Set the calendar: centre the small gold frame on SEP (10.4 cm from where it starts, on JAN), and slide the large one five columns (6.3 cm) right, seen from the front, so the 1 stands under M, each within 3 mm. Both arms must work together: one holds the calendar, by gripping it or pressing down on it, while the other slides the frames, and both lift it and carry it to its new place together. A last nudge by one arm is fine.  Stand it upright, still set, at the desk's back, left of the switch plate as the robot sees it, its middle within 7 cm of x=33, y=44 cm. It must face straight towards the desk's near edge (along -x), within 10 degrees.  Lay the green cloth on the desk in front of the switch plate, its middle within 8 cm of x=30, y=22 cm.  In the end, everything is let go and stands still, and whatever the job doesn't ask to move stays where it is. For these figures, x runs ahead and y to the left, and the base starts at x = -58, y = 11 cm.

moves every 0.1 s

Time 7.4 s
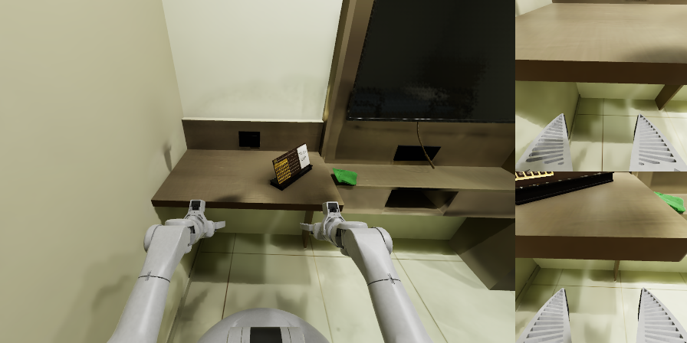C532 R563660408499567574600500502119e553597263 L449659409501566575600499499119e438596263 E500533

B500495502 E499502
B500490501
B500485500
B500481500
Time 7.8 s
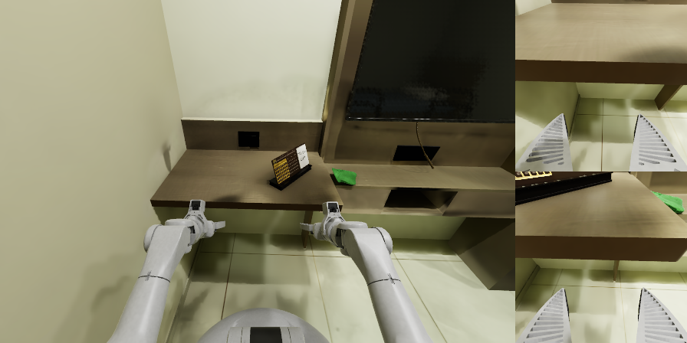C533 R562668405499567574600500502119e552604260 L448666406501566575600499499119e437604261 E500533

B500479500
B500478500
B500478500
B500478500
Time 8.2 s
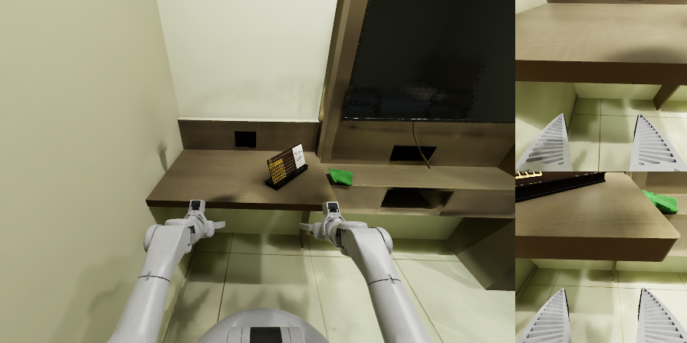C532 R561666404500567574600500500119e549603259 L447665407502566575600499498119e434603262 E500533

B500478500
B500478501
B500478500
B500478500
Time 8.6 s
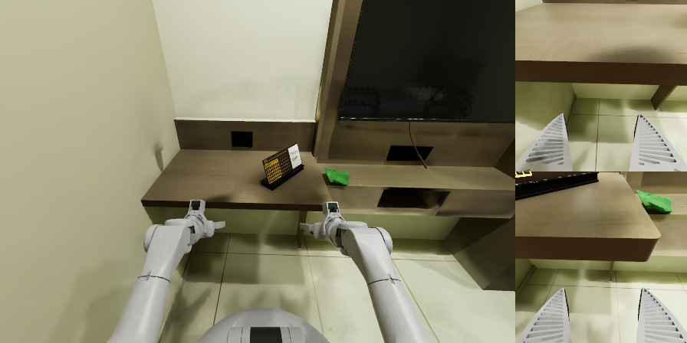C533 R564667404499567574600500502119e554604259 L450666405501566575600499499119e439603260 E500533

B500483500
B500487500
B500492500
hold
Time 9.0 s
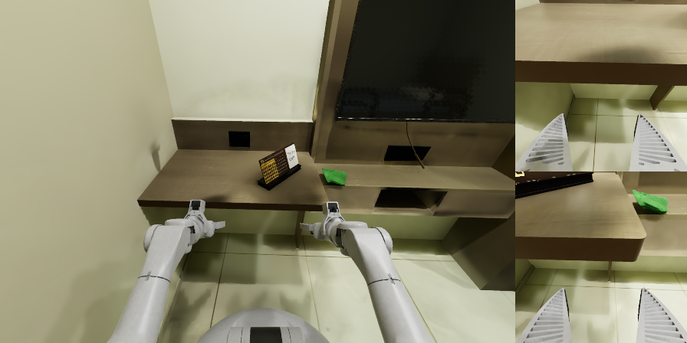C533 R563668409499567574600500501119e554605263 L449667410501566575600499499119e438604265 E500533

hold
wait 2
R500491494499496499500 L498491493500503500500
R500482488499491497500 L496482485500507501500
R500474481498487495493 L496473479499511501493
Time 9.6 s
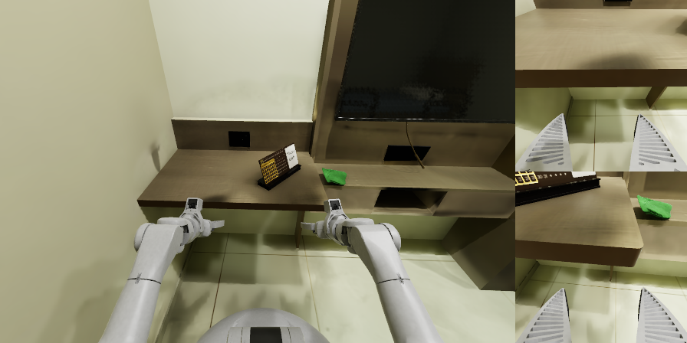C533 R562663406494567574599498510117e559605262 L449661407506566575600499492117e433603263 E500533

R501471477497485495493 L498468477498513502493
R502468476497483494493 L504461482498515503492
R503468476498482493500 L512458486499516502500
R503469477498482493494 L520456497499516502494
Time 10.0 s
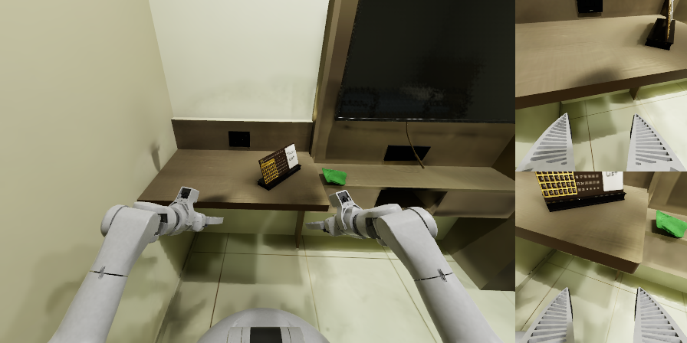C533 R562651398483570569595492531108e575605261 L453648400519567571596500474107e421599262 E500533

R503471478497482493500 L526459504499515503500
R503472480497482492495 L530459512500514503494
R504471483498482492500 L532462517500513502495
R504480489499487495494 L522473515500508501493
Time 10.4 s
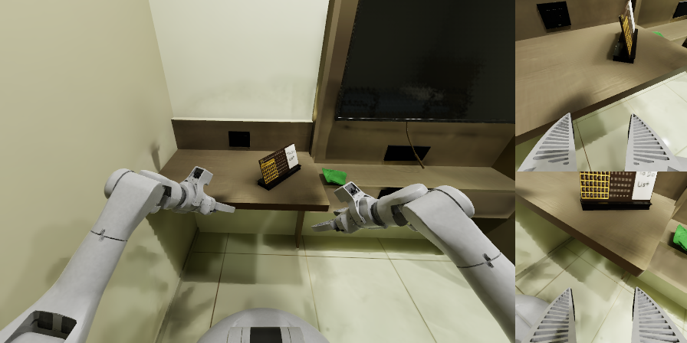C533 R561640388472575560582486556099e597597263 L468633404533569565588502453097e413590277 E500533

R504487496500492496500 L510482511500504501500
R501490498500494498500 L510490506500503500500
R499490498500494498500 L510491506500503500500
R499491497500495498500 L511492506499503500500
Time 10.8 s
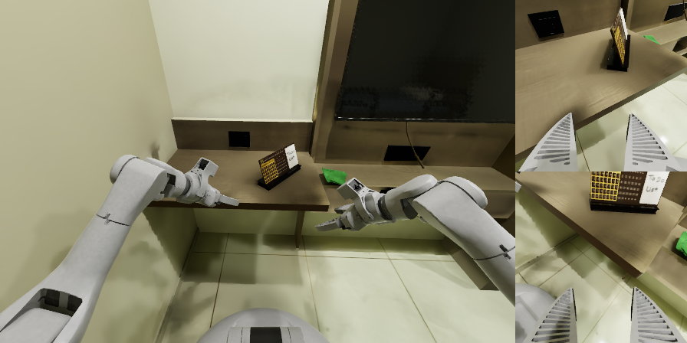C533 R562637386470577556576483563095e604593265 L473628406536569563586503448094e412586283 E500533

R499491497500495498500 L510491506499503501500
R498492497500494499500 L507491507500502501500
R498492497500494499500 L506490507500502501500
R500493497499495498500e515486505 L510491505499503501500
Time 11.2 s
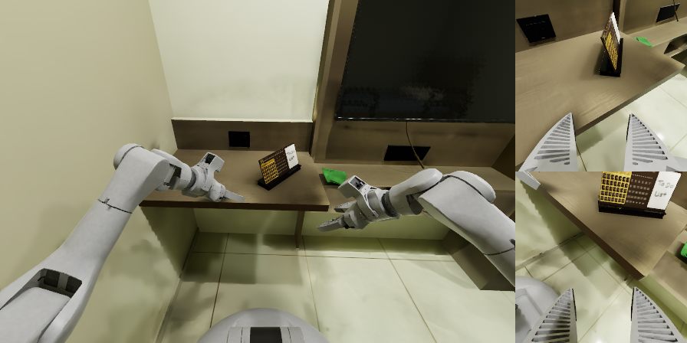C533 R562635385468578554571483568095e608590265 L477625408538569561583502445094e410582288 E500533

R500493498499495498500e516485506 L508490506500503501500
R503491500500495497500 L506489506500502501500
R502492499500494498500 L510490504500503501500
R500493498500494498500 L508489506
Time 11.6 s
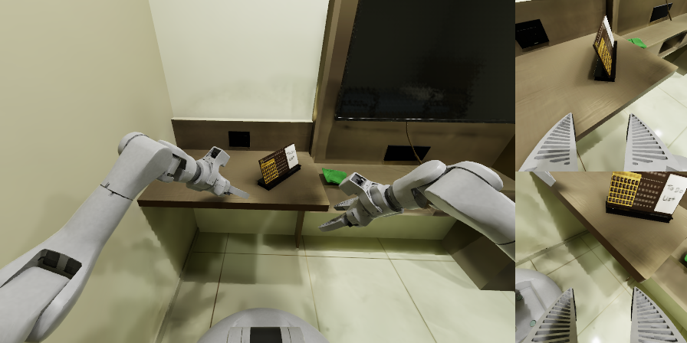C533 R561632383466580550565482574095e613584267 L482622409540570559581503441094e409576294 E500533

R500494498500495498500 L509490505499502501500
R500494497500495499492 L508491503499503501492
R499493497499494499492 L506489503500503502492
R500494498499494498500 L510490499499503501500
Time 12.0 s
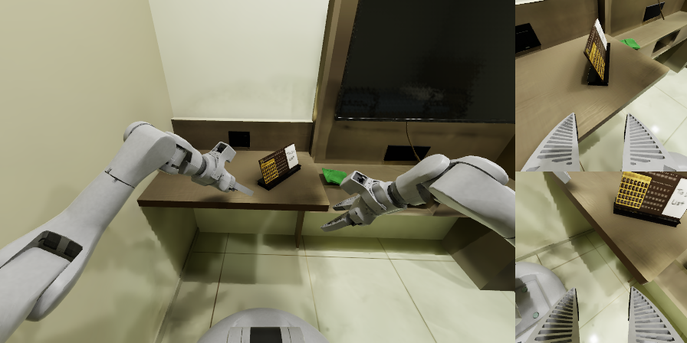C533 R561630381464581547559481578087e616581268 L487619409542571556578503437085e408571298 E500533

R501493499500495498500 L509489500499502501500
R501493499500495498500 L507489501500502502500
R500494498499495498500 L507489501500502502500
R500493499500495499500 L508489501499502502500
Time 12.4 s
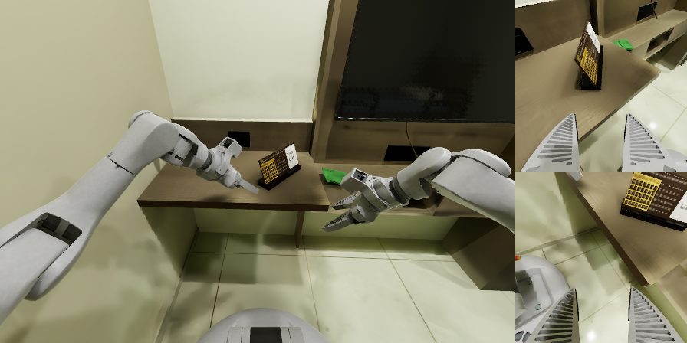C533 R561629380463582543553481583087e619577270 L492616408543573553575503434085e407564302 E500533

R501492499500495499500 L506490498499502502496
R501494498499495498500e509486504 L505489496499502502500
R500494498499494498500 L505491494
R502491501501494498500 L504490495499501502500
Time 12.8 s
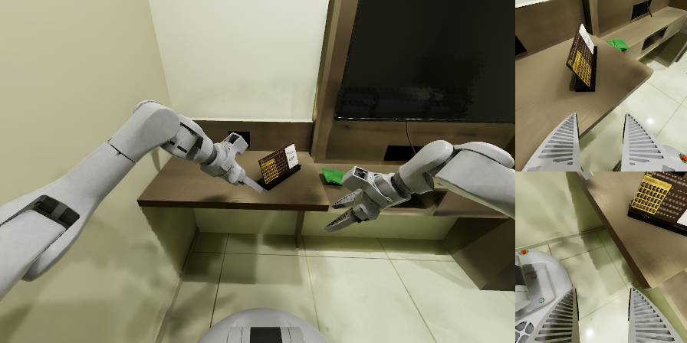C533 R561626378461584539545481587087e622572271 L496612405544575550573503432081e407557306 E500533

R501492499500495498500 L506492493499502502500e497479508
R501494498500495498500 L505490494499501502500
R502492500500495498500 L504488497500501502500
R502494499500495498493 L505492492
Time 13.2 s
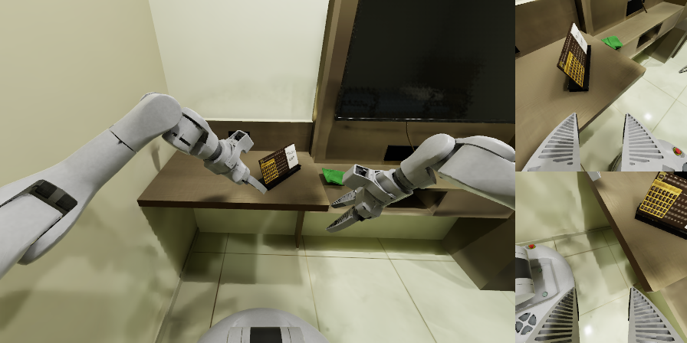C533 R560625376461585535538481590085e624569272 L499610401543577547571504430081e406551308 E500533

R502493500500495498493 L503493490499501502500
R501494499500495498500 L503495488499501503500e498483505
R502492500500495498500 L502493490499500503500
R502492500500495498500 L503490492
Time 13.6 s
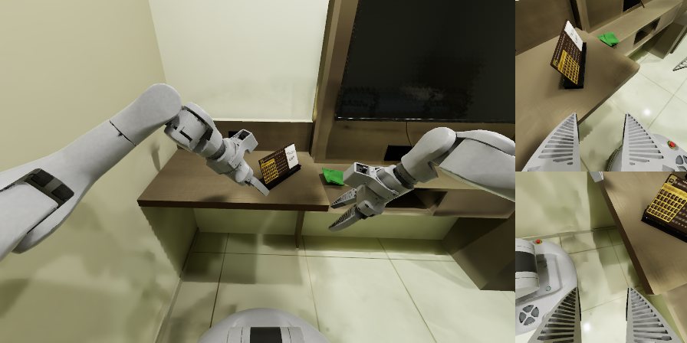C533 R560623375460586531531481593079e625566274 L501608396541579545571504429081e406546310 E500533

R502492501500495498500 L504494489499501502500
R501493500500495498500 L505495488499502502500e498481504
R501493500501495498500 L502494490499501502491e496479503
R501493500501495498500 L500490493500499501491
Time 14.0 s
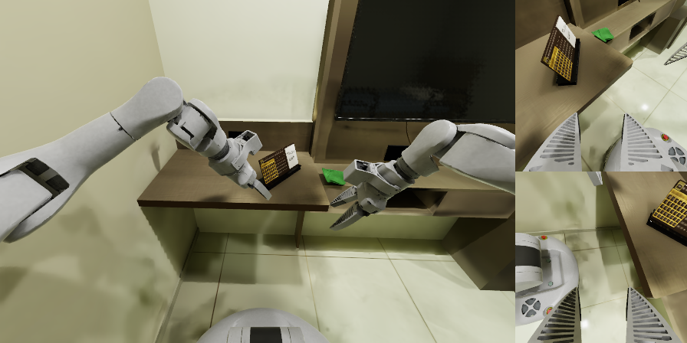C533 R560621373460588527523481595079e625564275 L503608390540581542569504428073e406541311 E500533

R502494499500495498500 L501492491500499502500
R502493499500495498500e504487505 L503495488e497480501
R501492499500495498500e505486505 L503494488500500501500e496476501
R502489502500495498500 L500488493500499501500
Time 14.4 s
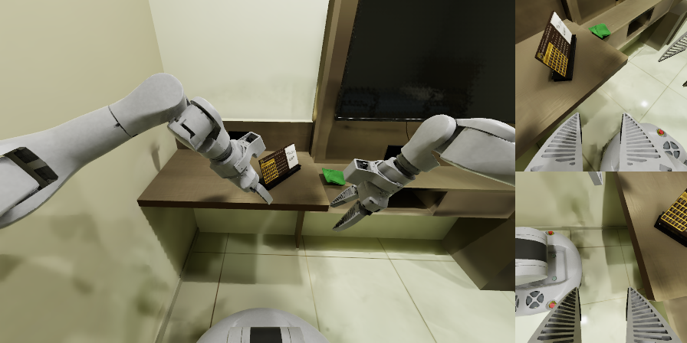C533 R560620372461589524517481597079e626561277 L504607384538583541569504428071e404535311 E500533

R501491501500495499500 L501491492
R501492501501495499492 L503494490500500501500
R501494499500494498492 L503496487499500502500e499476501
R501494499500494498500e502489506 L502495488e499471501
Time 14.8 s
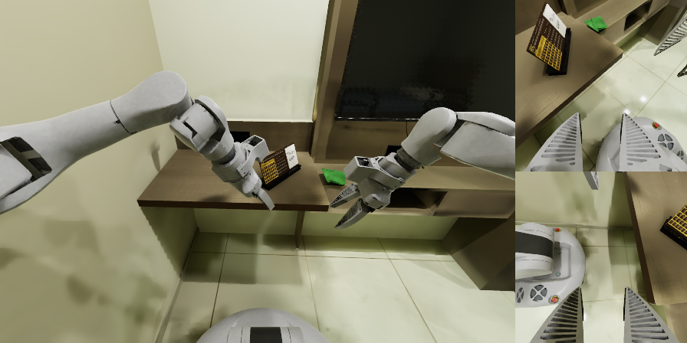C533 R560618370461590519508483598070e626559279 L505607378535585538569504427071e405530312 E500533

R500492500500495498500e503487506 L501486494501499501500
R502488502501495498500 L502490491
R501489501501495498500 L503494489499500501500
R502492500500495498500 L503496487499500502500e502478500
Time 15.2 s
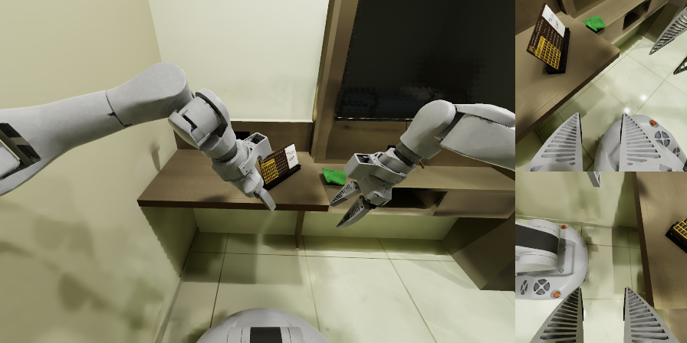C533 R560615369462591516500483599070e627556281 L505606372533587537569505428071e404524312 E500533

R501493499500495499500 L503495488499499502493e502473500
R500493500500495499500e502489505 L503487492501499501493
R500494498500495498500e502488505 L502491491
R502487504501495498500 L503495487499500501500
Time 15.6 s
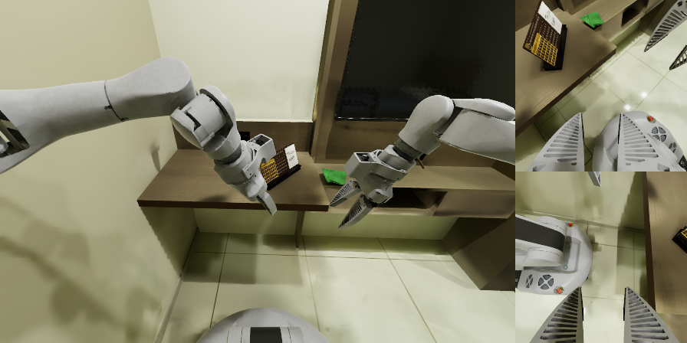C533 R560614367463592511493485599070e627553282 L506604367531588536569506428063e405517312 E500533

R501491500500494498500 L502497486e504476499
R501490502501495498500 L503495488499500501500e505472499
R501488502501495499500 L503487495501499501500
R500489500501495499493 L503492491500500502496
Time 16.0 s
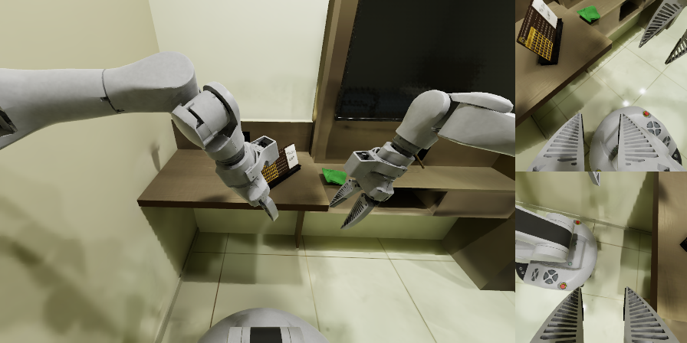C533 R560613366465593508485486598069e627549284 L507603361529589534569505428063e407509312 E500533

R501488501501495498493 L503495487
R500489500500494498500 L504496486499500501500e506476498
R500485503501494499500 L503497486499499502500e508472498
R500484505502495499500 L505488492
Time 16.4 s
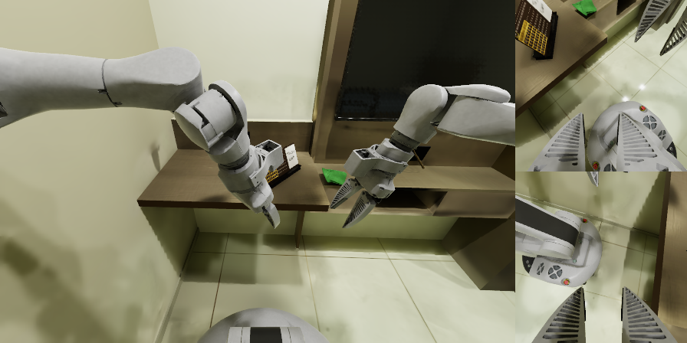C533 R560611364467594503477488597062e628543286 L507603355527591533569506428059e409503312 E500533

R500487503501495499500 L504492489500500501500
R500488502501495499500 L503496487e508479497
R500486503502495499500 L503496488499500502496e510474496
R499488501501495499500 L504490490
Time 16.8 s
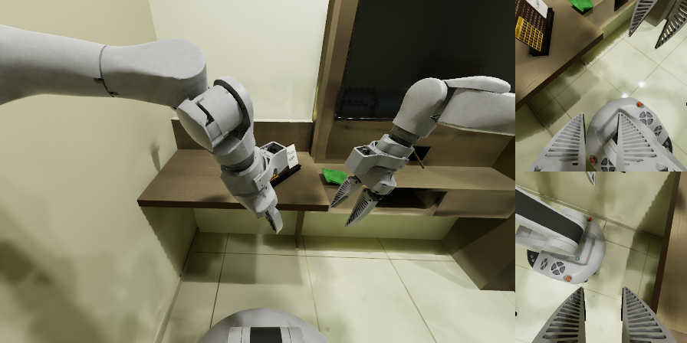C533 R560609362468595500470489595062e628537287 L508602349525592531569506428056e412496311 E500533

R499488501500495498500 L503494489500500501500
R499487502501494498500 L502497486499500502500e511479496
R498485504502494499500 L503497486e514474495
R499488501501495499500 L505492490500500501500
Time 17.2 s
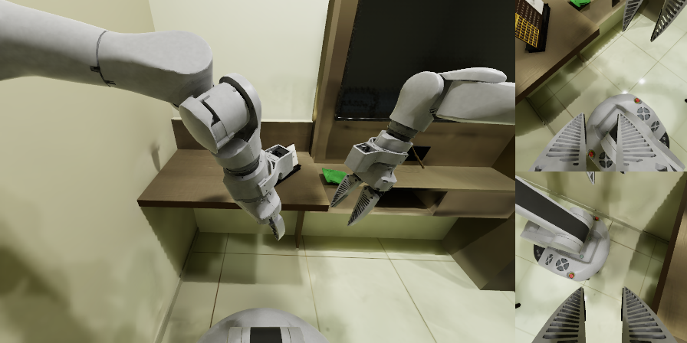C533 R560608361470595498463491593062e628532289 L509602344523593529569506427055e415490310 E500533

R499489500501495499500 L504494488
R499488501501494499492 L503496488499500502496e513478494
R499490500500494498492 L502497486499500502496e516474492
R499489502500495498500 L504493490500500502500
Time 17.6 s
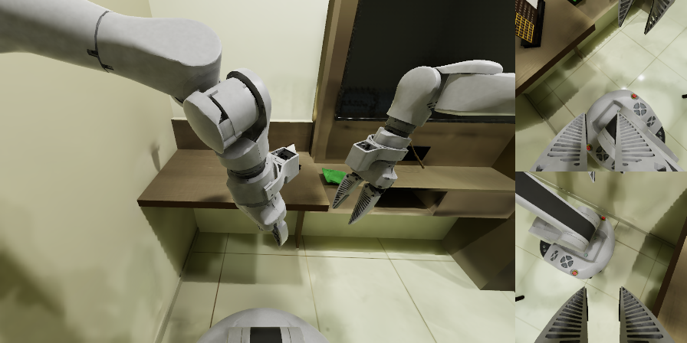C533 R560605360473596494456493589054e627526291 L510600338520594527568506427051e420482308 E500533

R499489502501495499500 L503495489
R499490501501495499500 L502497491e513480491
R499492499500496499500 L502497491500500501500e515476488
R500492500500496499500 L503493494
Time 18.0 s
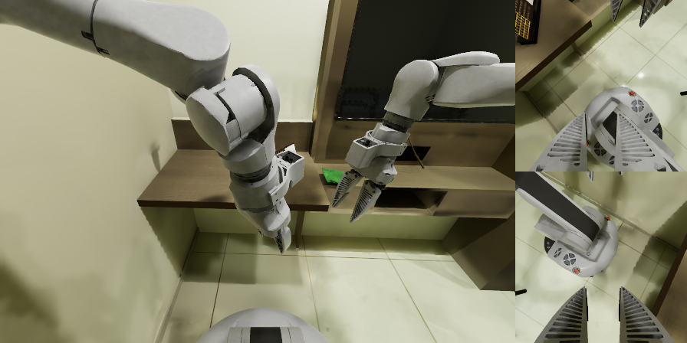C533 R560603359475597492450494587054e626522292 L510600333519595526568506427051e424475305 E500533

R500493501500496499500 L503496494500500501500
R499494501 L502498494e514482490
R499495501501498499500 L502498496500499501495e516478487
R500497499500498499500e498483500 L502495498501500501495
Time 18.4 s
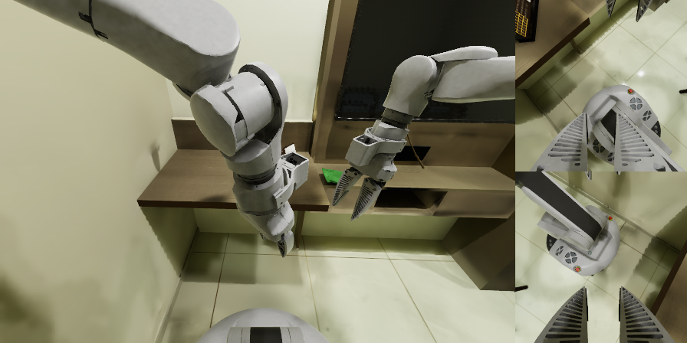C533 R560603358477597490447496585054e625519293 L511599330517595525568507427047e429469302 E500533

R500497498500497499500e497480501 L501497496
R499489506502497500500 L501498495e510487490
R498492504 L501498495e512485489
R500496500500498500500 L501496498500500501500
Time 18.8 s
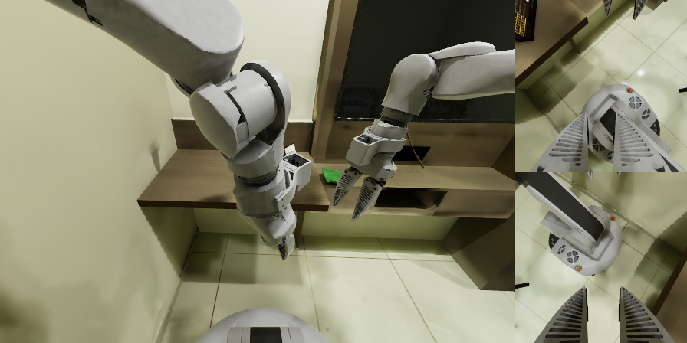C533 R560601358478597490445496583054e624514294 L511599328517595525568507427045e431466299 E500533

R500496499e496483501 L501498497
R500496500500498499500e495479501 L501498497
R499490506502498499500 L501499495e508491493
R499493503501498499500 L501499495e510490491
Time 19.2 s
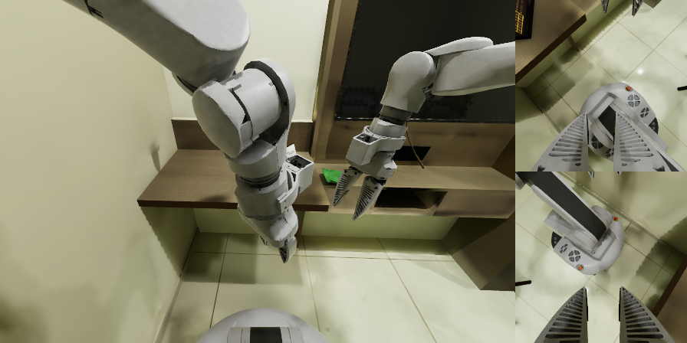C533 R560601357479597489442497582054e623509294 L511599326516596523568506427045e434464297 E500533

R500497500 L501497497500499501500
R500497499500498500500e495482500 L501498497
R500497499e494478500 L502498498
R499491506502498499500 L502498498
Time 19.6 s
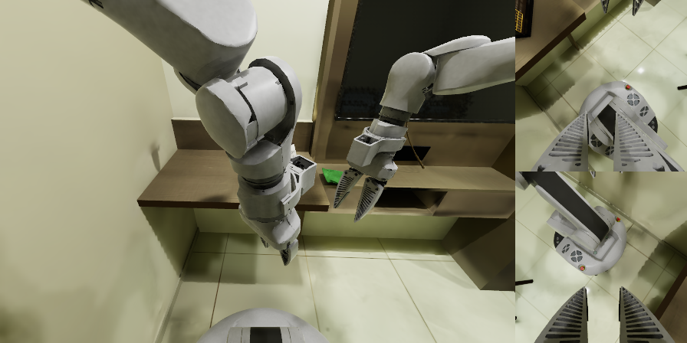C533 R560601356480597488441498581054e621504295 L512598325515596523568507427045e436462296 E500533

R499494504
R500497502
R500498501
R500498501
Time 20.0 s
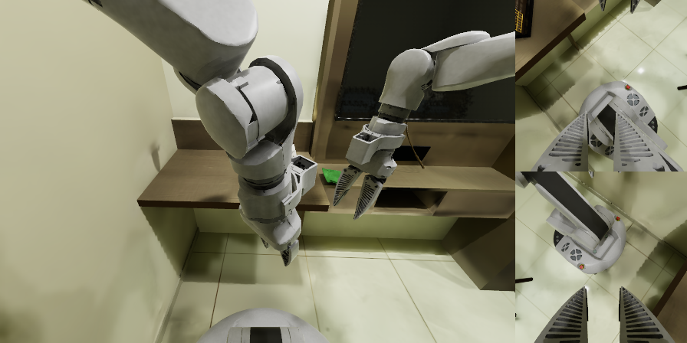C533 R560600357480597488440498580054e621503295 L512598324515596523568507427045e436462295 E500533

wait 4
B505498502
B510497502
B515497503
B519496504
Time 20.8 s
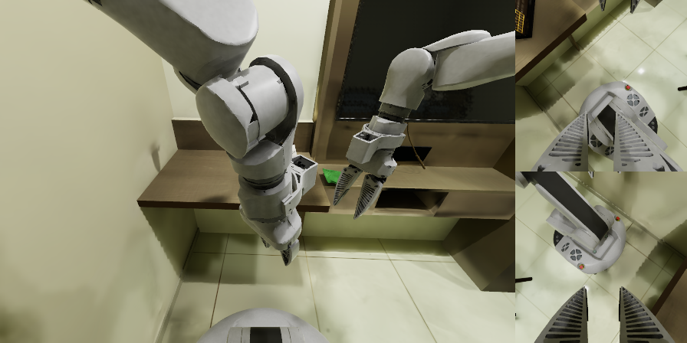C533 R560599357480597488440497580054e621503295 L512598324515596523569507428045e436462295 E500533

B521496504
B522496504
B522496504
B522496504
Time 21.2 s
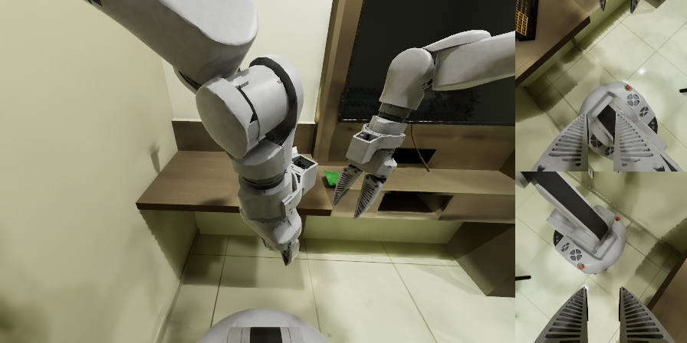C532 R559596355480597488440497580054e620500293 L511595322515596523569507428045e435458292 E500533

B522496504
B522496504
B522496504
B522496504
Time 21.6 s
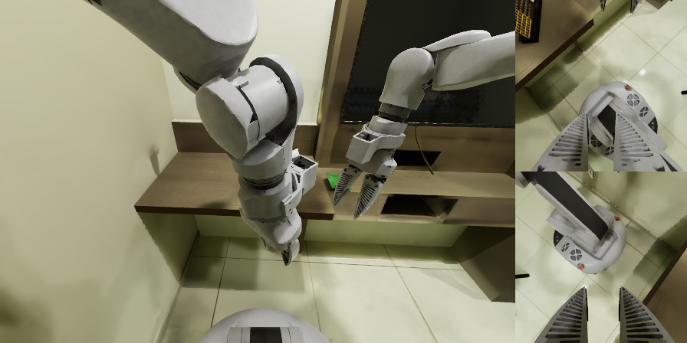C533 R560599355480597488440497580054e621503293 L512598321515596524569507428045e436461292 E500533

B522496504
B522496504
B522496504
B522496504
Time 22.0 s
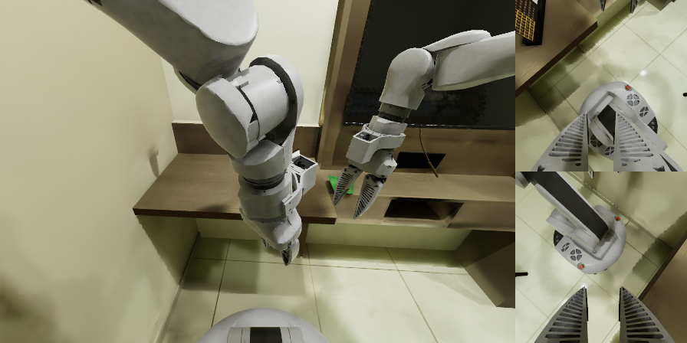C533 R557596356480597489441497580054e617500293 L509595323515596523568507427045e433458294 E500533

B522496504
B522496504
B522496504
B522496504
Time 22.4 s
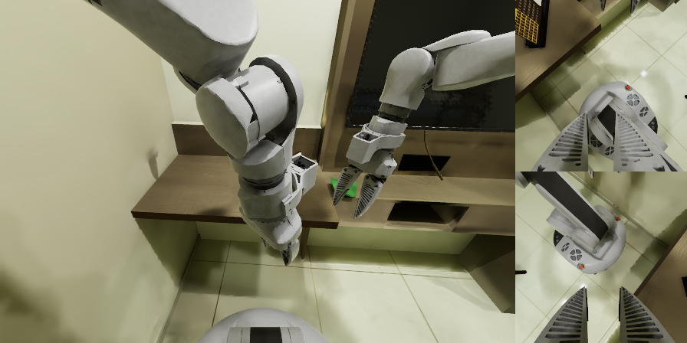C533 R558599353480597489441497581054e619503290 L510598321515596523568507427045e434461292 E500533

B522496504
B522496503
B522496504
B522496504
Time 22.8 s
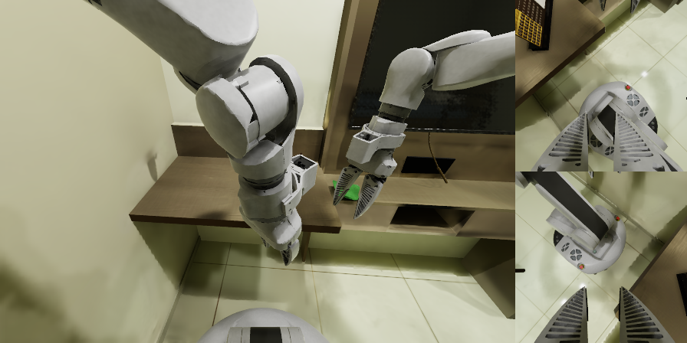C533 R558598352480597488440497580054e619502290 L510597320515596523569507428045e434460290 E500533

B522496504
B522496504
B522496504
B522496504
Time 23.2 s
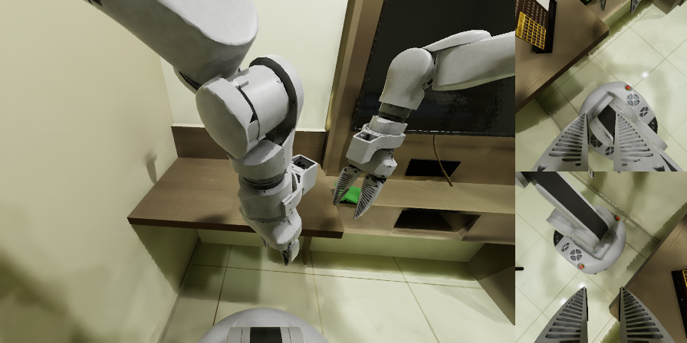C533 R560599356480597488440497580054e621503293 L512598323515596523569507428045e436461294 E500533

B522495504
B522495504
B522495504
B522496503
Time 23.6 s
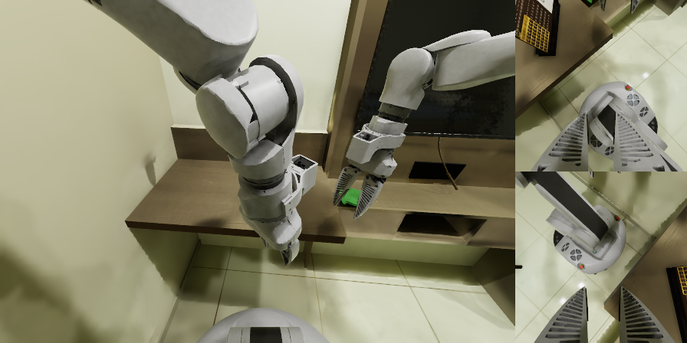C532 R561596354480597488440497580054e622500291 L513595321515596523569507428045e437458292 E500533

B522496503
B522496504
B522496504
B522496504
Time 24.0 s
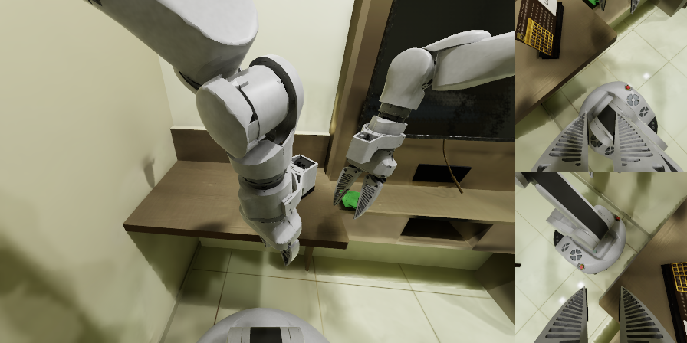C532 R559597356480597488440497580054e620501294 L511596324515596523569507428045e435460294 E500533

B522496504
B522496504
B522496504
B522496504
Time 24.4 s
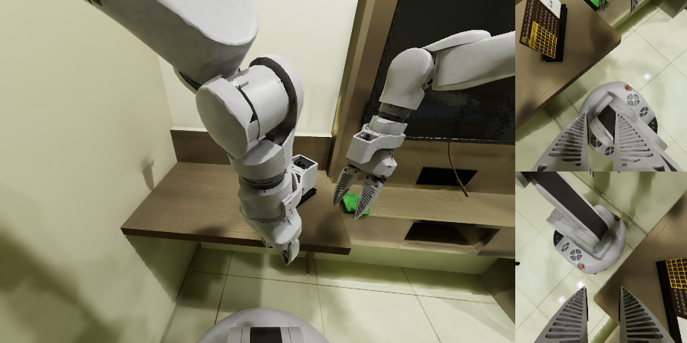C532 R559597356480597488440497580054e621501294 L512596323515596523569507428045e436459294 E500533

B522496504
B522496504
B522496504
B522496504
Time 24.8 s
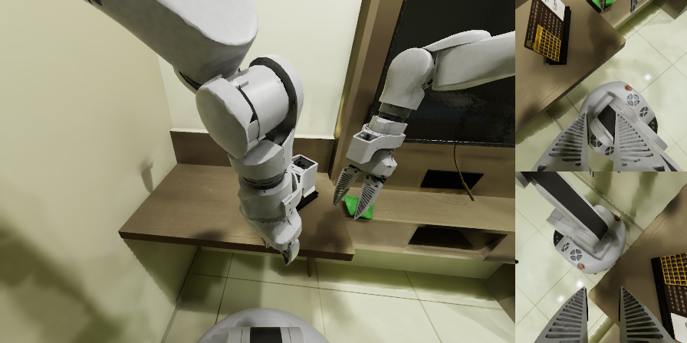C532 R559598354480597488440497580054e620502292 L511597322515596523568507427045e435460293 E500533

B522496504
B522496504
B522496504
B522495504
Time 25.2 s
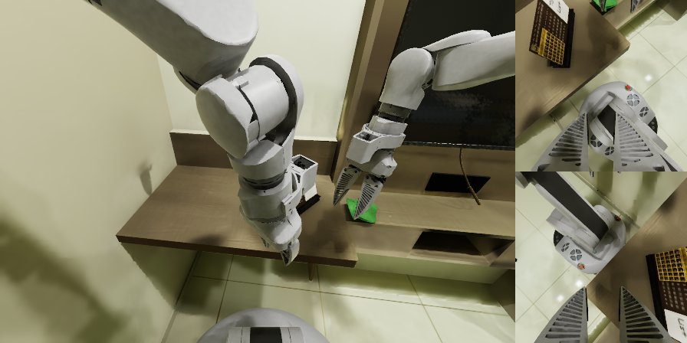C533 R559598353480597488440497580054e621501291 L512596320515596523569507428045e436460290 E500533

B522495504
B522495504
B522496503
B522496503
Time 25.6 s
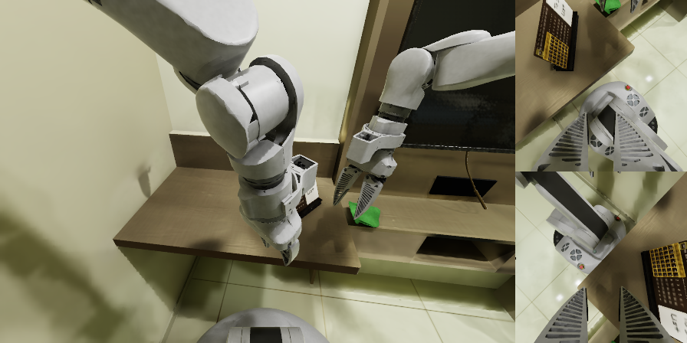C532 R561601359480597488440497580054e623504296 L514599326515596523569507428045e438463296 E500533

B522496504
B522496504
B522496504
B522496504
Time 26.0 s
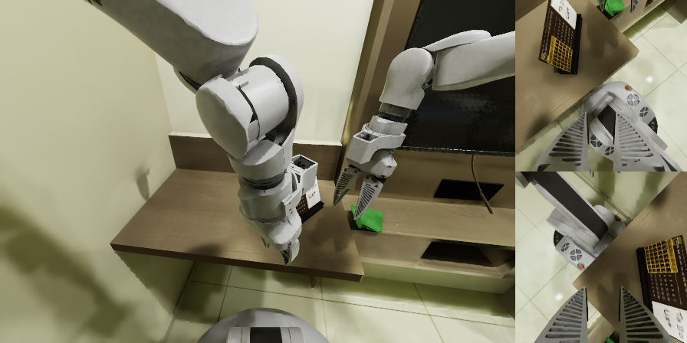C532 R560596353480597488440497580054e621500291 L512595321515596523569507428045e436459291 E500533

B522496504
B522496504
B522496504
B522496504
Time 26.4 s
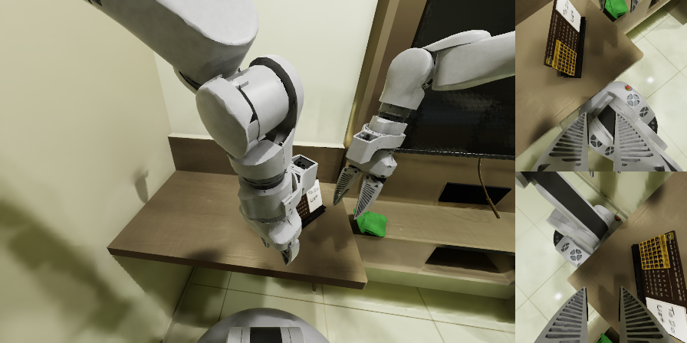C533 R562599350480597489442497581054e622502287 L514597318516596523567507426045e438461290 E500533

B522496504
B522496504
B522496504
B522496504
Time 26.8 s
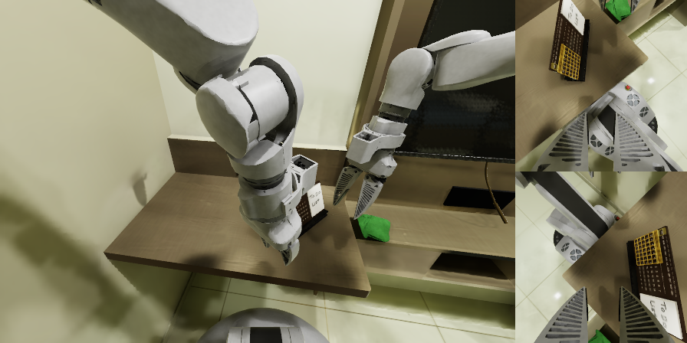C533 R561596354480597488440497580054e622499292 L513594321515596523569507428045e437458292 E500533

B522496504
B522497504
B522497504
B522497503
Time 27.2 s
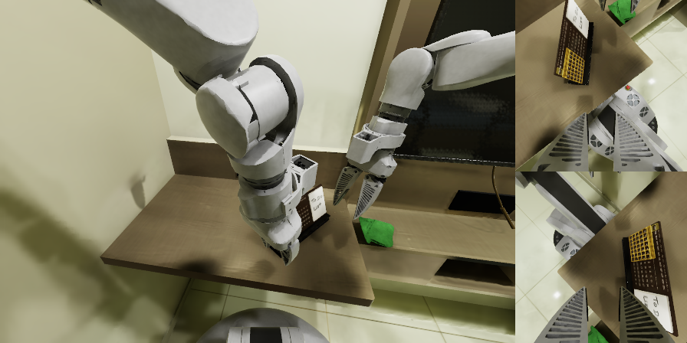C532 R559598354480597488440497580054e620501291 L512596321515596523569507428045e436460292 E500533

B522497504
B522497504
B522497504
B522497504
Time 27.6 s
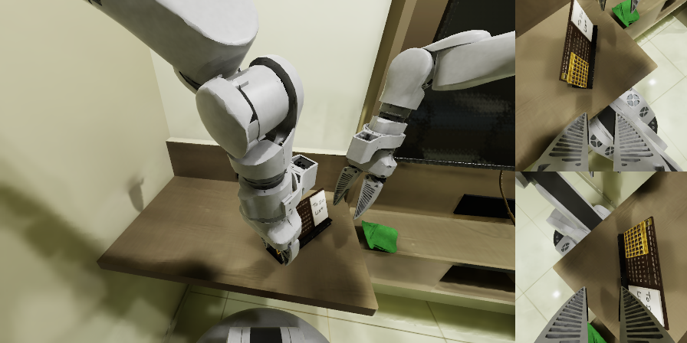C532 R562597355480597488439497580054e623500294 L514595322515596524569507428045e438459292 E500533

B522497504
B522498504
B522498504
B523498503
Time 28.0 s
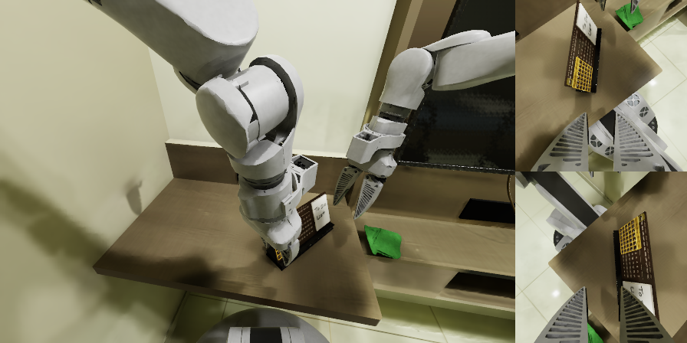C532 R564597354480597488440497580054e626501291 L517596321515596523569507428045e441460292 E500533

B523498504
B523498504
B522498504
B522499504
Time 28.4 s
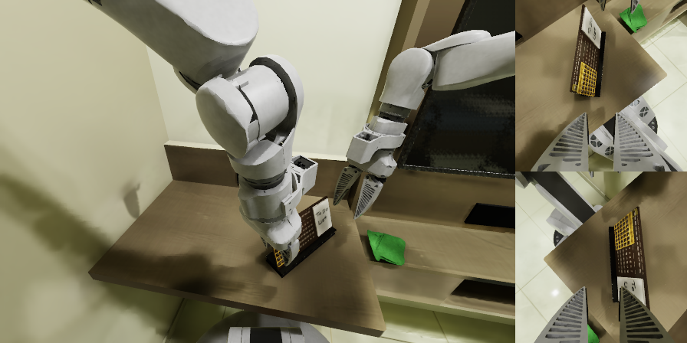C532 R556597353480597488440497580054e617501291 L508596321515596523569507428045e432459291 E500533

B522499504
B522499504
B522499504
B523500504
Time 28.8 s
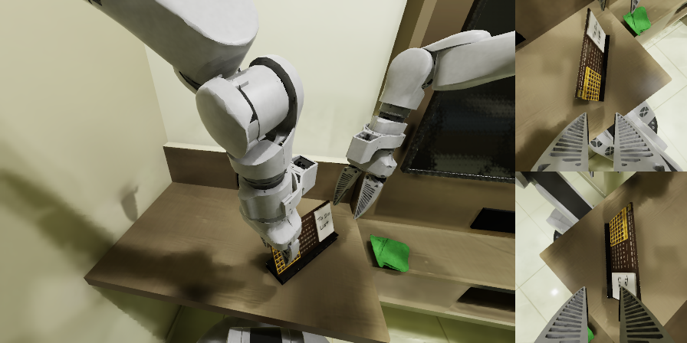C533 R559599353480597488441497580054e620503290 L511598320515596523568507427045e435461291 E500533

B523500504
B523500504
B523500503
B522500504
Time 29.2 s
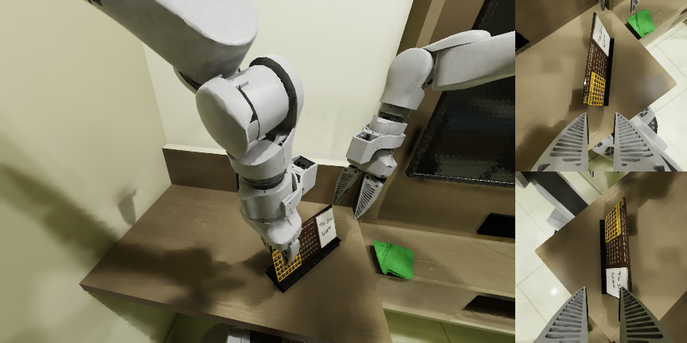C533 R562598355480597488440497580054e623501293 L514596322515596523569507428045e438460292 E500533

B522500504
B522500504
B522500504
B523500504
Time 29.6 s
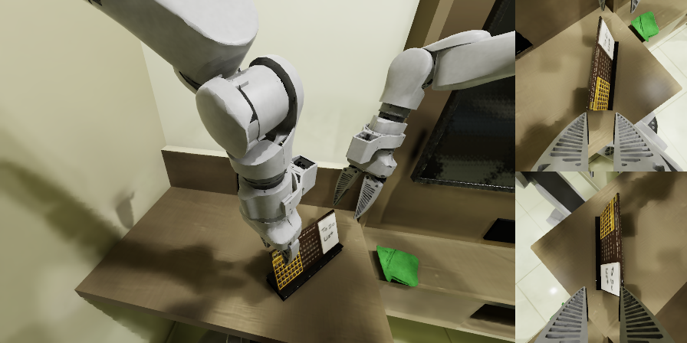C533 R559598354480597489442497581054e619501291 L511596322516596523567507426045e435460294 E500533

B523500504
B523500504
B523500504
B517500502
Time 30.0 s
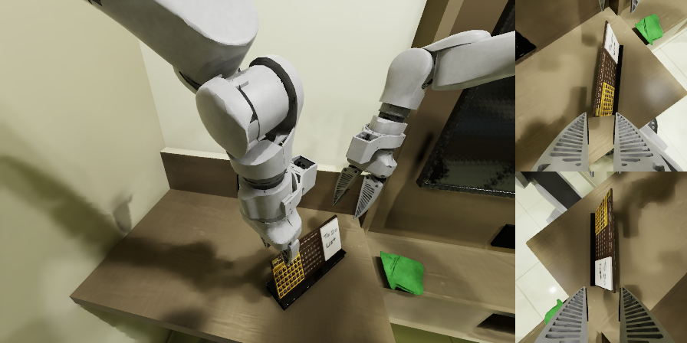C532 R561595351480597488440497580054e622498288 L513593318515596523569507428045e437457288 E500533

B512501501
B508501501
hold
hold
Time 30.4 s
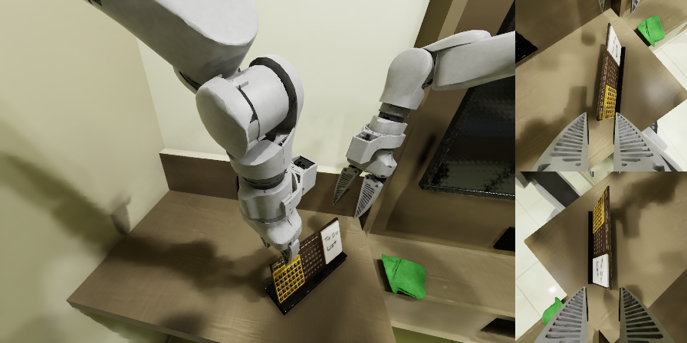C533 R559598354480597489441497581054e620502291 L511597322515596523568507427045e435461293 E500533

hold
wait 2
R498506501 L498504500
R497512503 L496509499
R497515503 L495511498
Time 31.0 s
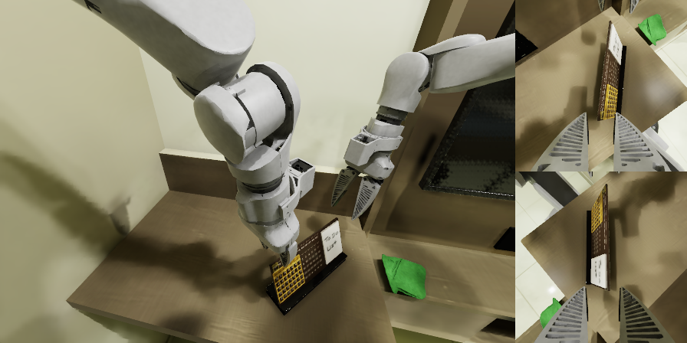C533 R559600355480597489441497581054e620502292 L511599322515596524568507427045e435461294 E500533

R498515502e494493505 L496510498
R498514501500499500500e494490504 L497509499
R496508502 L498509500e506501503
R496508502 L499509500e507501503
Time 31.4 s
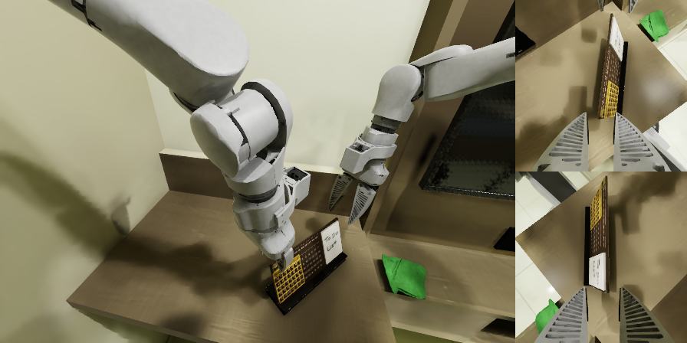C533 R558605355480597489440497580054e618501294 L509602321515596523568507427045e435462295 E500533

R497510500 L499507500
R499509499 L499506500
R500509499e495493503 L500506499
R500509499e495492503 L500506500
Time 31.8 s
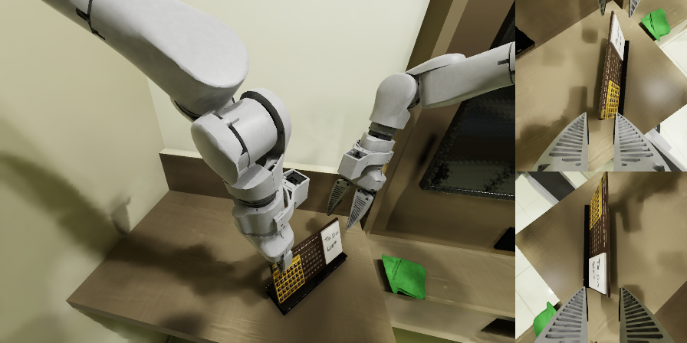C533 R557609355480597488440498580054e617500295 L509605322515596524568507427045e436463296 E500533

R497504501 L500506500
R498504501 L500505499
R498506499 L500505500
R499507498 L500505500
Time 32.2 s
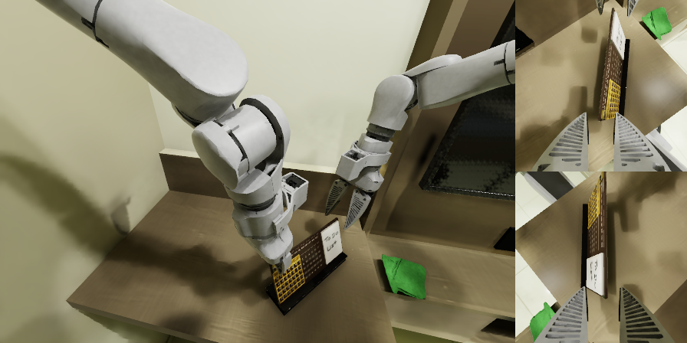C533 R556610356480597489440497580054e616499296 L509606322515596524568507427045e437464297 E500533

R499508498 L501505500
R500508498e496495502 L501504500
R500507498e496494502 L500503500
R498503500500500500495 L500504501500500501495
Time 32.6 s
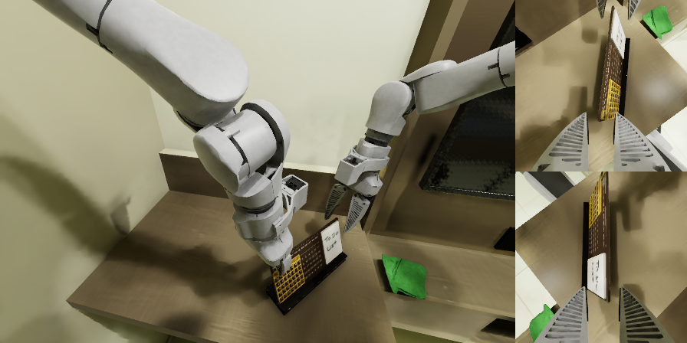C533 R556613355480597488440497580053e615498296 L509608322515596523568507427044e438464298 E500533

R498503501501500501495 L501505501500500501495
R499505500500500501495 L501504501500500500495
R499506498500500500495 L501504501
R499507498500500500495 L501504501
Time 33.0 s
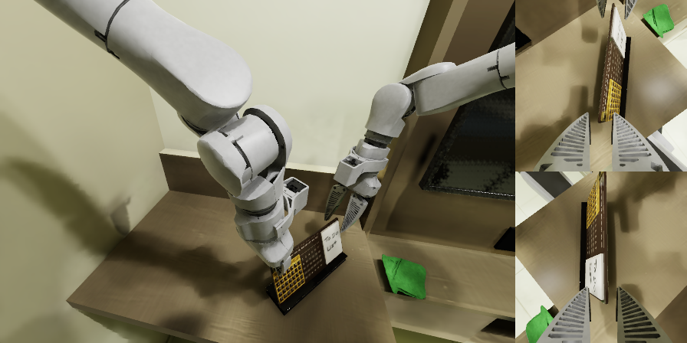C533 R555614355479597489440496580044e615499297 L509609322515596523568507427038e439465299 E500533

R500506498 L501504500
R501505499499500499495 L500502501500500500495
R501504499499500499495 L500501501500500500495
R500502499500500500495
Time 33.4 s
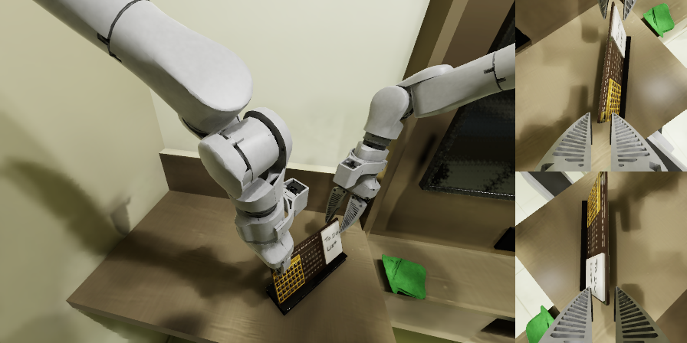C533 R556615355480597489440497580037e614499297 L509610322515596523568507427033e439465300 E500533

R499501499500500500495
R500501500500500500495
R501501500500500500495
R500501500500500500495
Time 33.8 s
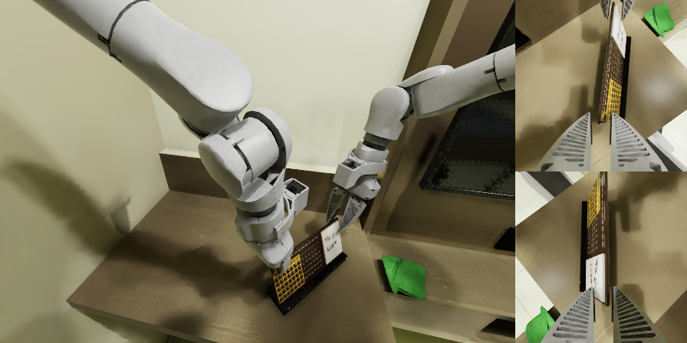C533 R555615355480597489440497580028e615499297 L509610323515596523568507427033e439466300 E500533

R500501500500500500495
R500500500500500500495
R500500500500500500495
R500500500500500500495
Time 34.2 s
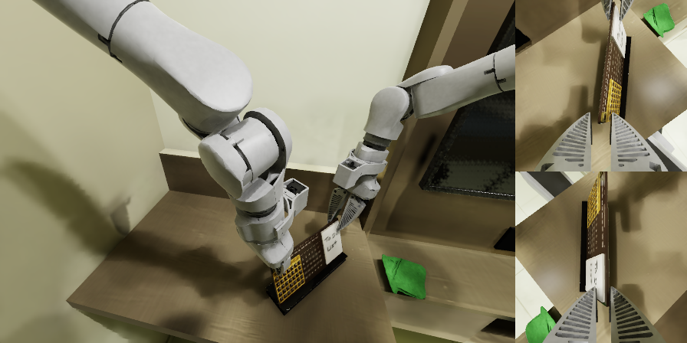C533 R555615355480597489440497580021e615499297 L509610323515596523568507427033e439466300 E500533

R500500500500500500495
R500500500500500500495
R500500500500500500495
R500500500500500500508
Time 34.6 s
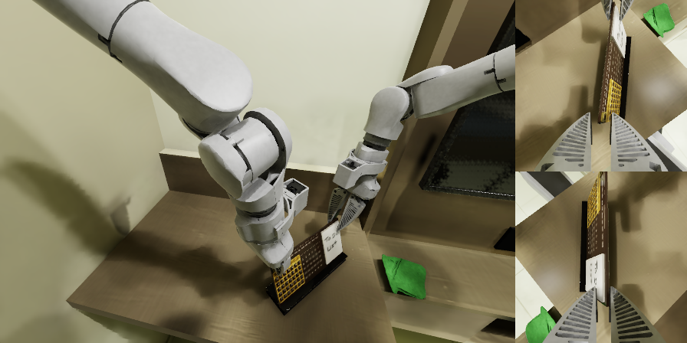C533 R555615355480597489440497580020e615499297 L509610323515596523568507427033e439466300 E500533

hold
hold
hold
L500501500500500500495
L500501500500500500495
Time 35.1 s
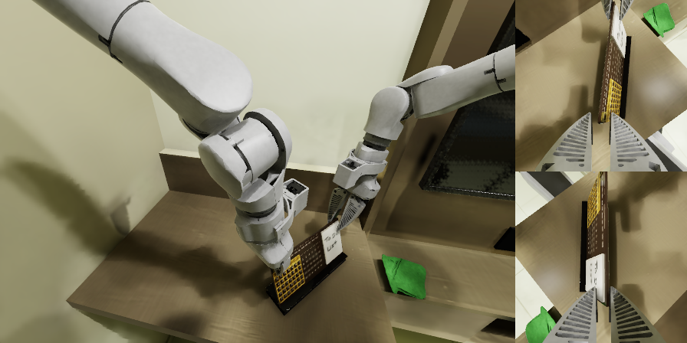C533 R555615355480597489440497580020e615499297 L509610322515596523568507427029e439466300 E500533

L500501500500500500495
L500500500500500500495
L500500500500500500495
L500500500500500500495
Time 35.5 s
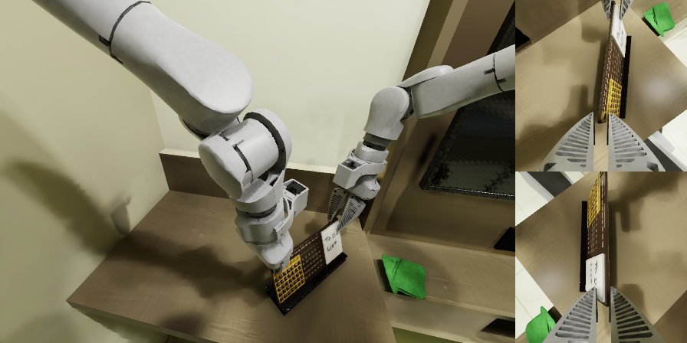C533 R555615355480597489440497580020e615499297 L509610322515596523568507427021e439466300 E500533

L500500500500500500495
L500500500500500500495
L500500500500500500495
L500500500500500500495
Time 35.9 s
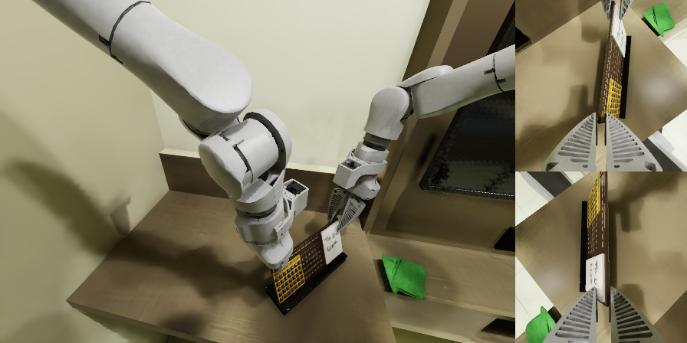C533 R555615355480597489440497580020e615499297 L509610322515596523568507427013e439466300 E500533

L500500500500500500495
hold
hold
hold
L500500500500500500508
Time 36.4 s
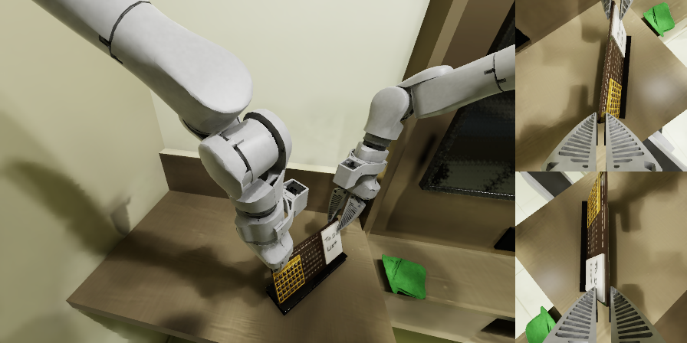C533 R555615355480597489440497580020e615499297 L509610322515596523568507427012e439466300 E500533

hold
hold
hold
L502500502
L504499503
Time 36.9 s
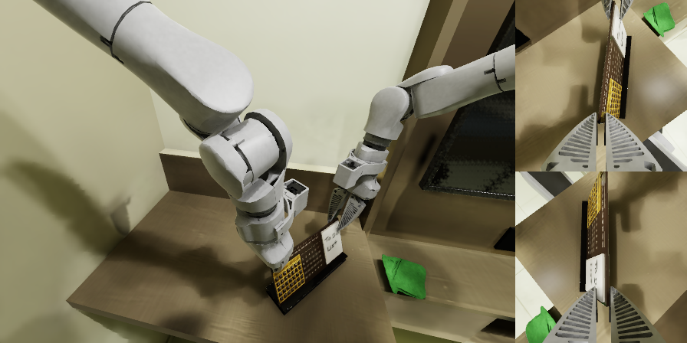C533 R556615355480597489440497580020e615499297 L509610323514596523568508427013e440466300 E500533

L508499505
L511499507
L514500510
L516500510
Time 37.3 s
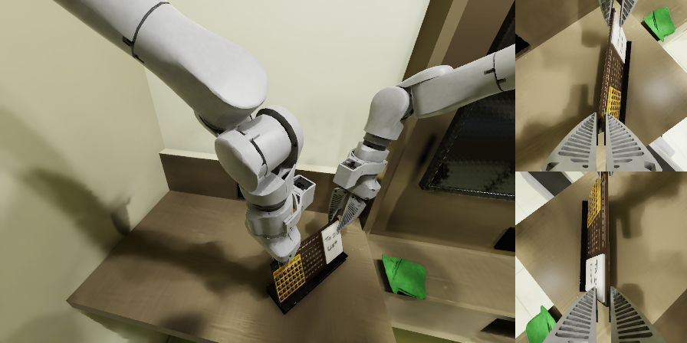C533 R556615355480597489440497580020e615499297 L514610326515596524568508427012e443466301 E500533

L517500511
L518501512
L518501512
L518501511e511510510
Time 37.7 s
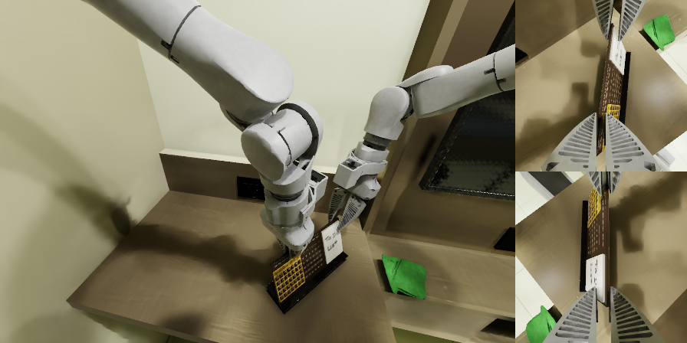C533 R556615355480597489440497580020e615499297 L521609332515596524568508427012e449468303 E500533

L518501511e510511510
L515502509
L510502505
L508502504
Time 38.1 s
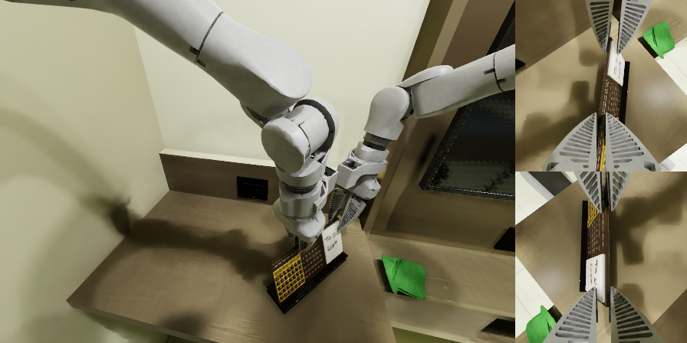C533 R556615355480597489440497580020e615499297 L527609336515596524568508427011e452471306 E500533

L507502503
L506502503
L505502502
L503501500
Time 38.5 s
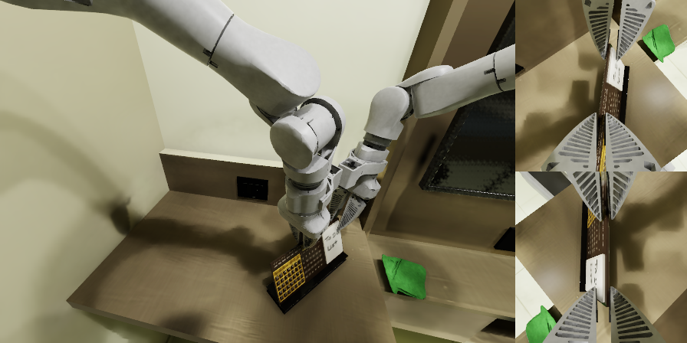C533 R556615355480597489440497580020e615499297 L529609338515596524568508427012e455472306 E500533

L502501499
L503501500
L504501501
L504501501e500506505
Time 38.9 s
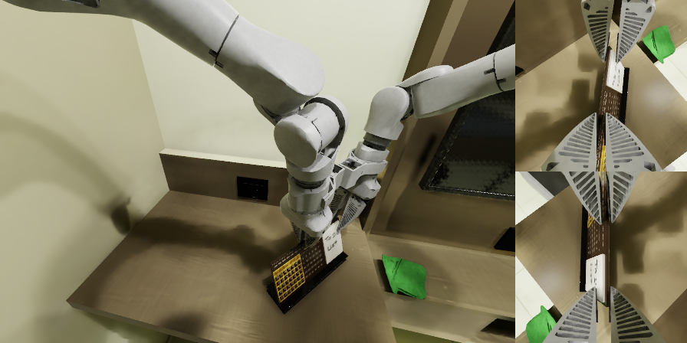C533 R556615355480597489440497580020e615499297 L531609339515596524568508427012e456473307 E500533

L503501500e500505505
L502502500
hold
L500501498
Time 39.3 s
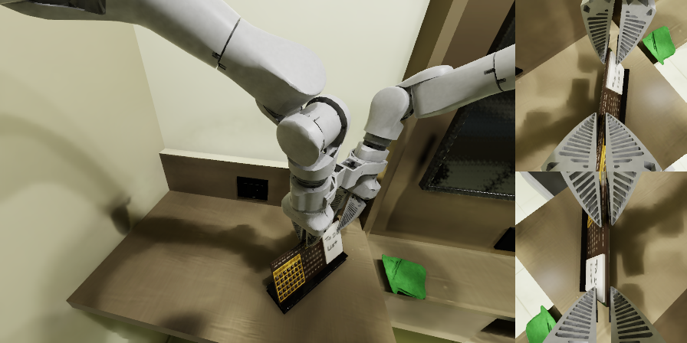C533 R556615355480597489440497580020e615499297 L531610339515596524568508427012e456474308 E500533

L500501498
L500501498
L500501498
L500501498
L500501498
L500501498499501500515
L500501498499501500515
L499501499500500500510
hold
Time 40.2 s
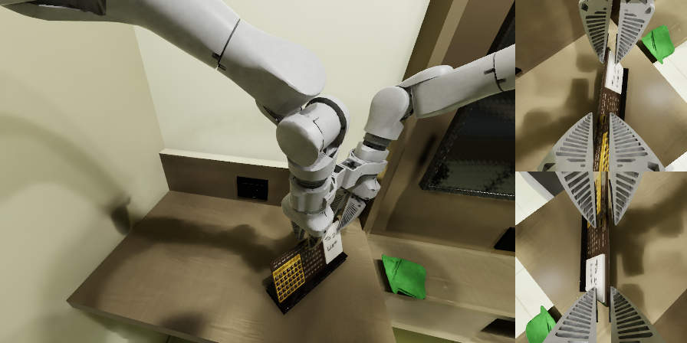C533 R556615355480597489440497580020e615499297 L531610339515596523568507427026e456474308 E500533

hold
hold
hold
L490501493499501501509
L481503485498501502509
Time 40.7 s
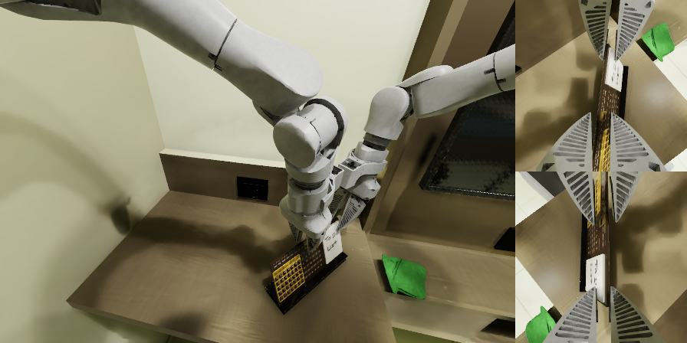C533 R556615355480597489440497580020e615499297 L529610337514596522567507426031e454473308 E500533

L473503480498502503505
L472503480498502503500
L478502485499501503500
L482501489499501502500
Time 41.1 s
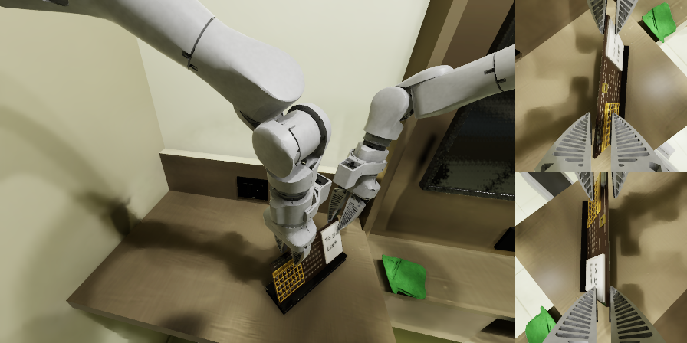C533 R555615355480597489440497580020e615499297 L519612330511597520565508425033e449472306 E500533

L485501489
L487501490499500501500
L489501493499500502500
L492501495
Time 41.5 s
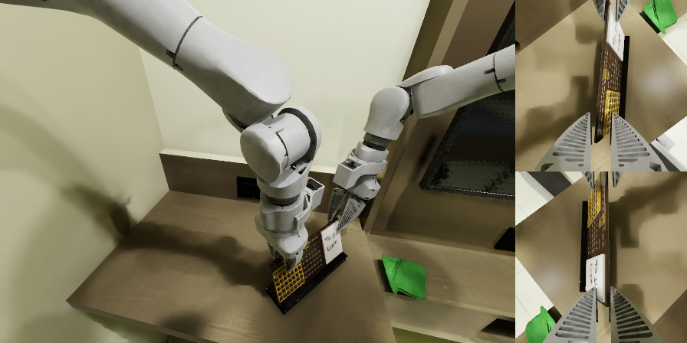C533 R555615355480597489440497580020e615499297 L515612327510598518565508424033e447471306 E500533

L492501494
L493501494
L494500496499500501500e501495495
L495500497e502494495
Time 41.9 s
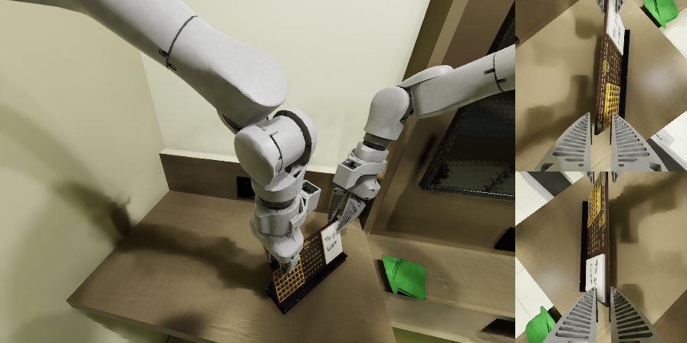C533 R555615355480597489440497580020e615499297 L512613325508598517565508424033e446470305 E500533

L495500497
L495501496
L496500497
L498499499500501500495
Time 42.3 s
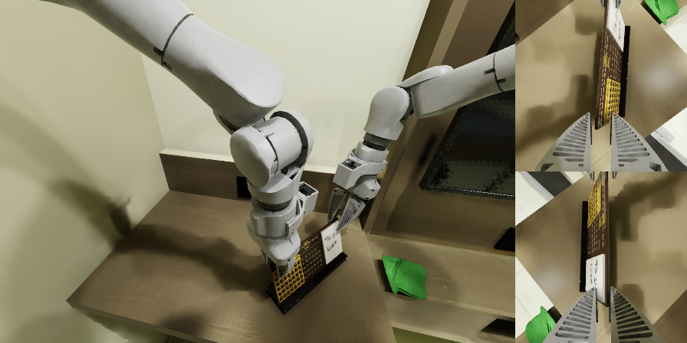C533 R555615355480597489440497580020e615499297 L511613323508598517564508424033e446469304 E500533

L500499500500501500495
L500500499500500500495
L499500500500500500495
L499500500500500500495
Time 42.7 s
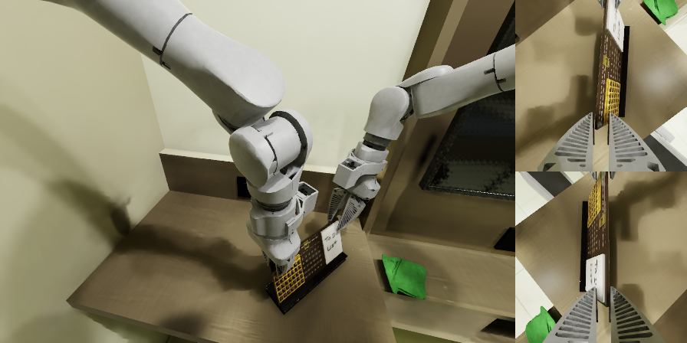C533 R555615355480597489440497580020e615499297 L511613323508598517564508424024e446469304 E500533

L500500500500500500495
L500500500500500500495
L500500500500500500495
L500500499500500500495
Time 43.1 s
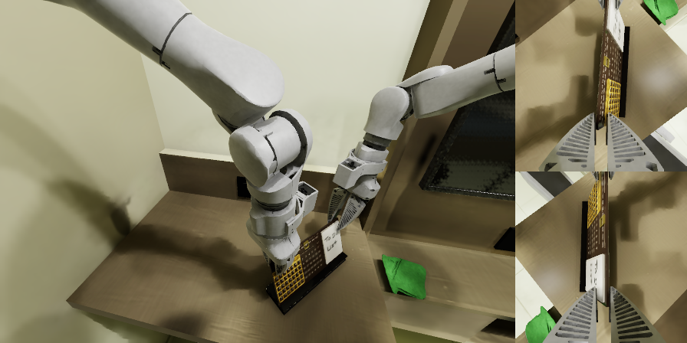C533 R555615355480597489440497580020e615499297 L511613323508598517564508424019e446469304 E500533

hold
hold
L500500500500500500508
hold
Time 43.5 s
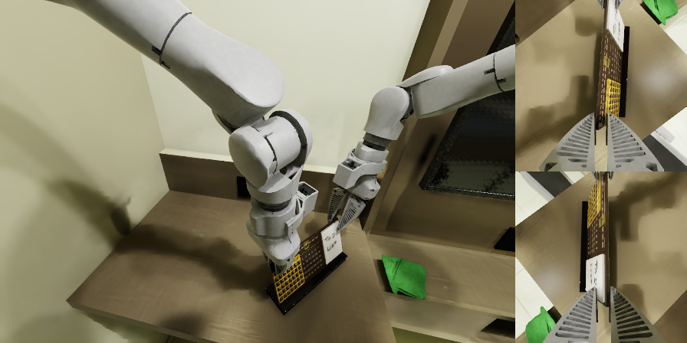C533 R555615355480597489440497580020e615499297 L511613323508598517564508424019e446469304 E500533

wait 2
L502500502
L504502503
L508501506
L510499507
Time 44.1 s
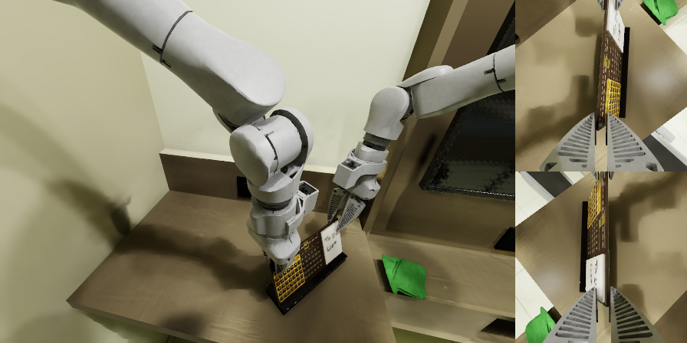C533 R555615355479597489440497580020e615499297 L511612324508598517564508424018e446469304 E500533

L517503512e516506506
L518503513
L514503510
L515503510e514508506
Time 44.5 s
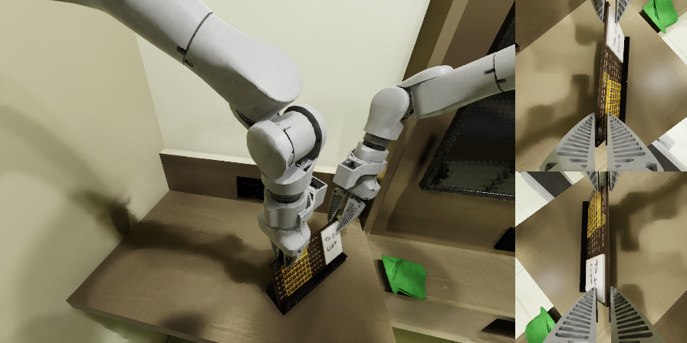C533 R555615355479597488440497580020e615499297 L517612328508598518564508424017e451470305 E500533

L514502509e513507506
L514504508
L507504503
L506503502
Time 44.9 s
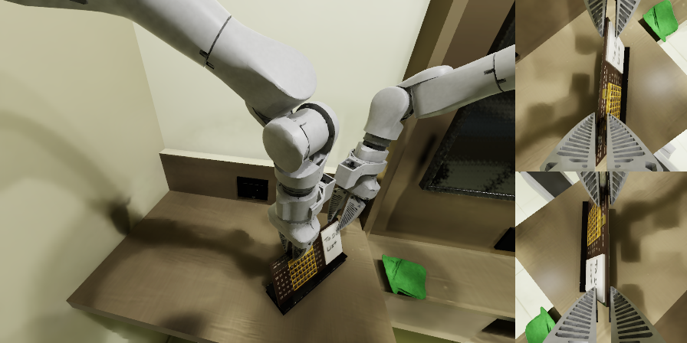C533 R555615355479597488440497580020e615499297 L522612332509598519564509424016e455472306 E500533

L503501499
L500500497
L501500498
L503500500
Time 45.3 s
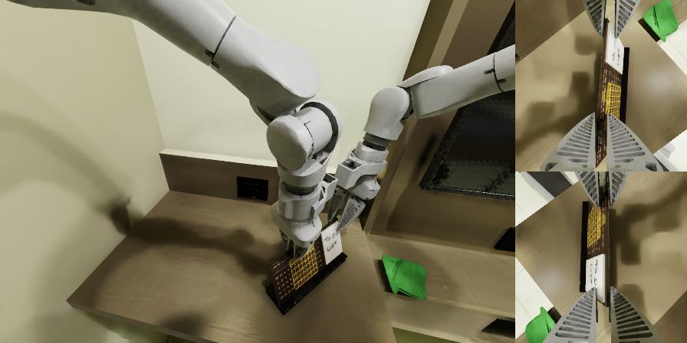C533 R555615355479597488440497580020e615499297 L523612332508598518564509424016e456472306 E500533

L505502502
L505504502
L503505501
L500504499
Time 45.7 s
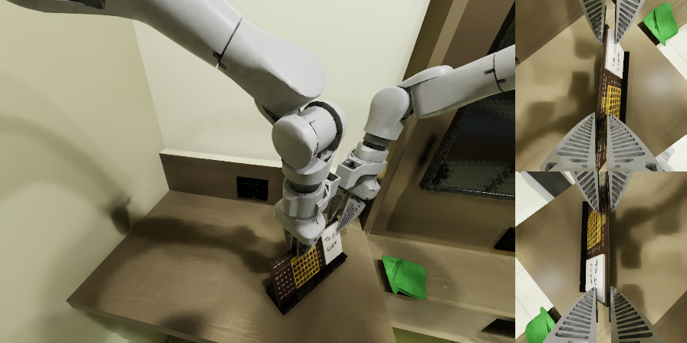C533 R555615355479597488440497580020e615499297 L525612334509598518564508424016e457473307 E500533

L499502497
L498499496
L498498496
L500500500500500500500
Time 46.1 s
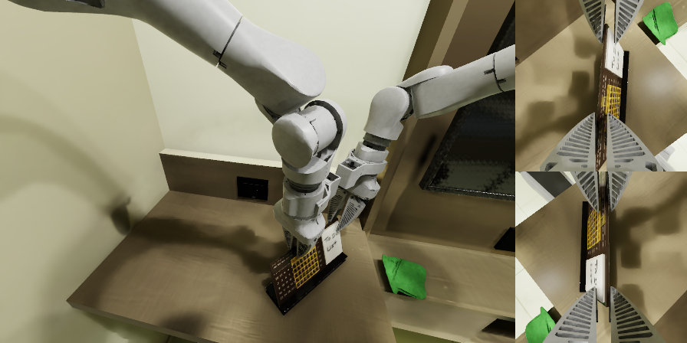C533 R555615355479597488440497580020e615499297 L524612334508598518564508424016e457473306 E500533

L500500500
hold
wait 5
L502500501
L504500503
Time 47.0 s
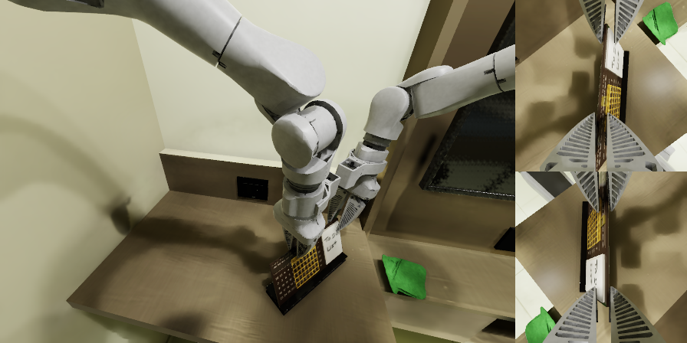C533 R555615355479597488440497580020e615499297 L525612334509598518564508424016e457472306 E500533

L503500502
hold
hold
hold
L501501500
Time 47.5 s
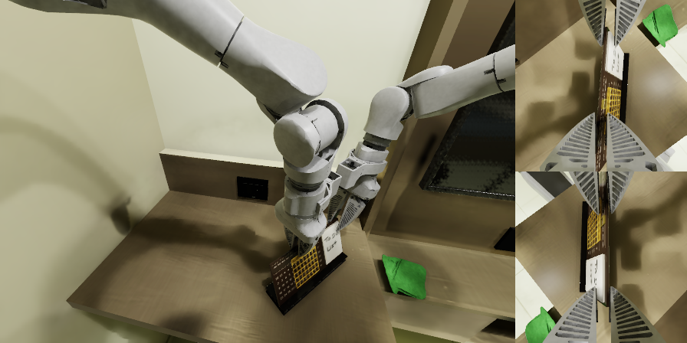C533 R555615355479597488440497580020e615499297 L525612334509598518564508424016e458473307 E500533

L503501502
L503500502
hold
hold
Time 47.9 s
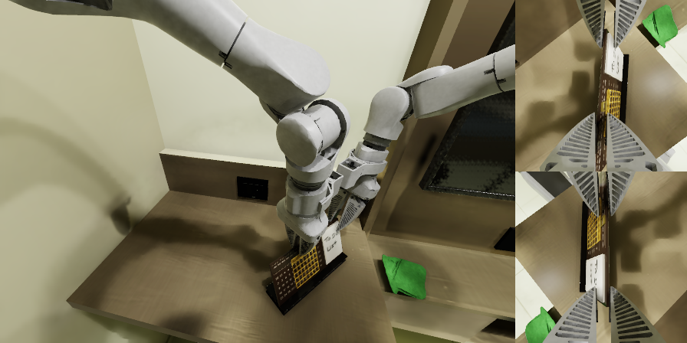C533 R555615355479597488440497580020e615499297 L526612335509598518564509424016e459473307 E500533

hold
L501500501
L503500502
L502501501
hold
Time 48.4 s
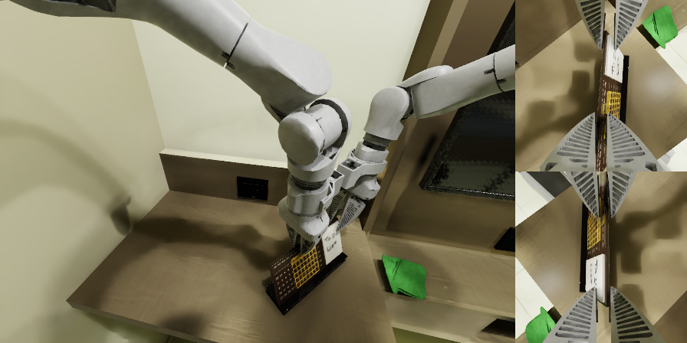C533 R555615355479597488440497580020e615499297 L527612335509598518564509424016e459473307 E500533

hold
hold
L501500501
L503500502
L502500501
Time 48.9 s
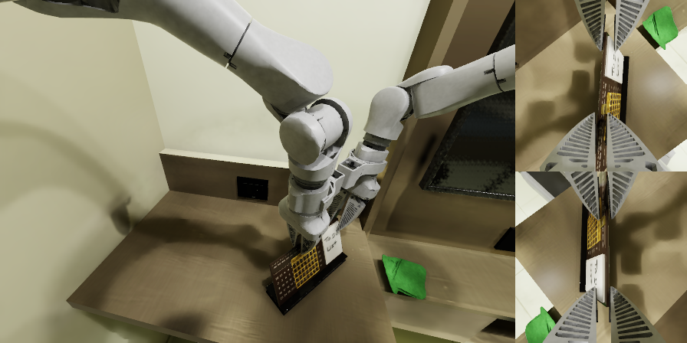C533 R555615355479597488440497580020e615499297 L527612336509598518564509424016e460474307 E500533

hold
hold
hold
L502500501
L503500502
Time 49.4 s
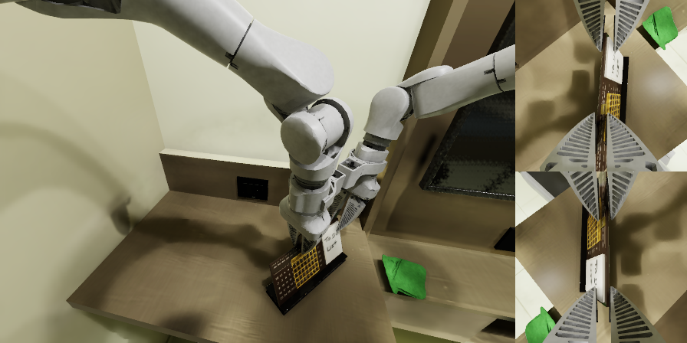C533 R555615355479597488440497580020e615499297 L528612336509598518564508424016e460474307 E500533

L502500502
hold
hold
hold
L500500500500500500511
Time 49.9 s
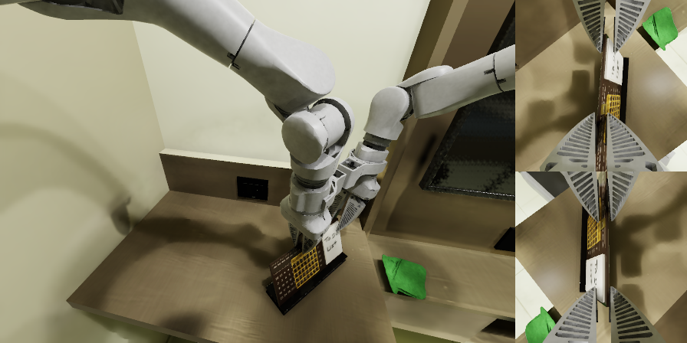C533 R555615355479597488440497580020e615499297 L528612336509598518564508424016e460474307 E500533

L500500500500500500511
L500500500500500500506
hold
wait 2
L503499502501499498509
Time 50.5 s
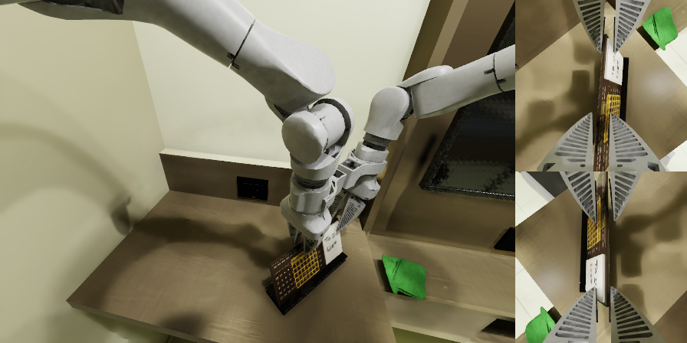C533 R555615355479597488440497580020e615499297 L528612336509598518564508424027e460474307 E500533

L504497504502498497509
L505496506503498497506
L505496507503499497500
L504496507503499497495
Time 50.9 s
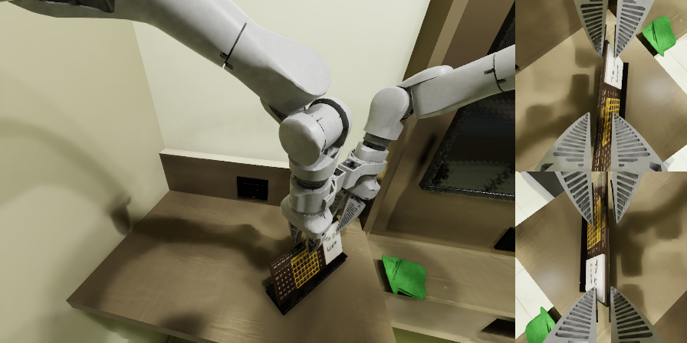C533 R555615355479597488440497580020e615499297 L530611337512597521566508425033e458473307 E500533

L504496506503498497495
L504496506503498497495
L503497505503499497500e492502503
L502498505502500498495e494503503
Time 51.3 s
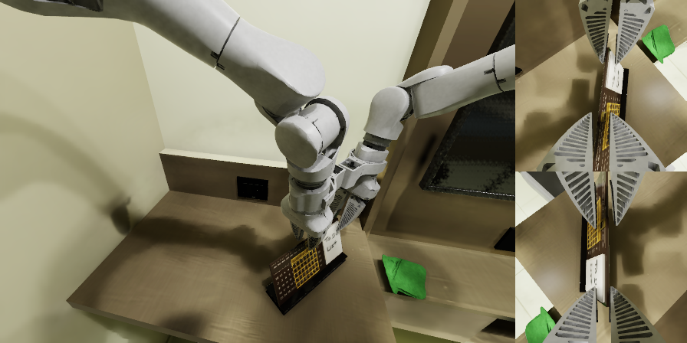C533 R555615355479597488440497580020e615499297 L531610338515596524568507427026e456473307 E500533

L501500502500500499495
L501500502500500500495
L500500502500500500495
L500500501500500500495
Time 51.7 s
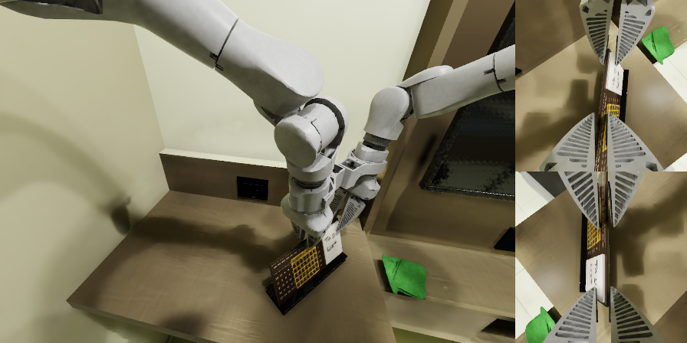C533 R555615355479597488440497580020e615499297 L531610339516596524568507427018e455474308 E500533

L499500501500500500495
L500500500500500500495
L500500500500500500495
hold
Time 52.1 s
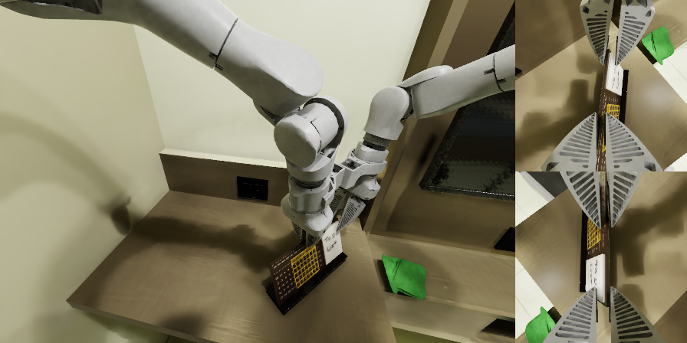C533 R555615355479597488440497580020e615499297 L531610339516596524568507427012e455474308 E500533

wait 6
L498501500
L497501499
L496501497
L495501496
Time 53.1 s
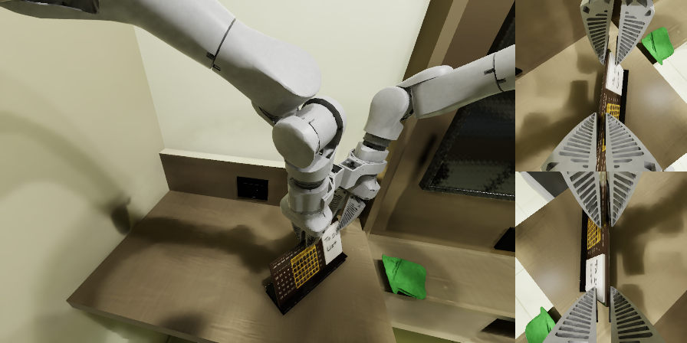C533 R555615355479597488440497580020e615499297 L531610339516596524568507427012e455473308 E500533

L495501497
L496501498
L497501498
L498501498
L498501499
L498501499
L498501498
L498501499
L498501499
L498501499500500501515
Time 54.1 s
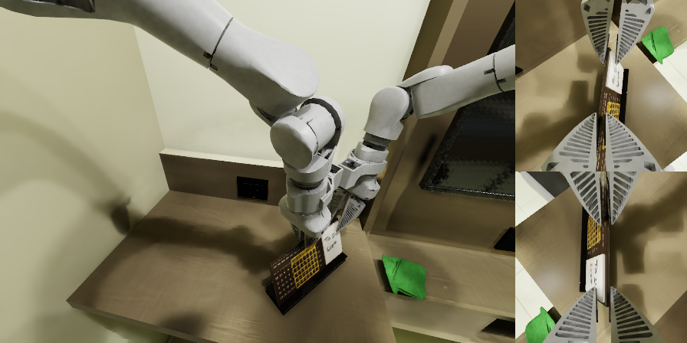C533 R555615355479597488440497580020e615499297 L530610338516596524568507427014e454473307 E500533

L498501499500500501515
L499501498500500500510
hold
hold
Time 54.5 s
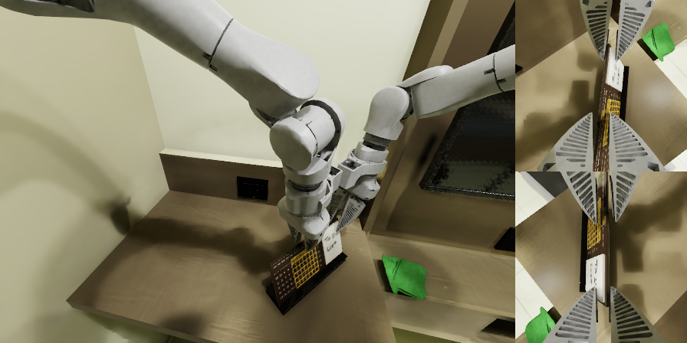C533 R555615355479597488440497580020e615499297 L529610337515596524568507427025e454473307 E500533

L502499502
hold
L495502496499500502509
L490505492497501503509
L488506491497502504506
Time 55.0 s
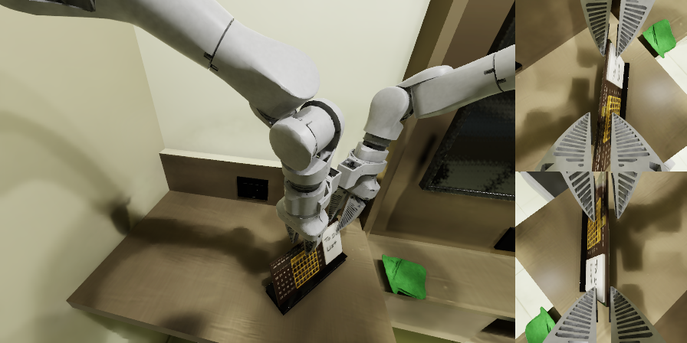C533 R555615355479597488440497580020e615499297 L527611336513597522567508426033e454473307 E500533

L490505492498502503500
L494503494
L494503494498501502500
L493503494498501502500
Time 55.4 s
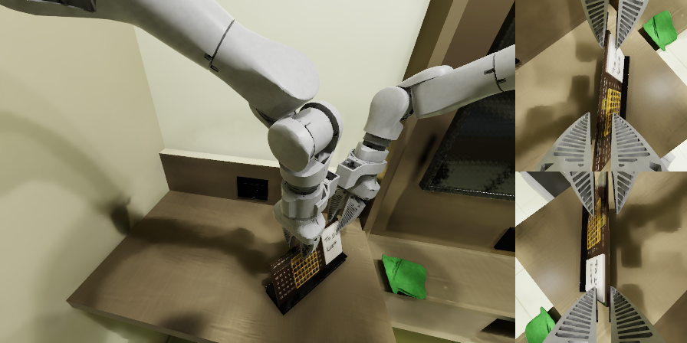C533 R555615355479597488440497580020e615499297 L525612335511597520566508425034e455473307 E500533

L493503495
L494503494498501502500
L494503494
L495503495499501502500
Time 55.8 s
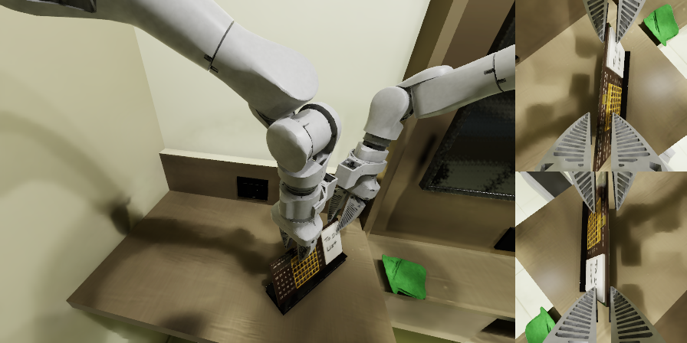C533 R555615355479597488440497580020e615499297 L524613333510598519565508425034e455473307 E500533

L495503495
L496502496499501501495
L497501497499501501495
L498500498499500501495
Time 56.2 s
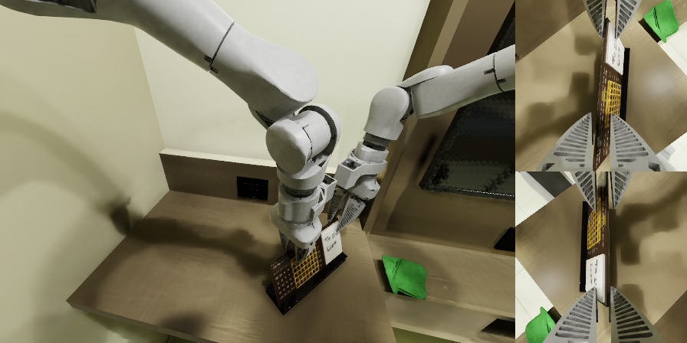C533 R555615355479597488440497580020e615499297 L523613332509598518565508424028e455473307 E500533

L499500499499500501495
L499501499500500501495
L499501498500501500495
L499500498500500500495
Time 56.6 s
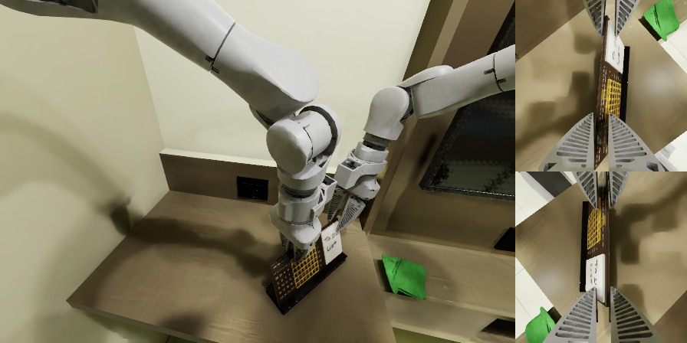C533 R555615355479597488440497580020e615499297 L522613332508598518564509424022e455473307 E500533

L500500501500500500495
L500500501500500500495
L500500501500500500495
L500500501500500500495
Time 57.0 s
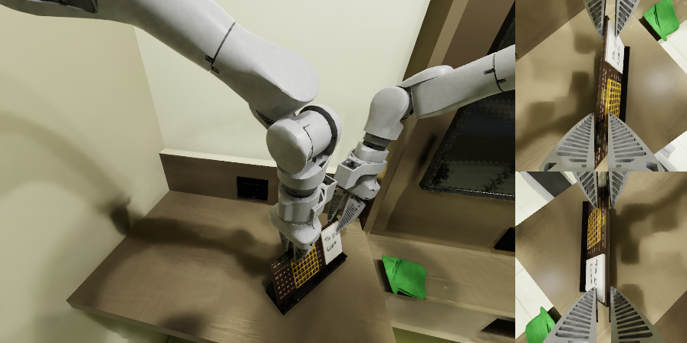C533 R555615355479597489440497580020e615499297 L522613332508598518565508424020e455473307 E500533

L500500501500500500508
hold
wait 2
L501500501
L502500502
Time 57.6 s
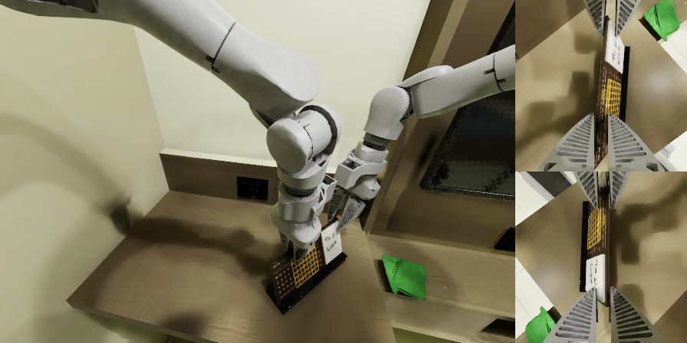C533 R555615355480597489440497580020e615499297 L522613332508598518564508424020e455473307 E500533

L504500502
L505500503
L504500502
L502500500
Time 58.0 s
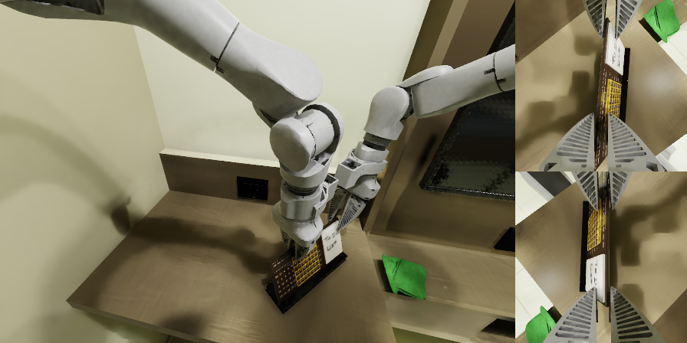C533 R556615355480597489440497580020e615499297 L523613333508598518564509424020e456474308 E500533

hold
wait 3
L501500500500500500514
L501500500500500500514
L501501499500500500509
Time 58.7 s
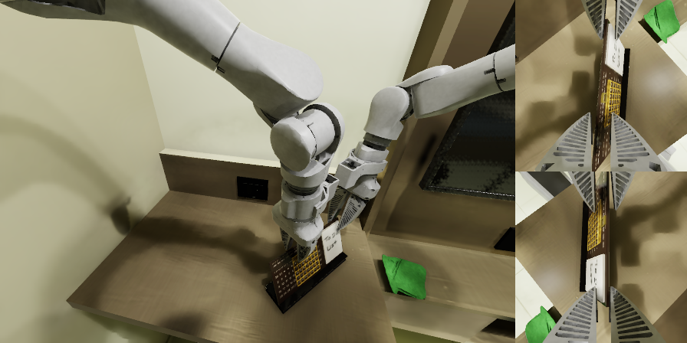C533 R556615355480597489440497580020e615499297 L524613333508598518564509424032e456474307 E500533

hold
hold
hold
L494499495497501502514
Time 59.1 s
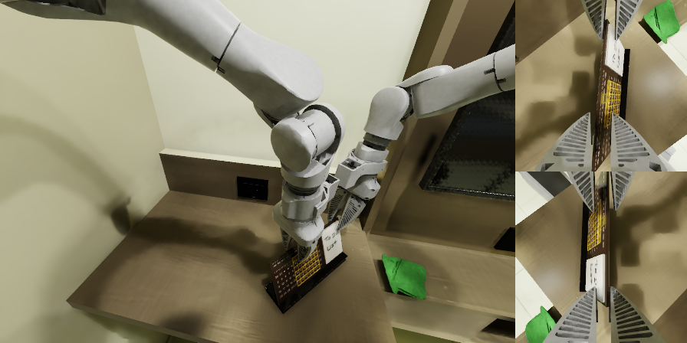C533 R556615355480597489440497580020e615499297 L523613333508598518564508424035e457474308 E500533

L489498492495502504514
L492498495496501503507
L492498495496501504500
L488498493495502505500
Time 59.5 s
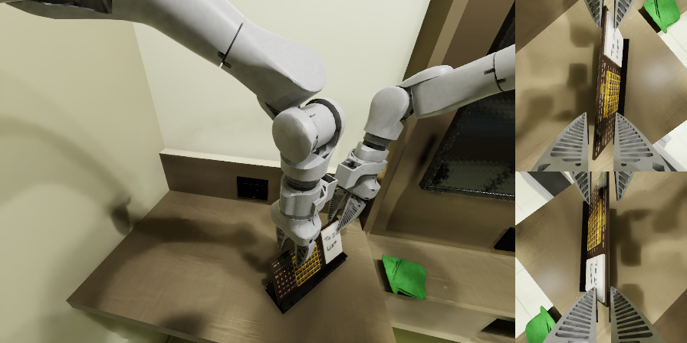C533 R556615355480597489440497580020e615499297 L521613331504599512563507423045e458474307 E500533

L486498492494503506500
L489498494495502505500
L489500494495502504500
L487502492494502505500
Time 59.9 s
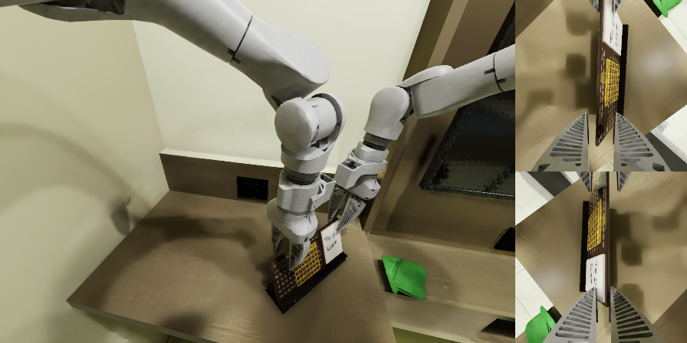C533 R556615355480597489440497580020e615499297 L516612328497600504560505420045e461474307 E500533

L485503491494502506500
L490502493496502504500e512499496
L494507496498501502488e510499497
L495510501500501501488
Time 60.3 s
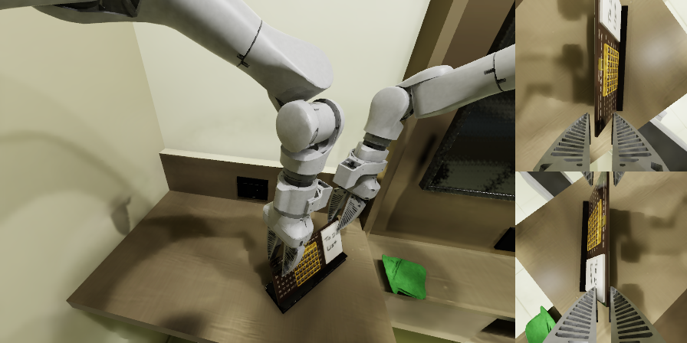C533 R556615355480597489440497580020e615499297 L512614325492600499558504419035e464475307 E500533

L497508502500501501495
R502499497 L500503497499500500490
R503497494 L503498496500500500490
R506495490500500500505 L505496492500500500487e511491489
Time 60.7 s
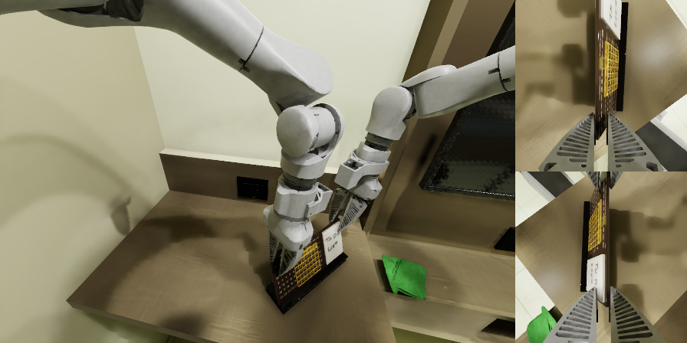C533 R556615354479597489440497580019e616499296 L513615324492600499558503419019e465476307 E500533

R508494489 L507495491500500500494e514489486
R506495492 L505495494
R506496493500500500505 L505496494501500501494
R508495490 L507496491501500500495
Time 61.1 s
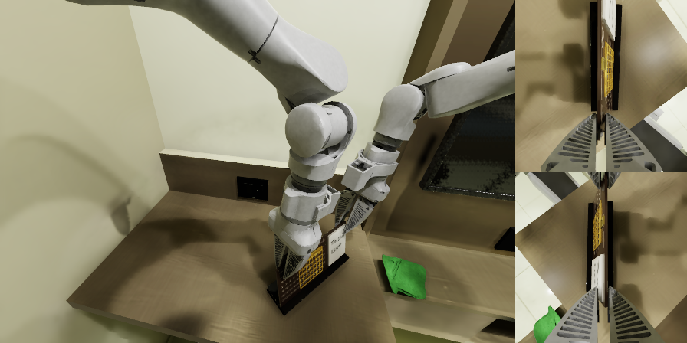C533 R559613350479597489440497580015e618498292 L516613320492600498559503419012e469472303 E500533

R507496491 L506497492
R507496492500500500490 L505498493
R508496491 L506498492e513494489
R505495493501500500489e509506489 L504497495500500501491e512494488
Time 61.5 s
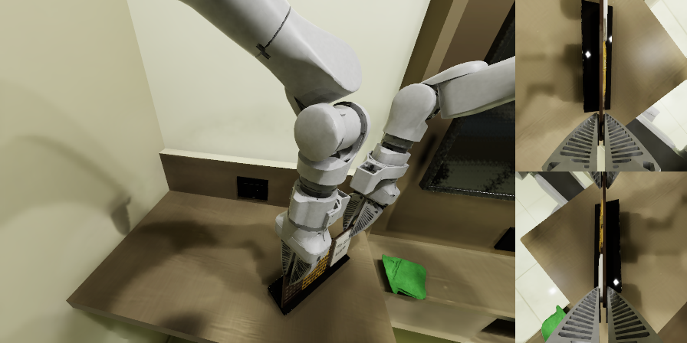C533 R562612346480597488440497580009e621497288 L519613316493600498559503419007e472470300 E500533

R502494497501499500491e507507492 L501496499501500501492
R499489499500500500492 L498490502501501501495
R498484501500500500492 L497485504501501501495e503489486
R491480504500502501492 L488481510501502500495
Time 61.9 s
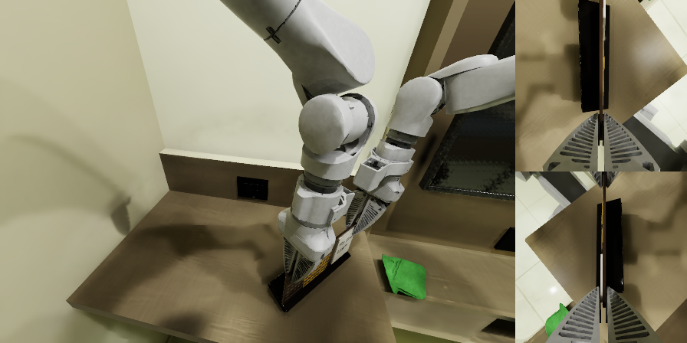C533 R562608345480597488441498581009e622498286 L518609315492600498558503418006e474467295 E500533

R485479507501504501492 L480479515501504500495e482489497
R485485507501504500492 L481486515501504500495
R488493505 L485494511
R489497504500502500492 L486497510500502501495
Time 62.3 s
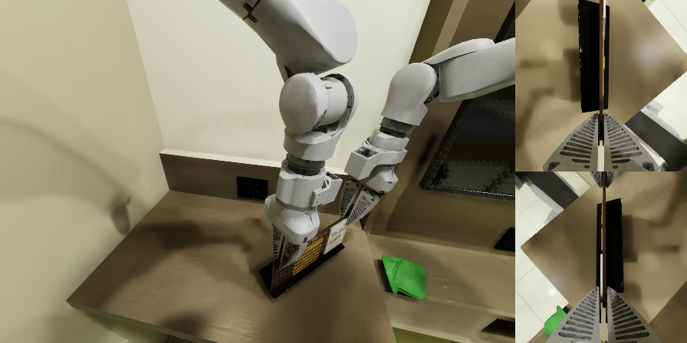C533 R557604348480597490444497583009e620495288 L512604320493600499554504416006e469464295 E500533

R488498503 L485498510500503501495
R488498503499503501492 L485499510e494497500
R488499503 L485499509500503500495e495497498
R490499503500502500492 L488497509
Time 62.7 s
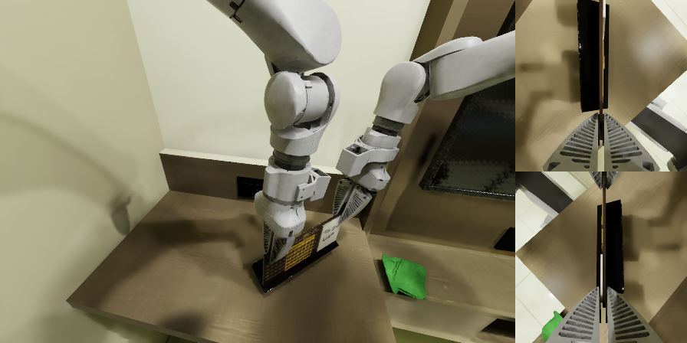C533 R553603350479597491447497585009e618494290 L508604323493600499551503414006e466464296 E500533

R490499503500502500492e493492505 L488497509500502501495
R489499503500502500492 L486498509500503501495
R489498504500503500492 L486499511
R489498504 L486499511501502500495
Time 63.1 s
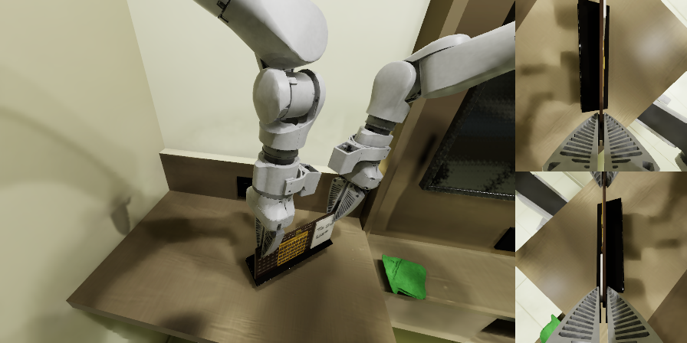C533 R550603351479597492450497587009e616492292 L504604326492600500549503413006e462464297 E500533

R488499503500502501492 L485500509500503500495
R488500503499503501492 L485500509500503501495
R488500502 L485500509500502501495e493500501
R492499501 L490500506e497498498
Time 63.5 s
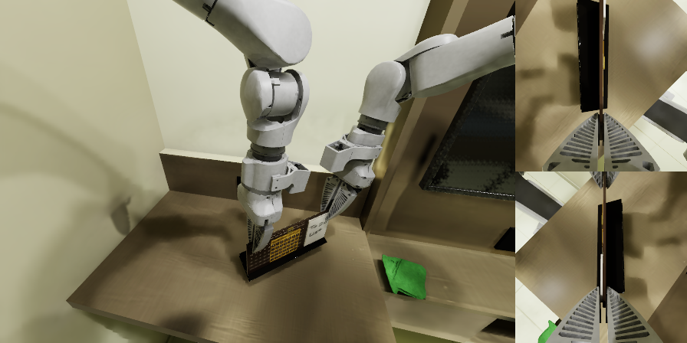C533 R546603353478597492453497588009e613492295 L499604329492600499545503411006e457465299 E500533

R491499502500502500492 L490499508501502500495
R490499504500503500492 L487499511501503500495
R488500503500503500492 L486499510500503500495
R488500502 L486499509e493499500
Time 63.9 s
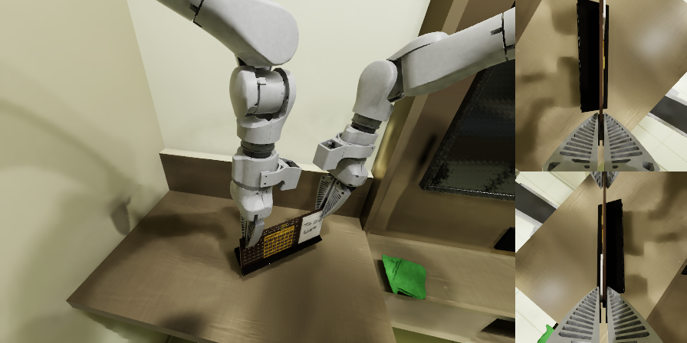C533 R543603354478597493456497590009e611491296 L494604333492600500542503409006e453465300 E500533

R488500503500502500492 L486499509500502501495e495498499
R488500503500503501492 L486498511501503501495
R488500503499503501492 L486499511501503501495
R492500501 L491499506
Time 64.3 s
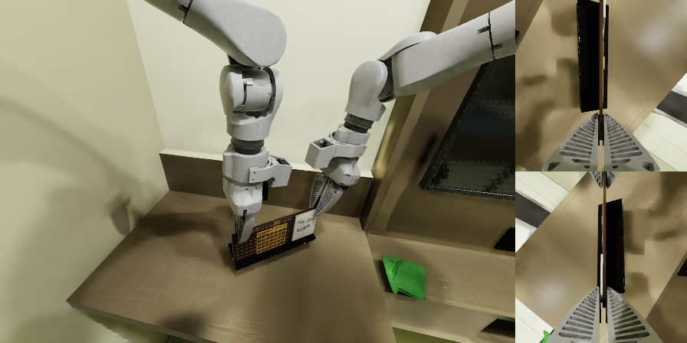C533 R539603356478597494459497591009e609491298 L490604336492600501539504408006e451465301 E500533

R492500501499502500492 L490499506500501500495e498497496
R489499502 L487499508500502500495e497496496
R488499504500503500492 L486498512501503500495
R489500504500503500492 L486499512501503500495
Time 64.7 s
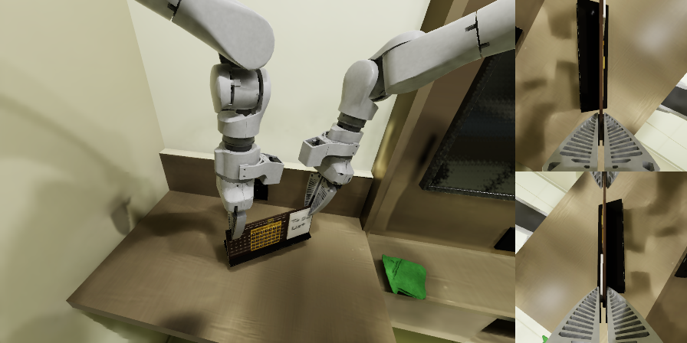C533 R536603357478597494462497592009e607490300 L486604338492600501536504407006e449465300 E500533

R488500503500503500492 L486499510500502501495
R488500503 L486499509500502501495e498497497
R488499503500502501492 L486499510500502500495e499495495
R488499504500503501492 L486498512501503500495
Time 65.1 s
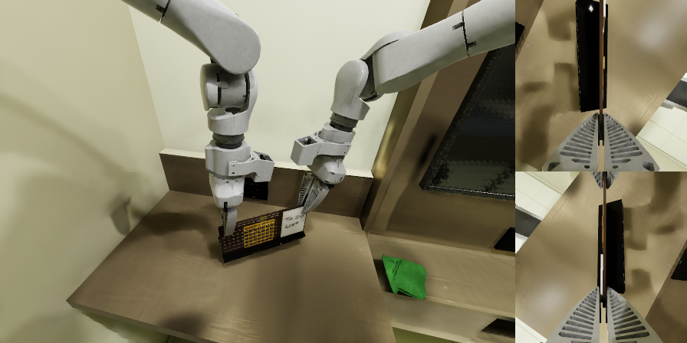C533 R531603359477597495465497594009e604490303 L481604342492600500533503406006e446465300 E500533

R488500504500503500492 L486498512501503501495
R488500504499503500492 L486499511501503501495
R488500503499503500492 L486499510
R488500503 L486499509500502500495e496497497
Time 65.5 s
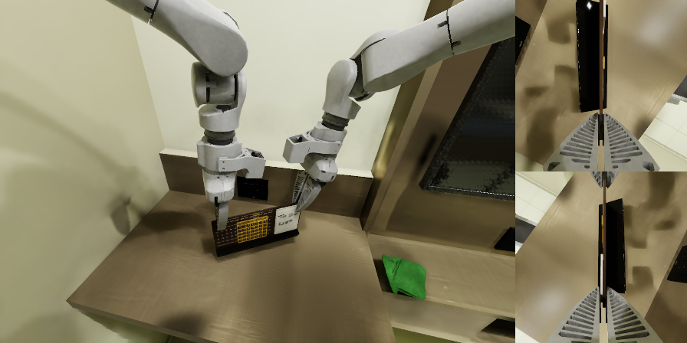C533 R527603360478597496469497595009e600490305 L476604346492600501529503404006e443465300 E500533

R488500503500503500492 L486499510500503500495e497497496
R488499504500503501492 L487498512501503500495
R489500504500503500492 L487498511501502500495
R488500504 L487499511501502500495
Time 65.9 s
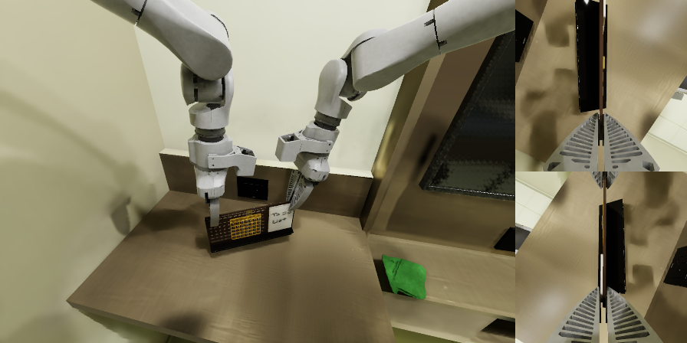C533 R523603362477597497472497596009e597490307 L471604349492600501526503403006e441465299 E500533

R488500503500503500492 L486498511501503501495
R488500503500503501492 L486498511501503501495
R488500503500503500492 L487498511501502500495
R488499504499503500492 L487499511500502500495
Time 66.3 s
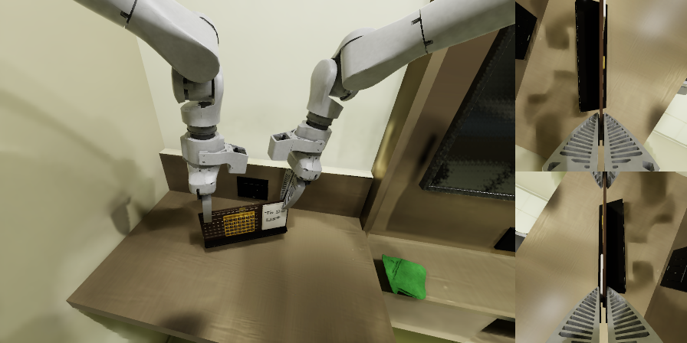C533 R518603363477597498476497597009e594490309 L467604353492600502522503402006e439465299 E500533

R488500504499503500492e494506507 L487499511500503500495
R488500504e495506506 L487498511
R489500503500503500492 L488498510501502500495
R489500503500503500492 L488498512501503500495
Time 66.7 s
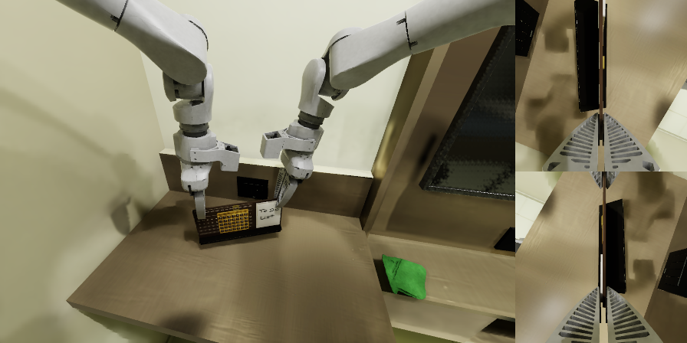C533 R514603365477597498480497598009e591492312 L462604356492600502518503402006e436466299 E500533

R488500504500503501492 L487498512
R488500504500503501492 L487498512501502500495
R488499504500503500492 L486498512501503500495
R488499504500503500492 L487498512
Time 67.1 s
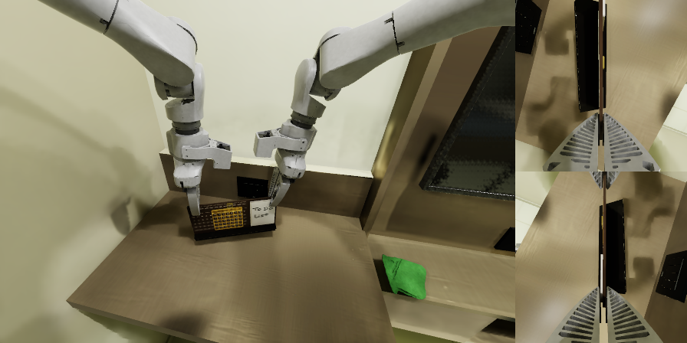C533 R510603366477597499483497599009e588492313 L457604359492600502514503401006e434467299 E500533

R488500504 L487497512501502500495
R488500504500503500492 L487498512501503500495
R487500504500503500492 L486498512
R488500504500503500492 L487497512501502501495
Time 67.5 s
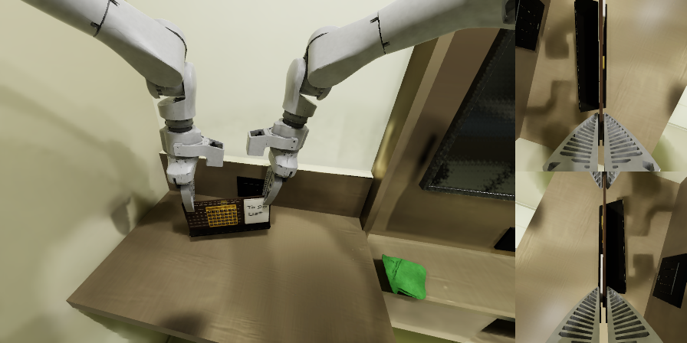C533 R506603368477597500486497599009e584493315 L453604363493600503511503401006e433467300 E500533

R487500504500503500492 L487497512501503501495
R487499503499503500492 L487498512501503500495e491504501
R488499503499503501492e493507505 L488498511e490505501
R489500503500503501492e494508505 L488499510500502500495
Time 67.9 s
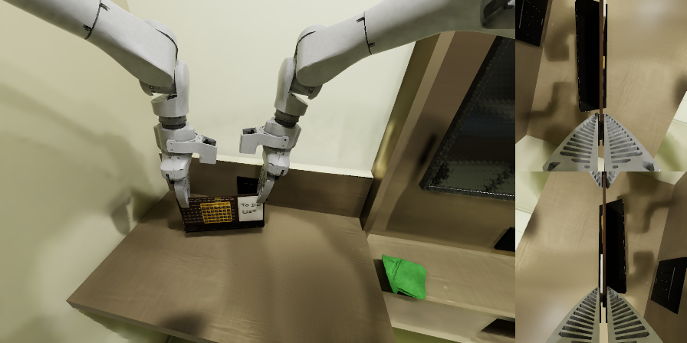C533 R501603370477597501491497600009e580494317 L448604367492600503507504400006e430468300 E500533

R488501503500503500492 L488499511500503500495
R487500503 L487499512500503500495
R487500503500503500492 L487499511501503500495
R487500502499503501492 L487499511
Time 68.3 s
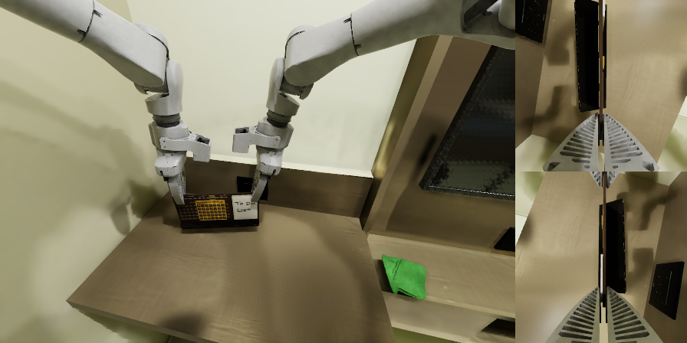C533 R497603371477597502495497600009e576496318 L444604370493600503503504400006e428470301 E500533

R487500503499503501492 L486499511500502500495
R488500502 L487498511500503500495
R488500502500503500492 L487499510
R487500503500503500492 L487499511501502501495
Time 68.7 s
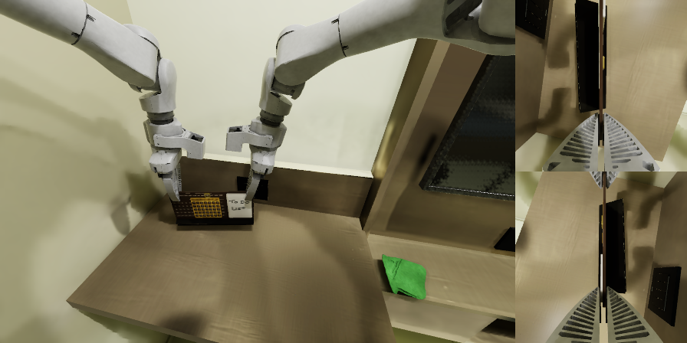C533 R492603373477597503498497600009e572497320 L439604374493600503500503400006e427471301 E500533

R486500503500503500492 L486499511501503501495
R486500502499503500492 L486499511501503501495
R486500502499503500492 L486499511500503500495e491508503
R486500502500503501492 L486499511e490508503
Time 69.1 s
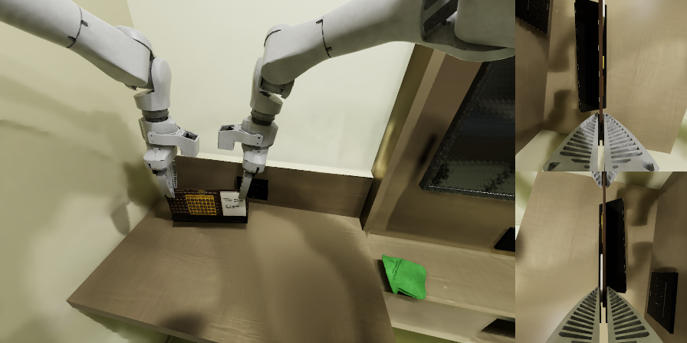C533 R488603374477597503502497600009e567499320 L435603377492600504496504400006e426473302 E500533

R488500502 L488501509500502500495
R488499501499502500492 L488500509
R486499501499503500492 L486499510501503501495
R485500502499503501492e487510503 L485499511501503500495
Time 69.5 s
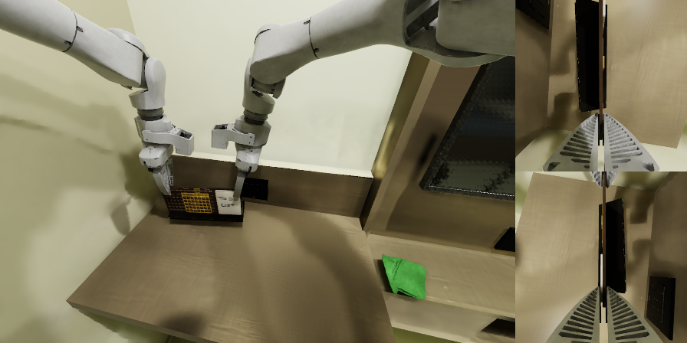C533 R483603376478597505506497600009e562501321 L430604381493600505492504400006e424475303 E500533

R485500502500503501492e488511503 L485499511500503500495
R486501502500503500492 L486500510
R486501502499503500492 L486500510500503501495
R487500501 L488500509
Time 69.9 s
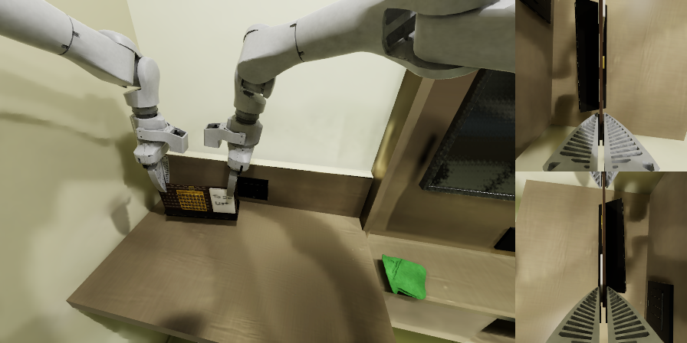C533 R479603378478597506510497599009e557504322 L426603385493600505489504401006e423478305 E500533

R487500501499502501492 L488500509500502500495
R486501501500502501492 L487500509501503500495
R485501501500503501492 L486501510501503501495
R486501501 L487501509
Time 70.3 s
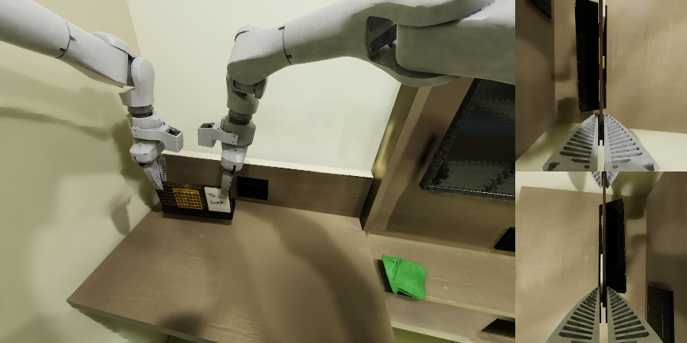C533 R474603379478597507513496599009e552506322 L422604388493600505485504401006e422480306 E500533

R487501501499502500492 L487501508500502500495
R488500500499502500492 L489500508
R489501500 L490500507500502500495
R491501500500502500492 L491500507
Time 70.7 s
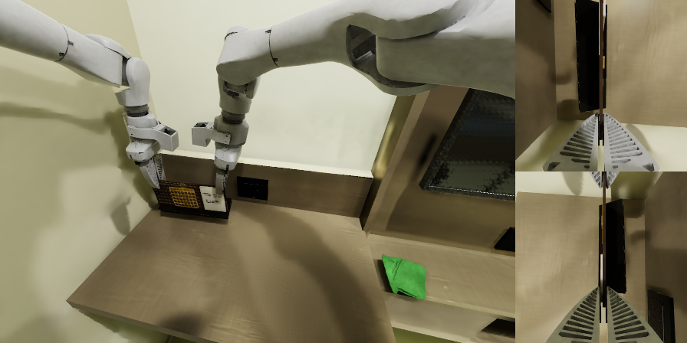C533 R470603380478597507516496599009e547509321 L418604390494600505483504402006e422482308 E500533

R493501499 L493500506500502501495
R494503499 L494502504
R494504499e497511501 L495503504
R495505499499501501492e497511501 L495504504
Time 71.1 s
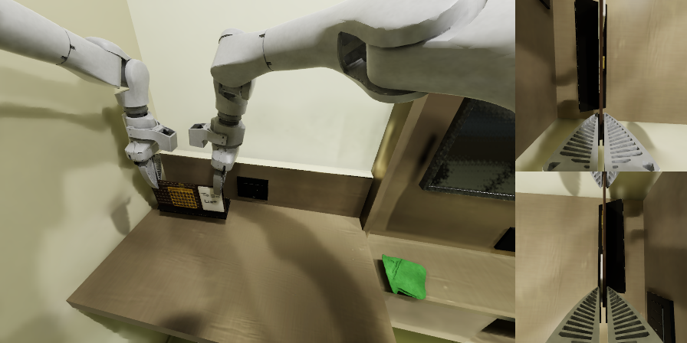C533 R469604381479597508517496599009e544511321 L417605391493600505481503402006e422484309 E500533

R496506498 L496504503
R496504499 L496503504
R495504499 L495502504501501500495
R495504499 L495503504
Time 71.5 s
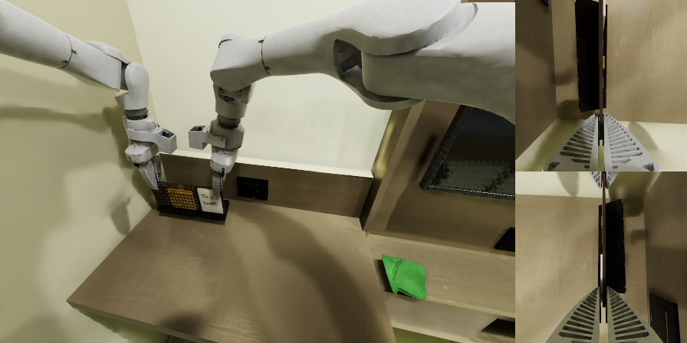C533 R468606381478597508518496598009e543513321 L416607392494600505481504402006e422485310 E500533

R496505499 L496503504
R496505499499501500492 L496503504
R495504499 L495503504501501501495
R496504499 L496503504
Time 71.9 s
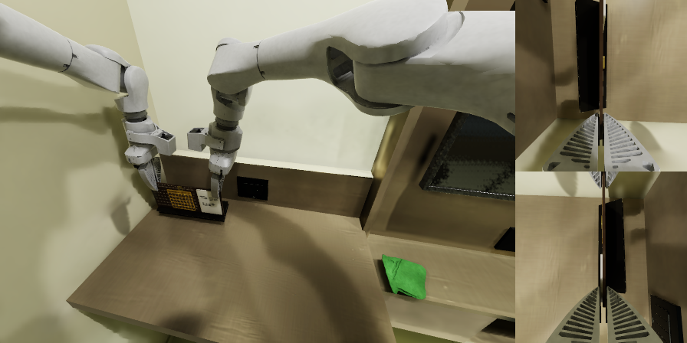C533 R467608381478597507519497598009e541515321 L415609393494600505480504402006e422487310 E500533

R496505498 L497503503
R496505499 L496503503
R496503499 L497501503
R497501499e502506501 L497499503
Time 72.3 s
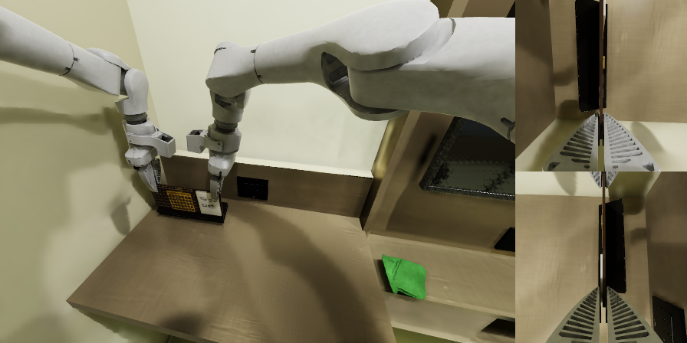C533 R466609382479597508519497598009e540516321 L414610393493600505480504402006e422488311 E500533

R498500498e503505502 L498498503
R499501497 L499499502
R499501497 L499499502
R498501498 L498499502
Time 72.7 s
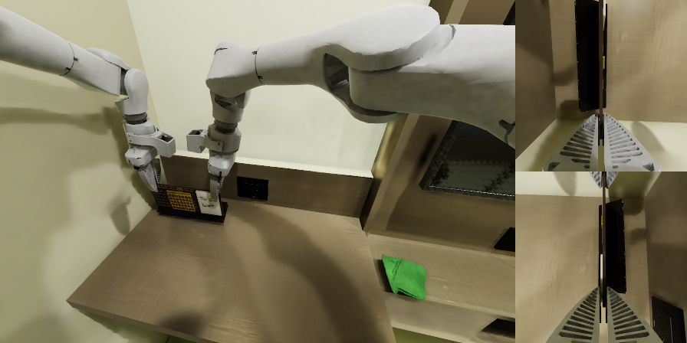C533 R466609382478597508519497598009e541517321 L414610393493600505480504402006e422488311 E500533

R498500498 L498499502
R499500498 L499499502
R499500498 L499499501
R499500498 L499499501
R499502498 L499500501
R498503498 L498502501
R498504498 L498503501
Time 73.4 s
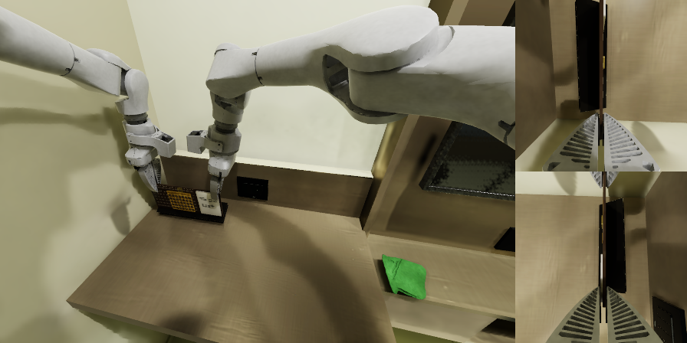C533 R466610381479597507519497598009e540518321 L414611393493600505479504402006e422488311 E500533

R498504498 L498503501
R498504499 L498503502
R498504499 L498504501
R499504499 L499504502
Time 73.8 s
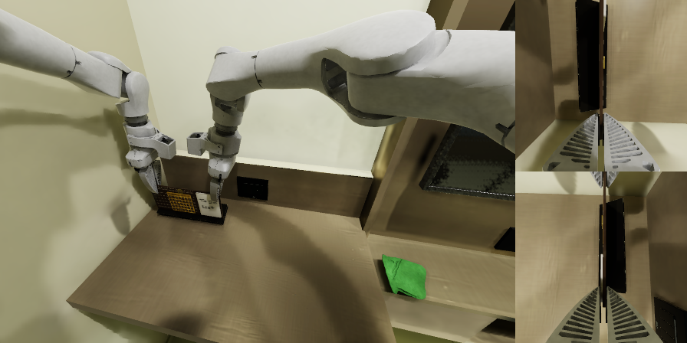C533 R466611381479597507519497598009e540519321 L414612393493600505479504402006e422488311 E500533

R500500500 L500500500
R500500500 L500500500
hold
hold
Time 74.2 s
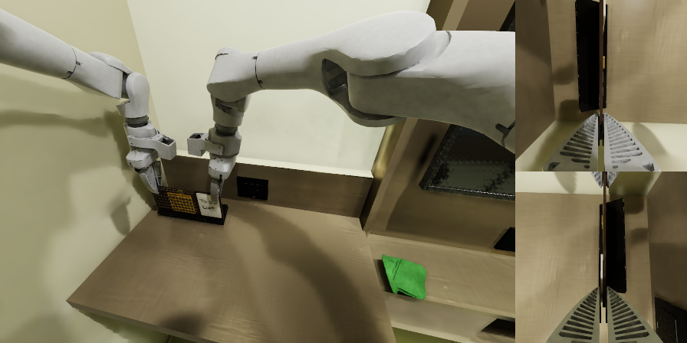C533 R466611381478597507519497598009e541519321 L415612393493600505479504402006e422488311 E500533

R499499501500500500519 L499500501500500500521
R499499501500500500519 L499500501500500500521
R500500501501500500516 L500500500500500500518
hold
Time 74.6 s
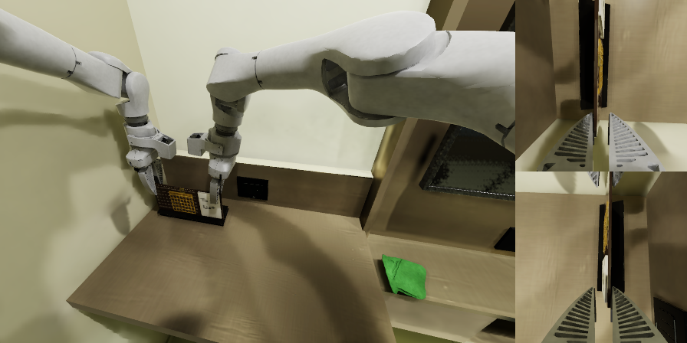C533 R466611382478597507519497598026e541519321 L414612394493600506479505402026e422488311 E500533

L500501498
hold
hold
R501500505500500500509 L501500504500500500509
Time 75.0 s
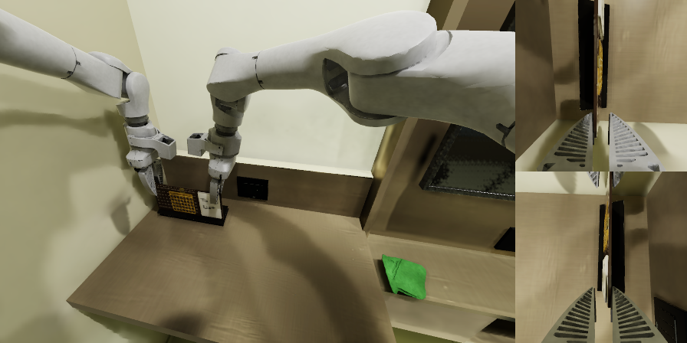C533 R466611381478597507519497598026e541519321 L415612394493600506479504402026e422488311 E500533

R502500510500500500509 L502500510500500500509
R503501515500500500513 L504501514500500500513
R502501515500500500509 L504502514499500500509
R501501512501500500505 L504502510499500499505
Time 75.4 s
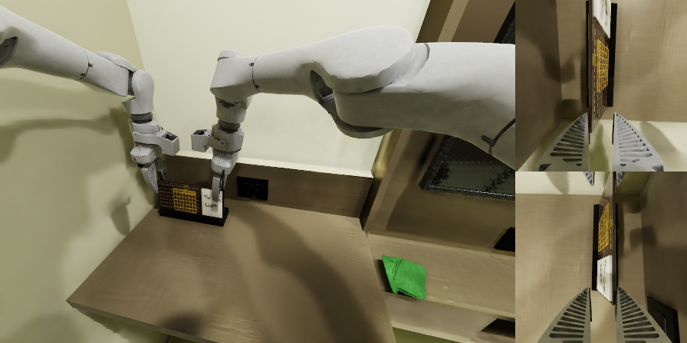C533 R467611387478597507520498598042e536523319 L415611399493600506479504402041e426493315 E500533

R501500512501499500509 L504502510500500499510
R503500513500499500509 L504500511500500500509
R501500510501500500505 L503500509500500500505
R498494505 L503493506
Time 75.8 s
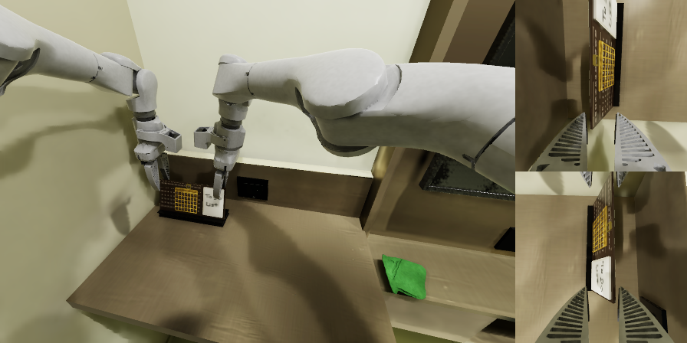C533 R468610390478597507520497598050e531527317 L416611403493600506479504402049e429496317 E500533

R500485505e485509491 L503485504
R501473505e485502492 L503472504e509491499
R504466502e490492495 L502462503e509486497
R506477503 L502472505
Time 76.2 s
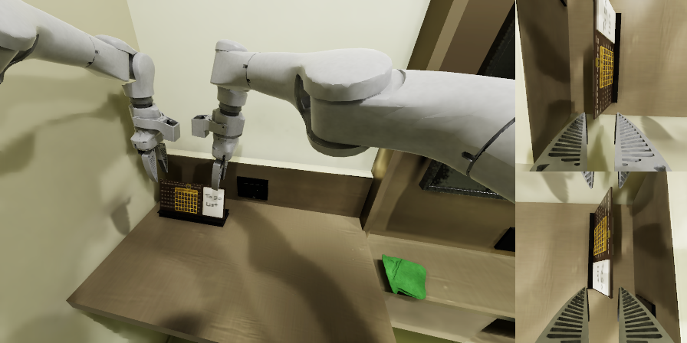C533 R468601390478597507519498598050e527527315 L416601403493600505480504402049e431493317 E500533

R502489505 L502488504
R500497504 L501498501
R500499502e504497502
Re505497503
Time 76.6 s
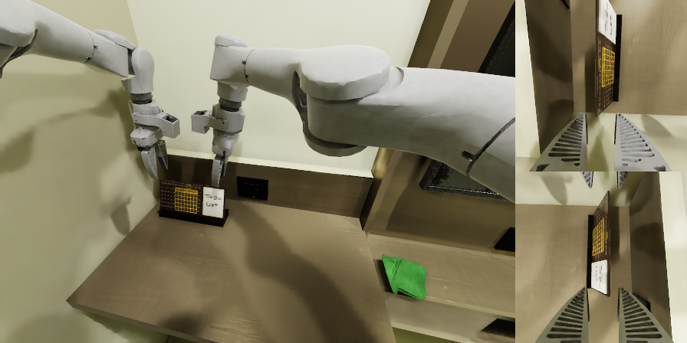C533 R468599391478597508519497598050e526527314 L416600404493600506479504402049e431492317 E500533

hold
R501499503
R501499502
Re505497503
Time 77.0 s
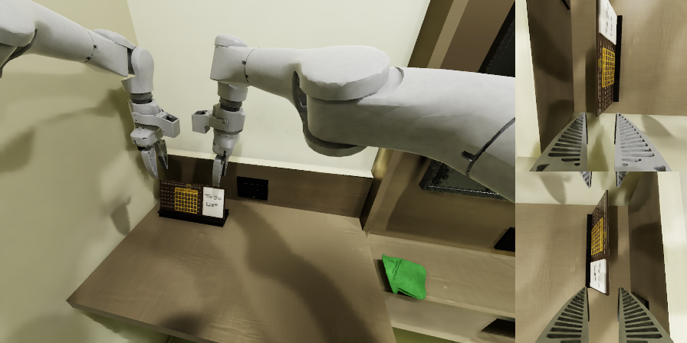C533 R469599392478597508520496598050e526527314 L416599404493600506479504402049e431492317 E500533

Re505497503
Re505497503
R505501497 L501500495
R511501495499501498500 L501499490
R515501495500502498500 L501498488
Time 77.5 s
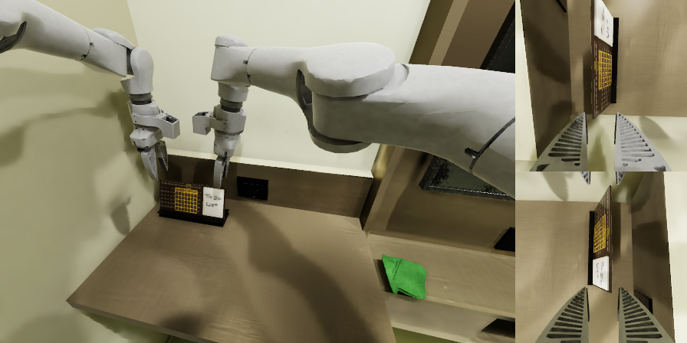C533 R470600390479598507519497598050e529525316 L417600401494600505479504402049e430489315 E500533

R517499496501503498500e540481520 L500497489
R521498496500503497500 L499497489
R514498499 L498497493
R511499498500501499511 L498498494
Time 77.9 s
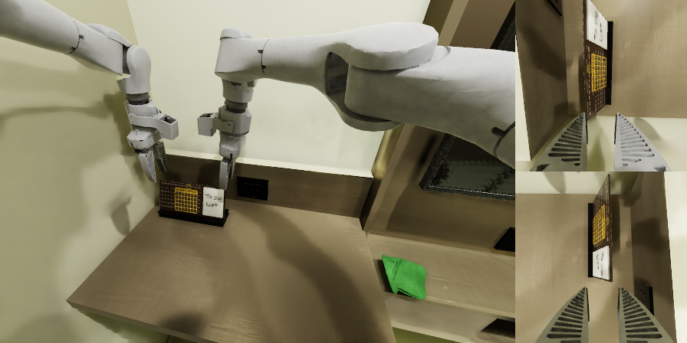C533 R475600388482598507522497598052e539521321 L418599397494600506479504402049e427484311 E500533

R514500496500502498511 L498499492
R516499495499502498506 L499498490
R515499496499502498500 L499498491
R515499496500503498500e513487503 L499498491
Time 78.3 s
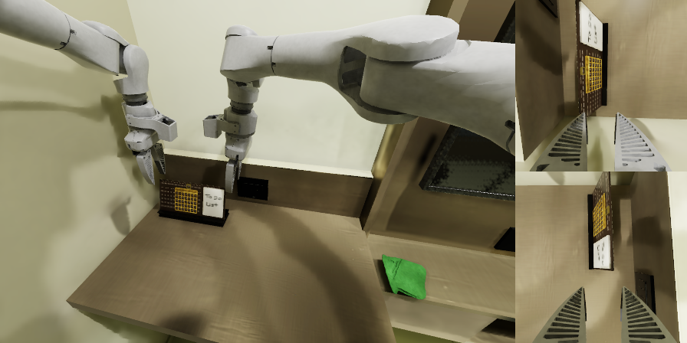C533 R481601386485599506524497597060e545519322 L418598393494600505479504402049e426481309 E500533

R515500495500503498500e513486502 L499498490
R517497498501502497500 L499498490
R513498499 L498498494
R513499497500502498511 L498498496
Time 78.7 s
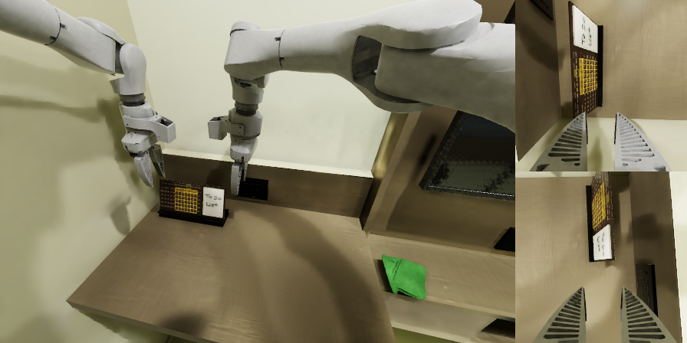C533 R485600384487599507525496597060e549516323 L419598390494600505479504402049e424478306 E500533

R514500496499502498511 L498499496e491499495
R515500495499502498506 L498500495e490499495
R516500495499502498500e509487500 L498501493
R516500495500502497500e509485499 L499500494
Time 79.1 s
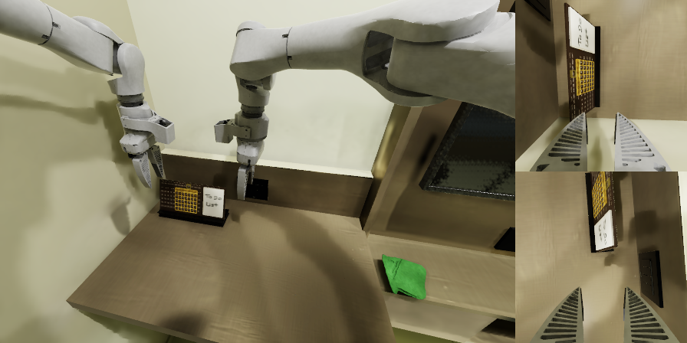C533 R491602381491599505528497596070e553513323 L419597387494600505479504402049e421477304 E500533

R514496499501502497500 L499499495
R515498496500502498500 L498499495
R515500497 L498499496
R514499496500502498500 L498499499
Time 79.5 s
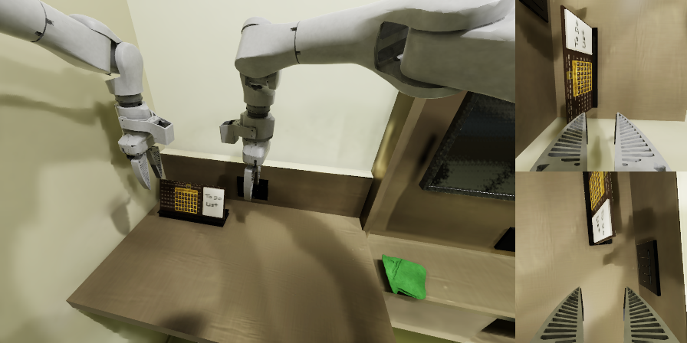C533 R496601380493600506529496596070e556510323 L419597386494600505479504402049e420476302 E500533

R514499495499502497500e504485498 L498500500
R514499495499502497500e504483497 L497501500
R513495500 L497501501
R514498497501502498500 L498500501
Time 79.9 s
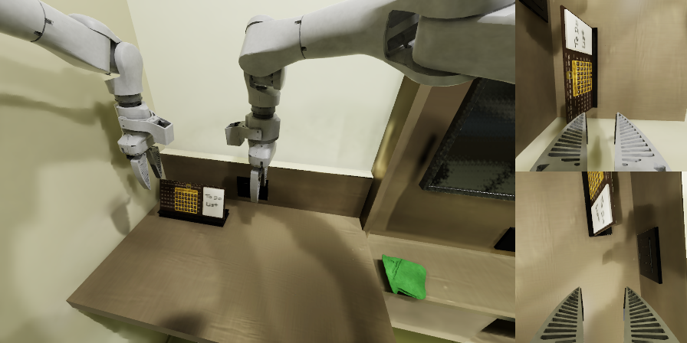C533 R502602378497600505531496595070e558506323 L419597385494600506479504402049e420476302 E500533

R515499495500503498500 L498500501
R515499495499502498500e504484496
R513499496499501498500e503481495
R510495501502501498500
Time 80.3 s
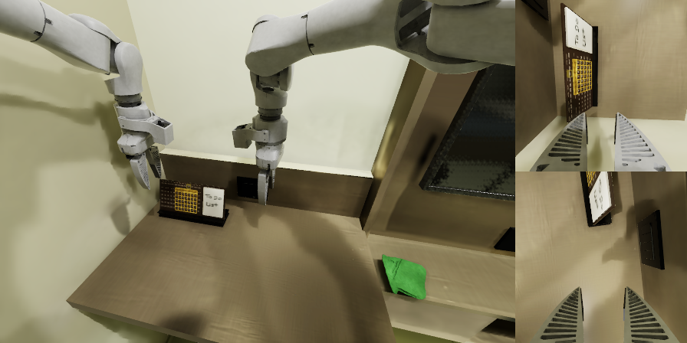C533 R507602375500600504533496594070e561502322 L418597386493600506479504402049e420476302 E500533

R511498497501501498500
R515499494499502498500 Le496503500
R515499495499502498500e503484495 Le496503500
R517500495500502497500e502481493 L499502498
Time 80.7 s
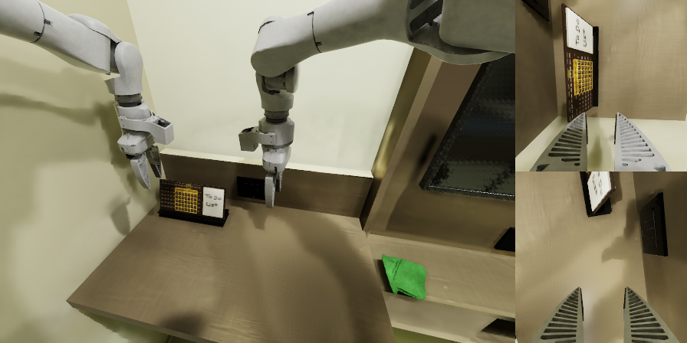C533 R513603373503600502536497593070e563499321 L418597386493600506479505402049e419476302 E500533

R512496499502501497500
R513498497
R514499496500502498500
R515500496499502498500e500484494
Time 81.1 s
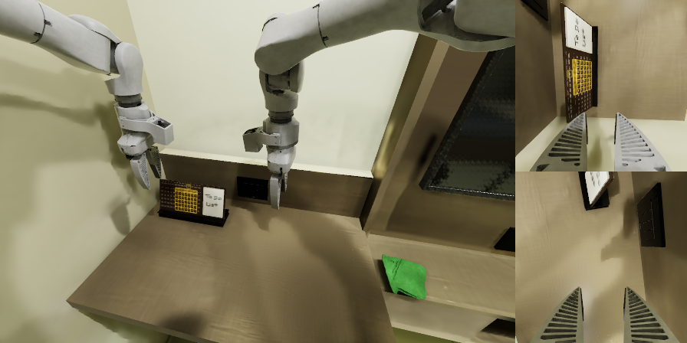C533 R518603371506600503537496593070e565495319 L418597386493600506479504402049e419476302 E500533

R516500496499502498500e499481492
R511496498501501498500
R513498496
R516500495500502498500
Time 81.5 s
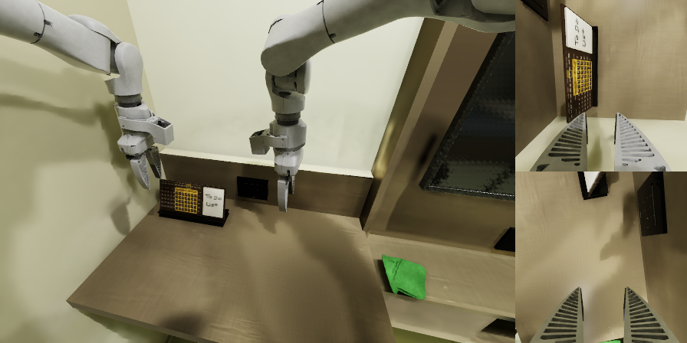C533 R523603369508600502538495592070e566490317 L418597386493600506479504402049e419476302 E500533

R517500495500502497500e501487494
R517500495500502497500e498485493
R510498499
R511499499501501499500
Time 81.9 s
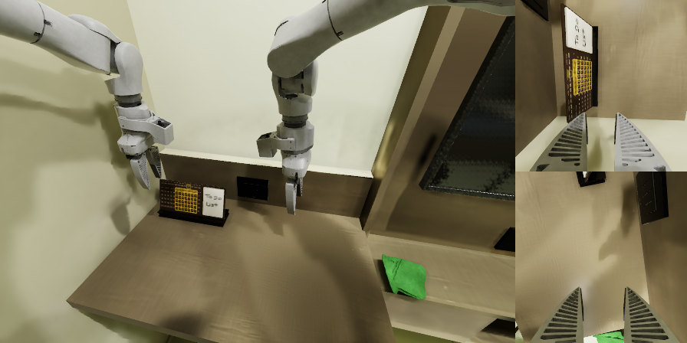C533 R528604367511599502540494592070e566487315 L418597386493600506479504402049e419476302 E500533

R513500497500502498500
R515500496e501489494
R516500495500502498500e501487493
R513499496
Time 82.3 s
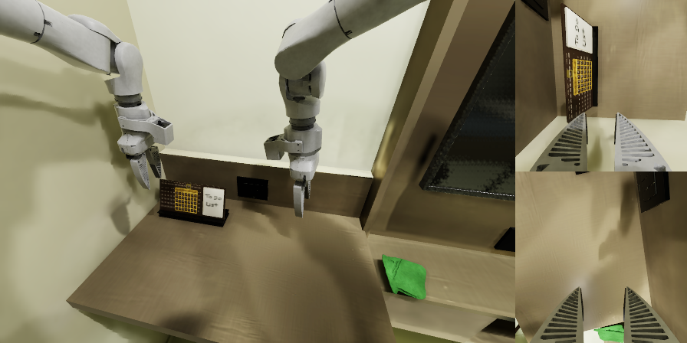C533 R534605365513599501542493591070e568484314 L418597386493600506479504402049e419476302 E500533

R514500497501501498500
R515500496
R513500496500502498500
R513500496e500491495
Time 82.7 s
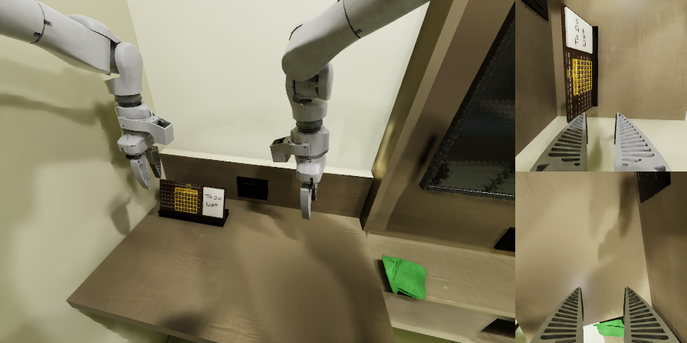C533 R538605364515599502543492590070e570483313 L418597386493600506479504402049e419476302 E500533

R515500496501502498500e501490494
R513499497
R514500497501501499500
R515501497501502499500
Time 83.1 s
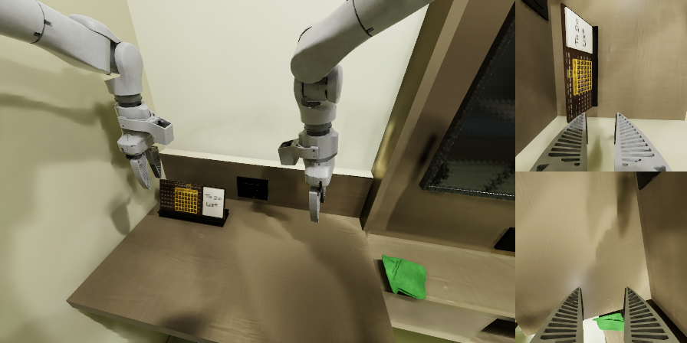C533 R545606362517599502544490589070e572480311 L418597386493600506479504402049e419476302 E500533

R515501496500502499500
R515501496500502498500
R512501497e501494496
R513501497
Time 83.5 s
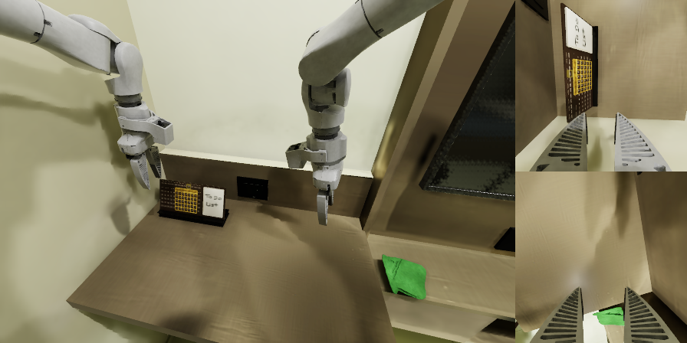C533 R550607360519598501546490588070e574478309 L418597386493600506479504402049e419476302 E500533

R513500498501501499500
R515500497
R514501496502501499500
R515501497502501499500
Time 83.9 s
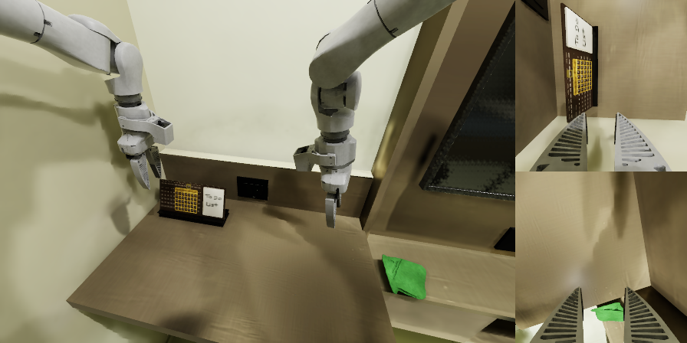C533 R556608358521598503546488588070e577477308 L418597386493600506479504402049e419476302 E500533

R515501496501502499500
R515501497
R511501497
R512501498501501499500
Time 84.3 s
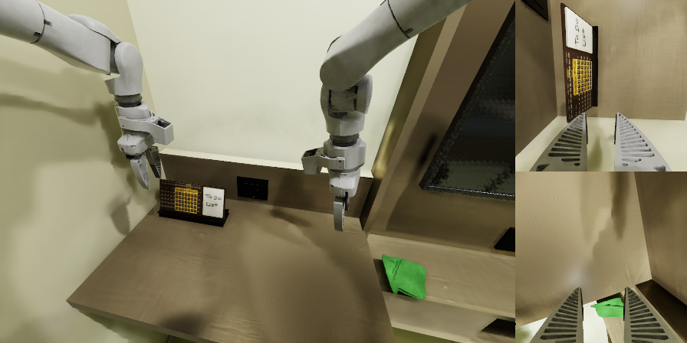C533 R561608356521598503548487587070e580476306 L418597386493600506479504402049e419476302 E500533

R515501499
R515502497501501499500
R515501498502501498500
R515501497
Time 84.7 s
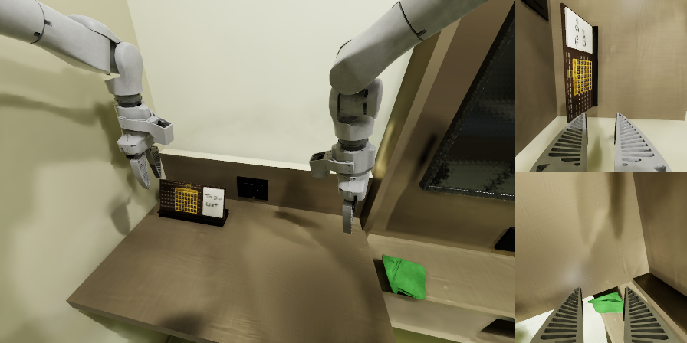C533 R566609355523597504548485586070e582476305 L418597386493600506479504402049e419476302 E500533

R514501496501502499500
R515501498
R512501498e512502497
R513501498502501499500
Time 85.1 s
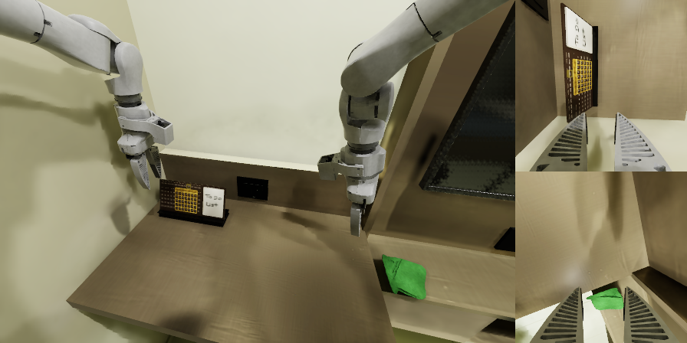C533 R571610354524597505550483585070e586476303 L418597386493600506479504402049e419476302 E500533

R515502497
R515502495
R515501498502501499500
R515501498
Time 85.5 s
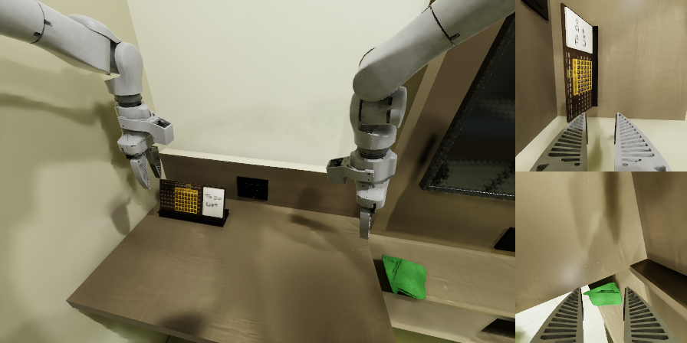C533 R577611352526596506550481584070e590476301 L418597386493600506479504402049e419476302 E500533

R514502496501502499500e515506496
R515502497e517508497
R513503495
R514503495501501499500
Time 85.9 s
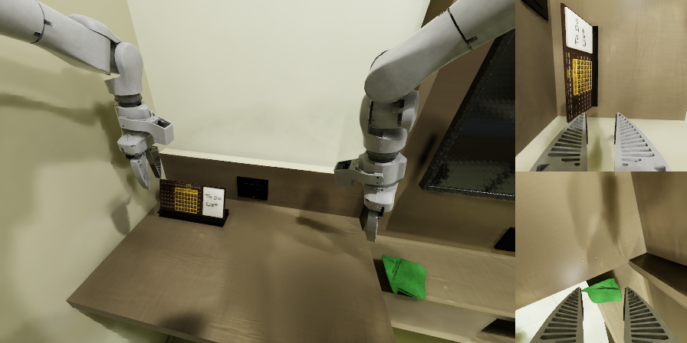C533 R582612350527596507551480583070e596477300 L418597386493600506479504402049e419476302 E500533

R516502496
R515502496501501499500
R515501498e515508496
R515501498502501499500e517510495
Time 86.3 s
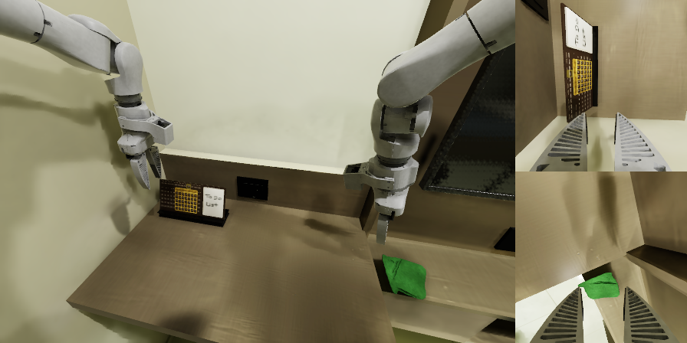C533 R588613349528596508552477583070e600479298 L418597386493600506479504402049e419476302 E500533

R515503495
R515504493500502499500
R514502497
R514502498501501499500
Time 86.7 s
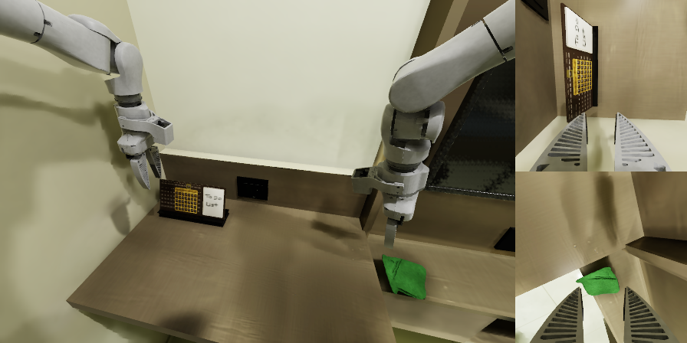C533 R593615347529595508553477581070e604481296 L418597386493600506479504402049e419476302 E500533

R515503497e515510494
R514503497502501499500e516512494
R515505495
R514506493500502499500
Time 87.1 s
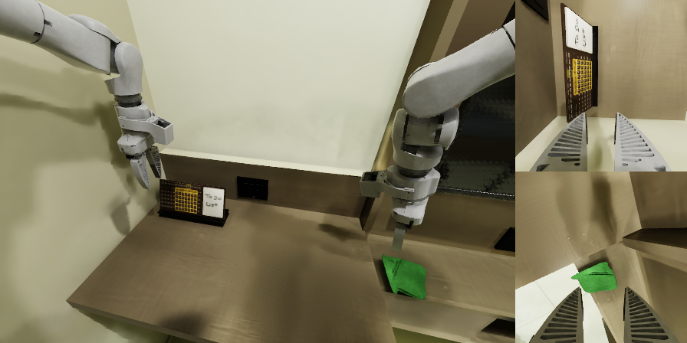C533 R598616346530595510554474580070e610484293 L418597386493600506479504402049e419476302 E500533

R515505495
R515504496e514511493
R512503497501501499500e514512493
R511506495
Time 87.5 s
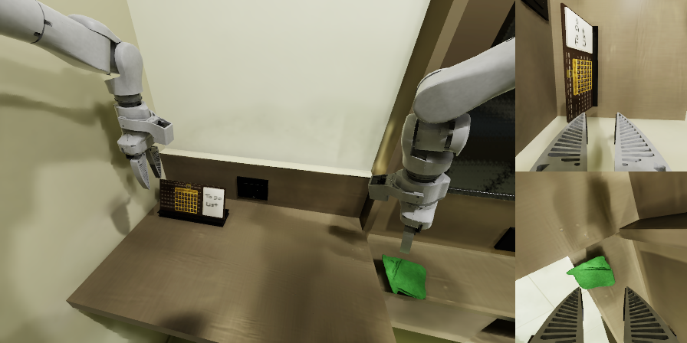C533 R603617345531594511555473579070e614487291 L418597386493600506479504402049e419476302 E500533

R511510494500501500500
R514511495501501500500
R512510497
R511509498501502500500e513516493
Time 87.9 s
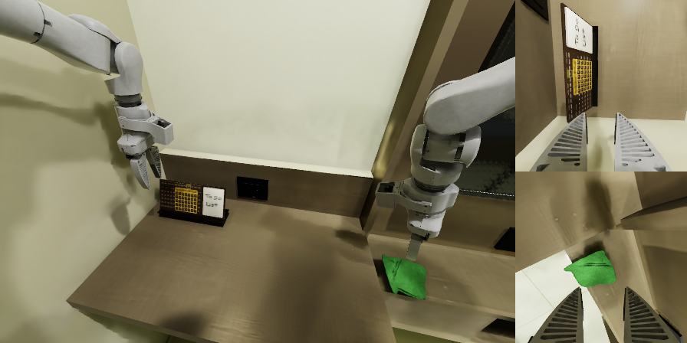C533 R608621343532594511555472579070e617490289 L418597386493600506479504402049e419476302 E500533

R511508499e514518492
R514511496
R512509496500501500500
R509511496500502501500
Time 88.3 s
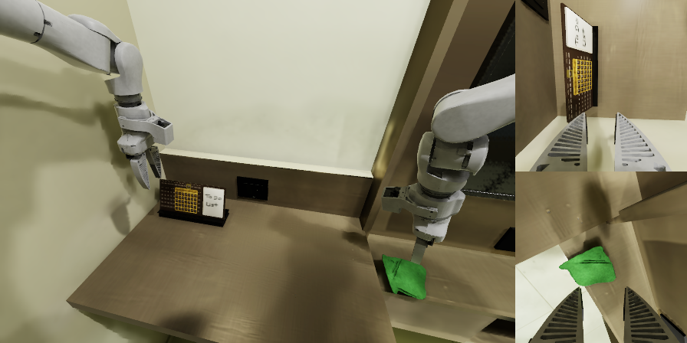C533 R612624343532594511556472578070e621495286 L418597386493600506479504402049e419476302 E500533

R506512499
R507514500501501501500e510519493
R508515499e511522492
R508516496500502501500
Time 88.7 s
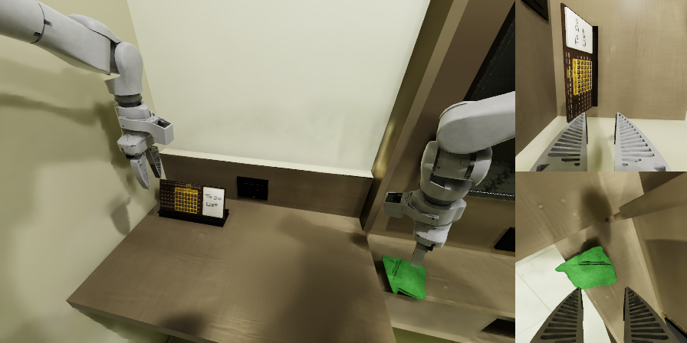C533 R614630343530595513558472576070e624502284 L418597386493600506479504402049e419476302 E500533

R508515497
R508513499500501501500
R508512499e507516492
R505508499e507515493
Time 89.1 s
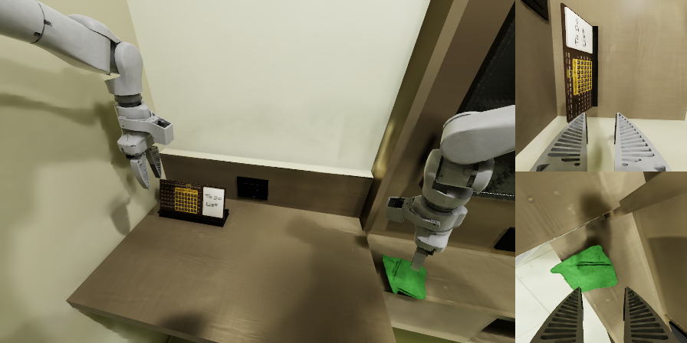C533 R616634343529595513559472576070e626506282 L418597386493600506479504402049e419476302 E500533

R504509495500502501500
R503509498
R503510499
R503509501
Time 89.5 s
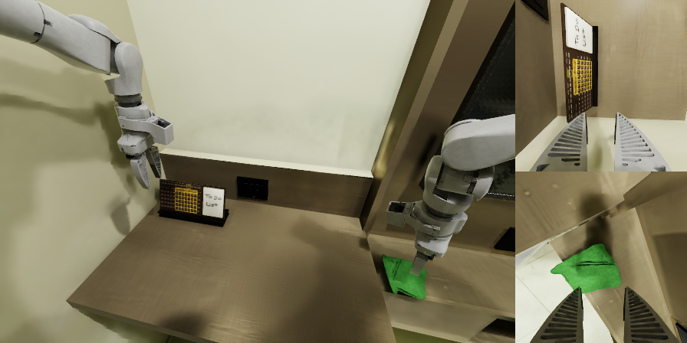C533 R616638342528595513560472575070e627509281 L418597386493600506479504402049e419476302 E500533

R502508502500500501500
R502507502e503511496
R503507499e504512495
R504508496
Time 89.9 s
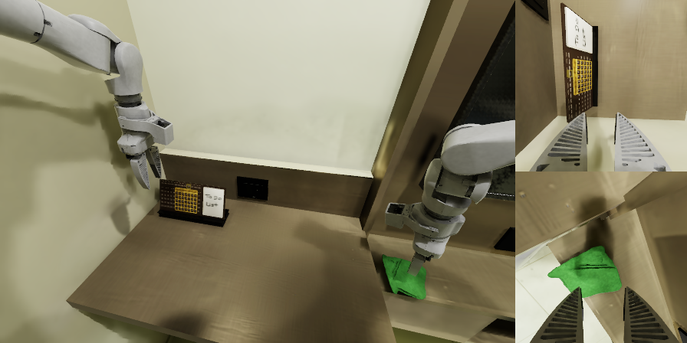C533 R616640343527595513560473575070e628512281 L418597386493600506479504402049e419476302 E500533

R503507497500501500500
R503505500
R502505501
R502506500500500501500
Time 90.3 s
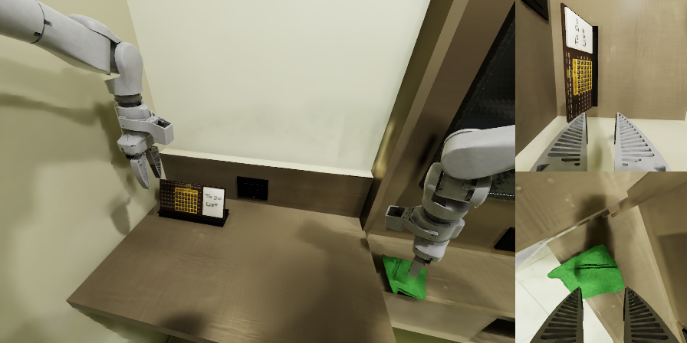C533 R617642343526596513561473575070e628514280 L418597386493600506479504402049e419476302 E500533

R502506501
R503506500
R503505501
R502506500e502508498
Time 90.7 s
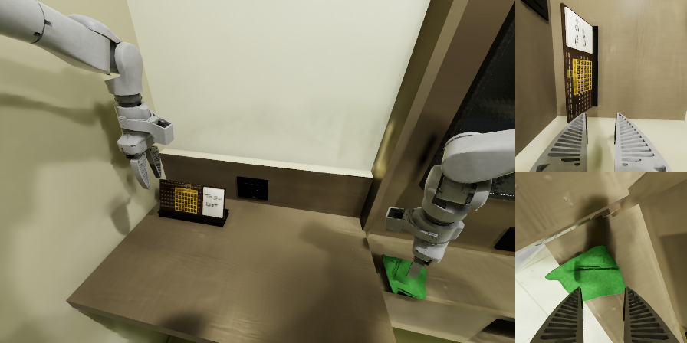C533 R617644344525596514561473575070e629515280 L418597386493600506479504402049e419476302 E500533

R502505500500501501500e502509497
R504505496
R504502497
R503501499
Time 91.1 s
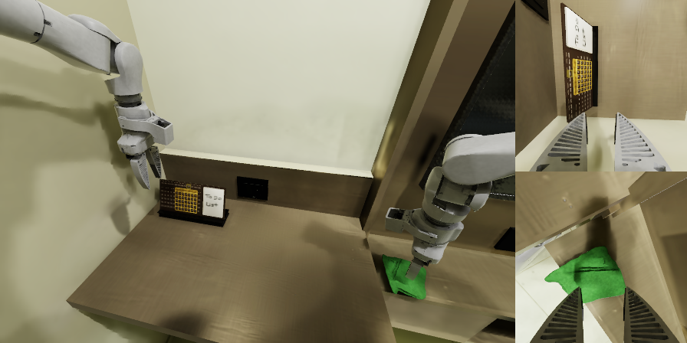C533 R617645343524596513562474574070e629517279 L418597386493600506479504402049e419476302 E500533

R502501499
R502500500
R502500500
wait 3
R501503499
R501506499
R500508500
R500509502
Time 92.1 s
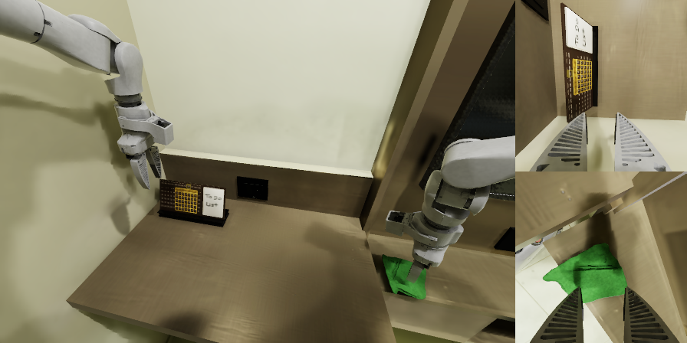C533 R618647342525596513562474574070e629517280 L418597386493600506479504402049e419476302 E500533

R499507503
R499507503
R499507503
R499508503
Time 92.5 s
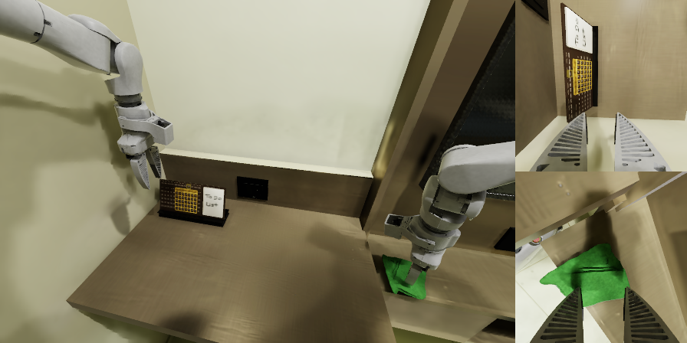C533 R618650343525596513562474574070e629519281 L418597386493600506479504402049e419476302 E500533

R499507503
R499505503
R499502502
R499501503
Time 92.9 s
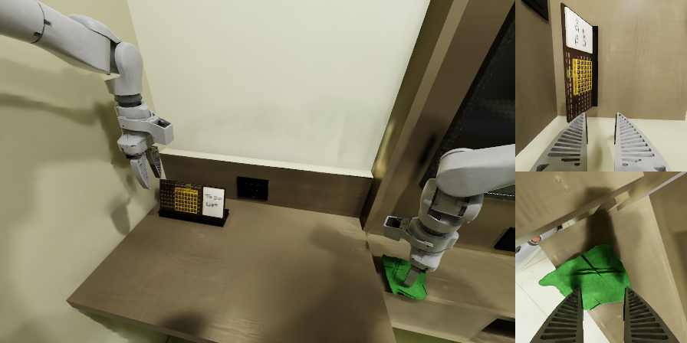C533 R618652343525596512562474574070e628519281 L418597386493600506479504402049e419476302 E500533

R499500503
R499500503e501505499
R499500503e501505499
R499501501500500500475
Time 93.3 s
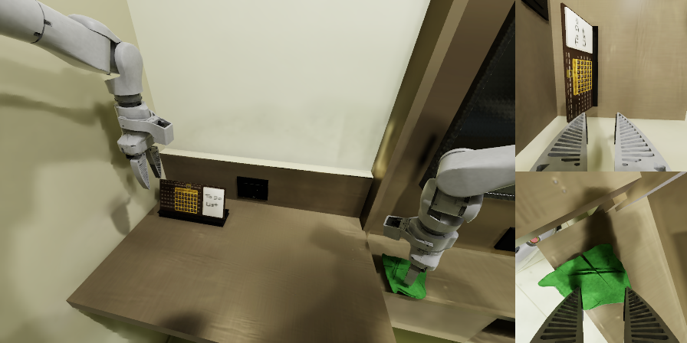C533 R618652343525596513562474574064e629520281 L418597386493600506479504402049e419476302 E500533

R499501500500499500475
R500500502501499500464
R499500501500500500478
R497499502500500500470
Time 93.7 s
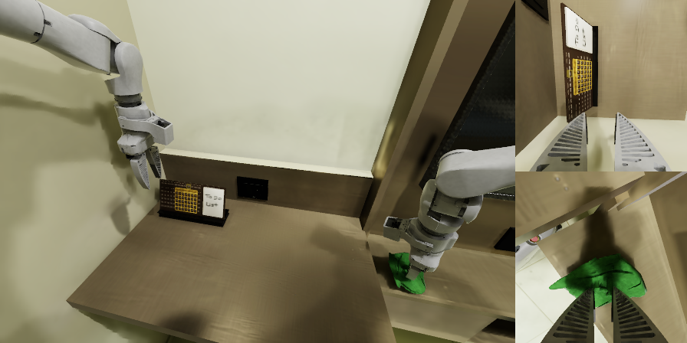C533 R618652343525596513561474575028e629520281 L418597386493600506479504402049e419476302 E500533

R499499502500500500473
R500500499500500500473
R501502500500500500473
R501503500
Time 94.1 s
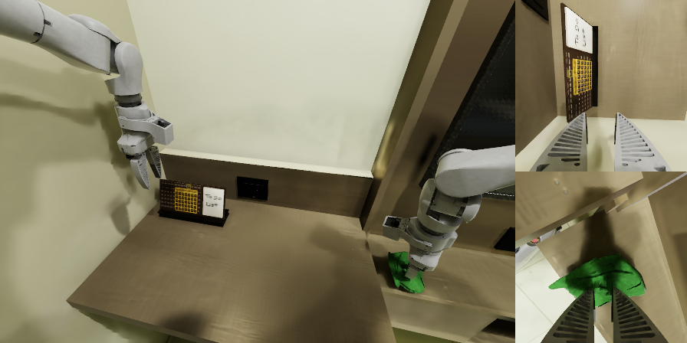C533 R618652344525596513561474574028e628520281 L418597386493600506479504402049e419476302 E500533

R501504500
R500500500
R500500500
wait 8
R504492498
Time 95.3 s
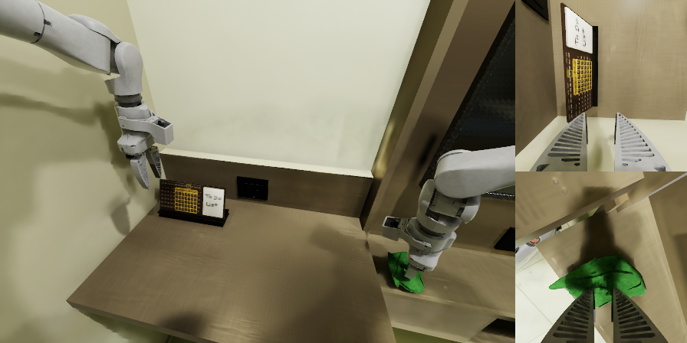C533 R618653343525596513561474575028e629520281 L418597386493600506479504402049e419476302 E500533

R507483496
R507470498500498499490
R506462500501496498490
R502451502501493496490
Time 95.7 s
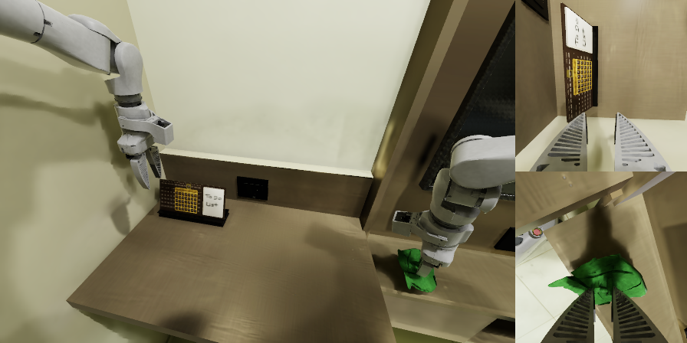C533 R621644340527596512559474576028e630517276 L418597386493600506479504402049e419476302 E500533

R498444503500491495490
R494439506500490494490
R491438507500489493490
R479444509500490495490
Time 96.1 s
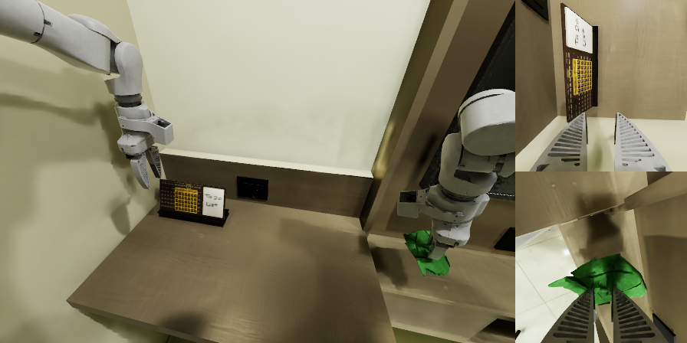C533 R617620340532594514545472585028e628503276 L418597386493600506479504402049e419476302 E500533

R470450513501491497490
R475471509500495499490
R484488505e486477513
R488497503e486478511
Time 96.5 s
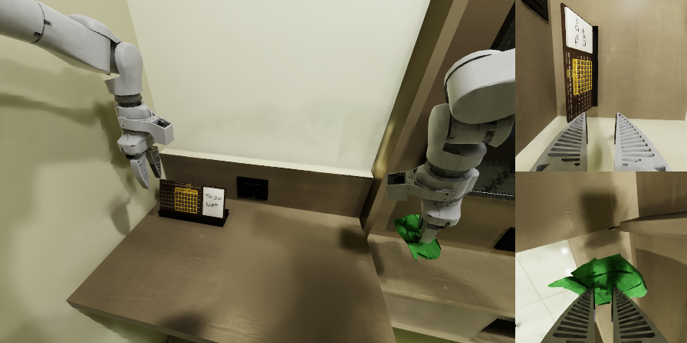C533 R609610343532593515540472587028e624494280 L418597386493600506479504402049e419476302 E500533

R487496509
R486496509501499501490
R486498505e489484506
R485498505500500502490e486481506
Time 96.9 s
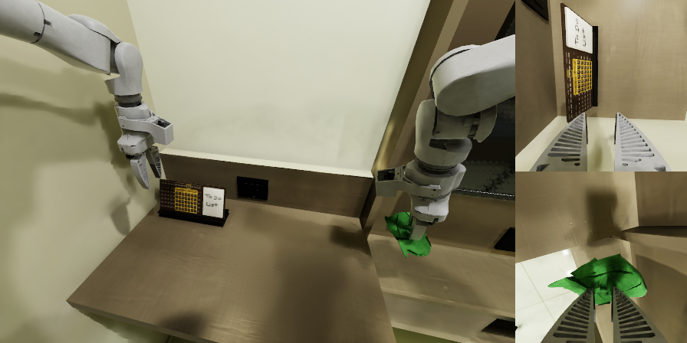C533 R603609345531594515540473587028e619489285 L418597386493600506479504402049e419476302 E500533

R489495509
R489496508
R486498507501500502490
R486501506e489489506
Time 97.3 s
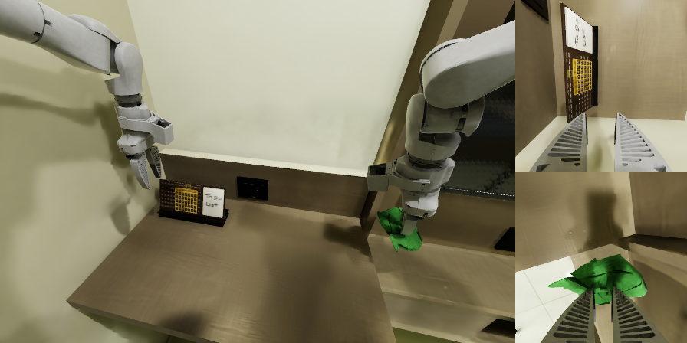C533 R598608347530594516541472587028e615485287 L418597386493600506479504402050e419476302 E500533

R485501506501500502490e486487507
R486499508501500501490
R486498508501501502490
R485500507
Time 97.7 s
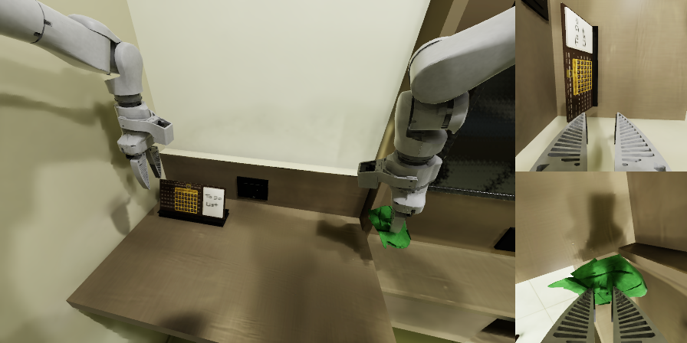C533 R593608349528595516542473586028e611482290 L418597386493600506479504402050e419476302 E500533

R487501506
R486501506500500502490e489493506
R485501506e489492505
R486499506
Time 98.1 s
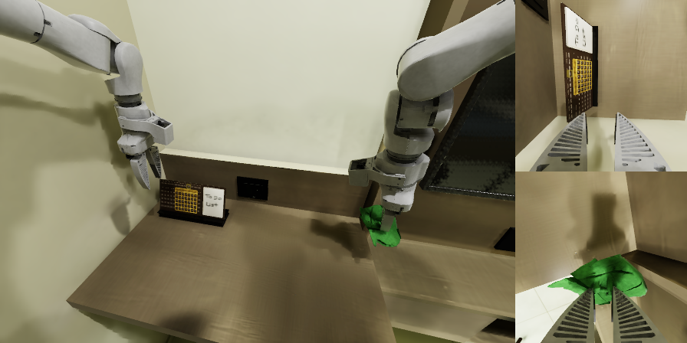C533 R587608351526595516544474586028e607480293 L418597386493600506479504402050e419476302 E500533

R485499507501500502490
R485500506
R485500507501501502490
R485501507
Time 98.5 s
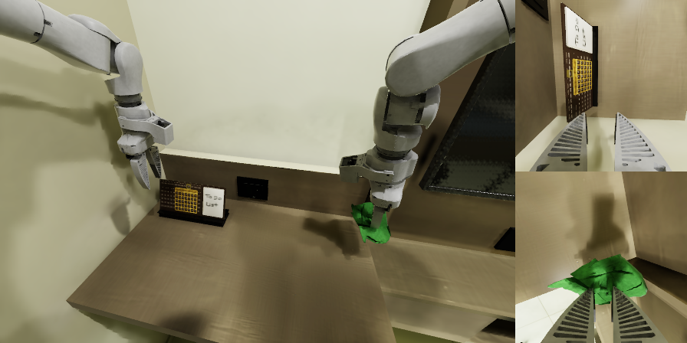C533 R581608353524596516545474585028e604480295 L418597386493600506479504402050e419476302 E500533

R486501506500500502490e489495505
R486501506e490495504
R487499506501500502490
R485500507
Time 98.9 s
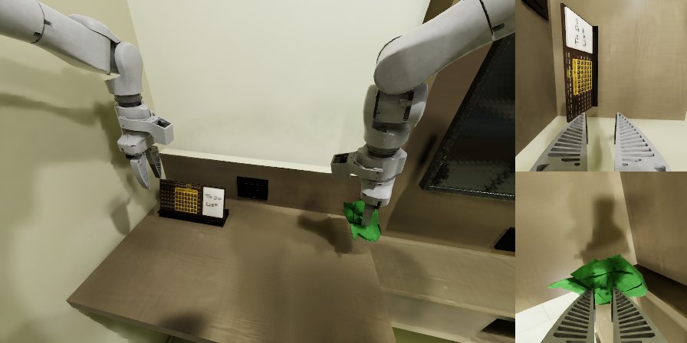C533 R576608355522596516546475585028e600479298 L418597386493600506479504402050e419476302 E500533

R485500506500501502490
R485500507
R485501506500500502490
R485501505
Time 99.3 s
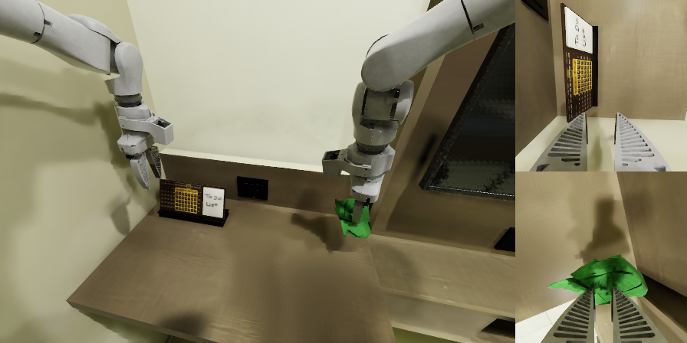C533 R570608358521597516547476585028e597479300 L418597386493600506479504402050e419476302 E500533

R485501504500501502490
R486501505
R486500506501500502490
R485500507
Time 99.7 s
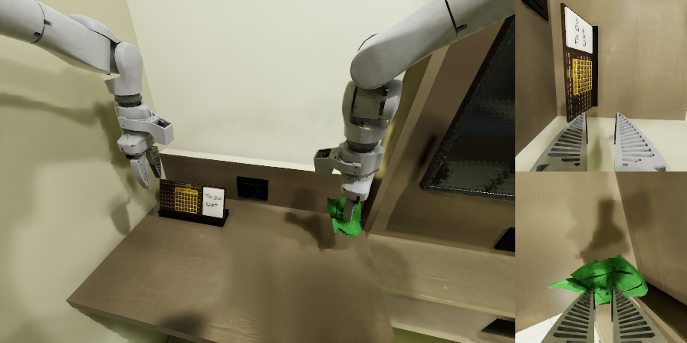C533 R565608359519597516548477585028e594479302 L418597386493600506479504402050e419476302 E500533

R484500507501500502490
R484501507
R485501506500501502490
R485500506
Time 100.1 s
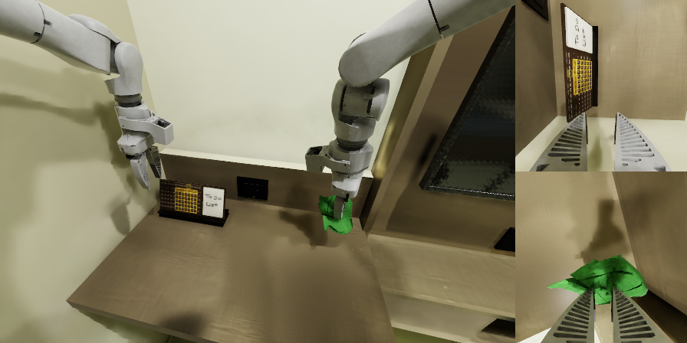C533 R559608362517597516549477584028e591480304 L418597386493600506479504402050e419476302 E500533

R486500505500500502490
R486501504
R485501505500501502490
R484501506
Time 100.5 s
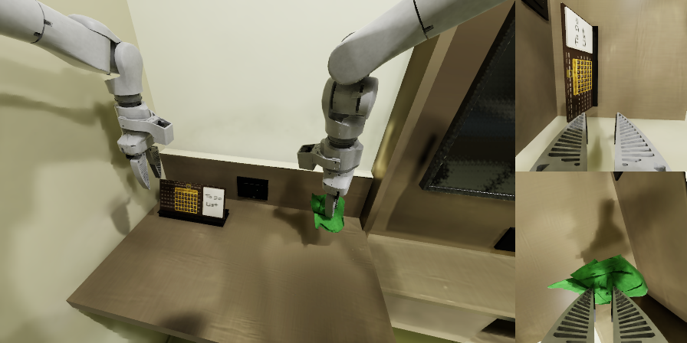C533 R553608363515598516551479584028e588480306 L418597386493600506479504402050e419476302 E500533

R485500507501500502490
R485500506
R485500506501500502490
R485500507500501502490
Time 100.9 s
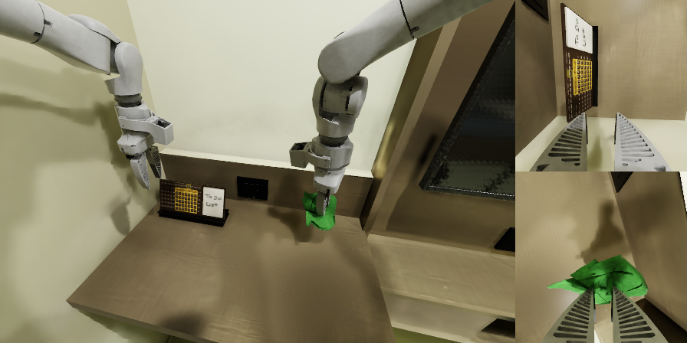C533 R549608365513598517551479583028e585481308 L418597386493600506479504402050e419476302 E500533

R486501506500501502490
R486501505
R486501505500500502490
R486500505
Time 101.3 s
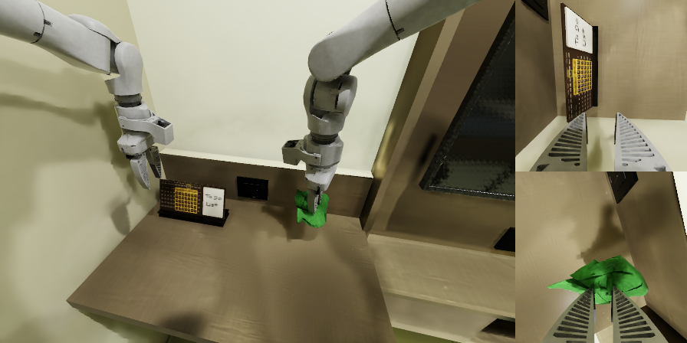C533 R542608368511598517552480583028e582482310 L418597386493600506479504402050e419476302 E500533

R485500504500501502490
R485500505
R486500506501500502490
R486501505
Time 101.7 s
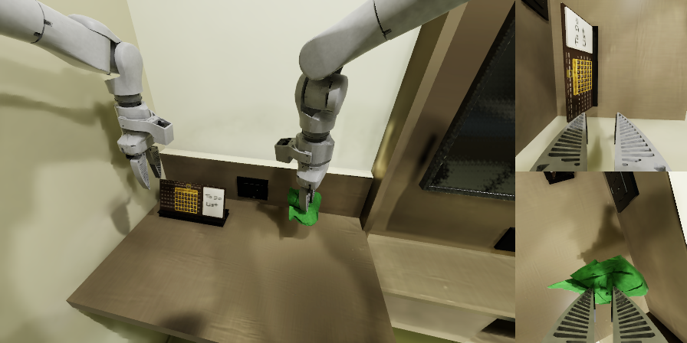C533 R537608369509598517553481582028e579483311 L418597386493600506479504402050e419476302 E500533

R486501505
R486500506500501502490
R486500505
R485500505500501502490
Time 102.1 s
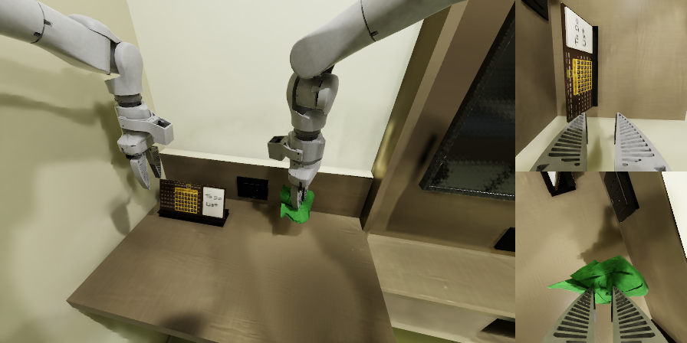C533 R532607372507598517555482582028e576484313 L418597386493600506479504402050e419476302 E500533

R485501504
R486501504500500502490
R486501504
R485500505500500502490
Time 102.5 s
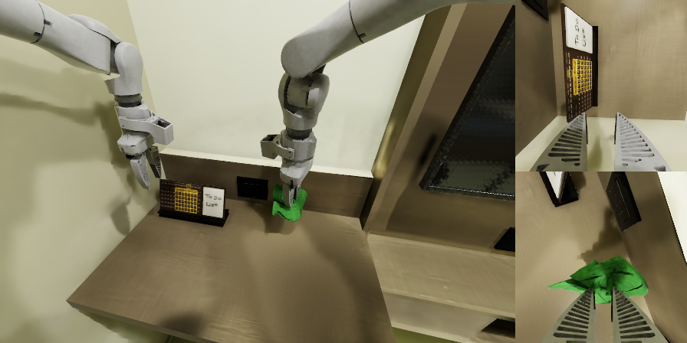C533 R525607374504598518555483581027e573486314 L418597386493600506479504402050e419476302 E500533

R486500504
R487501504500501501490
R486501504
R486500505500500502490
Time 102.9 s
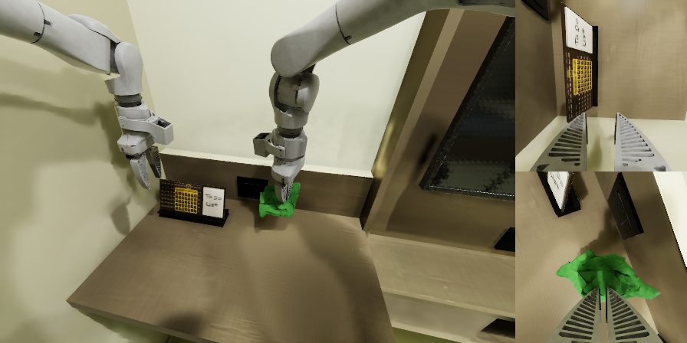C533 R520608376503598517557484581009e569488316 L418597386493600506479504402050e419476302 E500533

R486500504500500502492
R487501505500501502492
R485501505500501501492
R486501505500500501492
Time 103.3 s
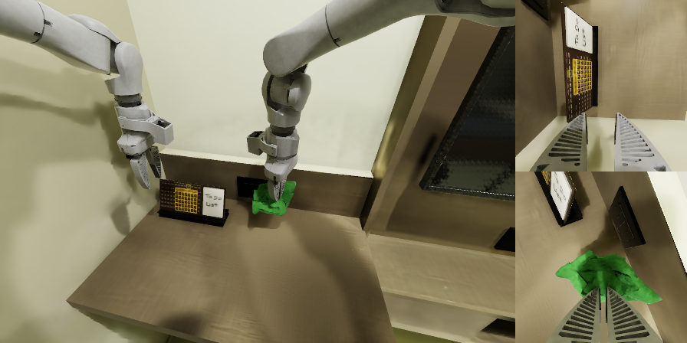C533 R514608378501598518558485580009e566490317 L418597386493600506479504402050e419476302 E500533

R486500504
R488502504500500502492
R488504505
R486506506501501502492
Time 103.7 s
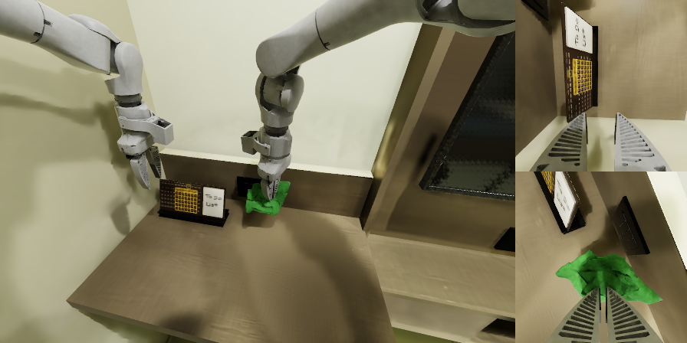C533 R510609379499598518558486580009e563492318 L418597386493600506479504402050e419476302 E500533

R484506505
R485505506
R485505506500500502492
R486506504
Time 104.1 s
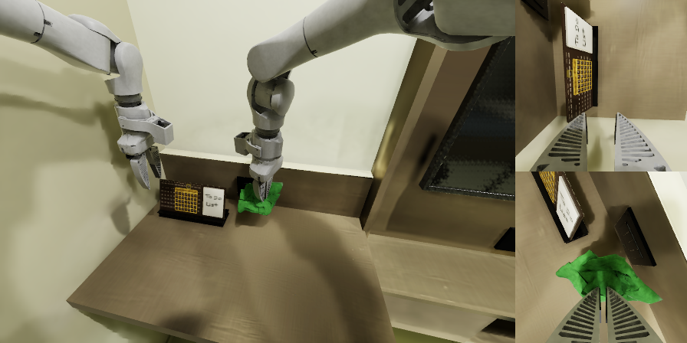C533 R504611381497598518559487579009e559495319 L418597386493600506479504402050e419476302 E500533

R489505504
R492508503500500501492
R495512503
R495514504
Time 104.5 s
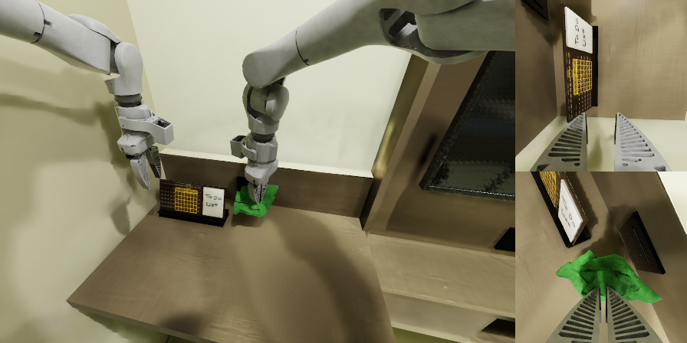C533 R500614382496598517560489579009e557499320 L418597386493600506479504402050e419476302 E500533

R495514505501500501492
R496515505
R496515504
R497511503
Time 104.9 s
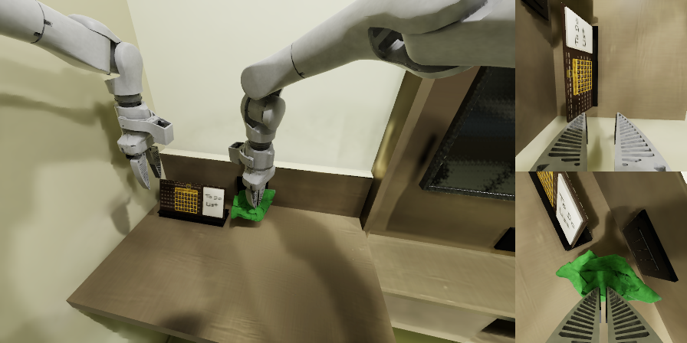C533 R498619383495598518560489579009e556502321 L418597386493600506479504402050e419476302 E500533

R499512503
R501514503
R501516503
R501515503e505513504
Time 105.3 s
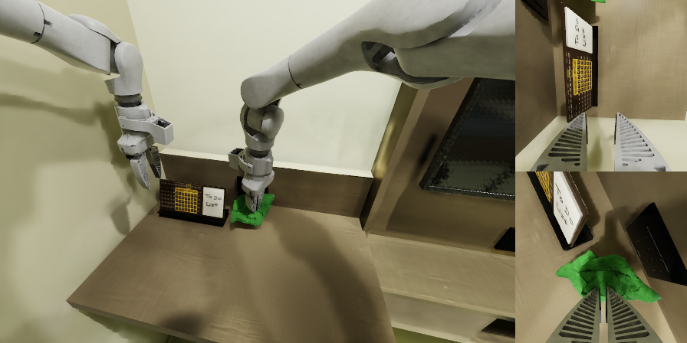C533 R498625383495598518560489579009e555506322 L418597386493600506479504402050e419476302 E500533

R502511503e506511503
R503512500
R504514501
R502511501
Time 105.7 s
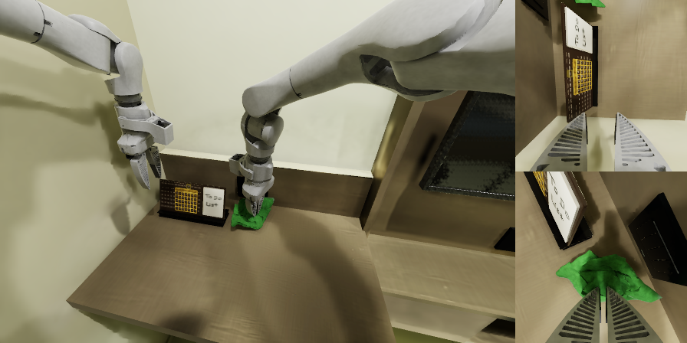C533 R498629383494598518560489579009e556509323 L418597386493600506479504402050e419476302 E500533

R502505502501500500540
R502502502501500500540
R502502500500500500540
R501501500500500500524
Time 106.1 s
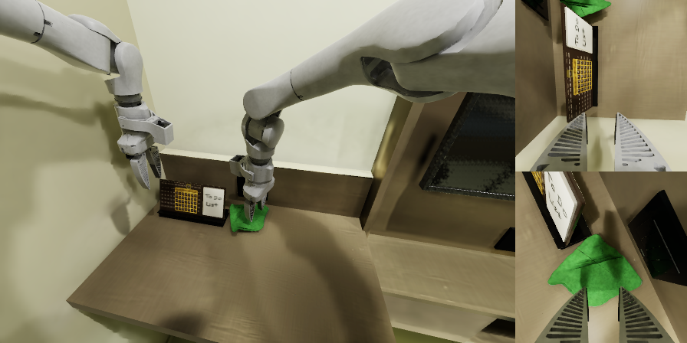C533 R498630384495598519560488579056e556510323 L418597386493600506479504402050e419476302 E500533

R501501500500500500514
R500501500500500500505
hold
hold
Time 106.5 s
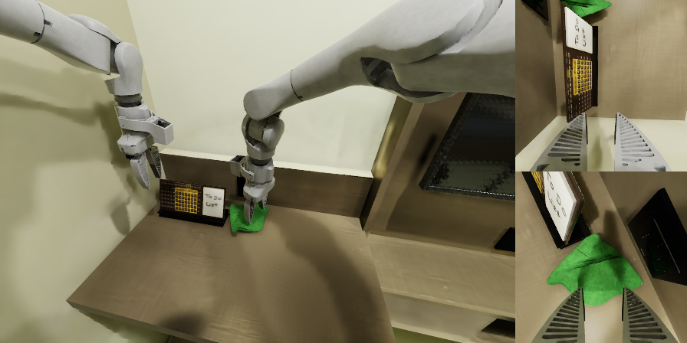C533 R499630384495598519560488579065e557510323 L418597386493600506479504402050e419476302 E500533

hold
R500491500
R500481500
R501468497
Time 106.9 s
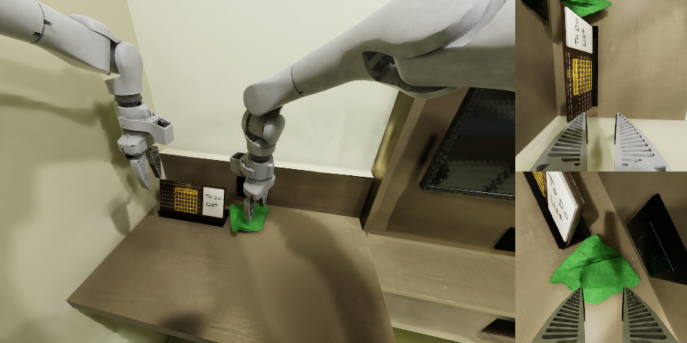C533 R498626383494598518560489579065e557507323 L418597386493600506479504402050e419476302 E500533

R501462494
R504457488e514473494
R505453483e518469491
R507457481
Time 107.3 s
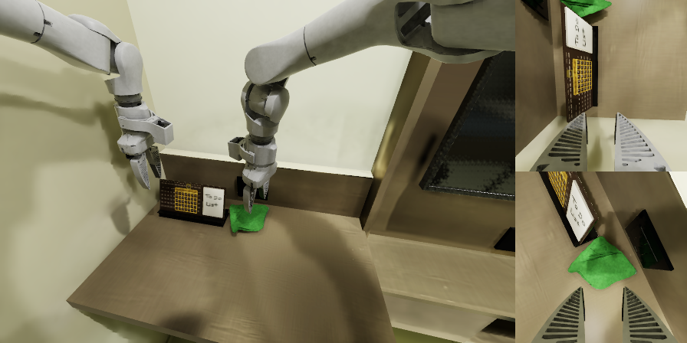C533 R499611376494598518560489579065e561498320 L418597386493600506479504402050e419476302 E500533

R507460483
R504474491
R502488499
R501496500
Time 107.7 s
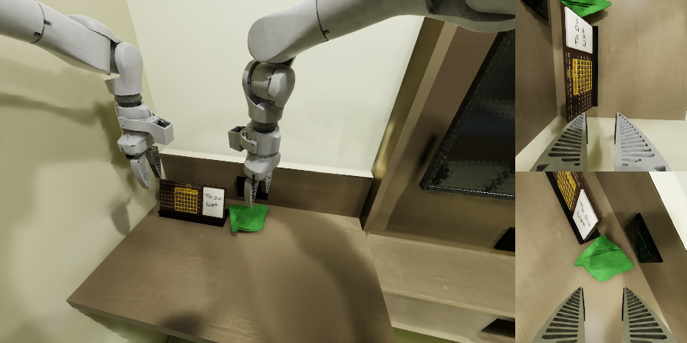C533 R500603373494598518560489579065e564491317 L418597386493600506479504402050e419476302 E500533

R501497500
R501497500
R500497500
R500498500
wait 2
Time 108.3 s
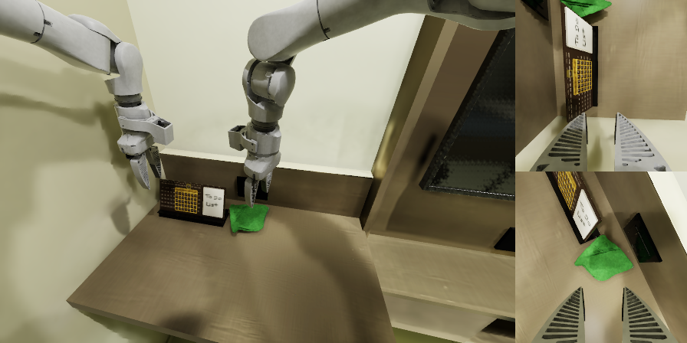C533 R500603373495598518560489579065e564491317 L418597386493600506479504402050e419476302 E500533

hold
hold
hold
hold
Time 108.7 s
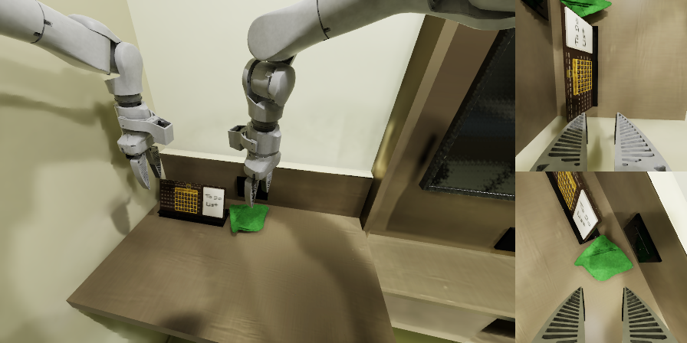C533 R500603373495598518560488579065e564491317 L418597386493600506479504402050e419476302 E500533

hold
hold
hold
hold
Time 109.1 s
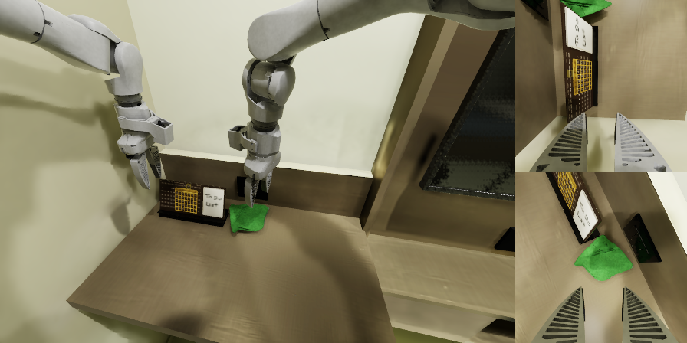C533 R500603373495598518560488579065e564491317 L418597386493600506479504402050e419476302 E500533

hold
hold
hold
hold
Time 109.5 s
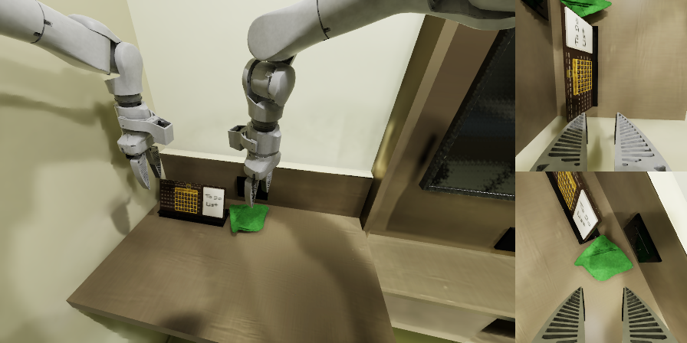C533 R500603373495598518560488579065e564491317 L418597386493600506479504402050e419476302 E500533

done
